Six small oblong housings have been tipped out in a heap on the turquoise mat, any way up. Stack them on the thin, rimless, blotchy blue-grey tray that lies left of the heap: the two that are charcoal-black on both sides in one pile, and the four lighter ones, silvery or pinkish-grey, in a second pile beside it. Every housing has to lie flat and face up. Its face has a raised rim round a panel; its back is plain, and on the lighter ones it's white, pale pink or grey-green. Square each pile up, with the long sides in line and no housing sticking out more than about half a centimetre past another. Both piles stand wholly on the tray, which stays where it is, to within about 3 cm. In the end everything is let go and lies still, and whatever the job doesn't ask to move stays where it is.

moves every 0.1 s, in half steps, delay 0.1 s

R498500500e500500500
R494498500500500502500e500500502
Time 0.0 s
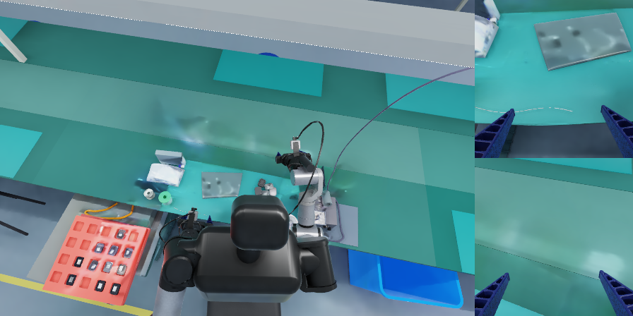C562 R567796411490560580599502511103e575784302 L454828339512559580599501484103e439763222

R484494503500500504500e502498504
R476492503500500506500e502496508
R468490504498500508500e502496508
R462488502499500512500e503494510
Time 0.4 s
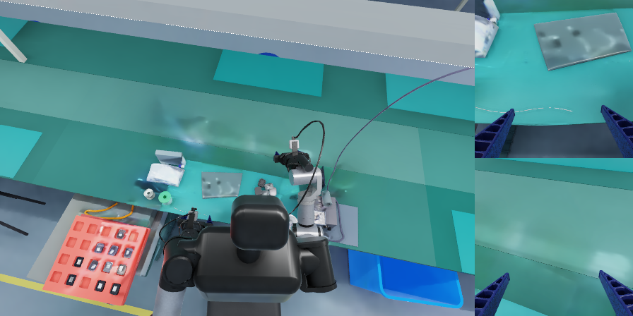C562 R564795412488559580599506510103e575784303 L454828339512559580599501484103e439763222

R456486503499500512500e505494512
R452486501499502512500e505492512
R444484499497502514500e505492516
R440486497497502516500e505490516
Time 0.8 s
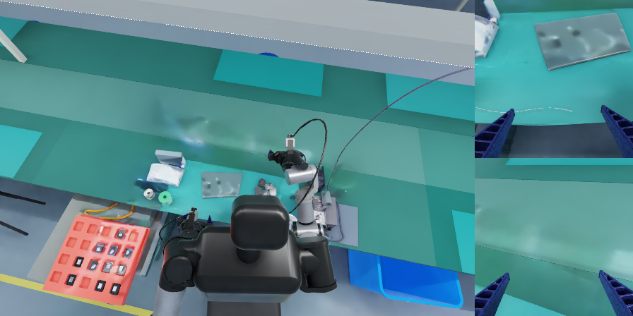C562 R555792412484559579598516508103e576782306 L454828339512559580599501484103e439763222

R438486496495502516500e507490518
R433488492493502518500e507488518
R431488488493502518500e507488520
R431494484491502517500e507488518
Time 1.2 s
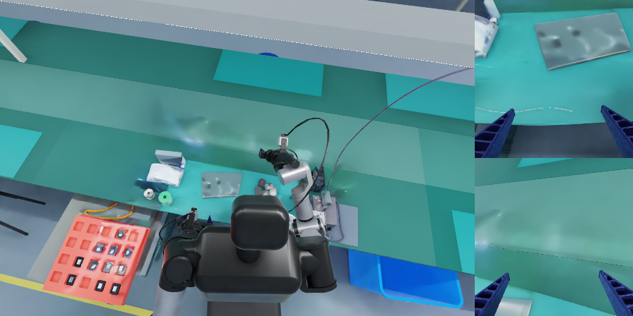C562 R542790411478560577595530505103e577780309 L454828339512559580599501484103e439763222

R431496480489502517500e507486520
R433498478489504517500e507486520
R436504474487506517500e507484520
R438508468485508517500e507484520
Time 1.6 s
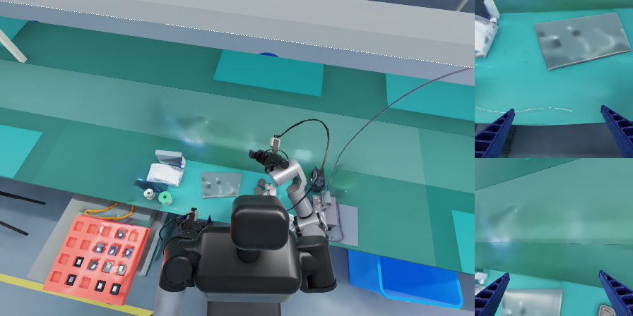C562 R528789406472563573590543498103e578777313 L454828339512559580599501484103e439763222

R442510465483508515500e507482522
R446514463483508513500e507480522
R452518461483512511500e509480521
R457524456481512511500e509480520
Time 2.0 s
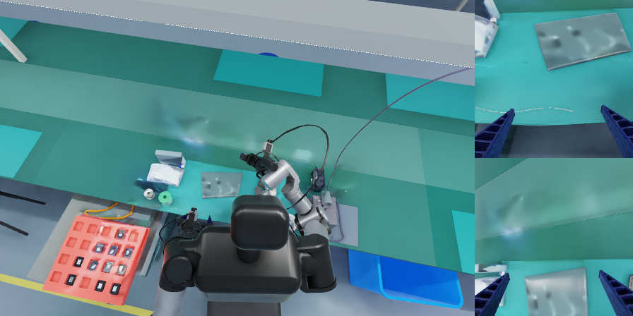C562 R515792398470569566583553482103e580773318 L454828339512559580599501484103e439763222

R461528456480512509500e507480520
R471532458480516507500e507480520
R477534455480518507500e507478520
R485536455480520505500e509478518
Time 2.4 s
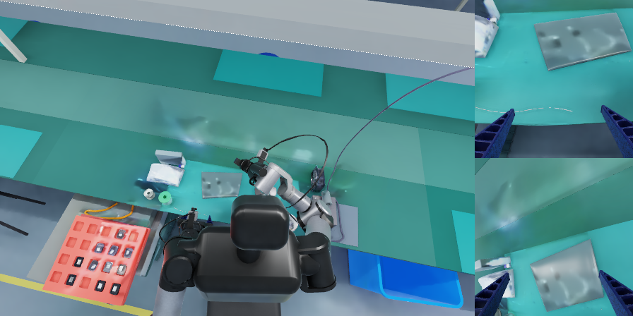C562 R509799389472576558575556464103e582769322 L454828339512559580599501484103e439763222

R493538454480522503500e507478518
R499540456480522501500e507478518
R508542457482524501500e509478518
R514542461484526499500e509478516
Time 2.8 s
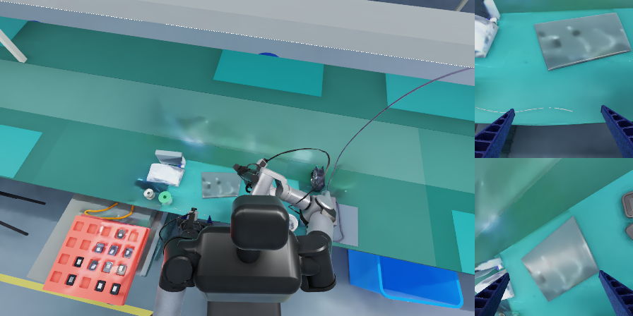C562 R508807380479583551565551443103e583765325 L454828339512559580599501484103e439763222

R520540461484526497500e507478516
R524538465484526497500e507478514
R530538468488528497500e509478514
R536538470490528495500e509478512
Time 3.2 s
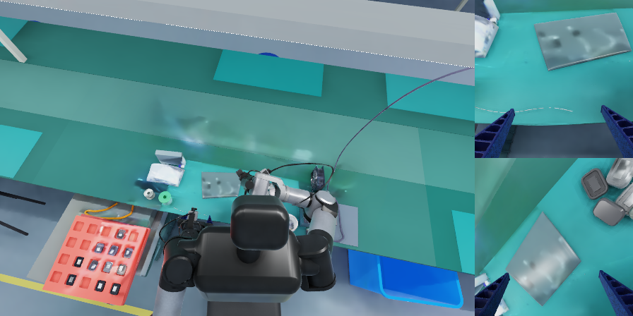C562 R512814373488588545553544427103e585761327 L454828339512559580599501484103e439763222

R538534470490528493500e507480512
R541530474492528494500e507480510
R541530476494528494500e509480510
R543528477494526494500e506482508
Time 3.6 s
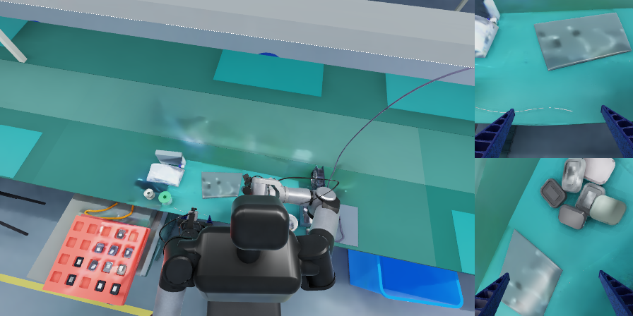C562 R520821367501592540537537415103e587757329 L454828339512559580599501484103e439763222

R541524480496524492500e506484508
R543520483498524492500e506484508
R539518484498522494500e506486506
R539514488498520494500e508486504
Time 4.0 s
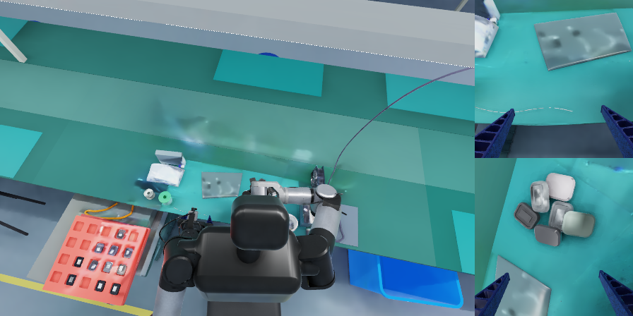C562 R528826363511593536521533408103e588754331 L454828339512559580599501484103e439763222

R535512488498518494500e504488504
R532510492500516496500e504490504
R528510492500514496500e504490504
R522506493500510496500e502492504
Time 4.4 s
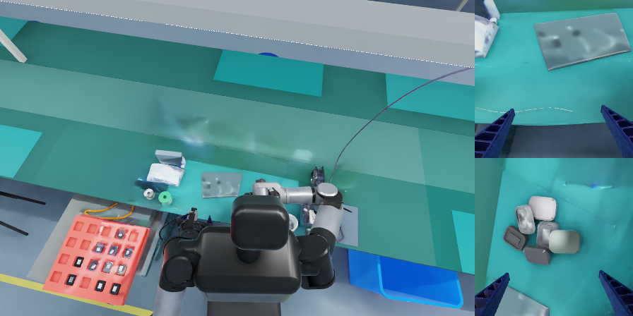C562 R534828361519593533510532406103e589752332 L454828339512559580599501484103e439763222

R514504497500508496500e500496502
R510502499e500498502
R504502500e502498500
hold
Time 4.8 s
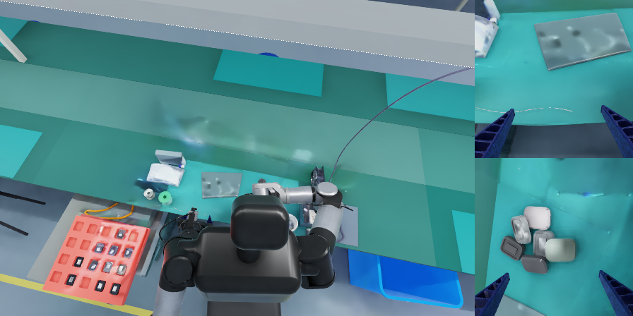C562 R537829360522592532506531405103e589751332 L454828339512559580599501484103e439763222

hold
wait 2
R504512496502498506460 L510494505498504492460
R506524492503498510460 L521488511495506482460
R510540491499498510474 L523480517497508480462
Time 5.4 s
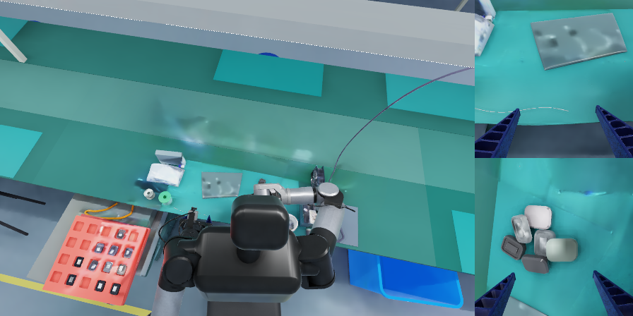C562 R538831360518592533506533406070e592752330 L457827340518560578598494482071e435763223

R506548500499496510493 L523480515497508482481
R513550509 L523482515495508482492
R513550511 L525482515495508480500
R509538512 L523482515497508480500
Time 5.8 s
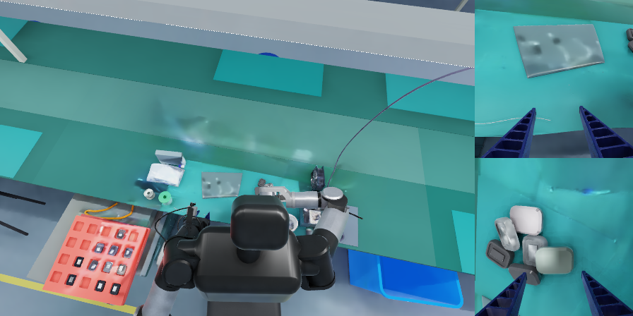C562 R539839361513593533506533406064e595754327 L461824342529559575596481478053e425764228

R504530506 L523484515497508482500
R502516504 L521486515495506482500
R500508500 L523484515495506480500
R500504500500500500473 L521486515495508480500
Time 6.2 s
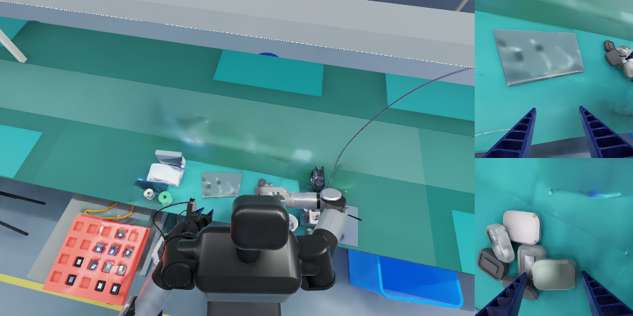C562 R540844363514593533505533406064e595755327 L467820344542556571590466474053e416764235

R498502498500500500473 L521484515497508482500
R500502498500500500485 L521486515497508482500
R500502498500500500490 L525486513495508480500
R500484498500500500490 L523486513495508480500
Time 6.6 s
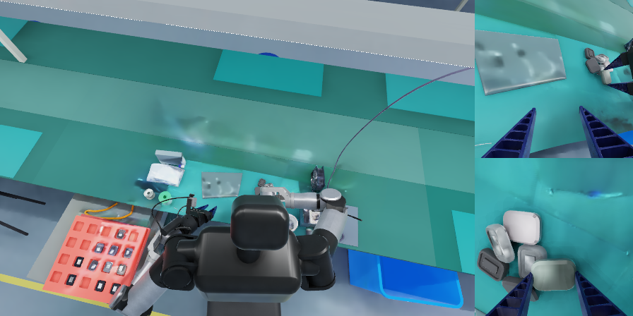C562 R540844363514593533505533406048e595755326 L472817347553551567583452471053e407762243

R500466498500500500490 L523486513495508480500
R496450504501496512490 L523488513495508482500
R494448504499494522490 L523488513495508482500
R492452504500492530490 L525486513495506480500
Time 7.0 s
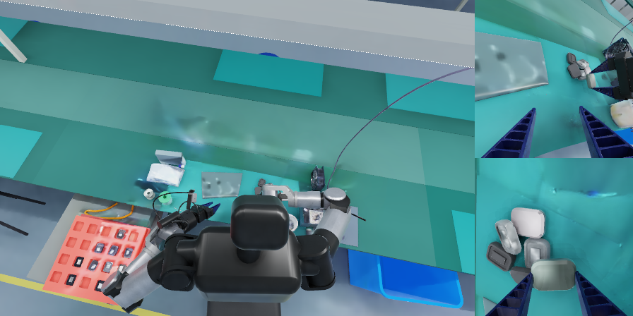C562 R540836362506594532505532405048e601751325 L478813350566544561572438468053e399759255

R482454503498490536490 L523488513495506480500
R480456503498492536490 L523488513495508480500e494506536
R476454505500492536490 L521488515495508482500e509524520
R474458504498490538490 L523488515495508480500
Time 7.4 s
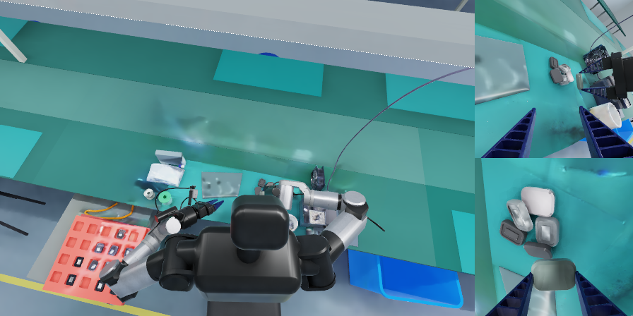C562 R536829363482594531504532405048e611744319 L482810352574537556561428467053e396759262

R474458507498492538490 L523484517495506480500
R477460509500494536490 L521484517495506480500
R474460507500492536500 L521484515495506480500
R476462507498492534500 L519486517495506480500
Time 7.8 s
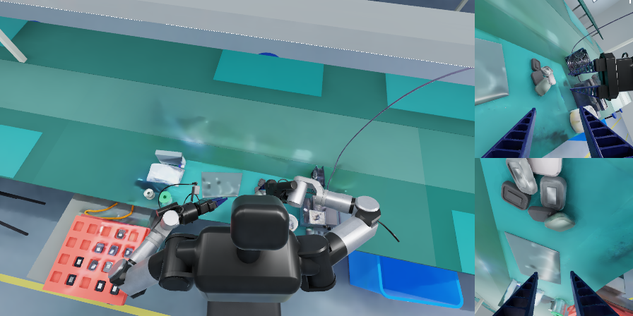C562 R529820363455585527502531405038e618739313 L488807354582528551548419467053e401766264

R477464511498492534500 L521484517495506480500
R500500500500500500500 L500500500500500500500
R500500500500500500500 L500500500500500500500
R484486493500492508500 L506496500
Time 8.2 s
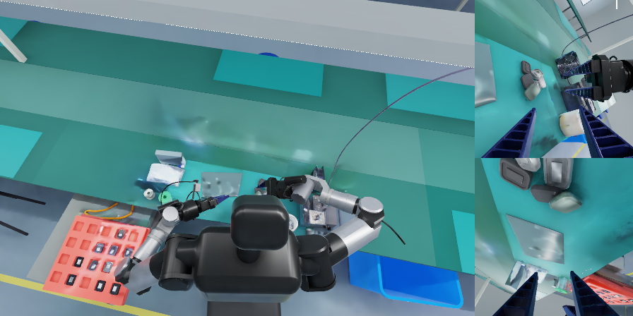C562 R526816363443578524501530405038e620737312 L490805356585523548541415468053e404770266

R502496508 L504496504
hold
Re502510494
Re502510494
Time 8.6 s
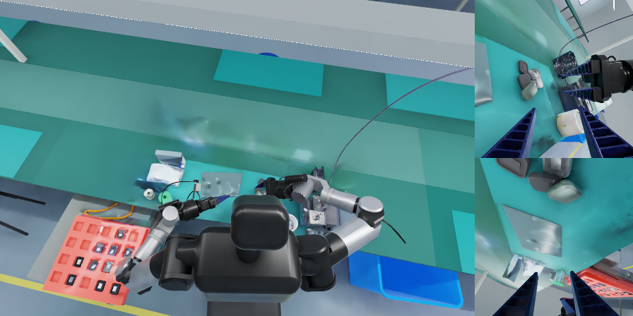C562 R525815363440577523502530405038e620736312 L490805356585521548539414468053e404771266

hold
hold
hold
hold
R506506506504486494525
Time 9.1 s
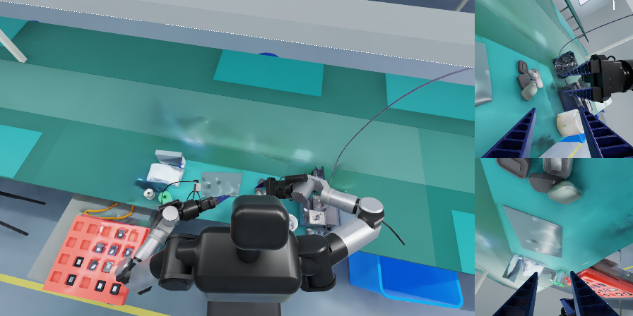C562 R525815363440577523502530405038e620737312 L491805356585521548539414468053e404771266

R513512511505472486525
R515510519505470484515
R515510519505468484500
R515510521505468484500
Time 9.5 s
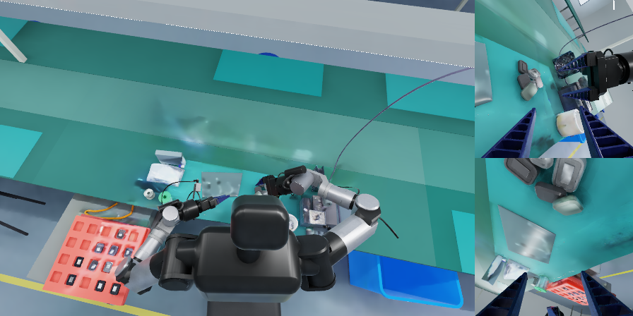C562 R527818364444582514524532408063e617738316 L491805356585521548539414468053e404770266

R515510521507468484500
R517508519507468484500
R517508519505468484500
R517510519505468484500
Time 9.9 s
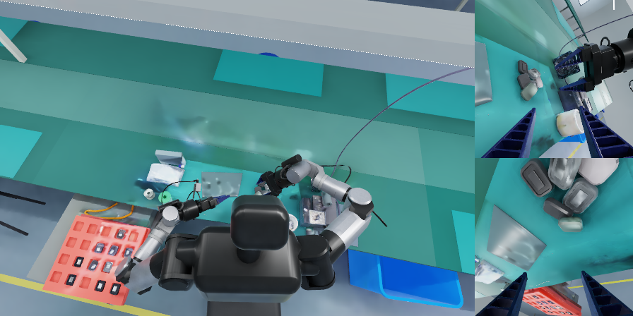C562 R531820368454589504553531421063e610738323 L491805356585521548539414468053e404770266

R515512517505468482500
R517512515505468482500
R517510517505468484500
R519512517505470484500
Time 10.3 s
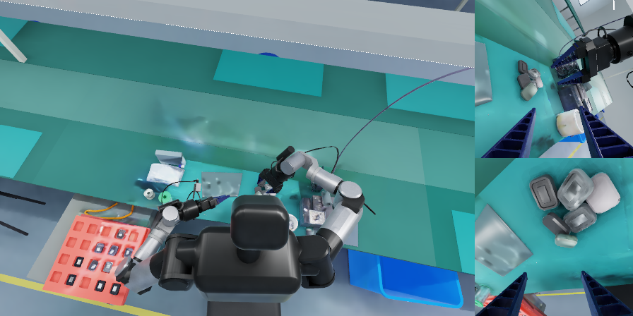C562 R534822371463593498571527435063e603738329 L491805356585521548539414468053e404770266

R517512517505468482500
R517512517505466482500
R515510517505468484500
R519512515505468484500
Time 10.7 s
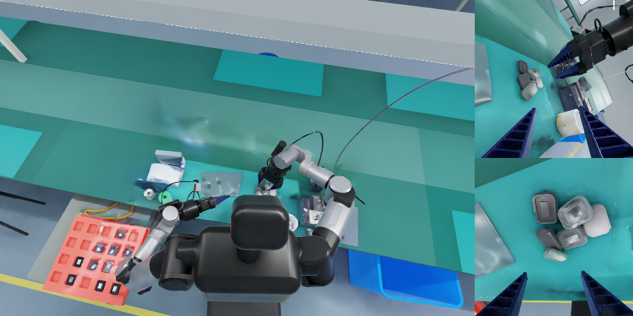C562 R538825374476597495588519456063e595737334 L491805356585521548539414468053e404770266

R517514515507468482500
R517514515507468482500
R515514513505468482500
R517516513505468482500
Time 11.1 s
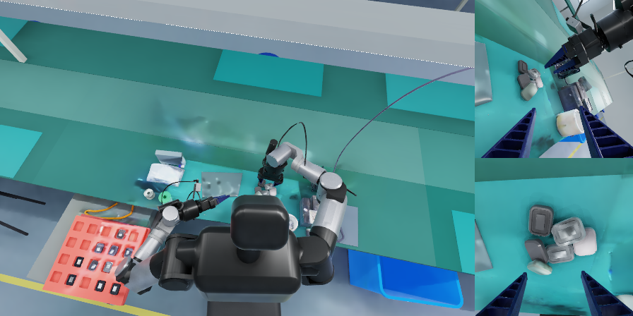C562 R542828378492600496598507482063e587737338 L491805356585521548539414468053e404770266

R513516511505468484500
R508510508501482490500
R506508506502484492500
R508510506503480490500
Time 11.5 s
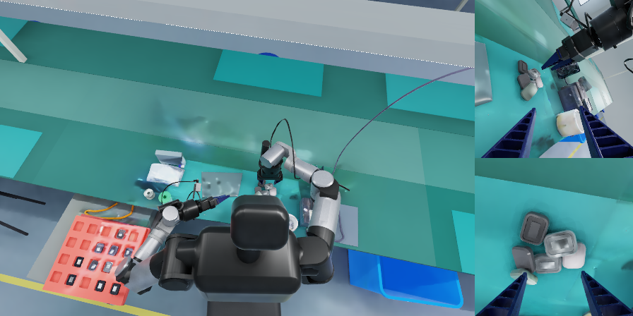C562 R544830380501600498600499500063e582737340 L491805356585521548539414468053e404770266

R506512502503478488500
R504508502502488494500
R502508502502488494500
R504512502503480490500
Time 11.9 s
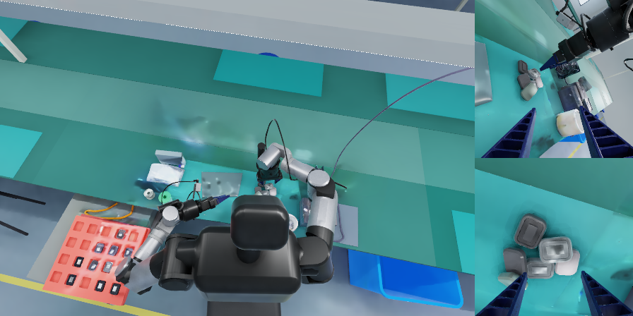C562 R545832381507600500599493510063e579737340 L491805356585521548539414468053e404770266

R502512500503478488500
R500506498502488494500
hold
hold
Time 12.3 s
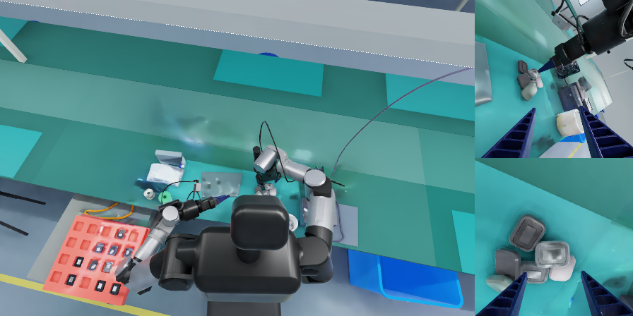C562 R545834381512599503597488521063e576738341 L491805356585521548539414468053e404770266

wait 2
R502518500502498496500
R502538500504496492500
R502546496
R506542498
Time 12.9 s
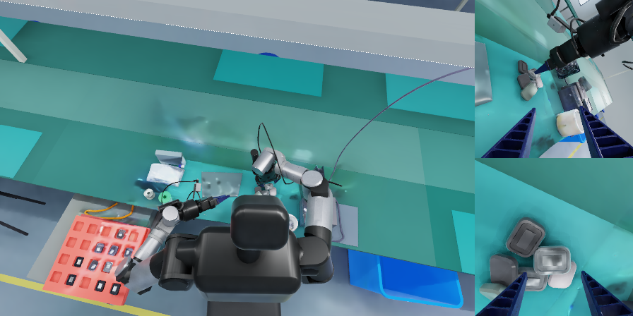C562 R545838381515599505596484522063e574740340 L491805356585521548539414468053e404770266

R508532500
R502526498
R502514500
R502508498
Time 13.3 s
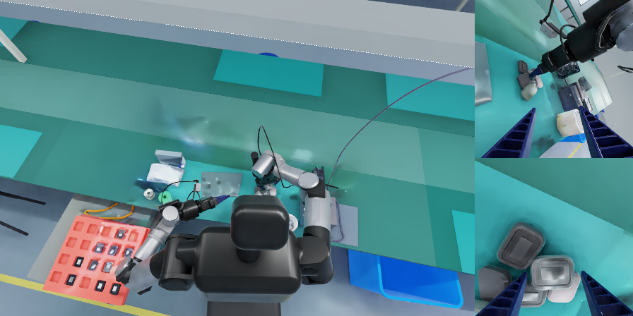C562 R546844381515599505596484522063e572744340 L491805356585521548539414468053e404770266

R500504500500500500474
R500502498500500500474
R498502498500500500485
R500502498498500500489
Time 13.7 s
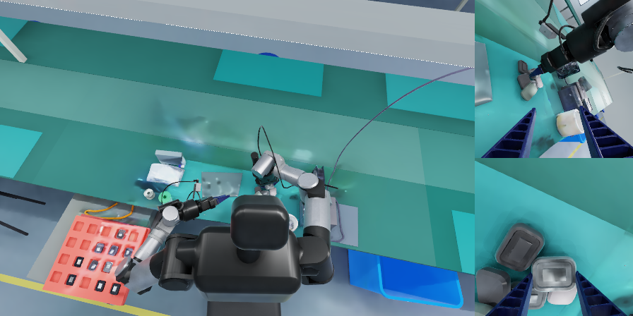C562 R546844381515599505596484522049e572744340 L491805356585521548539414468053e404770266

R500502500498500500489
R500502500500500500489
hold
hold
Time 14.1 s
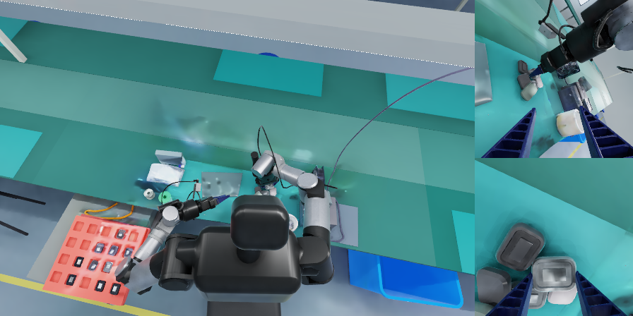C562 R546844381515599504596484523049e572744340 L491805356585521548539414468053e404770266

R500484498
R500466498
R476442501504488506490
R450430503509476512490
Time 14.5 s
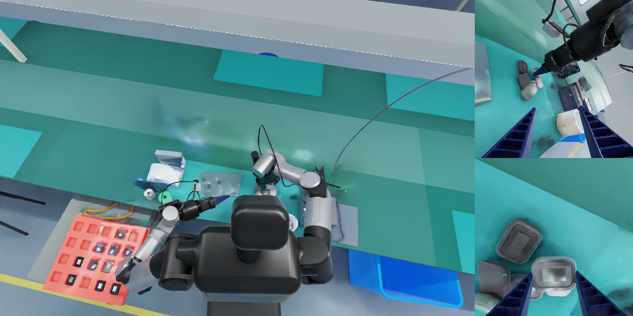C562 R546840381515599505596484524049e574741340 L491805356585521548539414468053e404770266

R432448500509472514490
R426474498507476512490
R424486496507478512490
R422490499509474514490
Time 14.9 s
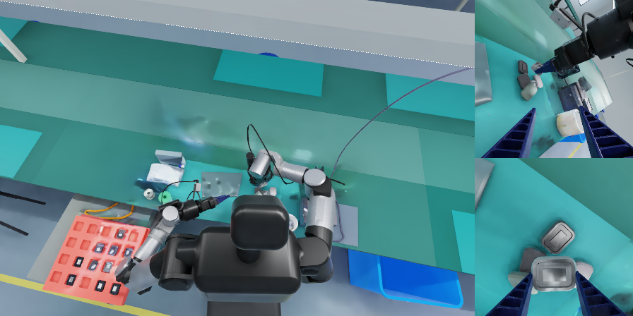C562 R532832381504599513591491541049e576737341 L491805356585521548539414468053e404770266

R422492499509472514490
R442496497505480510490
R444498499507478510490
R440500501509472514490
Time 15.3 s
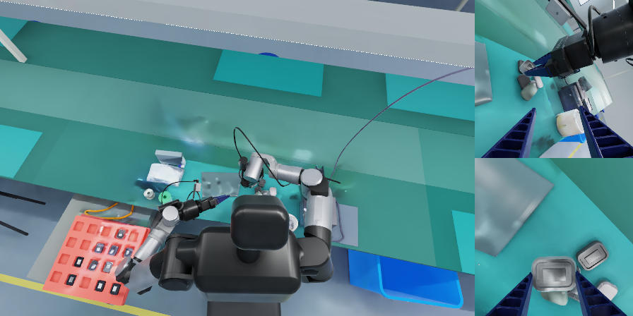C562 R519831381494598518583495555049e573737341 L491805356585521548539414468053e404770266

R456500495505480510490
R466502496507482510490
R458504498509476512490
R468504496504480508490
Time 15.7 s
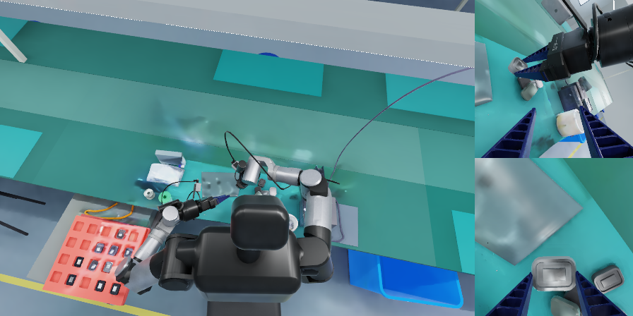C562 R511832381484597521575498567049e573738341 L491805356585521548539414468053e404770266

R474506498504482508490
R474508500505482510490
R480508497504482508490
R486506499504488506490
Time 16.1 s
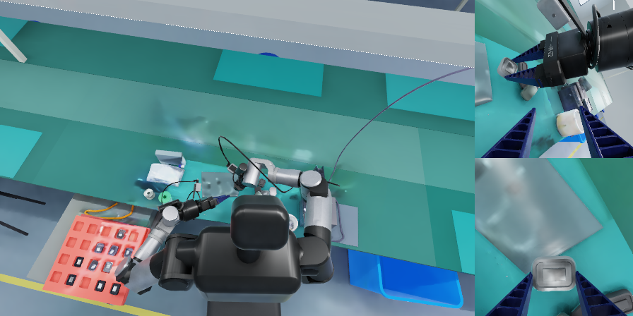C562 R505833380475595521565500576049e574740341 L491805356585521548539414468053e404770266

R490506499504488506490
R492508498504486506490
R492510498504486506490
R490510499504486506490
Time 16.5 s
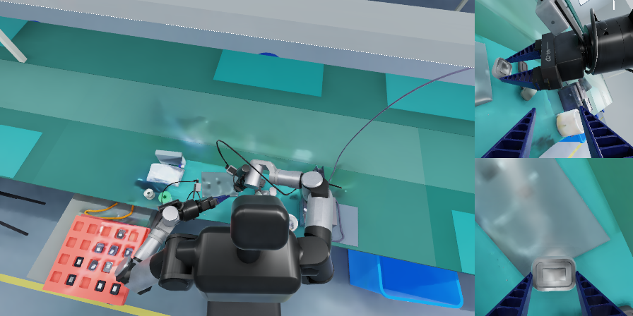C562 R503835380469593522557500582049e575741340 L491805356585521548539414468053e404770266

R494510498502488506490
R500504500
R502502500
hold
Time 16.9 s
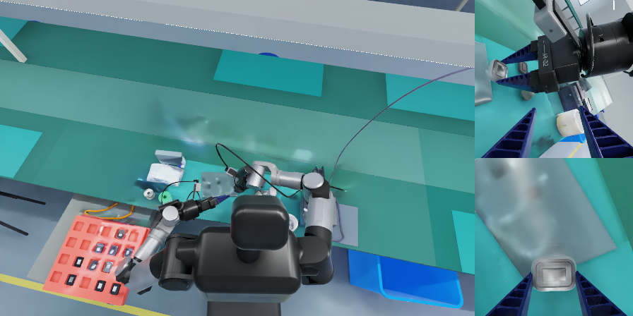C562 R502836380465591521551500586049e576743339 L491805356585521548539414468053e404770266

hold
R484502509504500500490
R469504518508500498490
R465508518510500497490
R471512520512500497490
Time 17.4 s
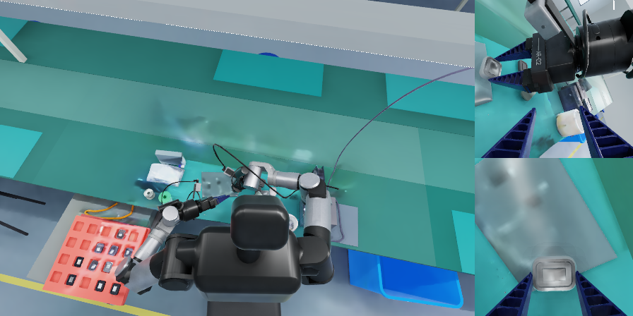C562 R498837382466591524551497586049e572744340 L491805356585521548539414468053e404770266

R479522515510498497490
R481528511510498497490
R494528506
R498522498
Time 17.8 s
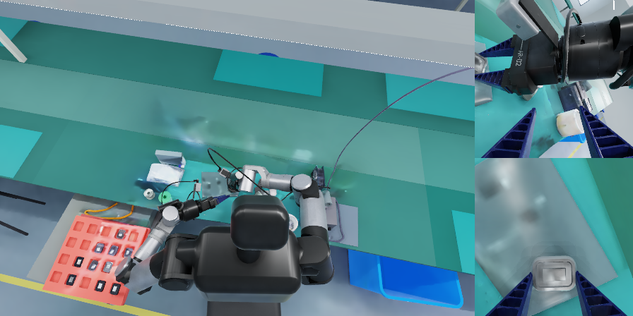C562 R493842385467589531550489586049e566747339 L491805356585521548539414468053e404770266

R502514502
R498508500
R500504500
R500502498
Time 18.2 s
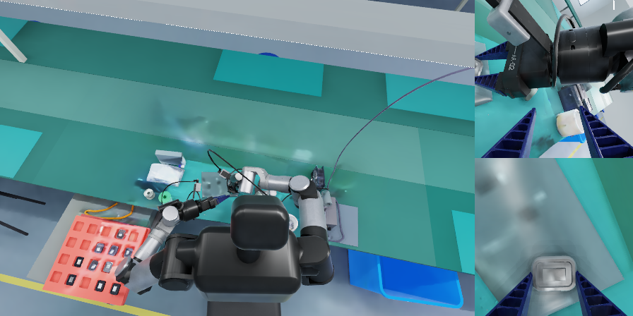C562 R494844385467589531551489586049e565748338 L491805356585521548539414468053e404770266

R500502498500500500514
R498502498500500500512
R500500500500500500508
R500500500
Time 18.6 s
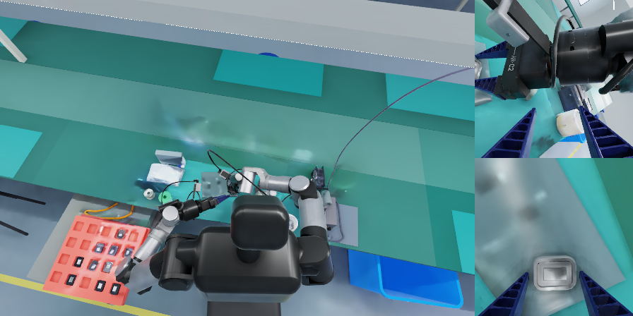C562 R494844385467589531551489586059e565748339 L491805356585521548539414468053e404770266

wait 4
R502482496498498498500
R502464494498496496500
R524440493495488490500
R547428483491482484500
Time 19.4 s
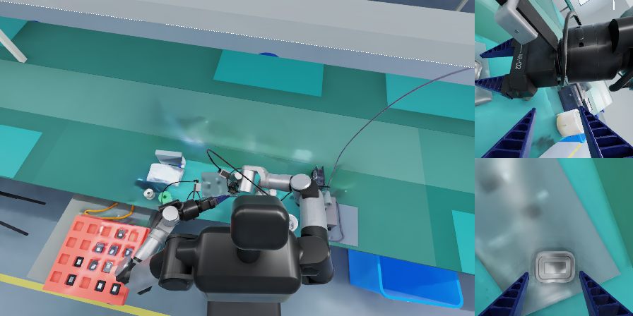C562 R496839383470592526546490588059e568744340 L491805356585521548539414468053e404770266

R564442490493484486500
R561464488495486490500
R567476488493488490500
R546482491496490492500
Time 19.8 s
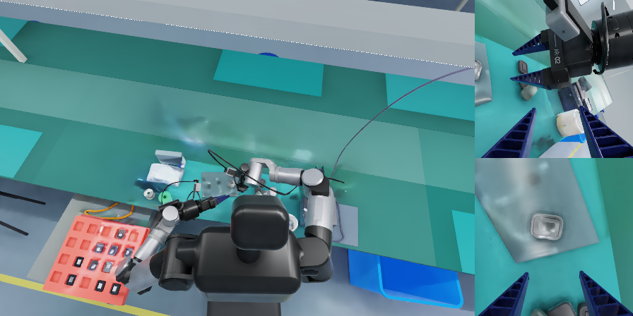C562 R510830380476595519536491593059e577735341 L491805356585521548539414468053e404770266

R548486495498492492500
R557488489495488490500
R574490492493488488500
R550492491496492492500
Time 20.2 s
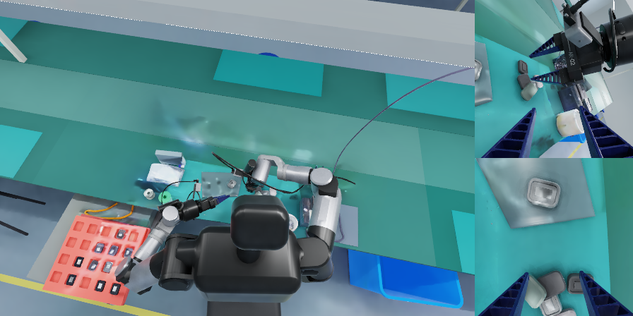C562 R520828379480597515529491595059e583732340 L491805356585521548539414468053e404770266

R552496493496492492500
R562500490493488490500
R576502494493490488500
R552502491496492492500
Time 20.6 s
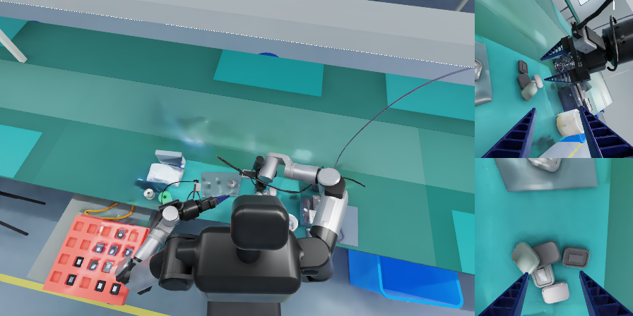C562 R532827377485598510522494597059e588730339 L491805356585521548539414468053e404770266

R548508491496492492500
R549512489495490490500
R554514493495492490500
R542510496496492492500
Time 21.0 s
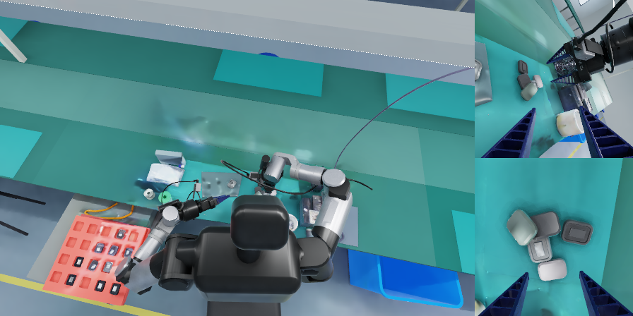C562 R544829375492599506514495599059e592729337 L491805356585521548539414468053e404770266

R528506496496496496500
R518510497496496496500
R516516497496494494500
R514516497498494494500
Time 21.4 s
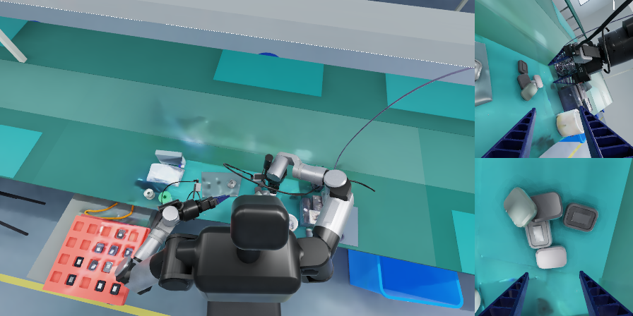C562 R548831375494600503510497599059e593729337 L491805356585521548539414468053e404770266

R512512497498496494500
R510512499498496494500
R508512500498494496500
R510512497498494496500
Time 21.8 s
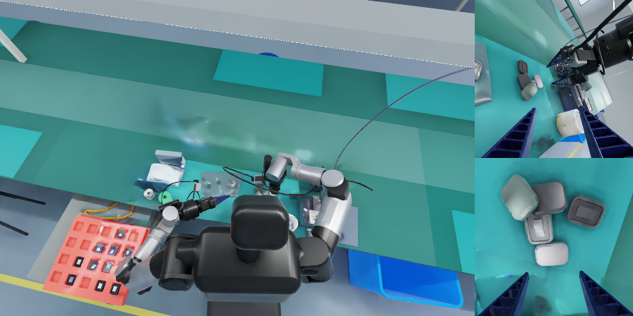C562 R550834375498600501506499600059e592731337 L491805356585521548539414468053e404770266

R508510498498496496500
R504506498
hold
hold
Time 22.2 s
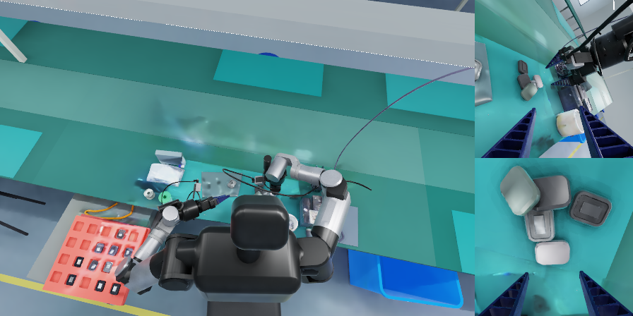C562 R551835374500600501505500600059e591732337 L491805356585521548539414468053e404770266

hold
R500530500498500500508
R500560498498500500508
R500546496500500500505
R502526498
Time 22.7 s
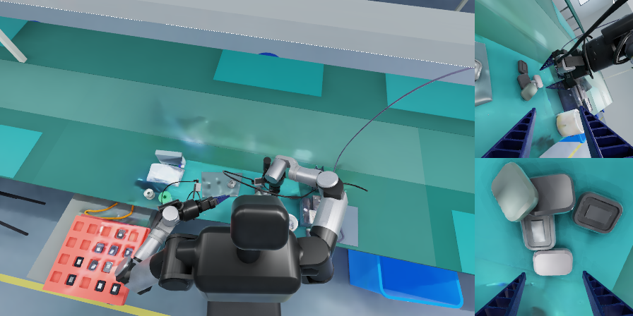C562 R551842374500600500504500600067e589735337 L491805356585521548539414468053e404770266

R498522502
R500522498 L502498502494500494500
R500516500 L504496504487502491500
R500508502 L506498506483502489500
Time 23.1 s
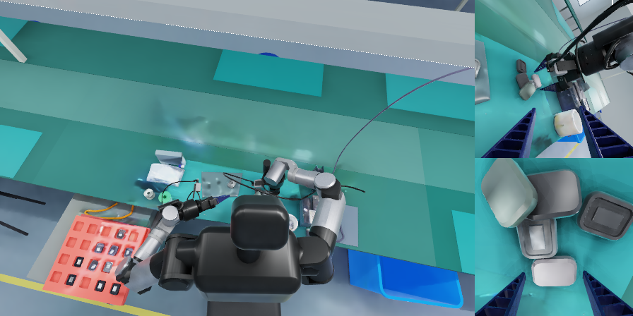C562 R551846374500600500504500600067e588738337 L491804356586521547537412471053e404771267

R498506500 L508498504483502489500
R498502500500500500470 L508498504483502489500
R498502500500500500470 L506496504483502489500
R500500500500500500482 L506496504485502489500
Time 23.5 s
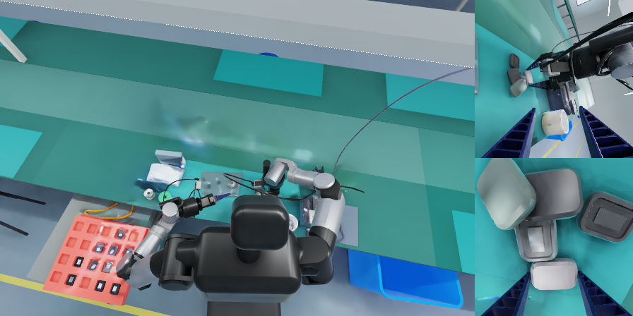C562 R551847374500600500504500600052e588739337 L492803357588519543529406481053e404771271

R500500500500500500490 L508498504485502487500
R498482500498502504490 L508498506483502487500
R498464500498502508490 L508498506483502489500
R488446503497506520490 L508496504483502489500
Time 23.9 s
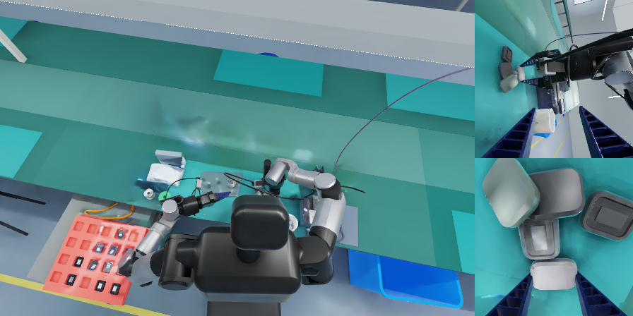C562 R552845373498600499505501600048e589738337 L494802358590515540520402492053e405772274

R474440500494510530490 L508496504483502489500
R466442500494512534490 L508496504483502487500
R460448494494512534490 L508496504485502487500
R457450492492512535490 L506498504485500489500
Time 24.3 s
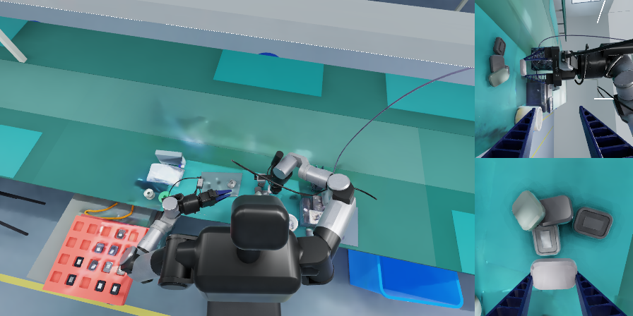C562 R546834373477597495511507599048e598734334 L495801358592512537512401503053e406773277

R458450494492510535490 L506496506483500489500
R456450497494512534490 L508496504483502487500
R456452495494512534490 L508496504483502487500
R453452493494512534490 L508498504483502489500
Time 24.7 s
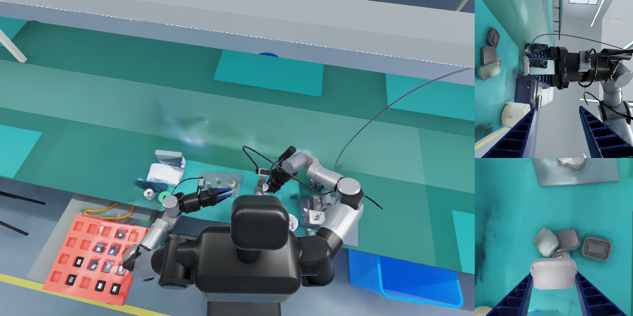C562 R537824371454588493516517597048e604734329 L496800359593508535503401515053e407774279

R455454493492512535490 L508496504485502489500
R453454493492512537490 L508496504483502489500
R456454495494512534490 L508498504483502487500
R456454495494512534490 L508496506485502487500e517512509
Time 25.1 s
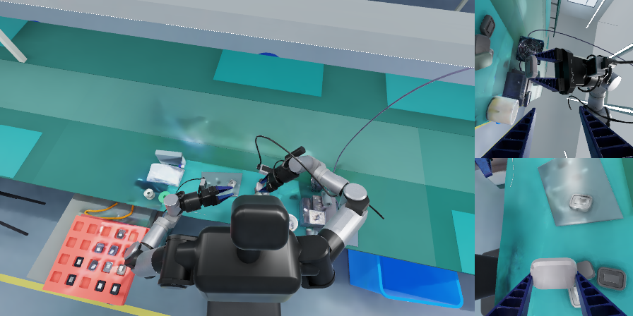C562 R528815369432573493519527594048e609737325 L498799360594504533495404526053e409775281

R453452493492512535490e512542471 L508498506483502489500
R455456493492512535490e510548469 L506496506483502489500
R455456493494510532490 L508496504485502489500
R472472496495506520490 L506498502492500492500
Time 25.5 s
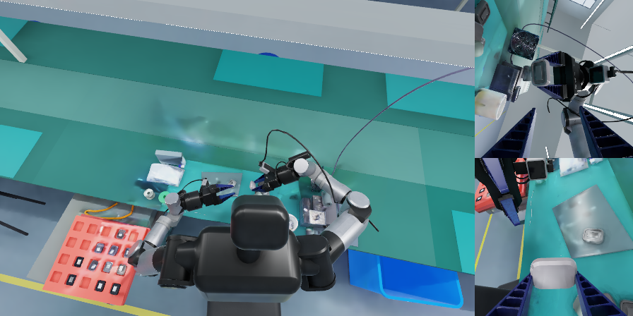C562 R519806367416554495519537591048e611744320 L499798361595500532487408537053e411777283

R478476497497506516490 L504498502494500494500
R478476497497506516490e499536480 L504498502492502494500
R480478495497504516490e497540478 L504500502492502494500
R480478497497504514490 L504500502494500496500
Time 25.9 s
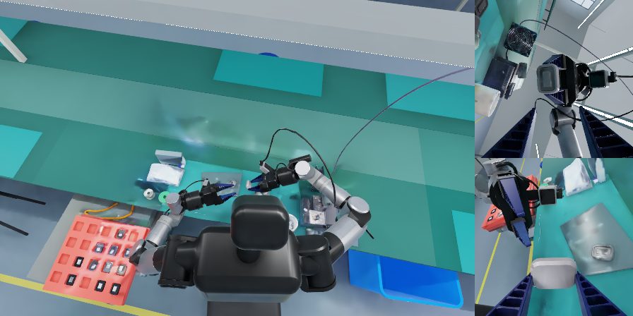C562 R513801366409542497517542589048e611750316 L500797362595497531483411543053e412778284

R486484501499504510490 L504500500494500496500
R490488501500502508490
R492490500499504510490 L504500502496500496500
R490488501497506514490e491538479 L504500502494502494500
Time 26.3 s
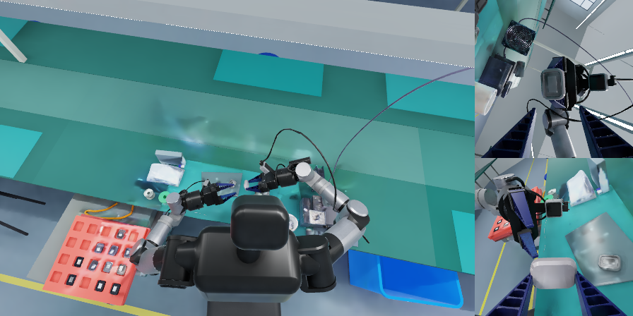C562 R512799366407537499517544588048e611754314 L500797362595497531482413545053e412778284

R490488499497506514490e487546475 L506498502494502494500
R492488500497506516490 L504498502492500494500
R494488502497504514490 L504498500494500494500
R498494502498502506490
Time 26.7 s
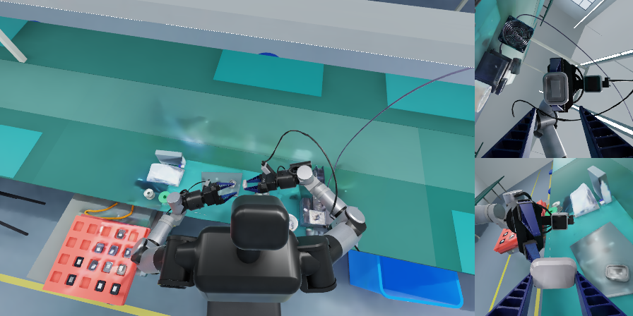C562 R510797365404528501515548587048e609760310 L501796362595494531479416549053e413778285

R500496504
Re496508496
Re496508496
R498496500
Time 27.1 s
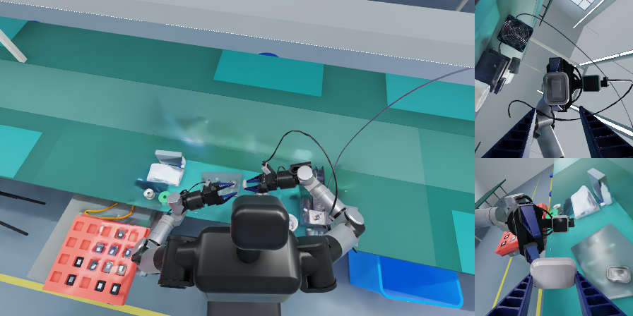C562 R510797365404527502515548586048e608761309 L501797362595494531478416550053e413779285

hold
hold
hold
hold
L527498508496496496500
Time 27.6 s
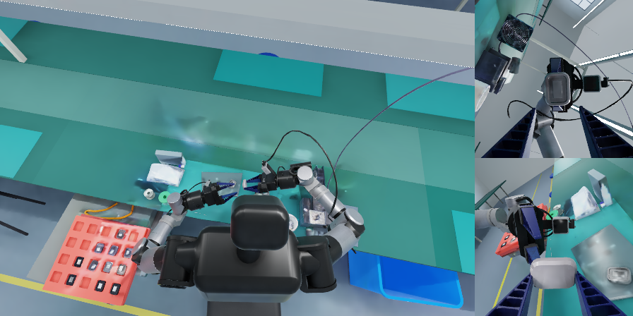C562 R509797366404526502515548587048e608762309 L501797362595494531478416550053e414779285

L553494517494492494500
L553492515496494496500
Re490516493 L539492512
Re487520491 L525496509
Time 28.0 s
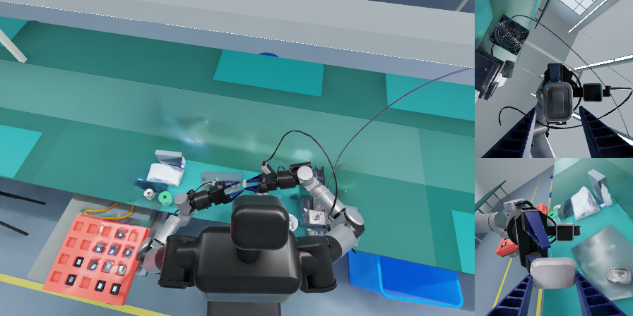C562 R509797365404527502515548587048e608762309 L509796365593492535474419552053e418781286

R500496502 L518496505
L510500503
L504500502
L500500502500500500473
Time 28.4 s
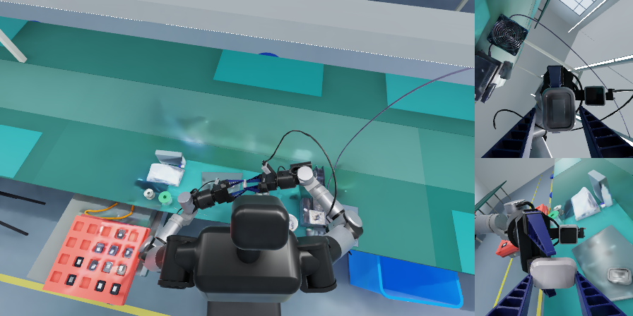C562 R509796365404526502515548587048e607764308 L512795366593492535474418552053e419782287

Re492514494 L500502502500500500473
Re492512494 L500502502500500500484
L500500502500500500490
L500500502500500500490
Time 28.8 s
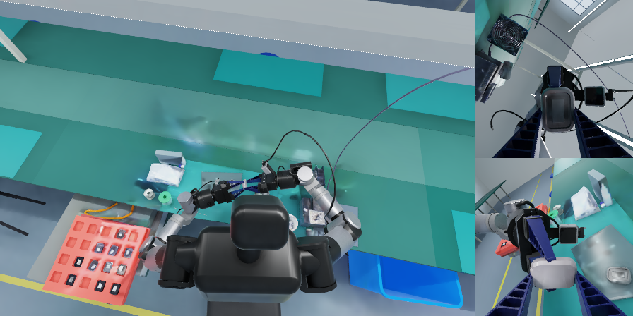C562 R509797365404526502515548587048e606765308 L512795366593492535474419552037e419782287

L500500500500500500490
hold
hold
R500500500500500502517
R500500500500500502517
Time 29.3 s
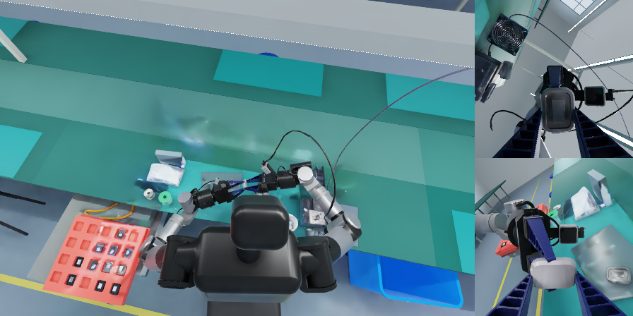C562 R509796366403526502515548587050e606766308 L512795366593492535474419552037e419782288

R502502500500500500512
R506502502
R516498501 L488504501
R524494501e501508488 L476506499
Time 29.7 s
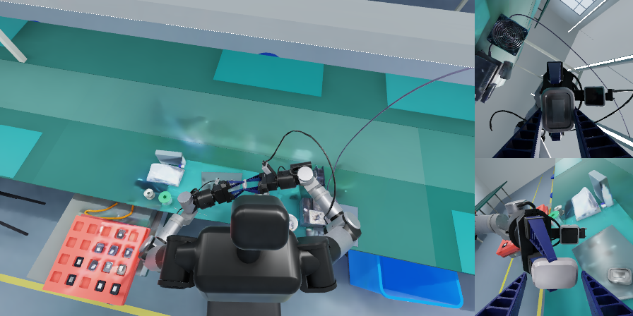C562 R510796365403526502514548586064e606766307 L512795366593492535474419552037e419782288

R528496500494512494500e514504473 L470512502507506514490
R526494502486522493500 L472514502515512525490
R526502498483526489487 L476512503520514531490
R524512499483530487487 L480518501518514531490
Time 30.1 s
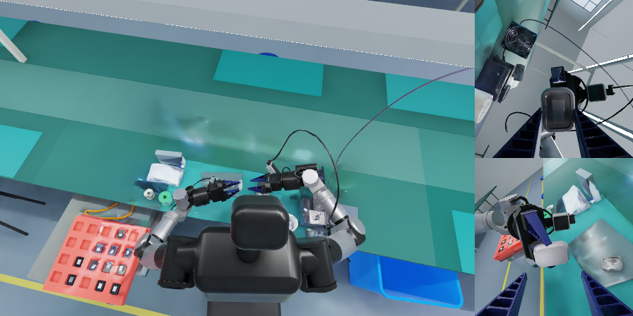C562 R516796366405530510526554580061e610765302 L507798366595501530486413547037e414778291

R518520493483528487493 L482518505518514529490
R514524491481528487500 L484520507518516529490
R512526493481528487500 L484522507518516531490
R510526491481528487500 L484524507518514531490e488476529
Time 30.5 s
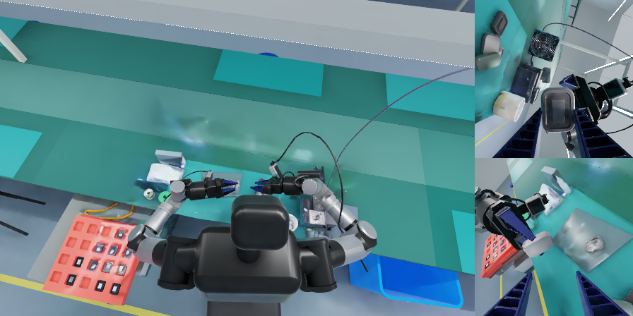C562 R520800367414544528551561561052e618759296 L502803368596522520514407533037e409771298

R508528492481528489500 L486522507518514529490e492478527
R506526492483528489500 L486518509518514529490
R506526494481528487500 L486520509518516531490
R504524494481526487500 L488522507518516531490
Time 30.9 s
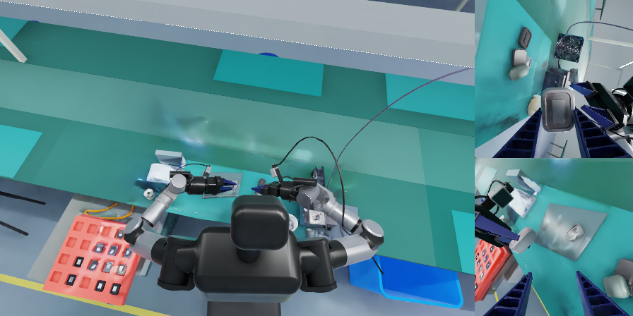C562 R523806366425554538566563541052e621755296 L500808369591538516535409521037e407766304

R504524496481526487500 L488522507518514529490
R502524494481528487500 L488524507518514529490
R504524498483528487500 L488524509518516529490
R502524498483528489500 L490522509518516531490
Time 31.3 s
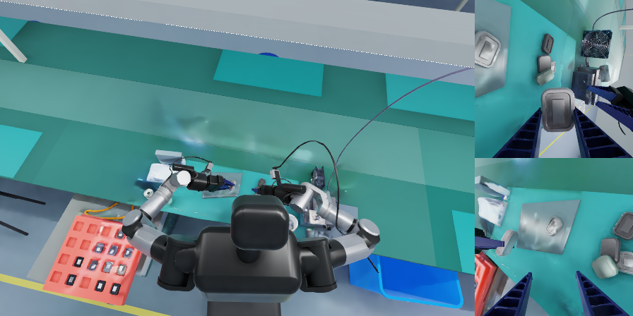C562 R524812366440567544579559516052e618758297 L497814371582555513555417505037e406760310

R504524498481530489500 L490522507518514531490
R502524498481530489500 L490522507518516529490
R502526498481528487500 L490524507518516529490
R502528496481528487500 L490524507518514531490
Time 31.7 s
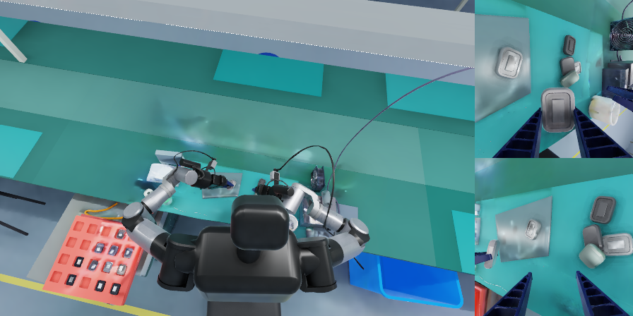C562 R526817365457578546584553489052e611765300 L494819373569571513572432488037e407755315

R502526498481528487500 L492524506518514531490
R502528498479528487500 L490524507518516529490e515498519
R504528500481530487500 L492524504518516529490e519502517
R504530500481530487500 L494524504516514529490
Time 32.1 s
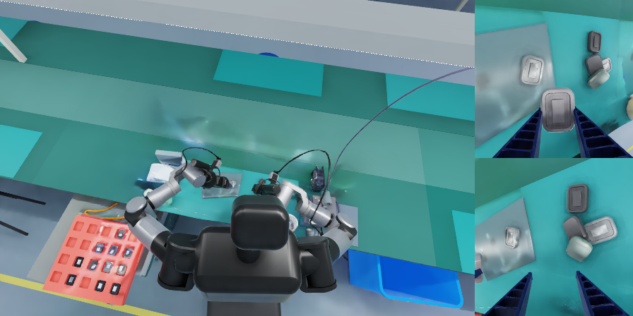C562 R527823365474587541583542464052e601770307 L491825375553583517583452472037e409753320

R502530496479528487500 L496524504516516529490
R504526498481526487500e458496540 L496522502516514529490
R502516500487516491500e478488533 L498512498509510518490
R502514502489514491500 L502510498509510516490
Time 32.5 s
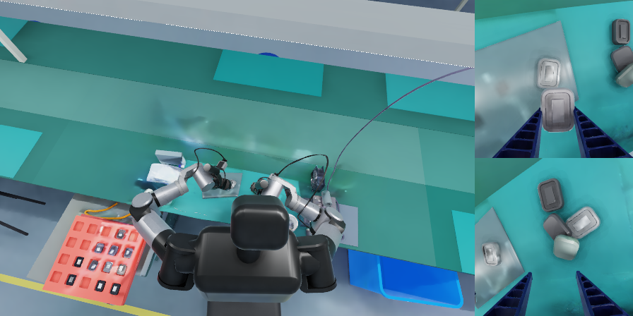C562 R528828365490594532576528442052e592772314 L490829376537590523588474459037e414753324

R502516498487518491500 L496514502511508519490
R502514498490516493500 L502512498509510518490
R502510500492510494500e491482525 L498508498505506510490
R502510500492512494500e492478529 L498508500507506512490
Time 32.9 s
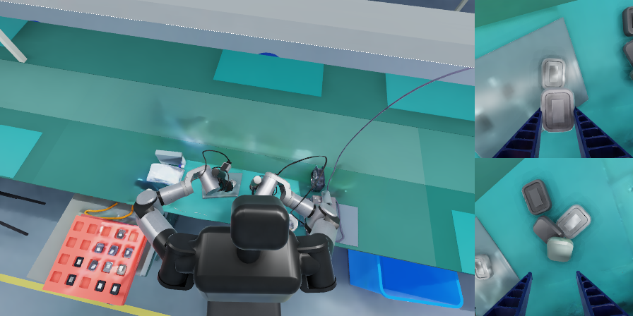C562 R528831364498597525570520432052e587770318 L490832377529592527588486454037e417754326

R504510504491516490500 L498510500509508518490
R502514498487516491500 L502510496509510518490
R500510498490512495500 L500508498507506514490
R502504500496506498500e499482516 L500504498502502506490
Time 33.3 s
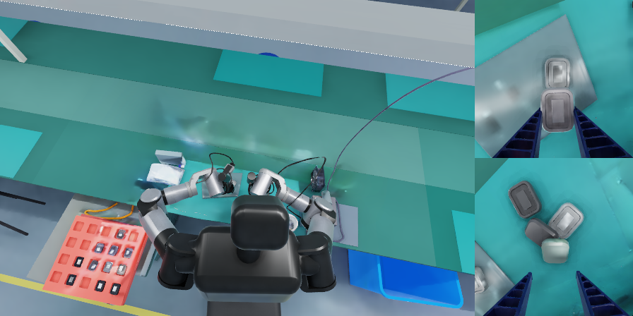C562 R528832364505598520564512424052e584768322 L489834377520593532586498449037e419754328

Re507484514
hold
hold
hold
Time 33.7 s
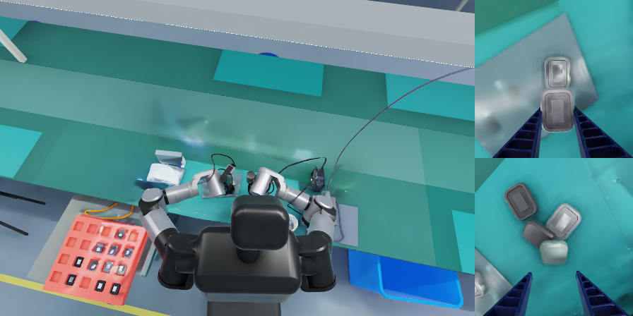C562 R529833365506598518563511423052e584767323 L489834377519593532586500449037e420755328

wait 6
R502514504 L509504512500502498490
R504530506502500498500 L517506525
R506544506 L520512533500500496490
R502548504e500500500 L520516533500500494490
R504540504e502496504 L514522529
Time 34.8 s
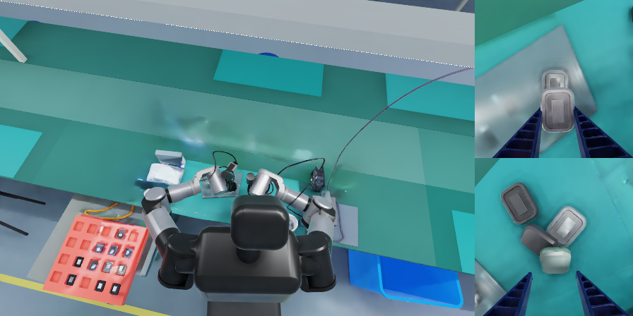C562 R529839366506598519563512423052e583767323 L493836381522592531585498447037e423755330

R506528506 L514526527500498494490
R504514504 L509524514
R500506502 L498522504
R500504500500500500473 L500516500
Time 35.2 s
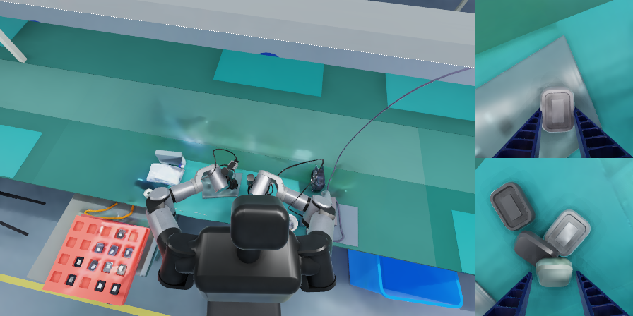C562 R529843367506598519563511423052e583767323 L495840385525592531585495448037e426757330

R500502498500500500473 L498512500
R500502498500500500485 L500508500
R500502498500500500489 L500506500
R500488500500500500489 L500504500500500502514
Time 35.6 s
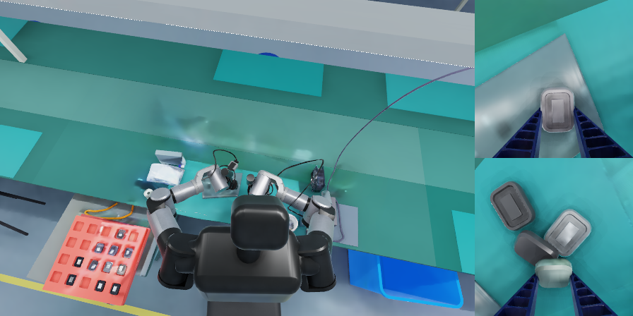C562 R529844367506598519563511423036e583767323 L495842385525592531585495448037e427758330

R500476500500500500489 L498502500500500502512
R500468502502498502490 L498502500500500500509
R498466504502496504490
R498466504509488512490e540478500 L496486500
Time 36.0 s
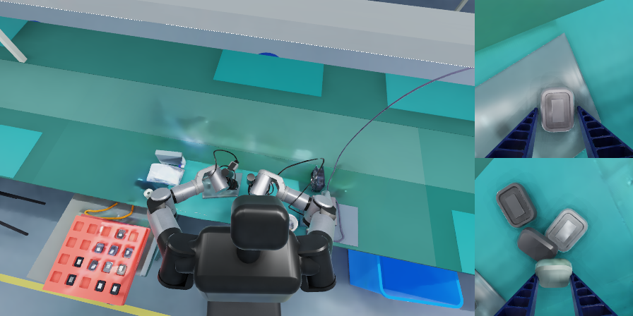C562 R529840366506598519564511424036e585766323 L495842385525592531585495448048e427758330

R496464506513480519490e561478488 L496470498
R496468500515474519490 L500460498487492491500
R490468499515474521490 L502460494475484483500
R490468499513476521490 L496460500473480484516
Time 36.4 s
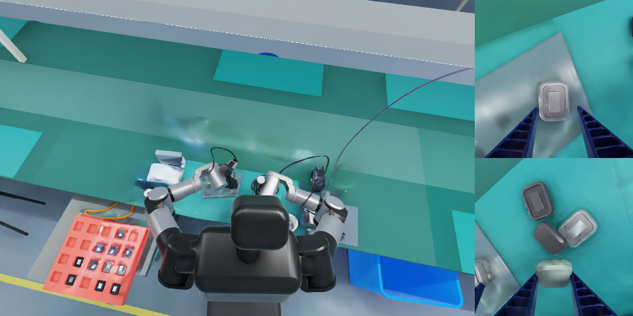C562 R528833367490596528572526436036e595762321 L495837384527593525587488452048e425756330

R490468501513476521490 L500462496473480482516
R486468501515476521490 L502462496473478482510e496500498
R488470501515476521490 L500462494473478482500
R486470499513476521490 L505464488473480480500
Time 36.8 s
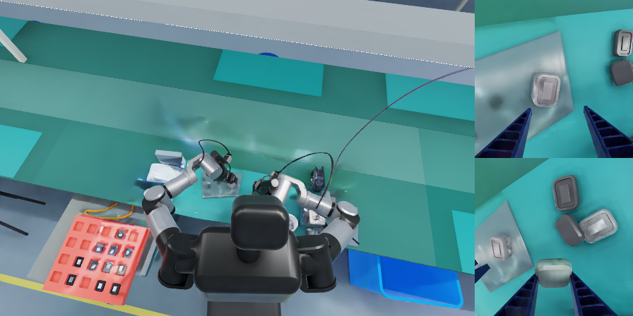C562 R526827367470589534577543454036e606760314 L495829382537592511590468469064e425754331

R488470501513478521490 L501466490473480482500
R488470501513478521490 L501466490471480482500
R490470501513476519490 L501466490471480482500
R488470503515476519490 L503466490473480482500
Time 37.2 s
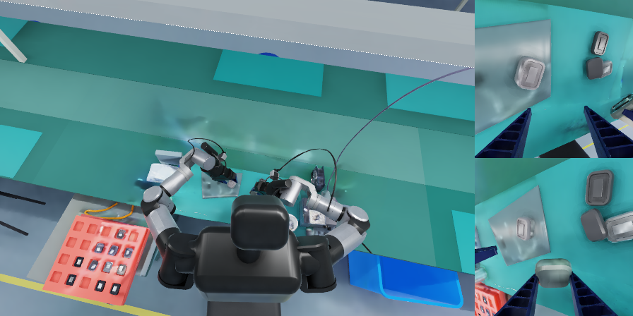C562 R522820366448579534576560476036e613756308 L496821379550586497586449493064e424754331

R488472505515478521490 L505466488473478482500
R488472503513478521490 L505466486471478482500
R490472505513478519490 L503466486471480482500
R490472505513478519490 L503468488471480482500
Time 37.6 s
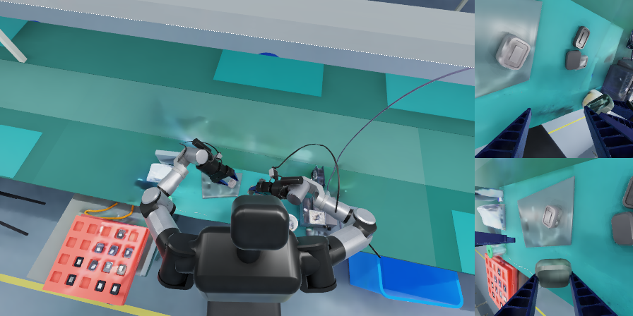C562 R519815366433567531569572494036e617754306 L497815376561578489579440514064e423754330

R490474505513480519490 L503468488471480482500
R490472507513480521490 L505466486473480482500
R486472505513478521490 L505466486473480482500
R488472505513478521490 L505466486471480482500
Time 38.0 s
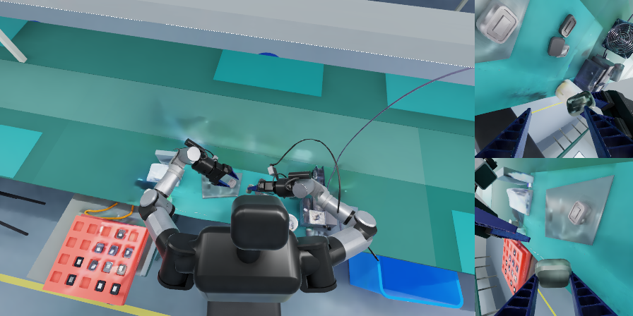C562 R516809365419554524557581513036e616756304 L499808373573566483567436538064e422756328

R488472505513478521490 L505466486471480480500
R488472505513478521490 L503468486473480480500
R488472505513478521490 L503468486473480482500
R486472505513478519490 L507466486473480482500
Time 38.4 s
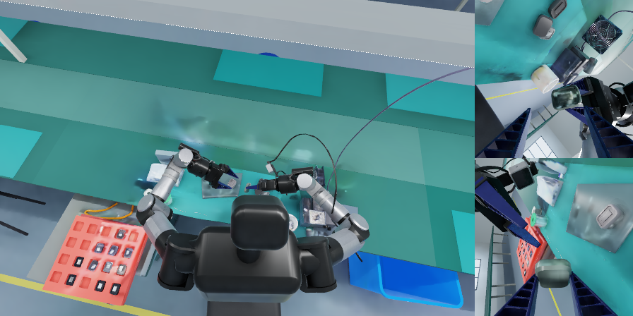C562 R513803365408536511538587533036e610763305 L500800369585550483548439563064e418759323

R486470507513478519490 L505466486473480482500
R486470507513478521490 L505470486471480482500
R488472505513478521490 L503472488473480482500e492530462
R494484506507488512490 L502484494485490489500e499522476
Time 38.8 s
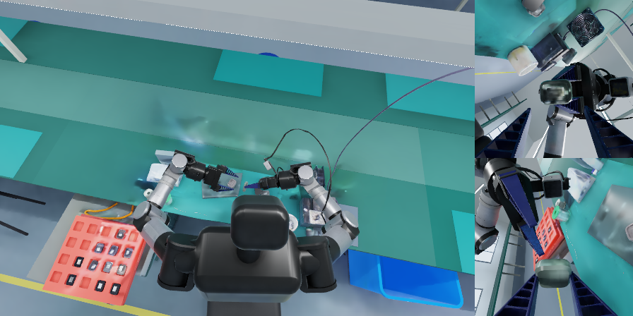C562 R510798364403524499521587545036e604766309 L501794367592536486533448579064e415762318

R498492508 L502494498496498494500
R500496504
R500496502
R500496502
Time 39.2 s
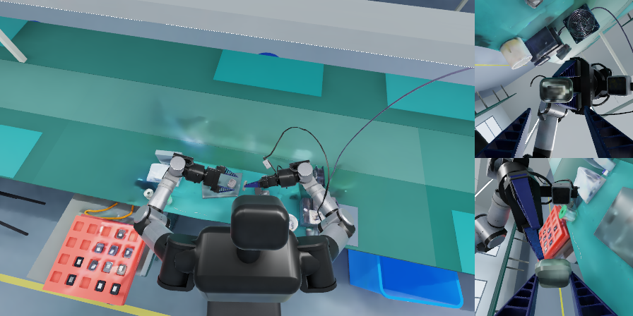C562 R510797365402521497517587547036e601767311 L501793366594532487528450582064e416765316

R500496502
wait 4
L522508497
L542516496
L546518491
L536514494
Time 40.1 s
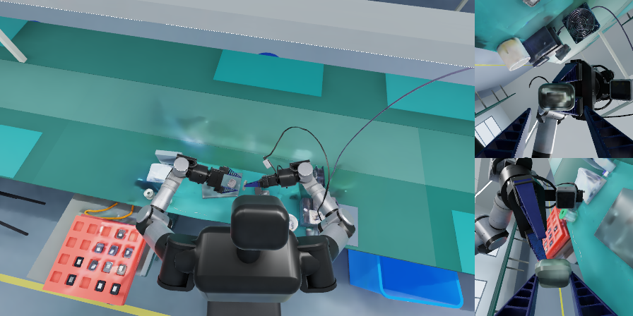C562 R510797365402521497517587547036e601767311 L506795366594532487528450582064e418767316

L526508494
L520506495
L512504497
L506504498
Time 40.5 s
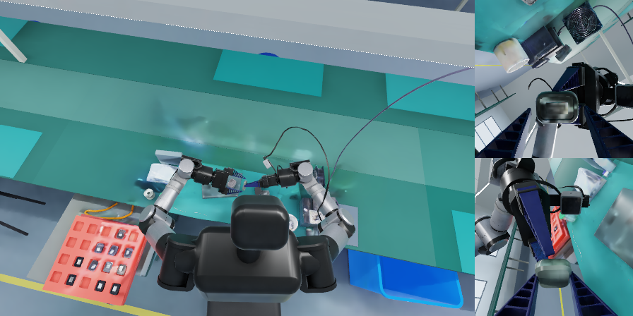C562 R510797365402521497517587547036e601767311 L511796365594532487528450582064e420768317

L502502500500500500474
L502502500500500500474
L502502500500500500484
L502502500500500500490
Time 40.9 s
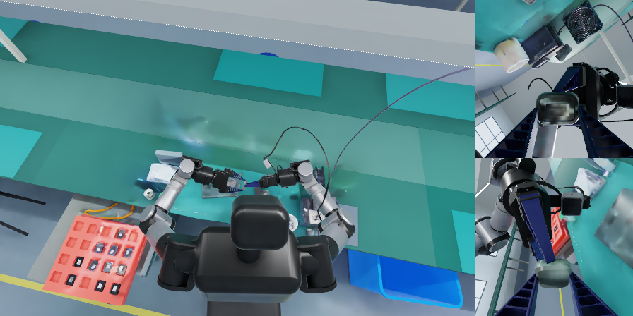C562 R510797365402521497517587547036e601767311 L511796365594532487528450582049e420768317

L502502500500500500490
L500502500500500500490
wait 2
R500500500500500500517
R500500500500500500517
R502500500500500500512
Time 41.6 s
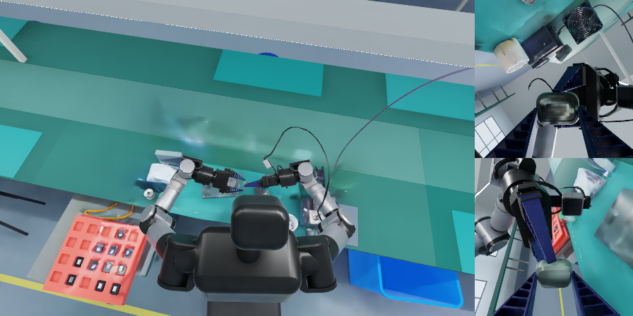C562 R510797365402521497517587547045e601767311 L511797365594532487528450582049e420768317

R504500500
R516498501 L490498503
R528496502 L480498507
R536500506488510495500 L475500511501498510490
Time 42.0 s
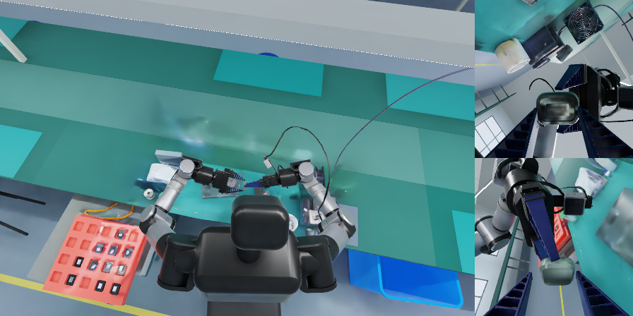C562 R511796365402520496516587547052e602766311 L510797365594532487528450582049e420768317

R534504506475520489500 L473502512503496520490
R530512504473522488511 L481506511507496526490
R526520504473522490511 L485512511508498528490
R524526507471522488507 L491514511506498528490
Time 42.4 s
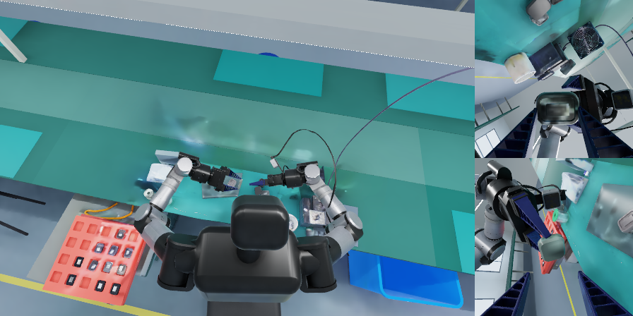C562 R518797367404527507528592526062e608764307 L505799368587548491534453582049e415763318

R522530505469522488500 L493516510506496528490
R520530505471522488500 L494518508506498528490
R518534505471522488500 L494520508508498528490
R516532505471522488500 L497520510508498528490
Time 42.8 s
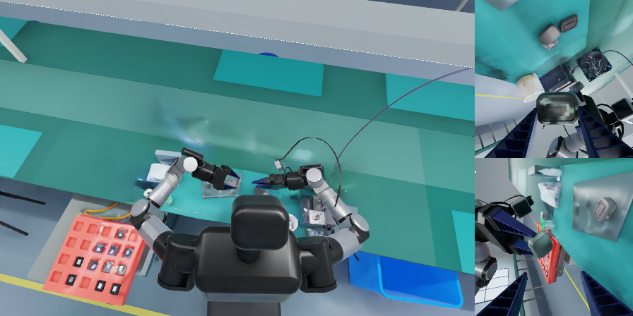C562 R522802369408537514537593503063e612761304 L503803371577563495540458581049e414758321

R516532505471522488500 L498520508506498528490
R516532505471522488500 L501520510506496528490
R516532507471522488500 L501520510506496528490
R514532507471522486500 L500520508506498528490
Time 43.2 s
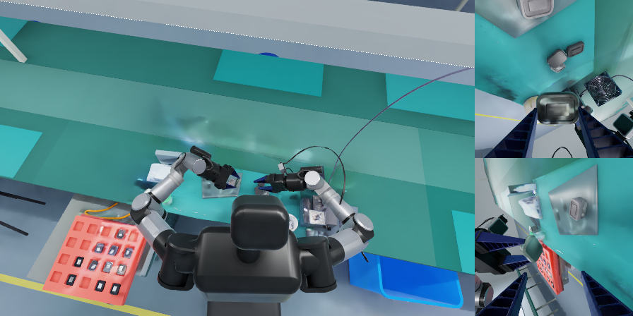C562 R525809370415549520543586473063e615757304 L502809374561580501546464581049e416754325

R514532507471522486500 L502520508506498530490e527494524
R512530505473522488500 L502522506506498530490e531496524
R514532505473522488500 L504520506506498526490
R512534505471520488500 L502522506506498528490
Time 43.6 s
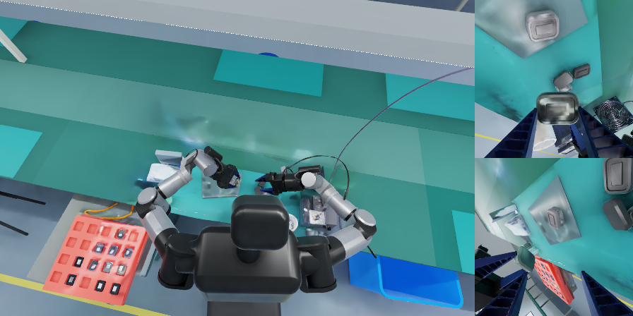C562 R528815372424561522544573448063e616753307 L502814376542590506550471582049e421752330

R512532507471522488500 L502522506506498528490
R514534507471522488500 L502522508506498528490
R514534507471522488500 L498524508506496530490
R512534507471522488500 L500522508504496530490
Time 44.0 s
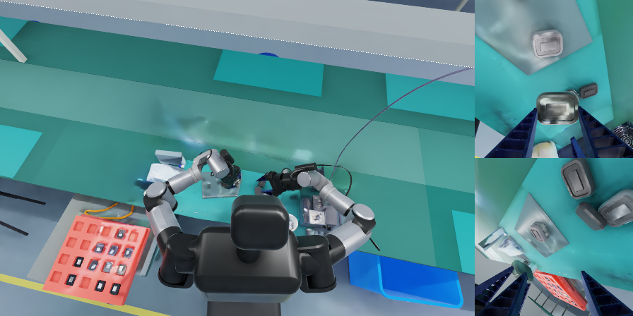C562 R530821373432570520539558429063e615751311 L502818377525596510553477582049e429750335

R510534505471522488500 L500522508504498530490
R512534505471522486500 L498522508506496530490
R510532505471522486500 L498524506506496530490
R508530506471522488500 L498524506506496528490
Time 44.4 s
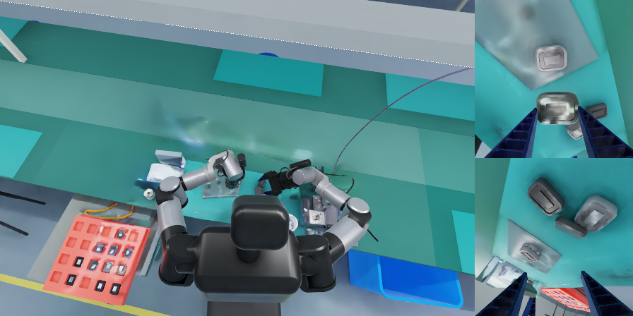C562 R532827374441580514530537412063e612749316 L503823379504599514555486583049e440749339

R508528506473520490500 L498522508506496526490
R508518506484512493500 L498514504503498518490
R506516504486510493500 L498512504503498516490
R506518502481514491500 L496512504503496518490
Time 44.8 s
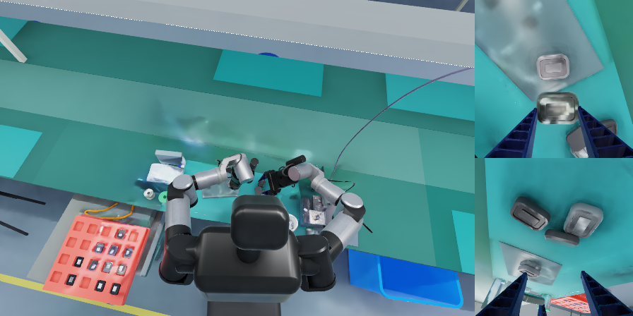C562 R533831375447585507521521404063e607749321 L503827380488598517555492583049e451748341

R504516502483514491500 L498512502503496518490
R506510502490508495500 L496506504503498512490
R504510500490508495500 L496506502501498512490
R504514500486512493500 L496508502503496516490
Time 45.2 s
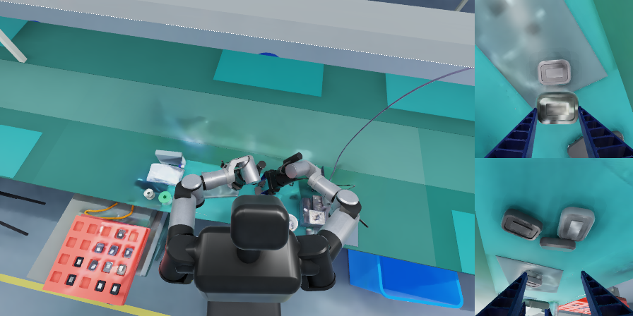C562 R533834375452588502513509401063e604749324 L502829380478596519554496584048e459748341

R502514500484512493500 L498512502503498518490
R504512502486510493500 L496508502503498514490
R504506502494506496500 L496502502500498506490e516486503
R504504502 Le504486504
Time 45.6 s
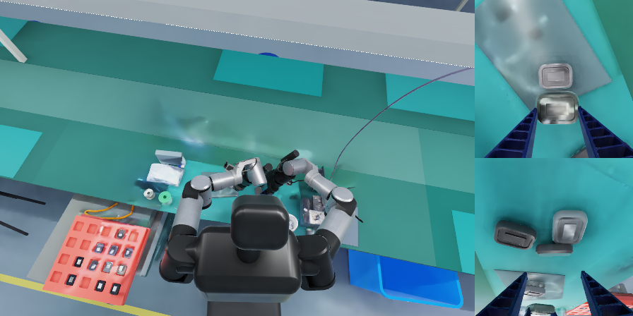C562 R533835375455589497506499400063e600749326 L503831380469593519553500585048e466748340

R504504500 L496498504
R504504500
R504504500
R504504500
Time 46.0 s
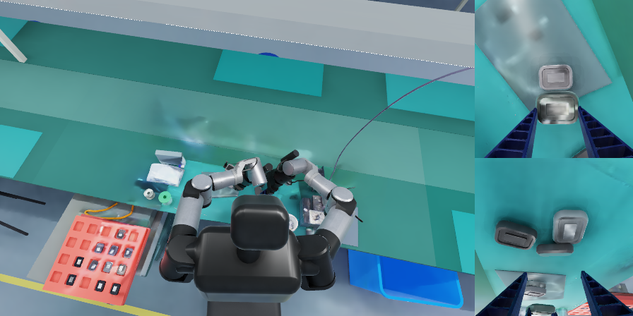C562 R533835375455589497506499400063e600750327 L502831381468593520553500585048e466747340

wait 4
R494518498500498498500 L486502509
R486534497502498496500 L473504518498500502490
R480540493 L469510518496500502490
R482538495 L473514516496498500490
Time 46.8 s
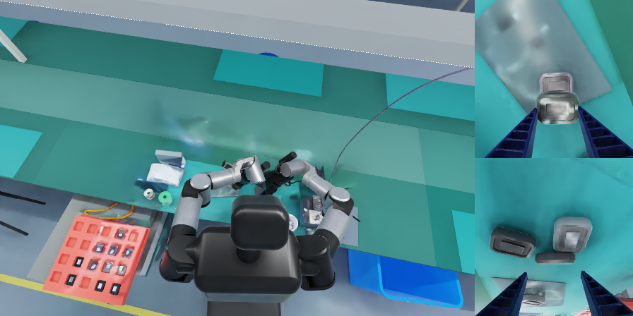C562 R531841375457590497506500400063e597752327 L498831383468593518553502585048e465747340

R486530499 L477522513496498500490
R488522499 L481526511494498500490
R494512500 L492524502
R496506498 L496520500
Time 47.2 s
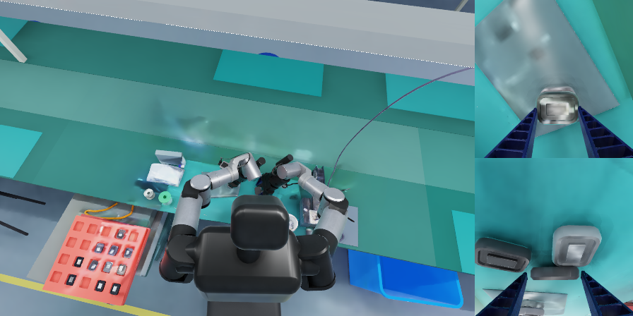C562 R529846375457590497506500400063e594755327 L495835385467593515552504585048e465748340

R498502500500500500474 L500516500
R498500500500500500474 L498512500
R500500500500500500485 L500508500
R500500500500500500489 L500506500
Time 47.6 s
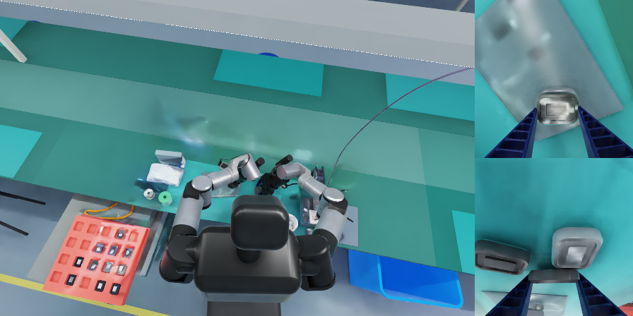C562 R529846375457590497506500400049e594755327 L495837385467593515552505585048e466749339

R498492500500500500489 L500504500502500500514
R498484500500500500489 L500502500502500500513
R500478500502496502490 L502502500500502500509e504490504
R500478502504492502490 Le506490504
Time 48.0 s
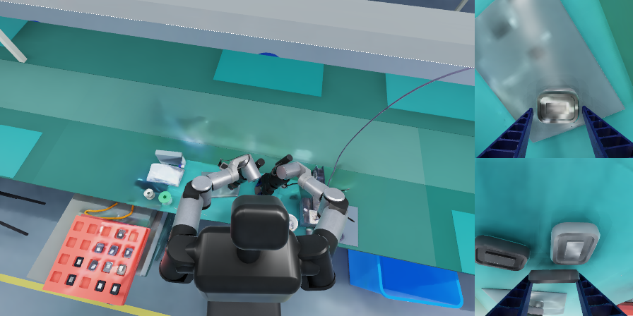C562 R529844374457590497507500400049e595754327 L495838384468594515552505585060e466749339

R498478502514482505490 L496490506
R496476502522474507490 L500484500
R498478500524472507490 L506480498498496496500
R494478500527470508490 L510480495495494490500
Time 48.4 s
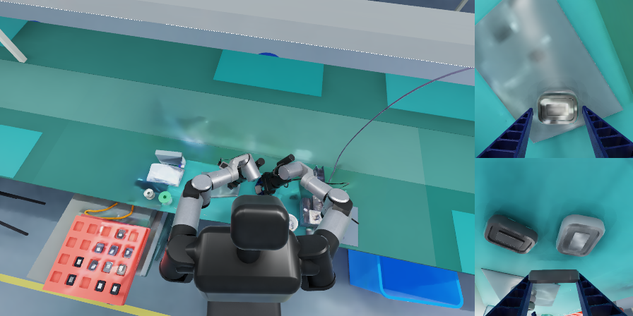C562 R529841374455589501521512403049e598753326 L494836385467593515552504585060e465747340

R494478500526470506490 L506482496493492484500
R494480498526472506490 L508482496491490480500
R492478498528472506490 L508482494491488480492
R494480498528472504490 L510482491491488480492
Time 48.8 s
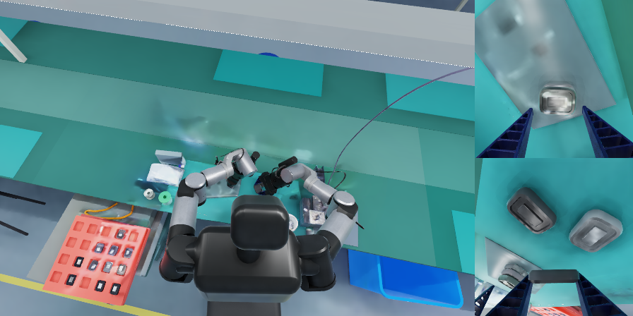C562 R528837374450586508540531414049e603753323 L495832385476597509546503589059e460746342

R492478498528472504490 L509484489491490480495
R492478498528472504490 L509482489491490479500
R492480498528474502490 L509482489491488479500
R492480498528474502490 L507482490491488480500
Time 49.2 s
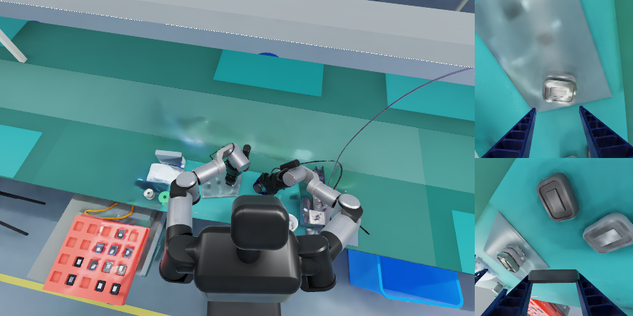C562 R526833374445582516557551435049e607752319 L496828384491600501538503592053e452745342

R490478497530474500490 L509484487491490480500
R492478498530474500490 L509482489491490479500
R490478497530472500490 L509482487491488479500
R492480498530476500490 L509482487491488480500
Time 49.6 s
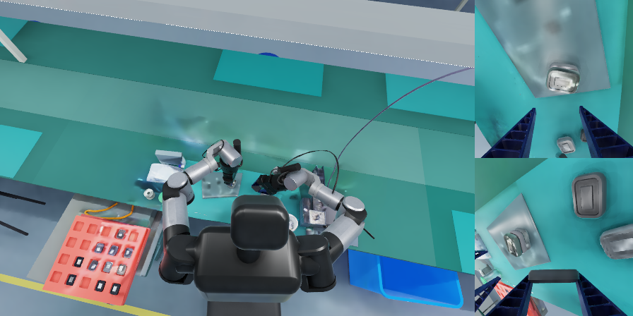C562 R525830373442579521567561457049e610751317 L496825382503600495532504595053e445745342

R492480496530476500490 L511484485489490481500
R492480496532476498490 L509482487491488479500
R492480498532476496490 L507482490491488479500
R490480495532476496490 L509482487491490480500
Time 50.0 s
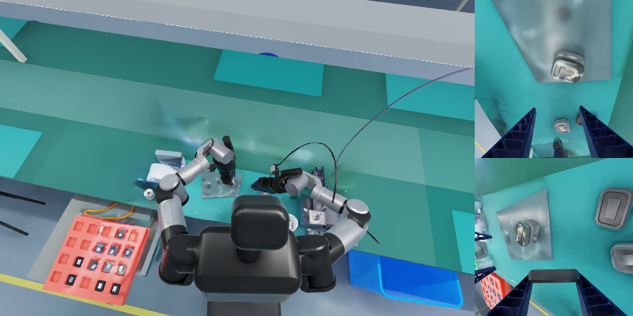C562 R523826373439574528573567485049e613751314 L497821381518598490524506597053e439746340

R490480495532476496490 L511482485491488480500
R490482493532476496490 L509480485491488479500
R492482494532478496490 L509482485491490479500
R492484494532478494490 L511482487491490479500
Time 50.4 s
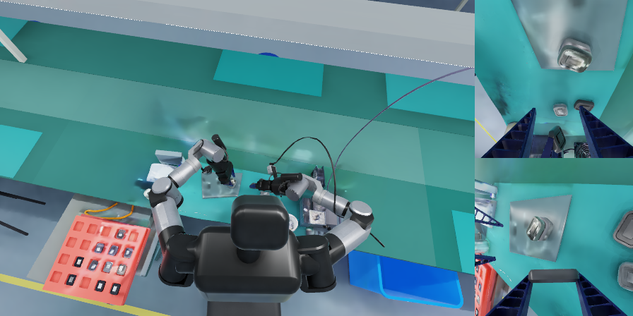C562 R522822373435568534575564514049e615750312 L497818379532594486517509598053e432747338

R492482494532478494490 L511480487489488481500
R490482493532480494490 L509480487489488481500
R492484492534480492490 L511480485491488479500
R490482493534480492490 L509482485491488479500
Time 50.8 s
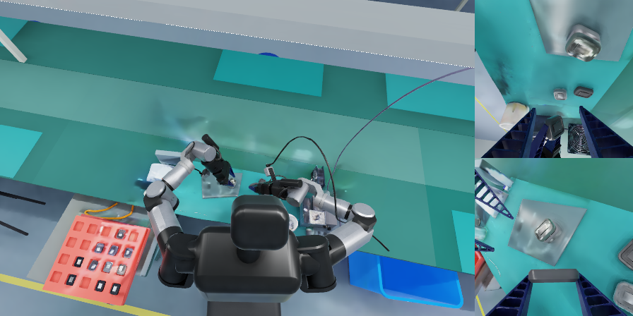C562 R520818372433562541574552543049e617750309 L498814376547587484509514599053e427750334

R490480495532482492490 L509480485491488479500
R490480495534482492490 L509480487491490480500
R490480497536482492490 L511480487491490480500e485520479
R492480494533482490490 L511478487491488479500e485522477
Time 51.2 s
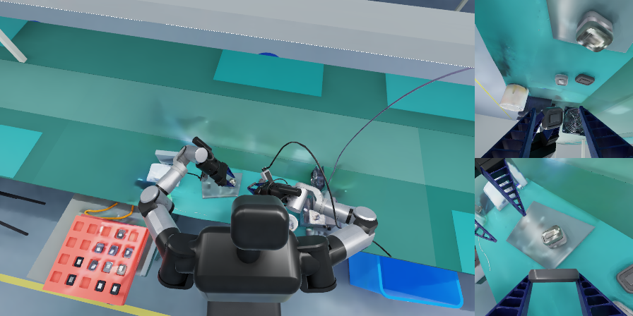C562 R518815371431556546570533564049e618751305 L498810375560579483503518598053e421753330

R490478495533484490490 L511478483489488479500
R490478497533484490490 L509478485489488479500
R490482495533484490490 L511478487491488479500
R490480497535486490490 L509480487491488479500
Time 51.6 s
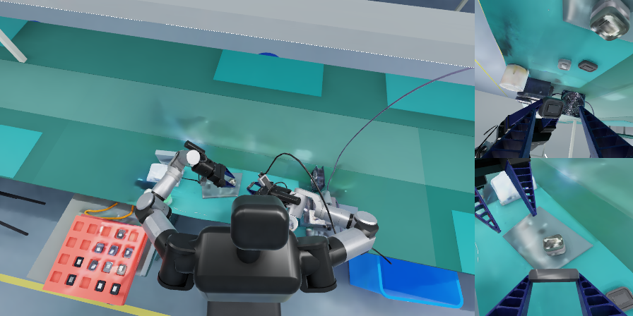C562 R517812371430550551564512576049e619754302 L499807373570570484498524597053e418756325

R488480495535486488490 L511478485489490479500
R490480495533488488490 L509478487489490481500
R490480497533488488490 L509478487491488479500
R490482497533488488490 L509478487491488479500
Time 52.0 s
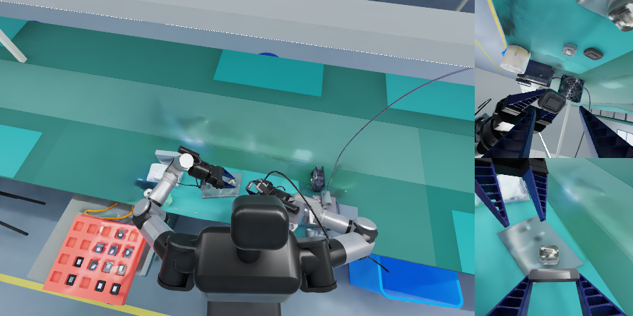C562 R515808370429543556555486582049e619758297 L499803371580558486494530595053e415760320

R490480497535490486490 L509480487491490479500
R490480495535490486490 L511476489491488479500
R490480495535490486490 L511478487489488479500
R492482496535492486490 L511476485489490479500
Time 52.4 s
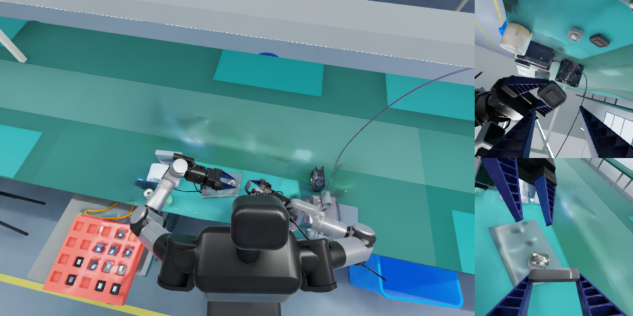C562 R513804369428535561544455578049e617762292 L499800368589545491490538592053e412764313

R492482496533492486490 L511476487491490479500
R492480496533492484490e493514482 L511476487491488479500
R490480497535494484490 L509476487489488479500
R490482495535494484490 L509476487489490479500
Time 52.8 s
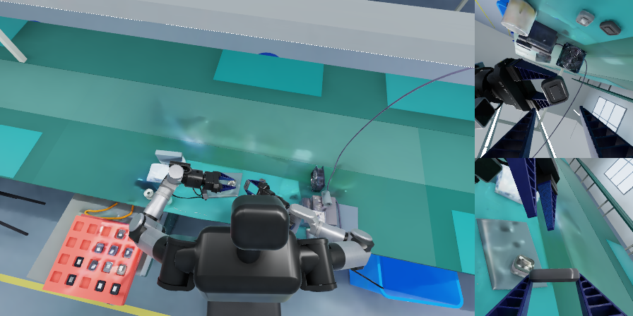C562 R511801368429527565533432565049e615766287 L500796366595532497488545589053e411768307

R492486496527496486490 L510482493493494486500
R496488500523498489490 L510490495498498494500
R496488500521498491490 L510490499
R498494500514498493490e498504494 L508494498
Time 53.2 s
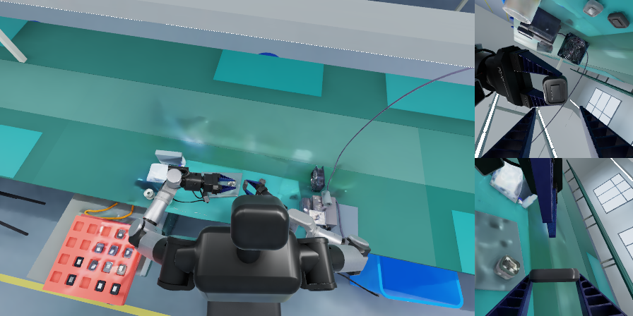C562 R510798368429522567525419553049e613769283 L500795366596527499488547587053e410770304

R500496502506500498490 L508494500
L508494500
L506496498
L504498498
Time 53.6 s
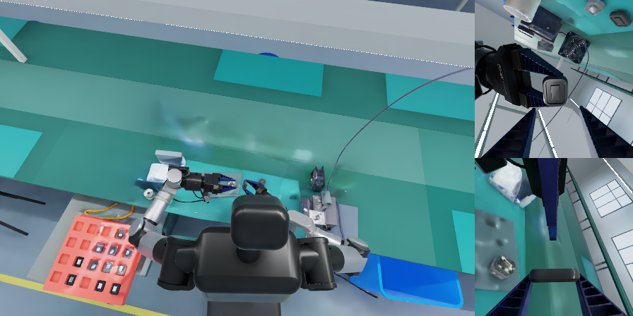C562 R509798368429520567523416549049e613770282 L501794366596527499488547587053e411770304

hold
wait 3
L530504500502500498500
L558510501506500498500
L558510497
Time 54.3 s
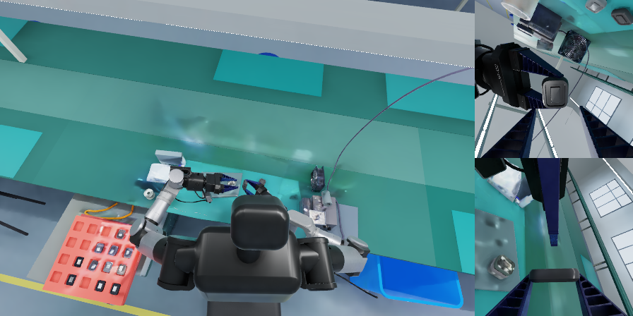C562 R509797368429520567523416549049e613770282 L505795366597526499488547588053e412770304

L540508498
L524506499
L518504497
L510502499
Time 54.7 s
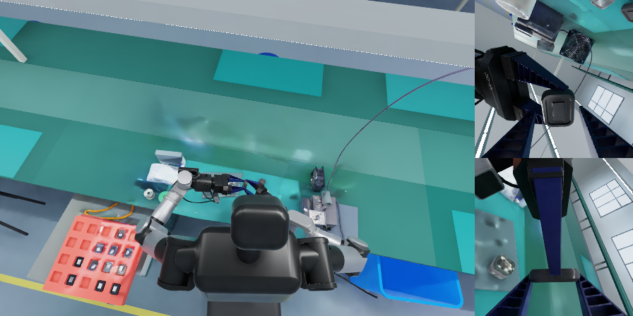C562 R510797368429520567523416549049e613770282 L512796365597525499489546588053e416773306

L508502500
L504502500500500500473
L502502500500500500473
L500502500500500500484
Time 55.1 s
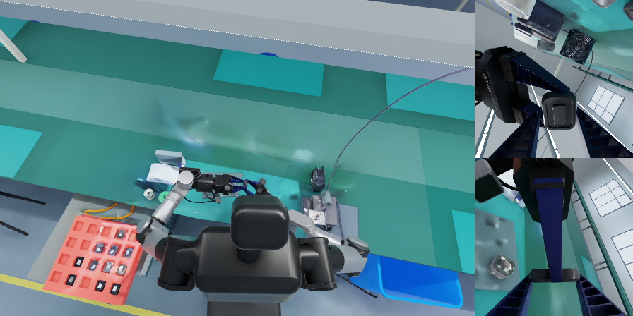C562 R509797368429520567523416549049e613770282 L513796366597525499489546588039e416773306

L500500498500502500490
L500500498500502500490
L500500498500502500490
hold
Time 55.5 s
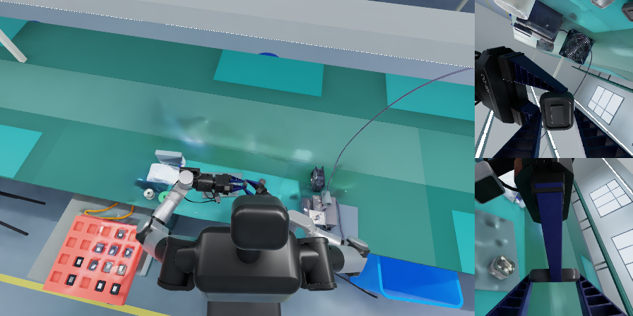C562 R509797368429520567523416549049e613770282 L513796366597525499489546588037e416773306

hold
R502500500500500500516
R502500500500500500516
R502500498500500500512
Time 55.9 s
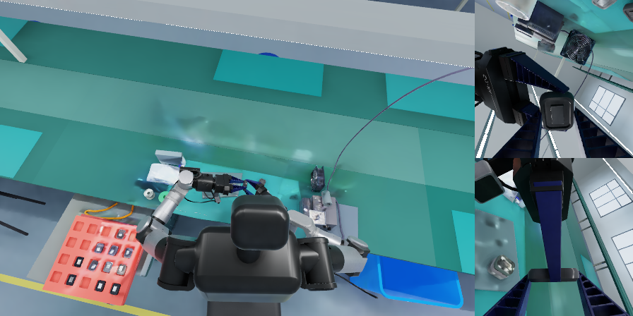C562 R510797368429520568523416549057e613770282 L513796365597525498490546588037e416773306

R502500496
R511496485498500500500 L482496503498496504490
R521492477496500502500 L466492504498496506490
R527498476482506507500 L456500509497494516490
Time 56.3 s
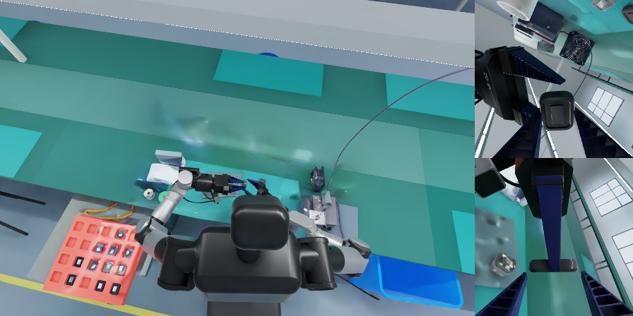C562 R512797366429521568524417550064e614769281 L511796365596527499488546588037e415772306

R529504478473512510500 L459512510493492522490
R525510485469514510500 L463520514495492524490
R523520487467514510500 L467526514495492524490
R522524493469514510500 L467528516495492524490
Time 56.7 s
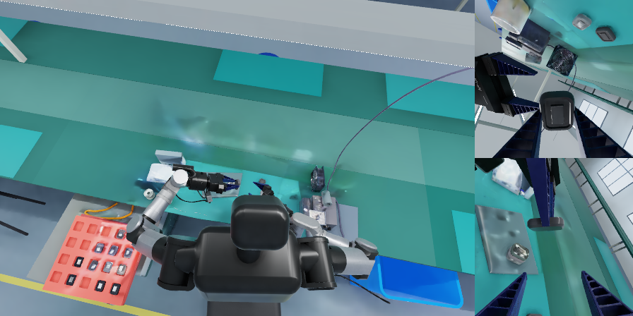C562 R518800363434530569534430563064e618764280 L503799368591541503476547585037e408766306

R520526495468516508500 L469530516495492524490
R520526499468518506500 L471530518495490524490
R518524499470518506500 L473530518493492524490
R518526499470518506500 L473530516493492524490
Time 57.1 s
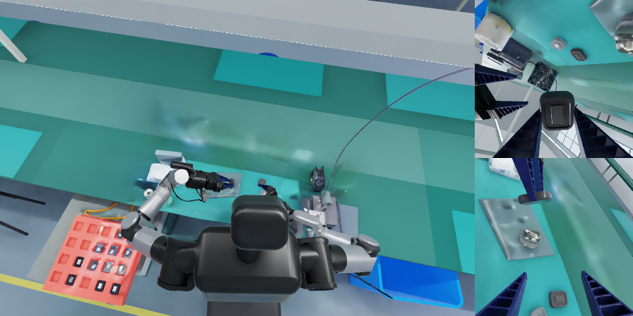C562 R523806363442544569546449572064e620762283 L496806371582557506462546580037e405761308

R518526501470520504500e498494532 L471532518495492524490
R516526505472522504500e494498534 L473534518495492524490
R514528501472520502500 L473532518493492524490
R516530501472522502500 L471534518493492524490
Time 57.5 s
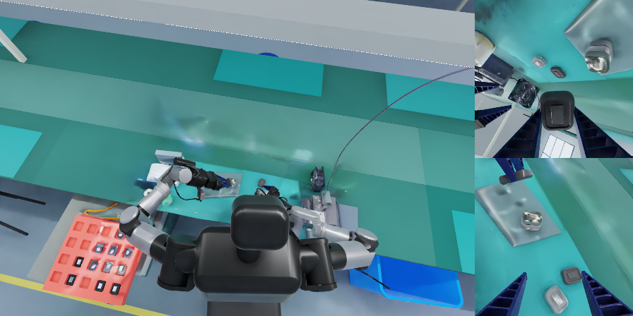C562 R528812363451557566559466573064e619762288 L491813375570571508450542576037e405756312

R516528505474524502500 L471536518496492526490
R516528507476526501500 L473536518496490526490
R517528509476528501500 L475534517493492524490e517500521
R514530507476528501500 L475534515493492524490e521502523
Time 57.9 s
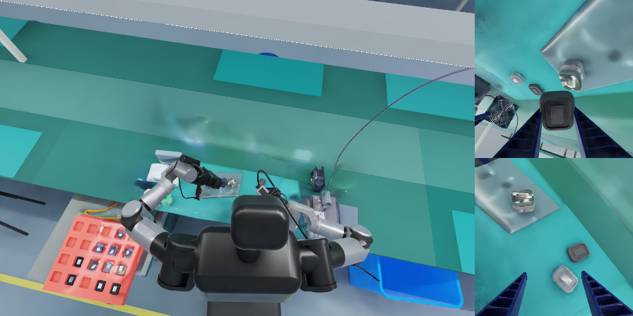C562 R532819363463570561573481566064e615765293 L485820378555583509438534570037e407753317

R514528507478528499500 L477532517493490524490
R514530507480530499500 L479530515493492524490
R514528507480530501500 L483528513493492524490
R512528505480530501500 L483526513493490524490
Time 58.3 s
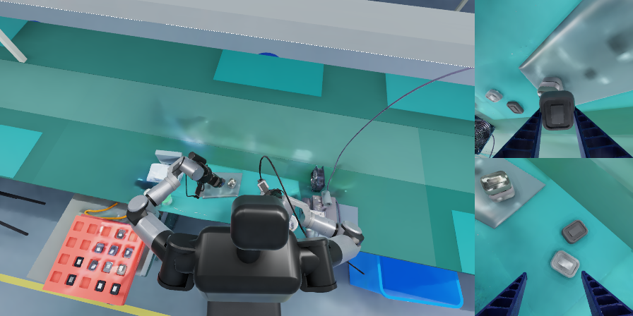C562 R536827364477581554587492549064e607770298 L480827381537593507427525564037e412753323

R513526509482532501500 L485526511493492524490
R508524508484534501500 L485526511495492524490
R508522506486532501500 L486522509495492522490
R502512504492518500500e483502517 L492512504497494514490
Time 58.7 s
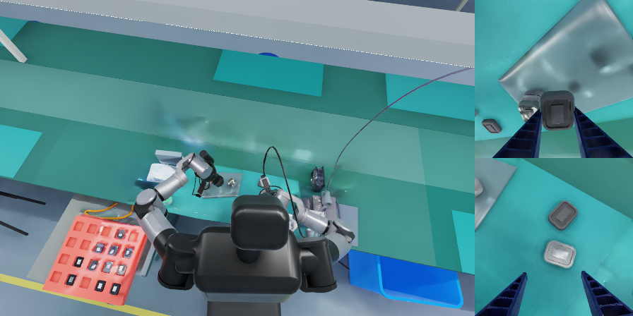C562 R539832365488586549595496530064e601774301 L478832383523597505420515559037e418753328

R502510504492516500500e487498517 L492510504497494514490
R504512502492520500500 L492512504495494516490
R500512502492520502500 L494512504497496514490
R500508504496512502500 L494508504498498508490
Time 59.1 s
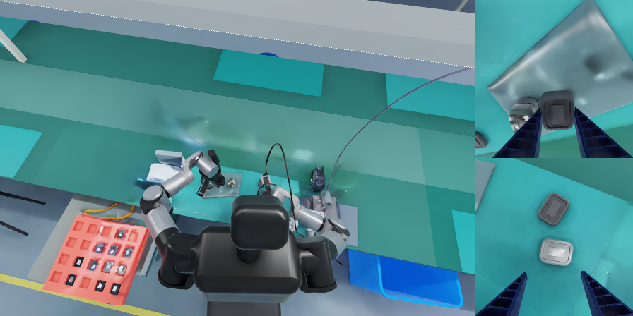C562 R540834366495589545599498516064e597775304 L477834383512599503417509555037e423753331

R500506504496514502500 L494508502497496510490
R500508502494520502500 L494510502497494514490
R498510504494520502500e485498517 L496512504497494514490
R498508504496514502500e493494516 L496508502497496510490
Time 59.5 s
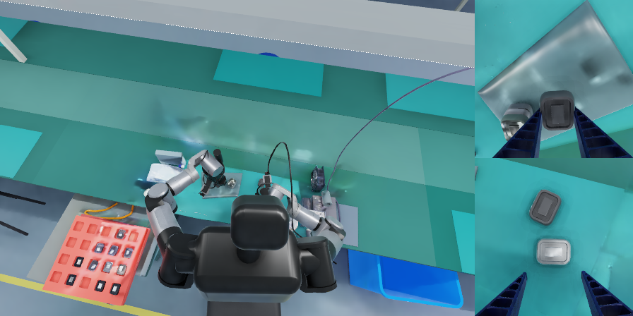C562 R540836366499591541600500501064e593777305 L476837384503600500415502552037e428753334

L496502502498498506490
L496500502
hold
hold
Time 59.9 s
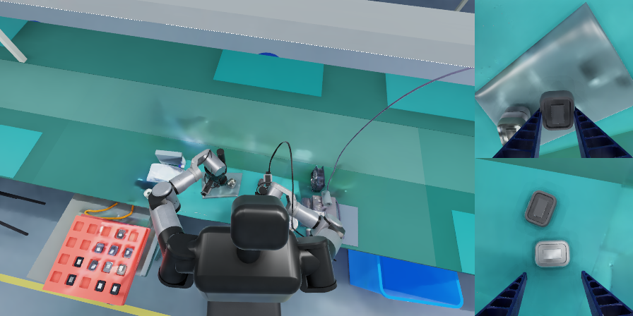C562 R540837366500591541600500499064e593776306 L475837384500600500414500551037e430753334

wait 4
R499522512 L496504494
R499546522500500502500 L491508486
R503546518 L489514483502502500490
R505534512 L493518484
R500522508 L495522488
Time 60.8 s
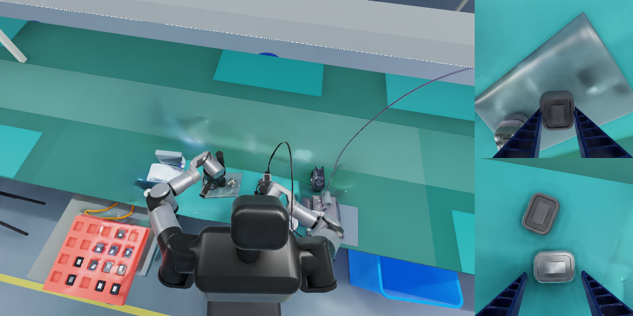C562 R540845370499591541600502499064e591777306 L474839381500600501415500552037e428754333

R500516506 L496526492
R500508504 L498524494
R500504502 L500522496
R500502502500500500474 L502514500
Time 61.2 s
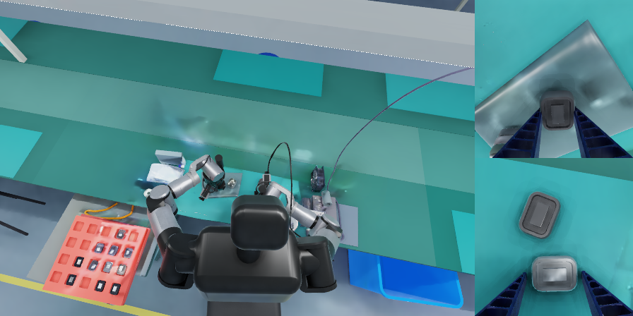C562 R540847371499591540600501499064e591777306 L473843380500600501415500552037e428755332

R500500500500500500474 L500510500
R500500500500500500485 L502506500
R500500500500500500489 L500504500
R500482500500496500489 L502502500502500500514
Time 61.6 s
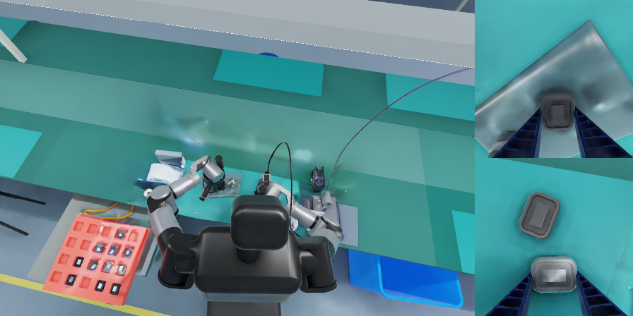C562 R540847371499591540600502499049e591777307 L473845380500600501415500552037e428756332

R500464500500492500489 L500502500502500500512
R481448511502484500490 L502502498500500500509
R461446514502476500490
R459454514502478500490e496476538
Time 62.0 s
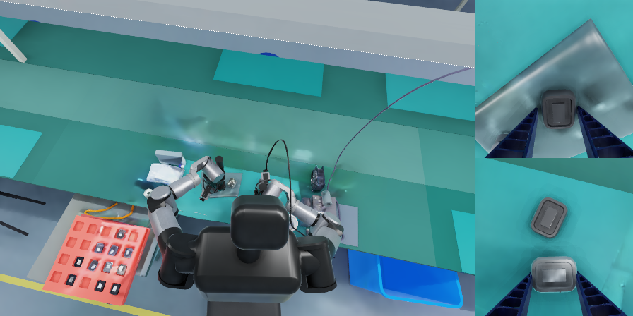C562 R536838372495592540599501511049e591774310 L473845381500600501414499552048e428756332

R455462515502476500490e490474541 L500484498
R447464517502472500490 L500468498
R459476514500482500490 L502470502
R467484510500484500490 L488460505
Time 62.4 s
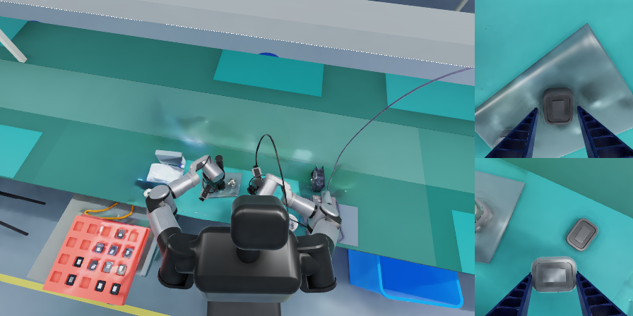C562 R527832374488591539597501526049e589771317 L473842380499600501414499552048e427755332

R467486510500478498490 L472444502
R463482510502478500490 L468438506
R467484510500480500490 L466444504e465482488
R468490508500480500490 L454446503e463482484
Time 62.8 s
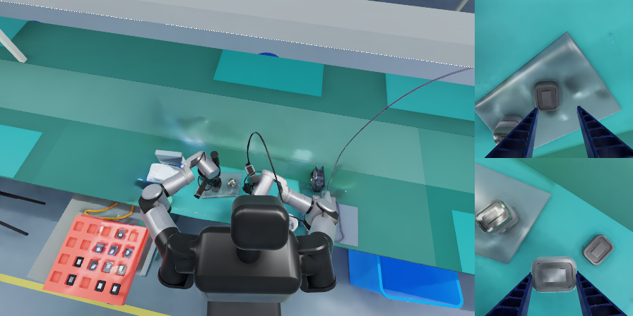C562 R520829376483591537592501540049e586768321 L467832380499600501414499552048e421750331

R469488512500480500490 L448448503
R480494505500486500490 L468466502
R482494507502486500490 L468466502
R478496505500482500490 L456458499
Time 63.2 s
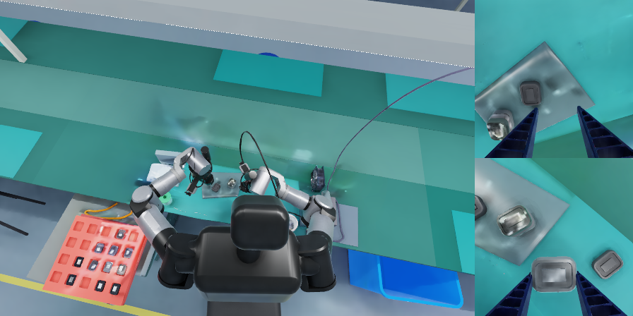C562 R514827378478591535585500553049e583766324 L458823380500600500415499552048e414745328

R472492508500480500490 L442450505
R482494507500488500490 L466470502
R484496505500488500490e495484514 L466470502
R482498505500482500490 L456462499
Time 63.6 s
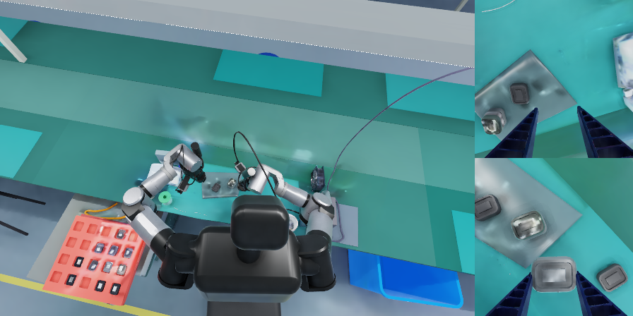C562 R510826378474591532579501561049e581764326 L450816381500600501414499552048e409741326

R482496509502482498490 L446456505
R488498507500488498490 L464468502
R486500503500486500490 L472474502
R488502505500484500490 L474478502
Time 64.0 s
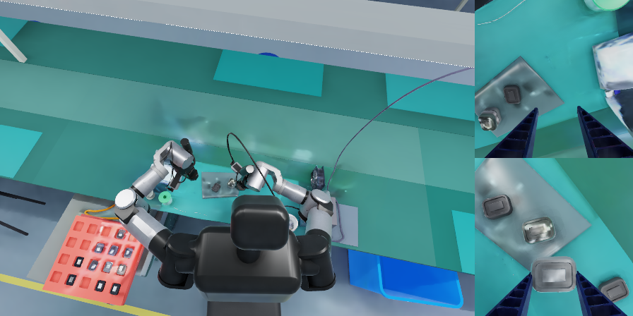C562 R506825380471591529570500571049e580762329 L441809381500600501415499552048e404736323

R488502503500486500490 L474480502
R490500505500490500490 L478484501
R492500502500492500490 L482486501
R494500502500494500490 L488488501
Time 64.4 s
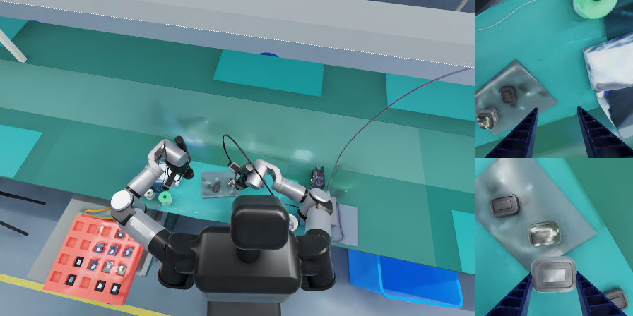C562 R505825380469591526564500577049e579761330 L437806381500600501415499552048e402734322

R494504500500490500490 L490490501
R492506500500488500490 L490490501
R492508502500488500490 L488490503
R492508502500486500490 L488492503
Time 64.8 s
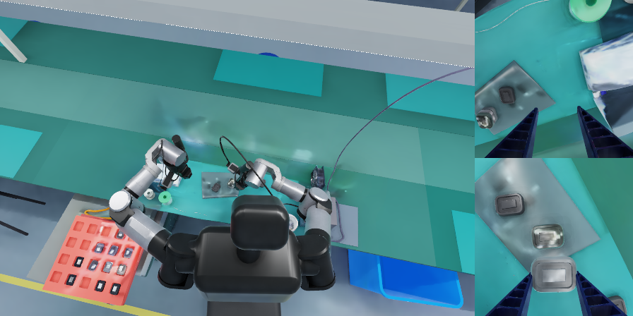C562 R503826380466591524557500582049e578760330 L434804381500600501415499552048e402733321

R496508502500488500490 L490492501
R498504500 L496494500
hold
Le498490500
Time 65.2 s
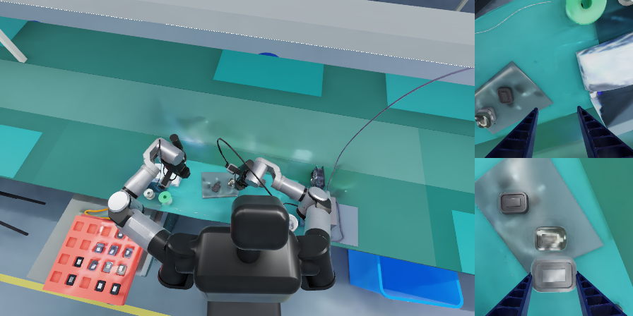C562 R502827381465591522553500585049e577760331 L433803381499600501414499552048e401732320

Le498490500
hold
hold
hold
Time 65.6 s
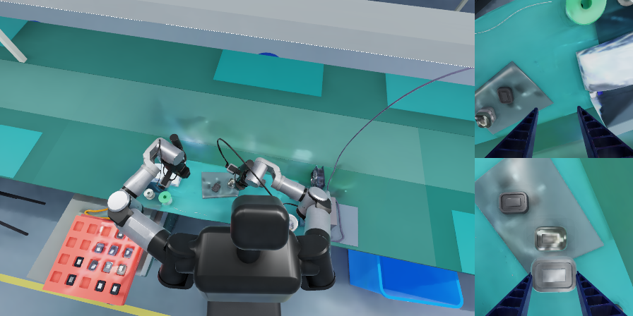C562 R502827381465591522553500585049e577760331 L433803381499600501414499552048e401731320

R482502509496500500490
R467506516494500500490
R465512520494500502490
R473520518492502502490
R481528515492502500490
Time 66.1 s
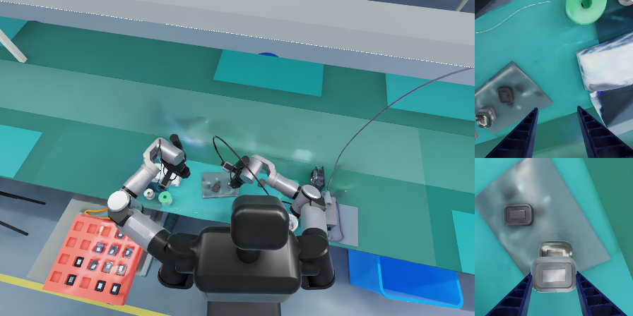C562 R496829383464592518552504585049e570759332 L433803381500600501414499552048e401731321

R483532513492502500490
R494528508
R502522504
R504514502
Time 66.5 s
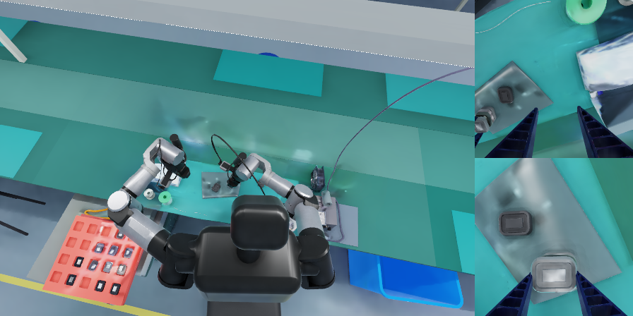C562 R493835385464592514553508585049e563759333 L433803381500600501414499552048e401731320

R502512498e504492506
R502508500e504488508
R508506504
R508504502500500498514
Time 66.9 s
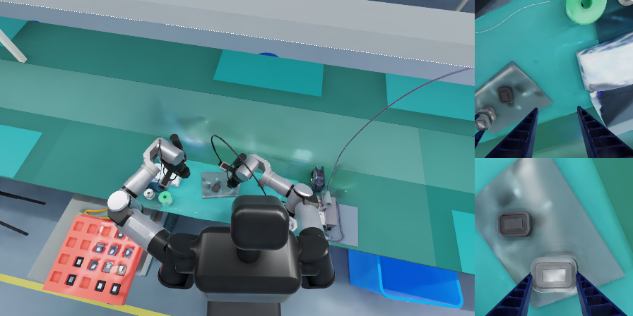C562 R492836384463592514552508585049e563758334 L433803381500600501414499552048e401731320

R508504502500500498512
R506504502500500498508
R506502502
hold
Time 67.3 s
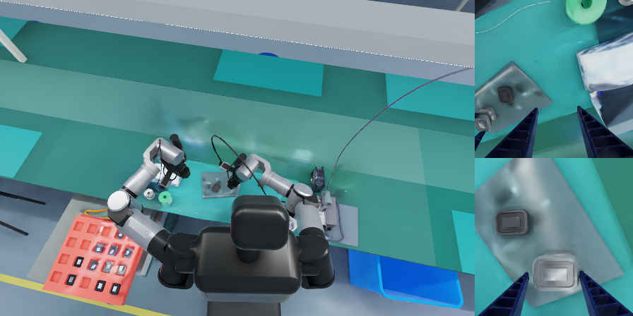C562 R493837385464592514553508585059e563758334 L433803381500600501414499552048e401731320

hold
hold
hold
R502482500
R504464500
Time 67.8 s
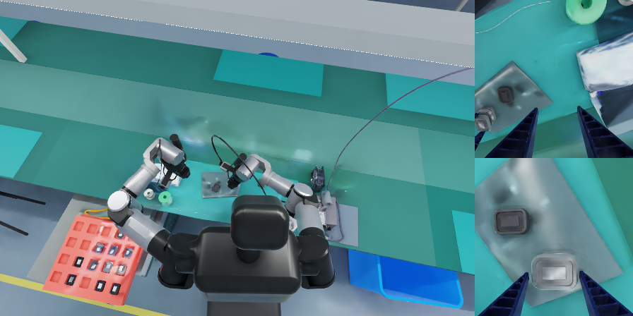C562 R494836385464592514552508585059e565758334 L433803381500600501414499552048e401731320

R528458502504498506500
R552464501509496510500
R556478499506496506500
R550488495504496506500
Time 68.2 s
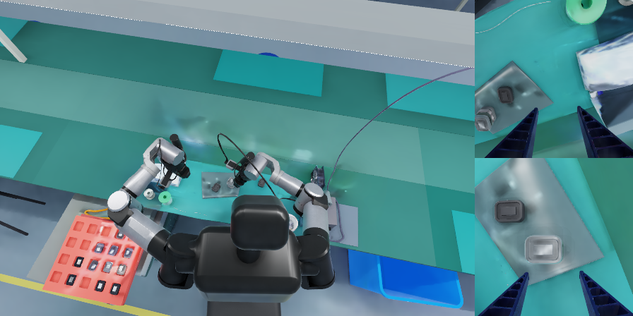C562 R502829385461591517550506586059e577757332 L433803381500600501414499552048e401731320

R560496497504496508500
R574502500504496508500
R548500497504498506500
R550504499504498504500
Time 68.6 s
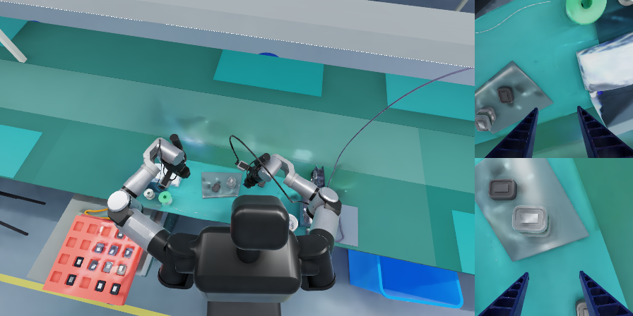C562 R514828385457589518547505588059e588757329 L433803381500600501414499552048e401731320

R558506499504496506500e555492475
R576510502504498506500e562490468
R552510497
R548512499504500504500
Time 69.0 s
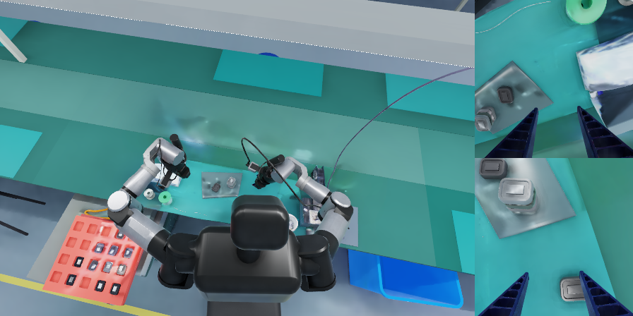C562 R527830384454587520545504589059e599756323 L433803381500600501414499552048e401731320

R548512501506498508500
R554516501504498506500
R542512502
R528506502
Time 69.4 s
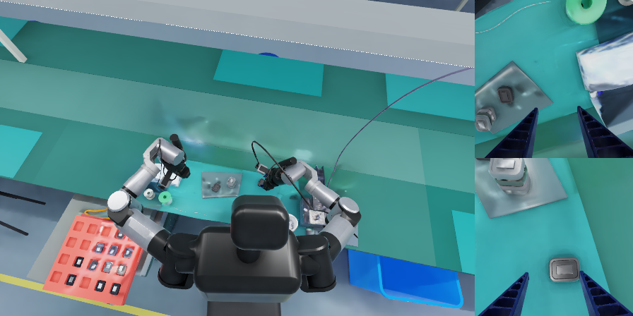C562 R536832384450584521542502591059e605756318 L433803381500600501414499552048e401731320

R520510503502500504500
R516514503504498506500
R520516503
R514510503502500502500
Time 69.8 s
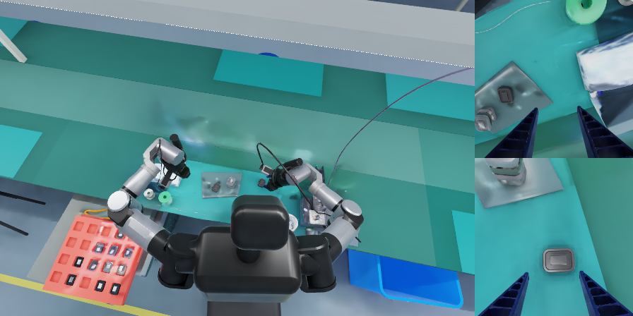C562 R539835384448583522541501591059e607757316 L433803381500600501414499552048e401731320

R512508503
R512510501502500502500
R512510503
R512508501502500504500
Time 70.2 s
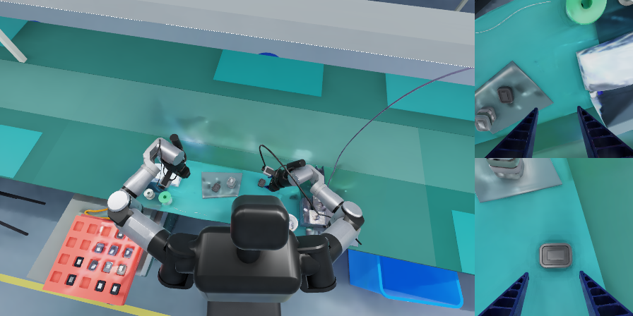C562 R541836384447582523540500592059e607758314 L433803381500600501414499552048e401731320

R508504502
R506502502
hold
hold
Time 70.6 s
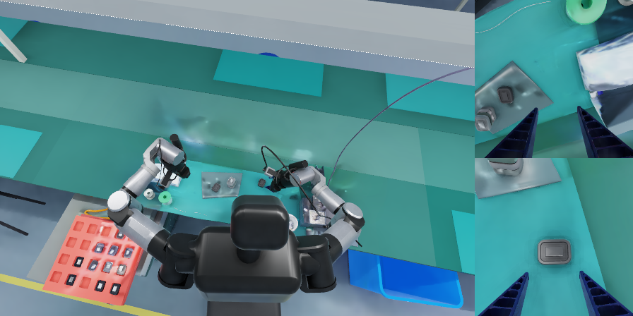C562 R542837385446581523540500592059e608759314 L433803381500600501414499552048e401731320

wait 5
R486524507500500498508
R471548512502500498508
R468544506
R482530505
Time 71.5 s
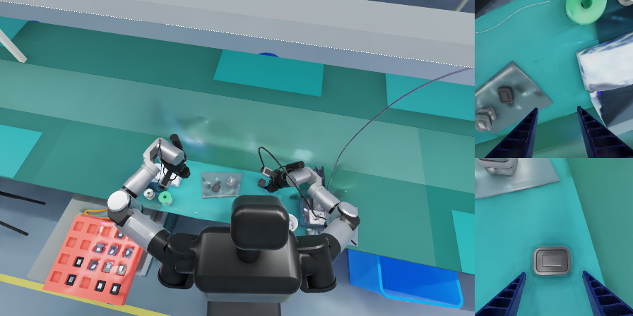C562 R539843386446581524540499592067e604761315 L433803381500600501414499552048e401731320

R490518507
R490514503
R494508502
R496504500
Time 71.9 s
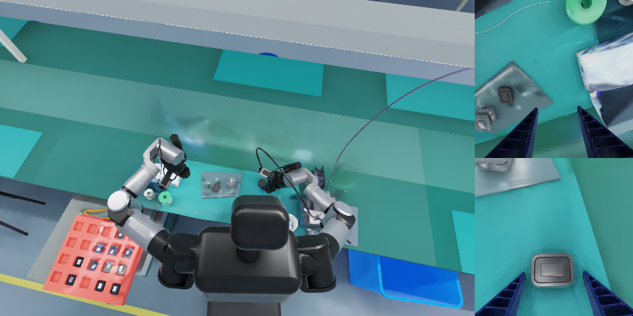C562 R537846387446581524540499592067e601763316 L433803381500600501414499552048e401731320

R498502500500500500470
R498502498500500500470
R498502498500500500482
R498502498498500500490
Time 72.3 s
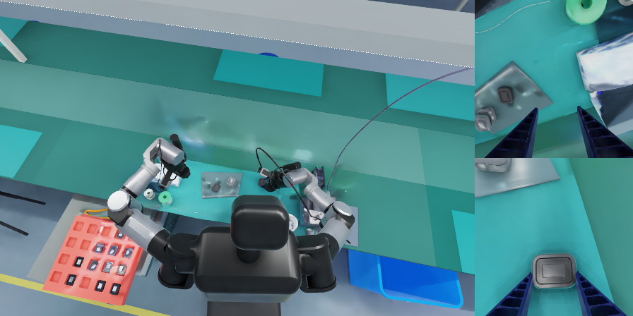C562 R537846388447581525540499591048e600763316 L433803381500600501414499552048e401731320

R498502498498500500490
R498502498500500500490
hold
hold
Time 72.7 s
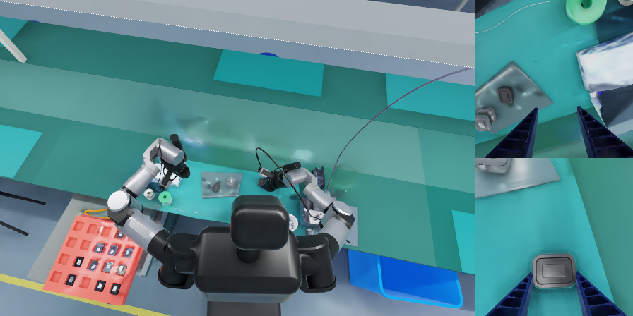C562 R536846388446581525540499591048e601763316 L433803381500600501414499552048e401731320

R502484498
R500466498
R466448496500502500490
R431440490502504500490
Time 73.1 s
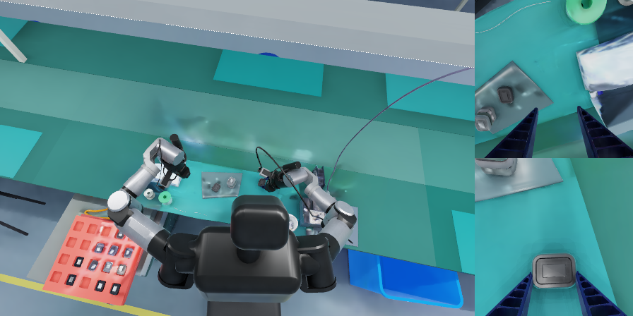C562 R535842386448582524543500590048e601762317 L433803381500600501414499552048e401731320

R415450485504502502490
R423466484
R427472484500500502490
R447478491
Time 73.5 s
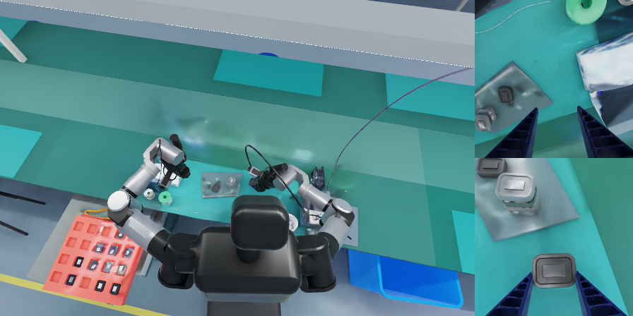C562 R520834383448581526545500590048e599762319 L433803381500600501414499552048e401731320

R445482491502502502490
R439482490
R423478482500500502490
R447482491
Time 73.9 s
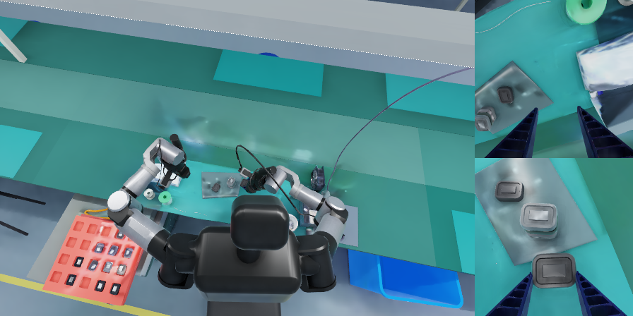C562 R510832381448581527546500589048e594763321 L433803381500600501414499552048e401731320

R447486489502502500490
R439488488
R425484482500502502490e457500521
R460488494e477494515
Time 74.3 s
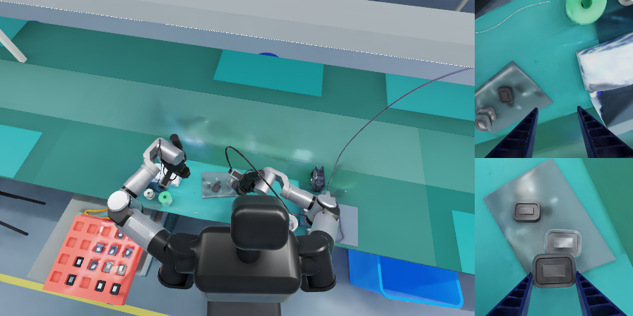C562 R496829377449581528548501587048e586765324 L433803381500600501414499552048e401731320

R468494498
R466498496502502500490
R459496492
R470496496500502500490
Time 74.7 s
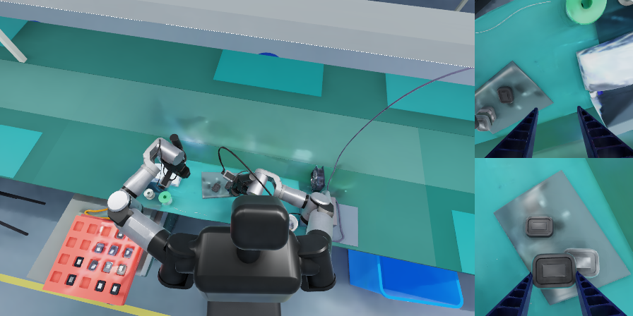C562 R489829376449581528549500587048e580765326 L433803381500600501414499552048e401731320

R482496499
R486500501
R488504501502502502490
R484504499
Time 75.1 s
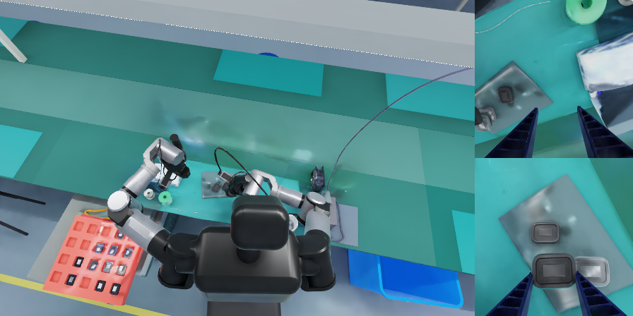C562 R487829375449581529550500587048e577766326 L433803381500600501414499552048e401731320

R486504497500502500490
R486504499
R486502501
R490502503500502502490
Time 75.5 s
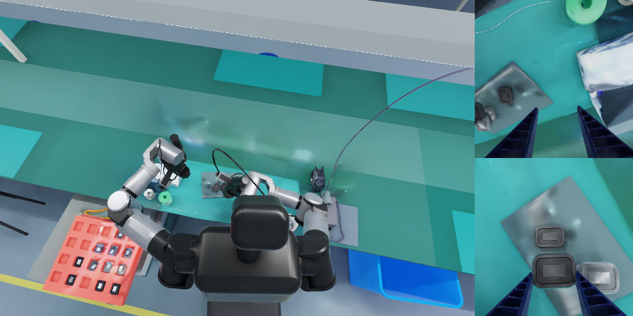C562 R484831374450581529551500586048e575767326 L433803381500600501414499552048e401731320

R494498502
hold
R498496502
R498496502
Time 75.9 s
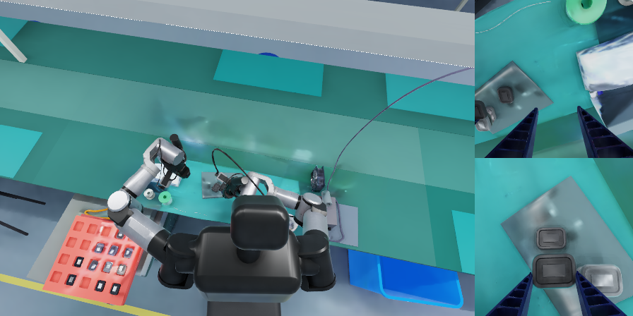C562 R483831374450581530551501586048e574767326 L433803381500600501414499552048e401731320

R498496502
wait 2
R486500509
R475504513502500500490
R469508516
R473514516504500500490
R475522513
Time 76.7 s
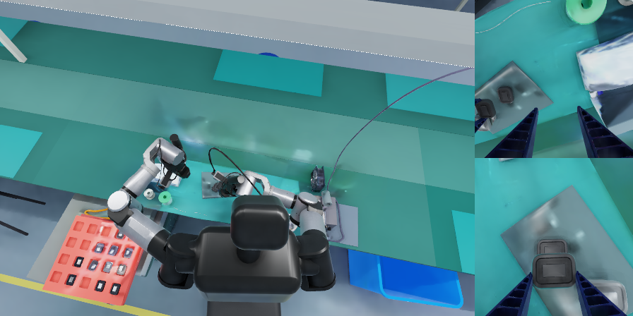C562 R478832377449580531552500586048e569767327 L433803381500600501414499552048e401731320

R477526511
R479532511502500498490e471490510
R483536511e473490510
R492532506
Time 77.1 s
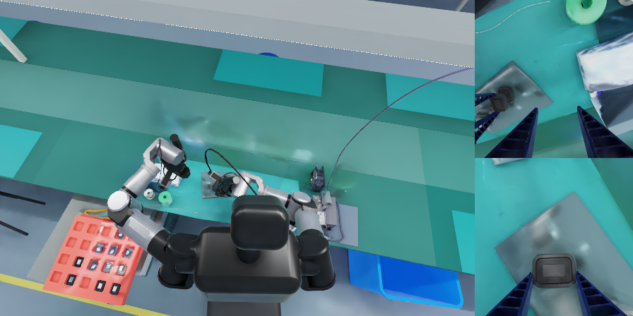C562 R473837380449580532552499585048e564767327 L433803381500600501414499552048e401731320

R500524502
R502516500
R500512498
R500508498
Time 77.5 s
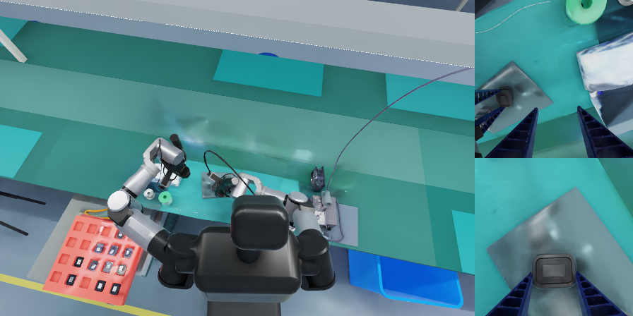C562 R472841380449580532552498585048e561766327 L433803381500600501414499552048e401731320

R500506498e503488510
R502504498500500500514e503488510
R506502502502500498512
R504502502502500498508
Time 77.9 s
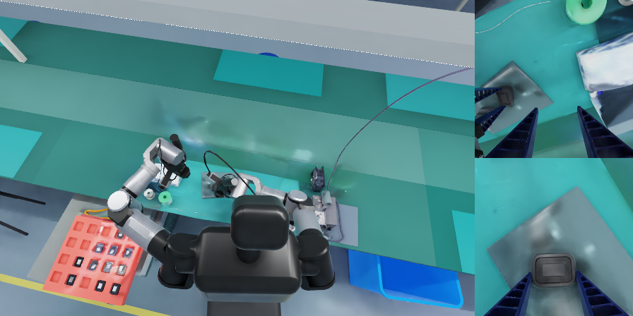C562 R472842380449580533552498585059e561765328 L433803381500600501414499552048e401731320

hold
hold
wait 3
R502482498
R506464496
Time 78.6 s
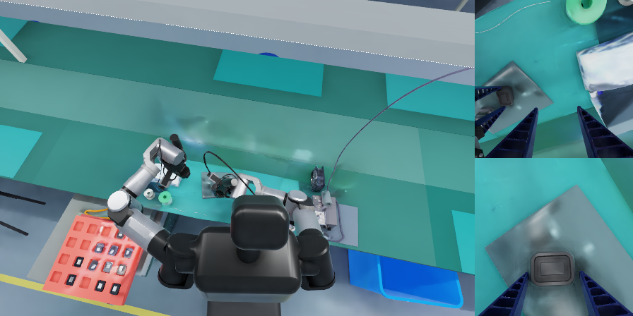C562 R473841380450580533552498585059e563764329 L433803381500600501414499552048e401731320

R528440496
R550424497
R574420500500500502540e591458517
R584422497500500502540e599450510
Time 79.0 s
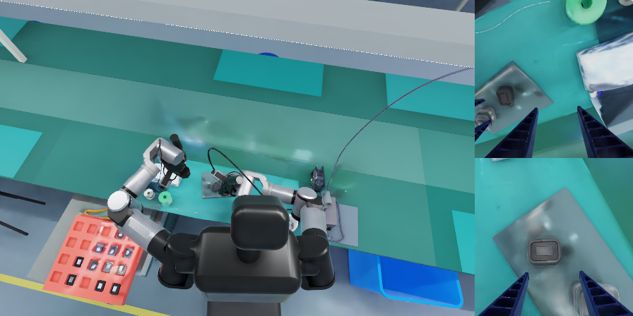C562 R481830379450580533552498585066e572761331 L433803381500600501414499552048e401731320

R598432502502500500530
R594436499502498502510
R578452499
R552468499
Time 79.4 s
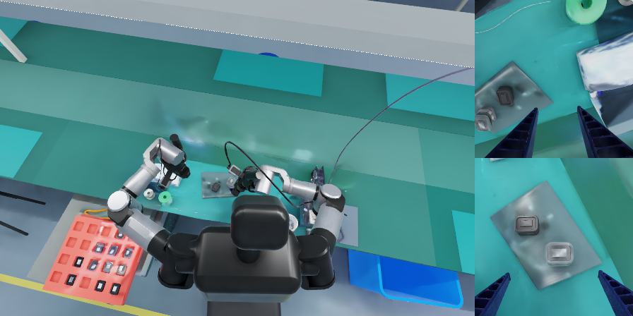C562 R500817379450580533552498585102e591752330 L433803381500600501414499552048e401731320

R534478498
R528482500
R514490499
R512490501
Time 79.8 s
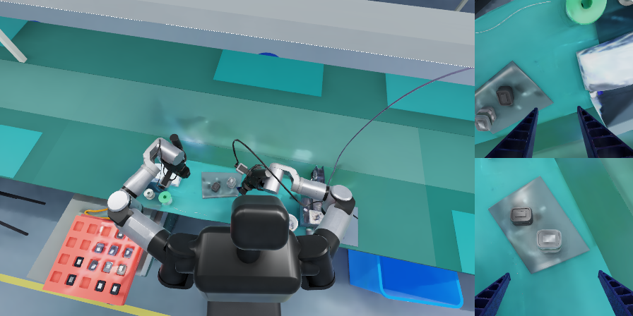C562 R507813379450580533552498585102e598748328 L433803381500600501414499552048e401731320

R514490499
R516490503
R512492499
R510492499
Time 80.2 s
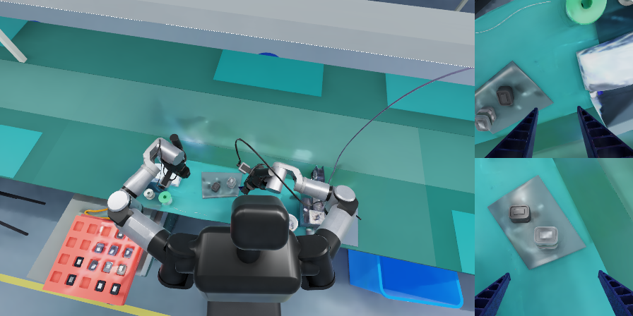C562 R510811379450580533552498585102e601747327 L433803381500600501414499552048e401731320

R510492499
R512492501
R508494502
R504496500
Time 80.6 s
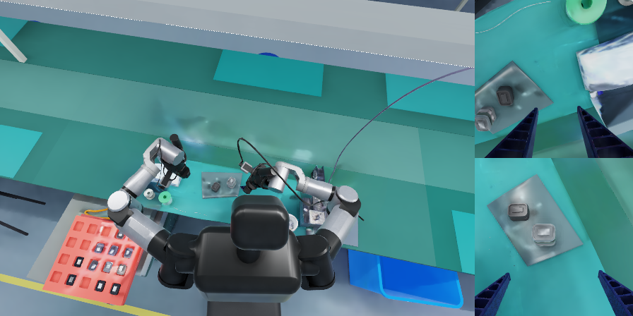C562 R512810379450580533552498585102e602746327 L433803381500600501414499552048e401731320

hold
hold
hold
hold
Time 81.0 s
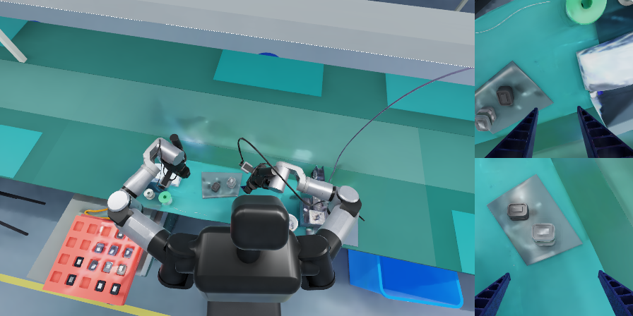C562 R512810379449580533552498585102e603745327 L433803381500600501414499552048e401731320

hold
hold
hold
hold
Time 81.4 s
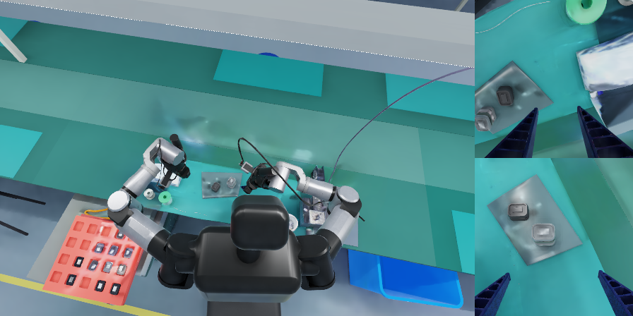C562 R512809379449580533552498585102e603745326 L433803381500600501414499552048e401731320

hold
hold
hold
hold
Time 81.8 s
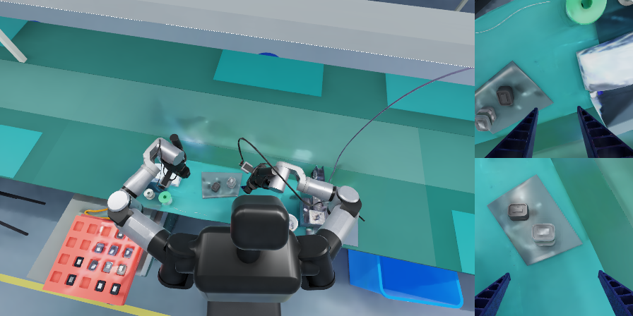C562 R512809379449580533552498585102e603745326 L433803381500600501414499552048e401731320

hold
hold
hold
hold
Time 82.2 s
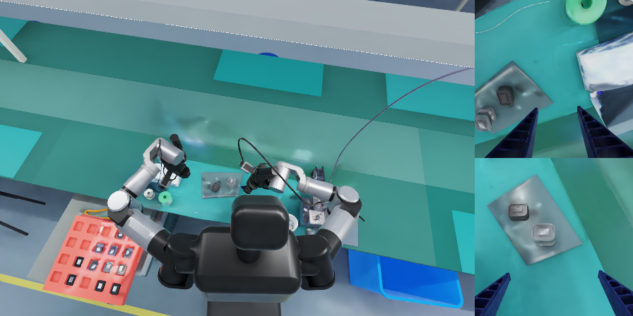C562 R512809379449580533552498585102e603745326 L433803381500600501414499552048e401731320

done
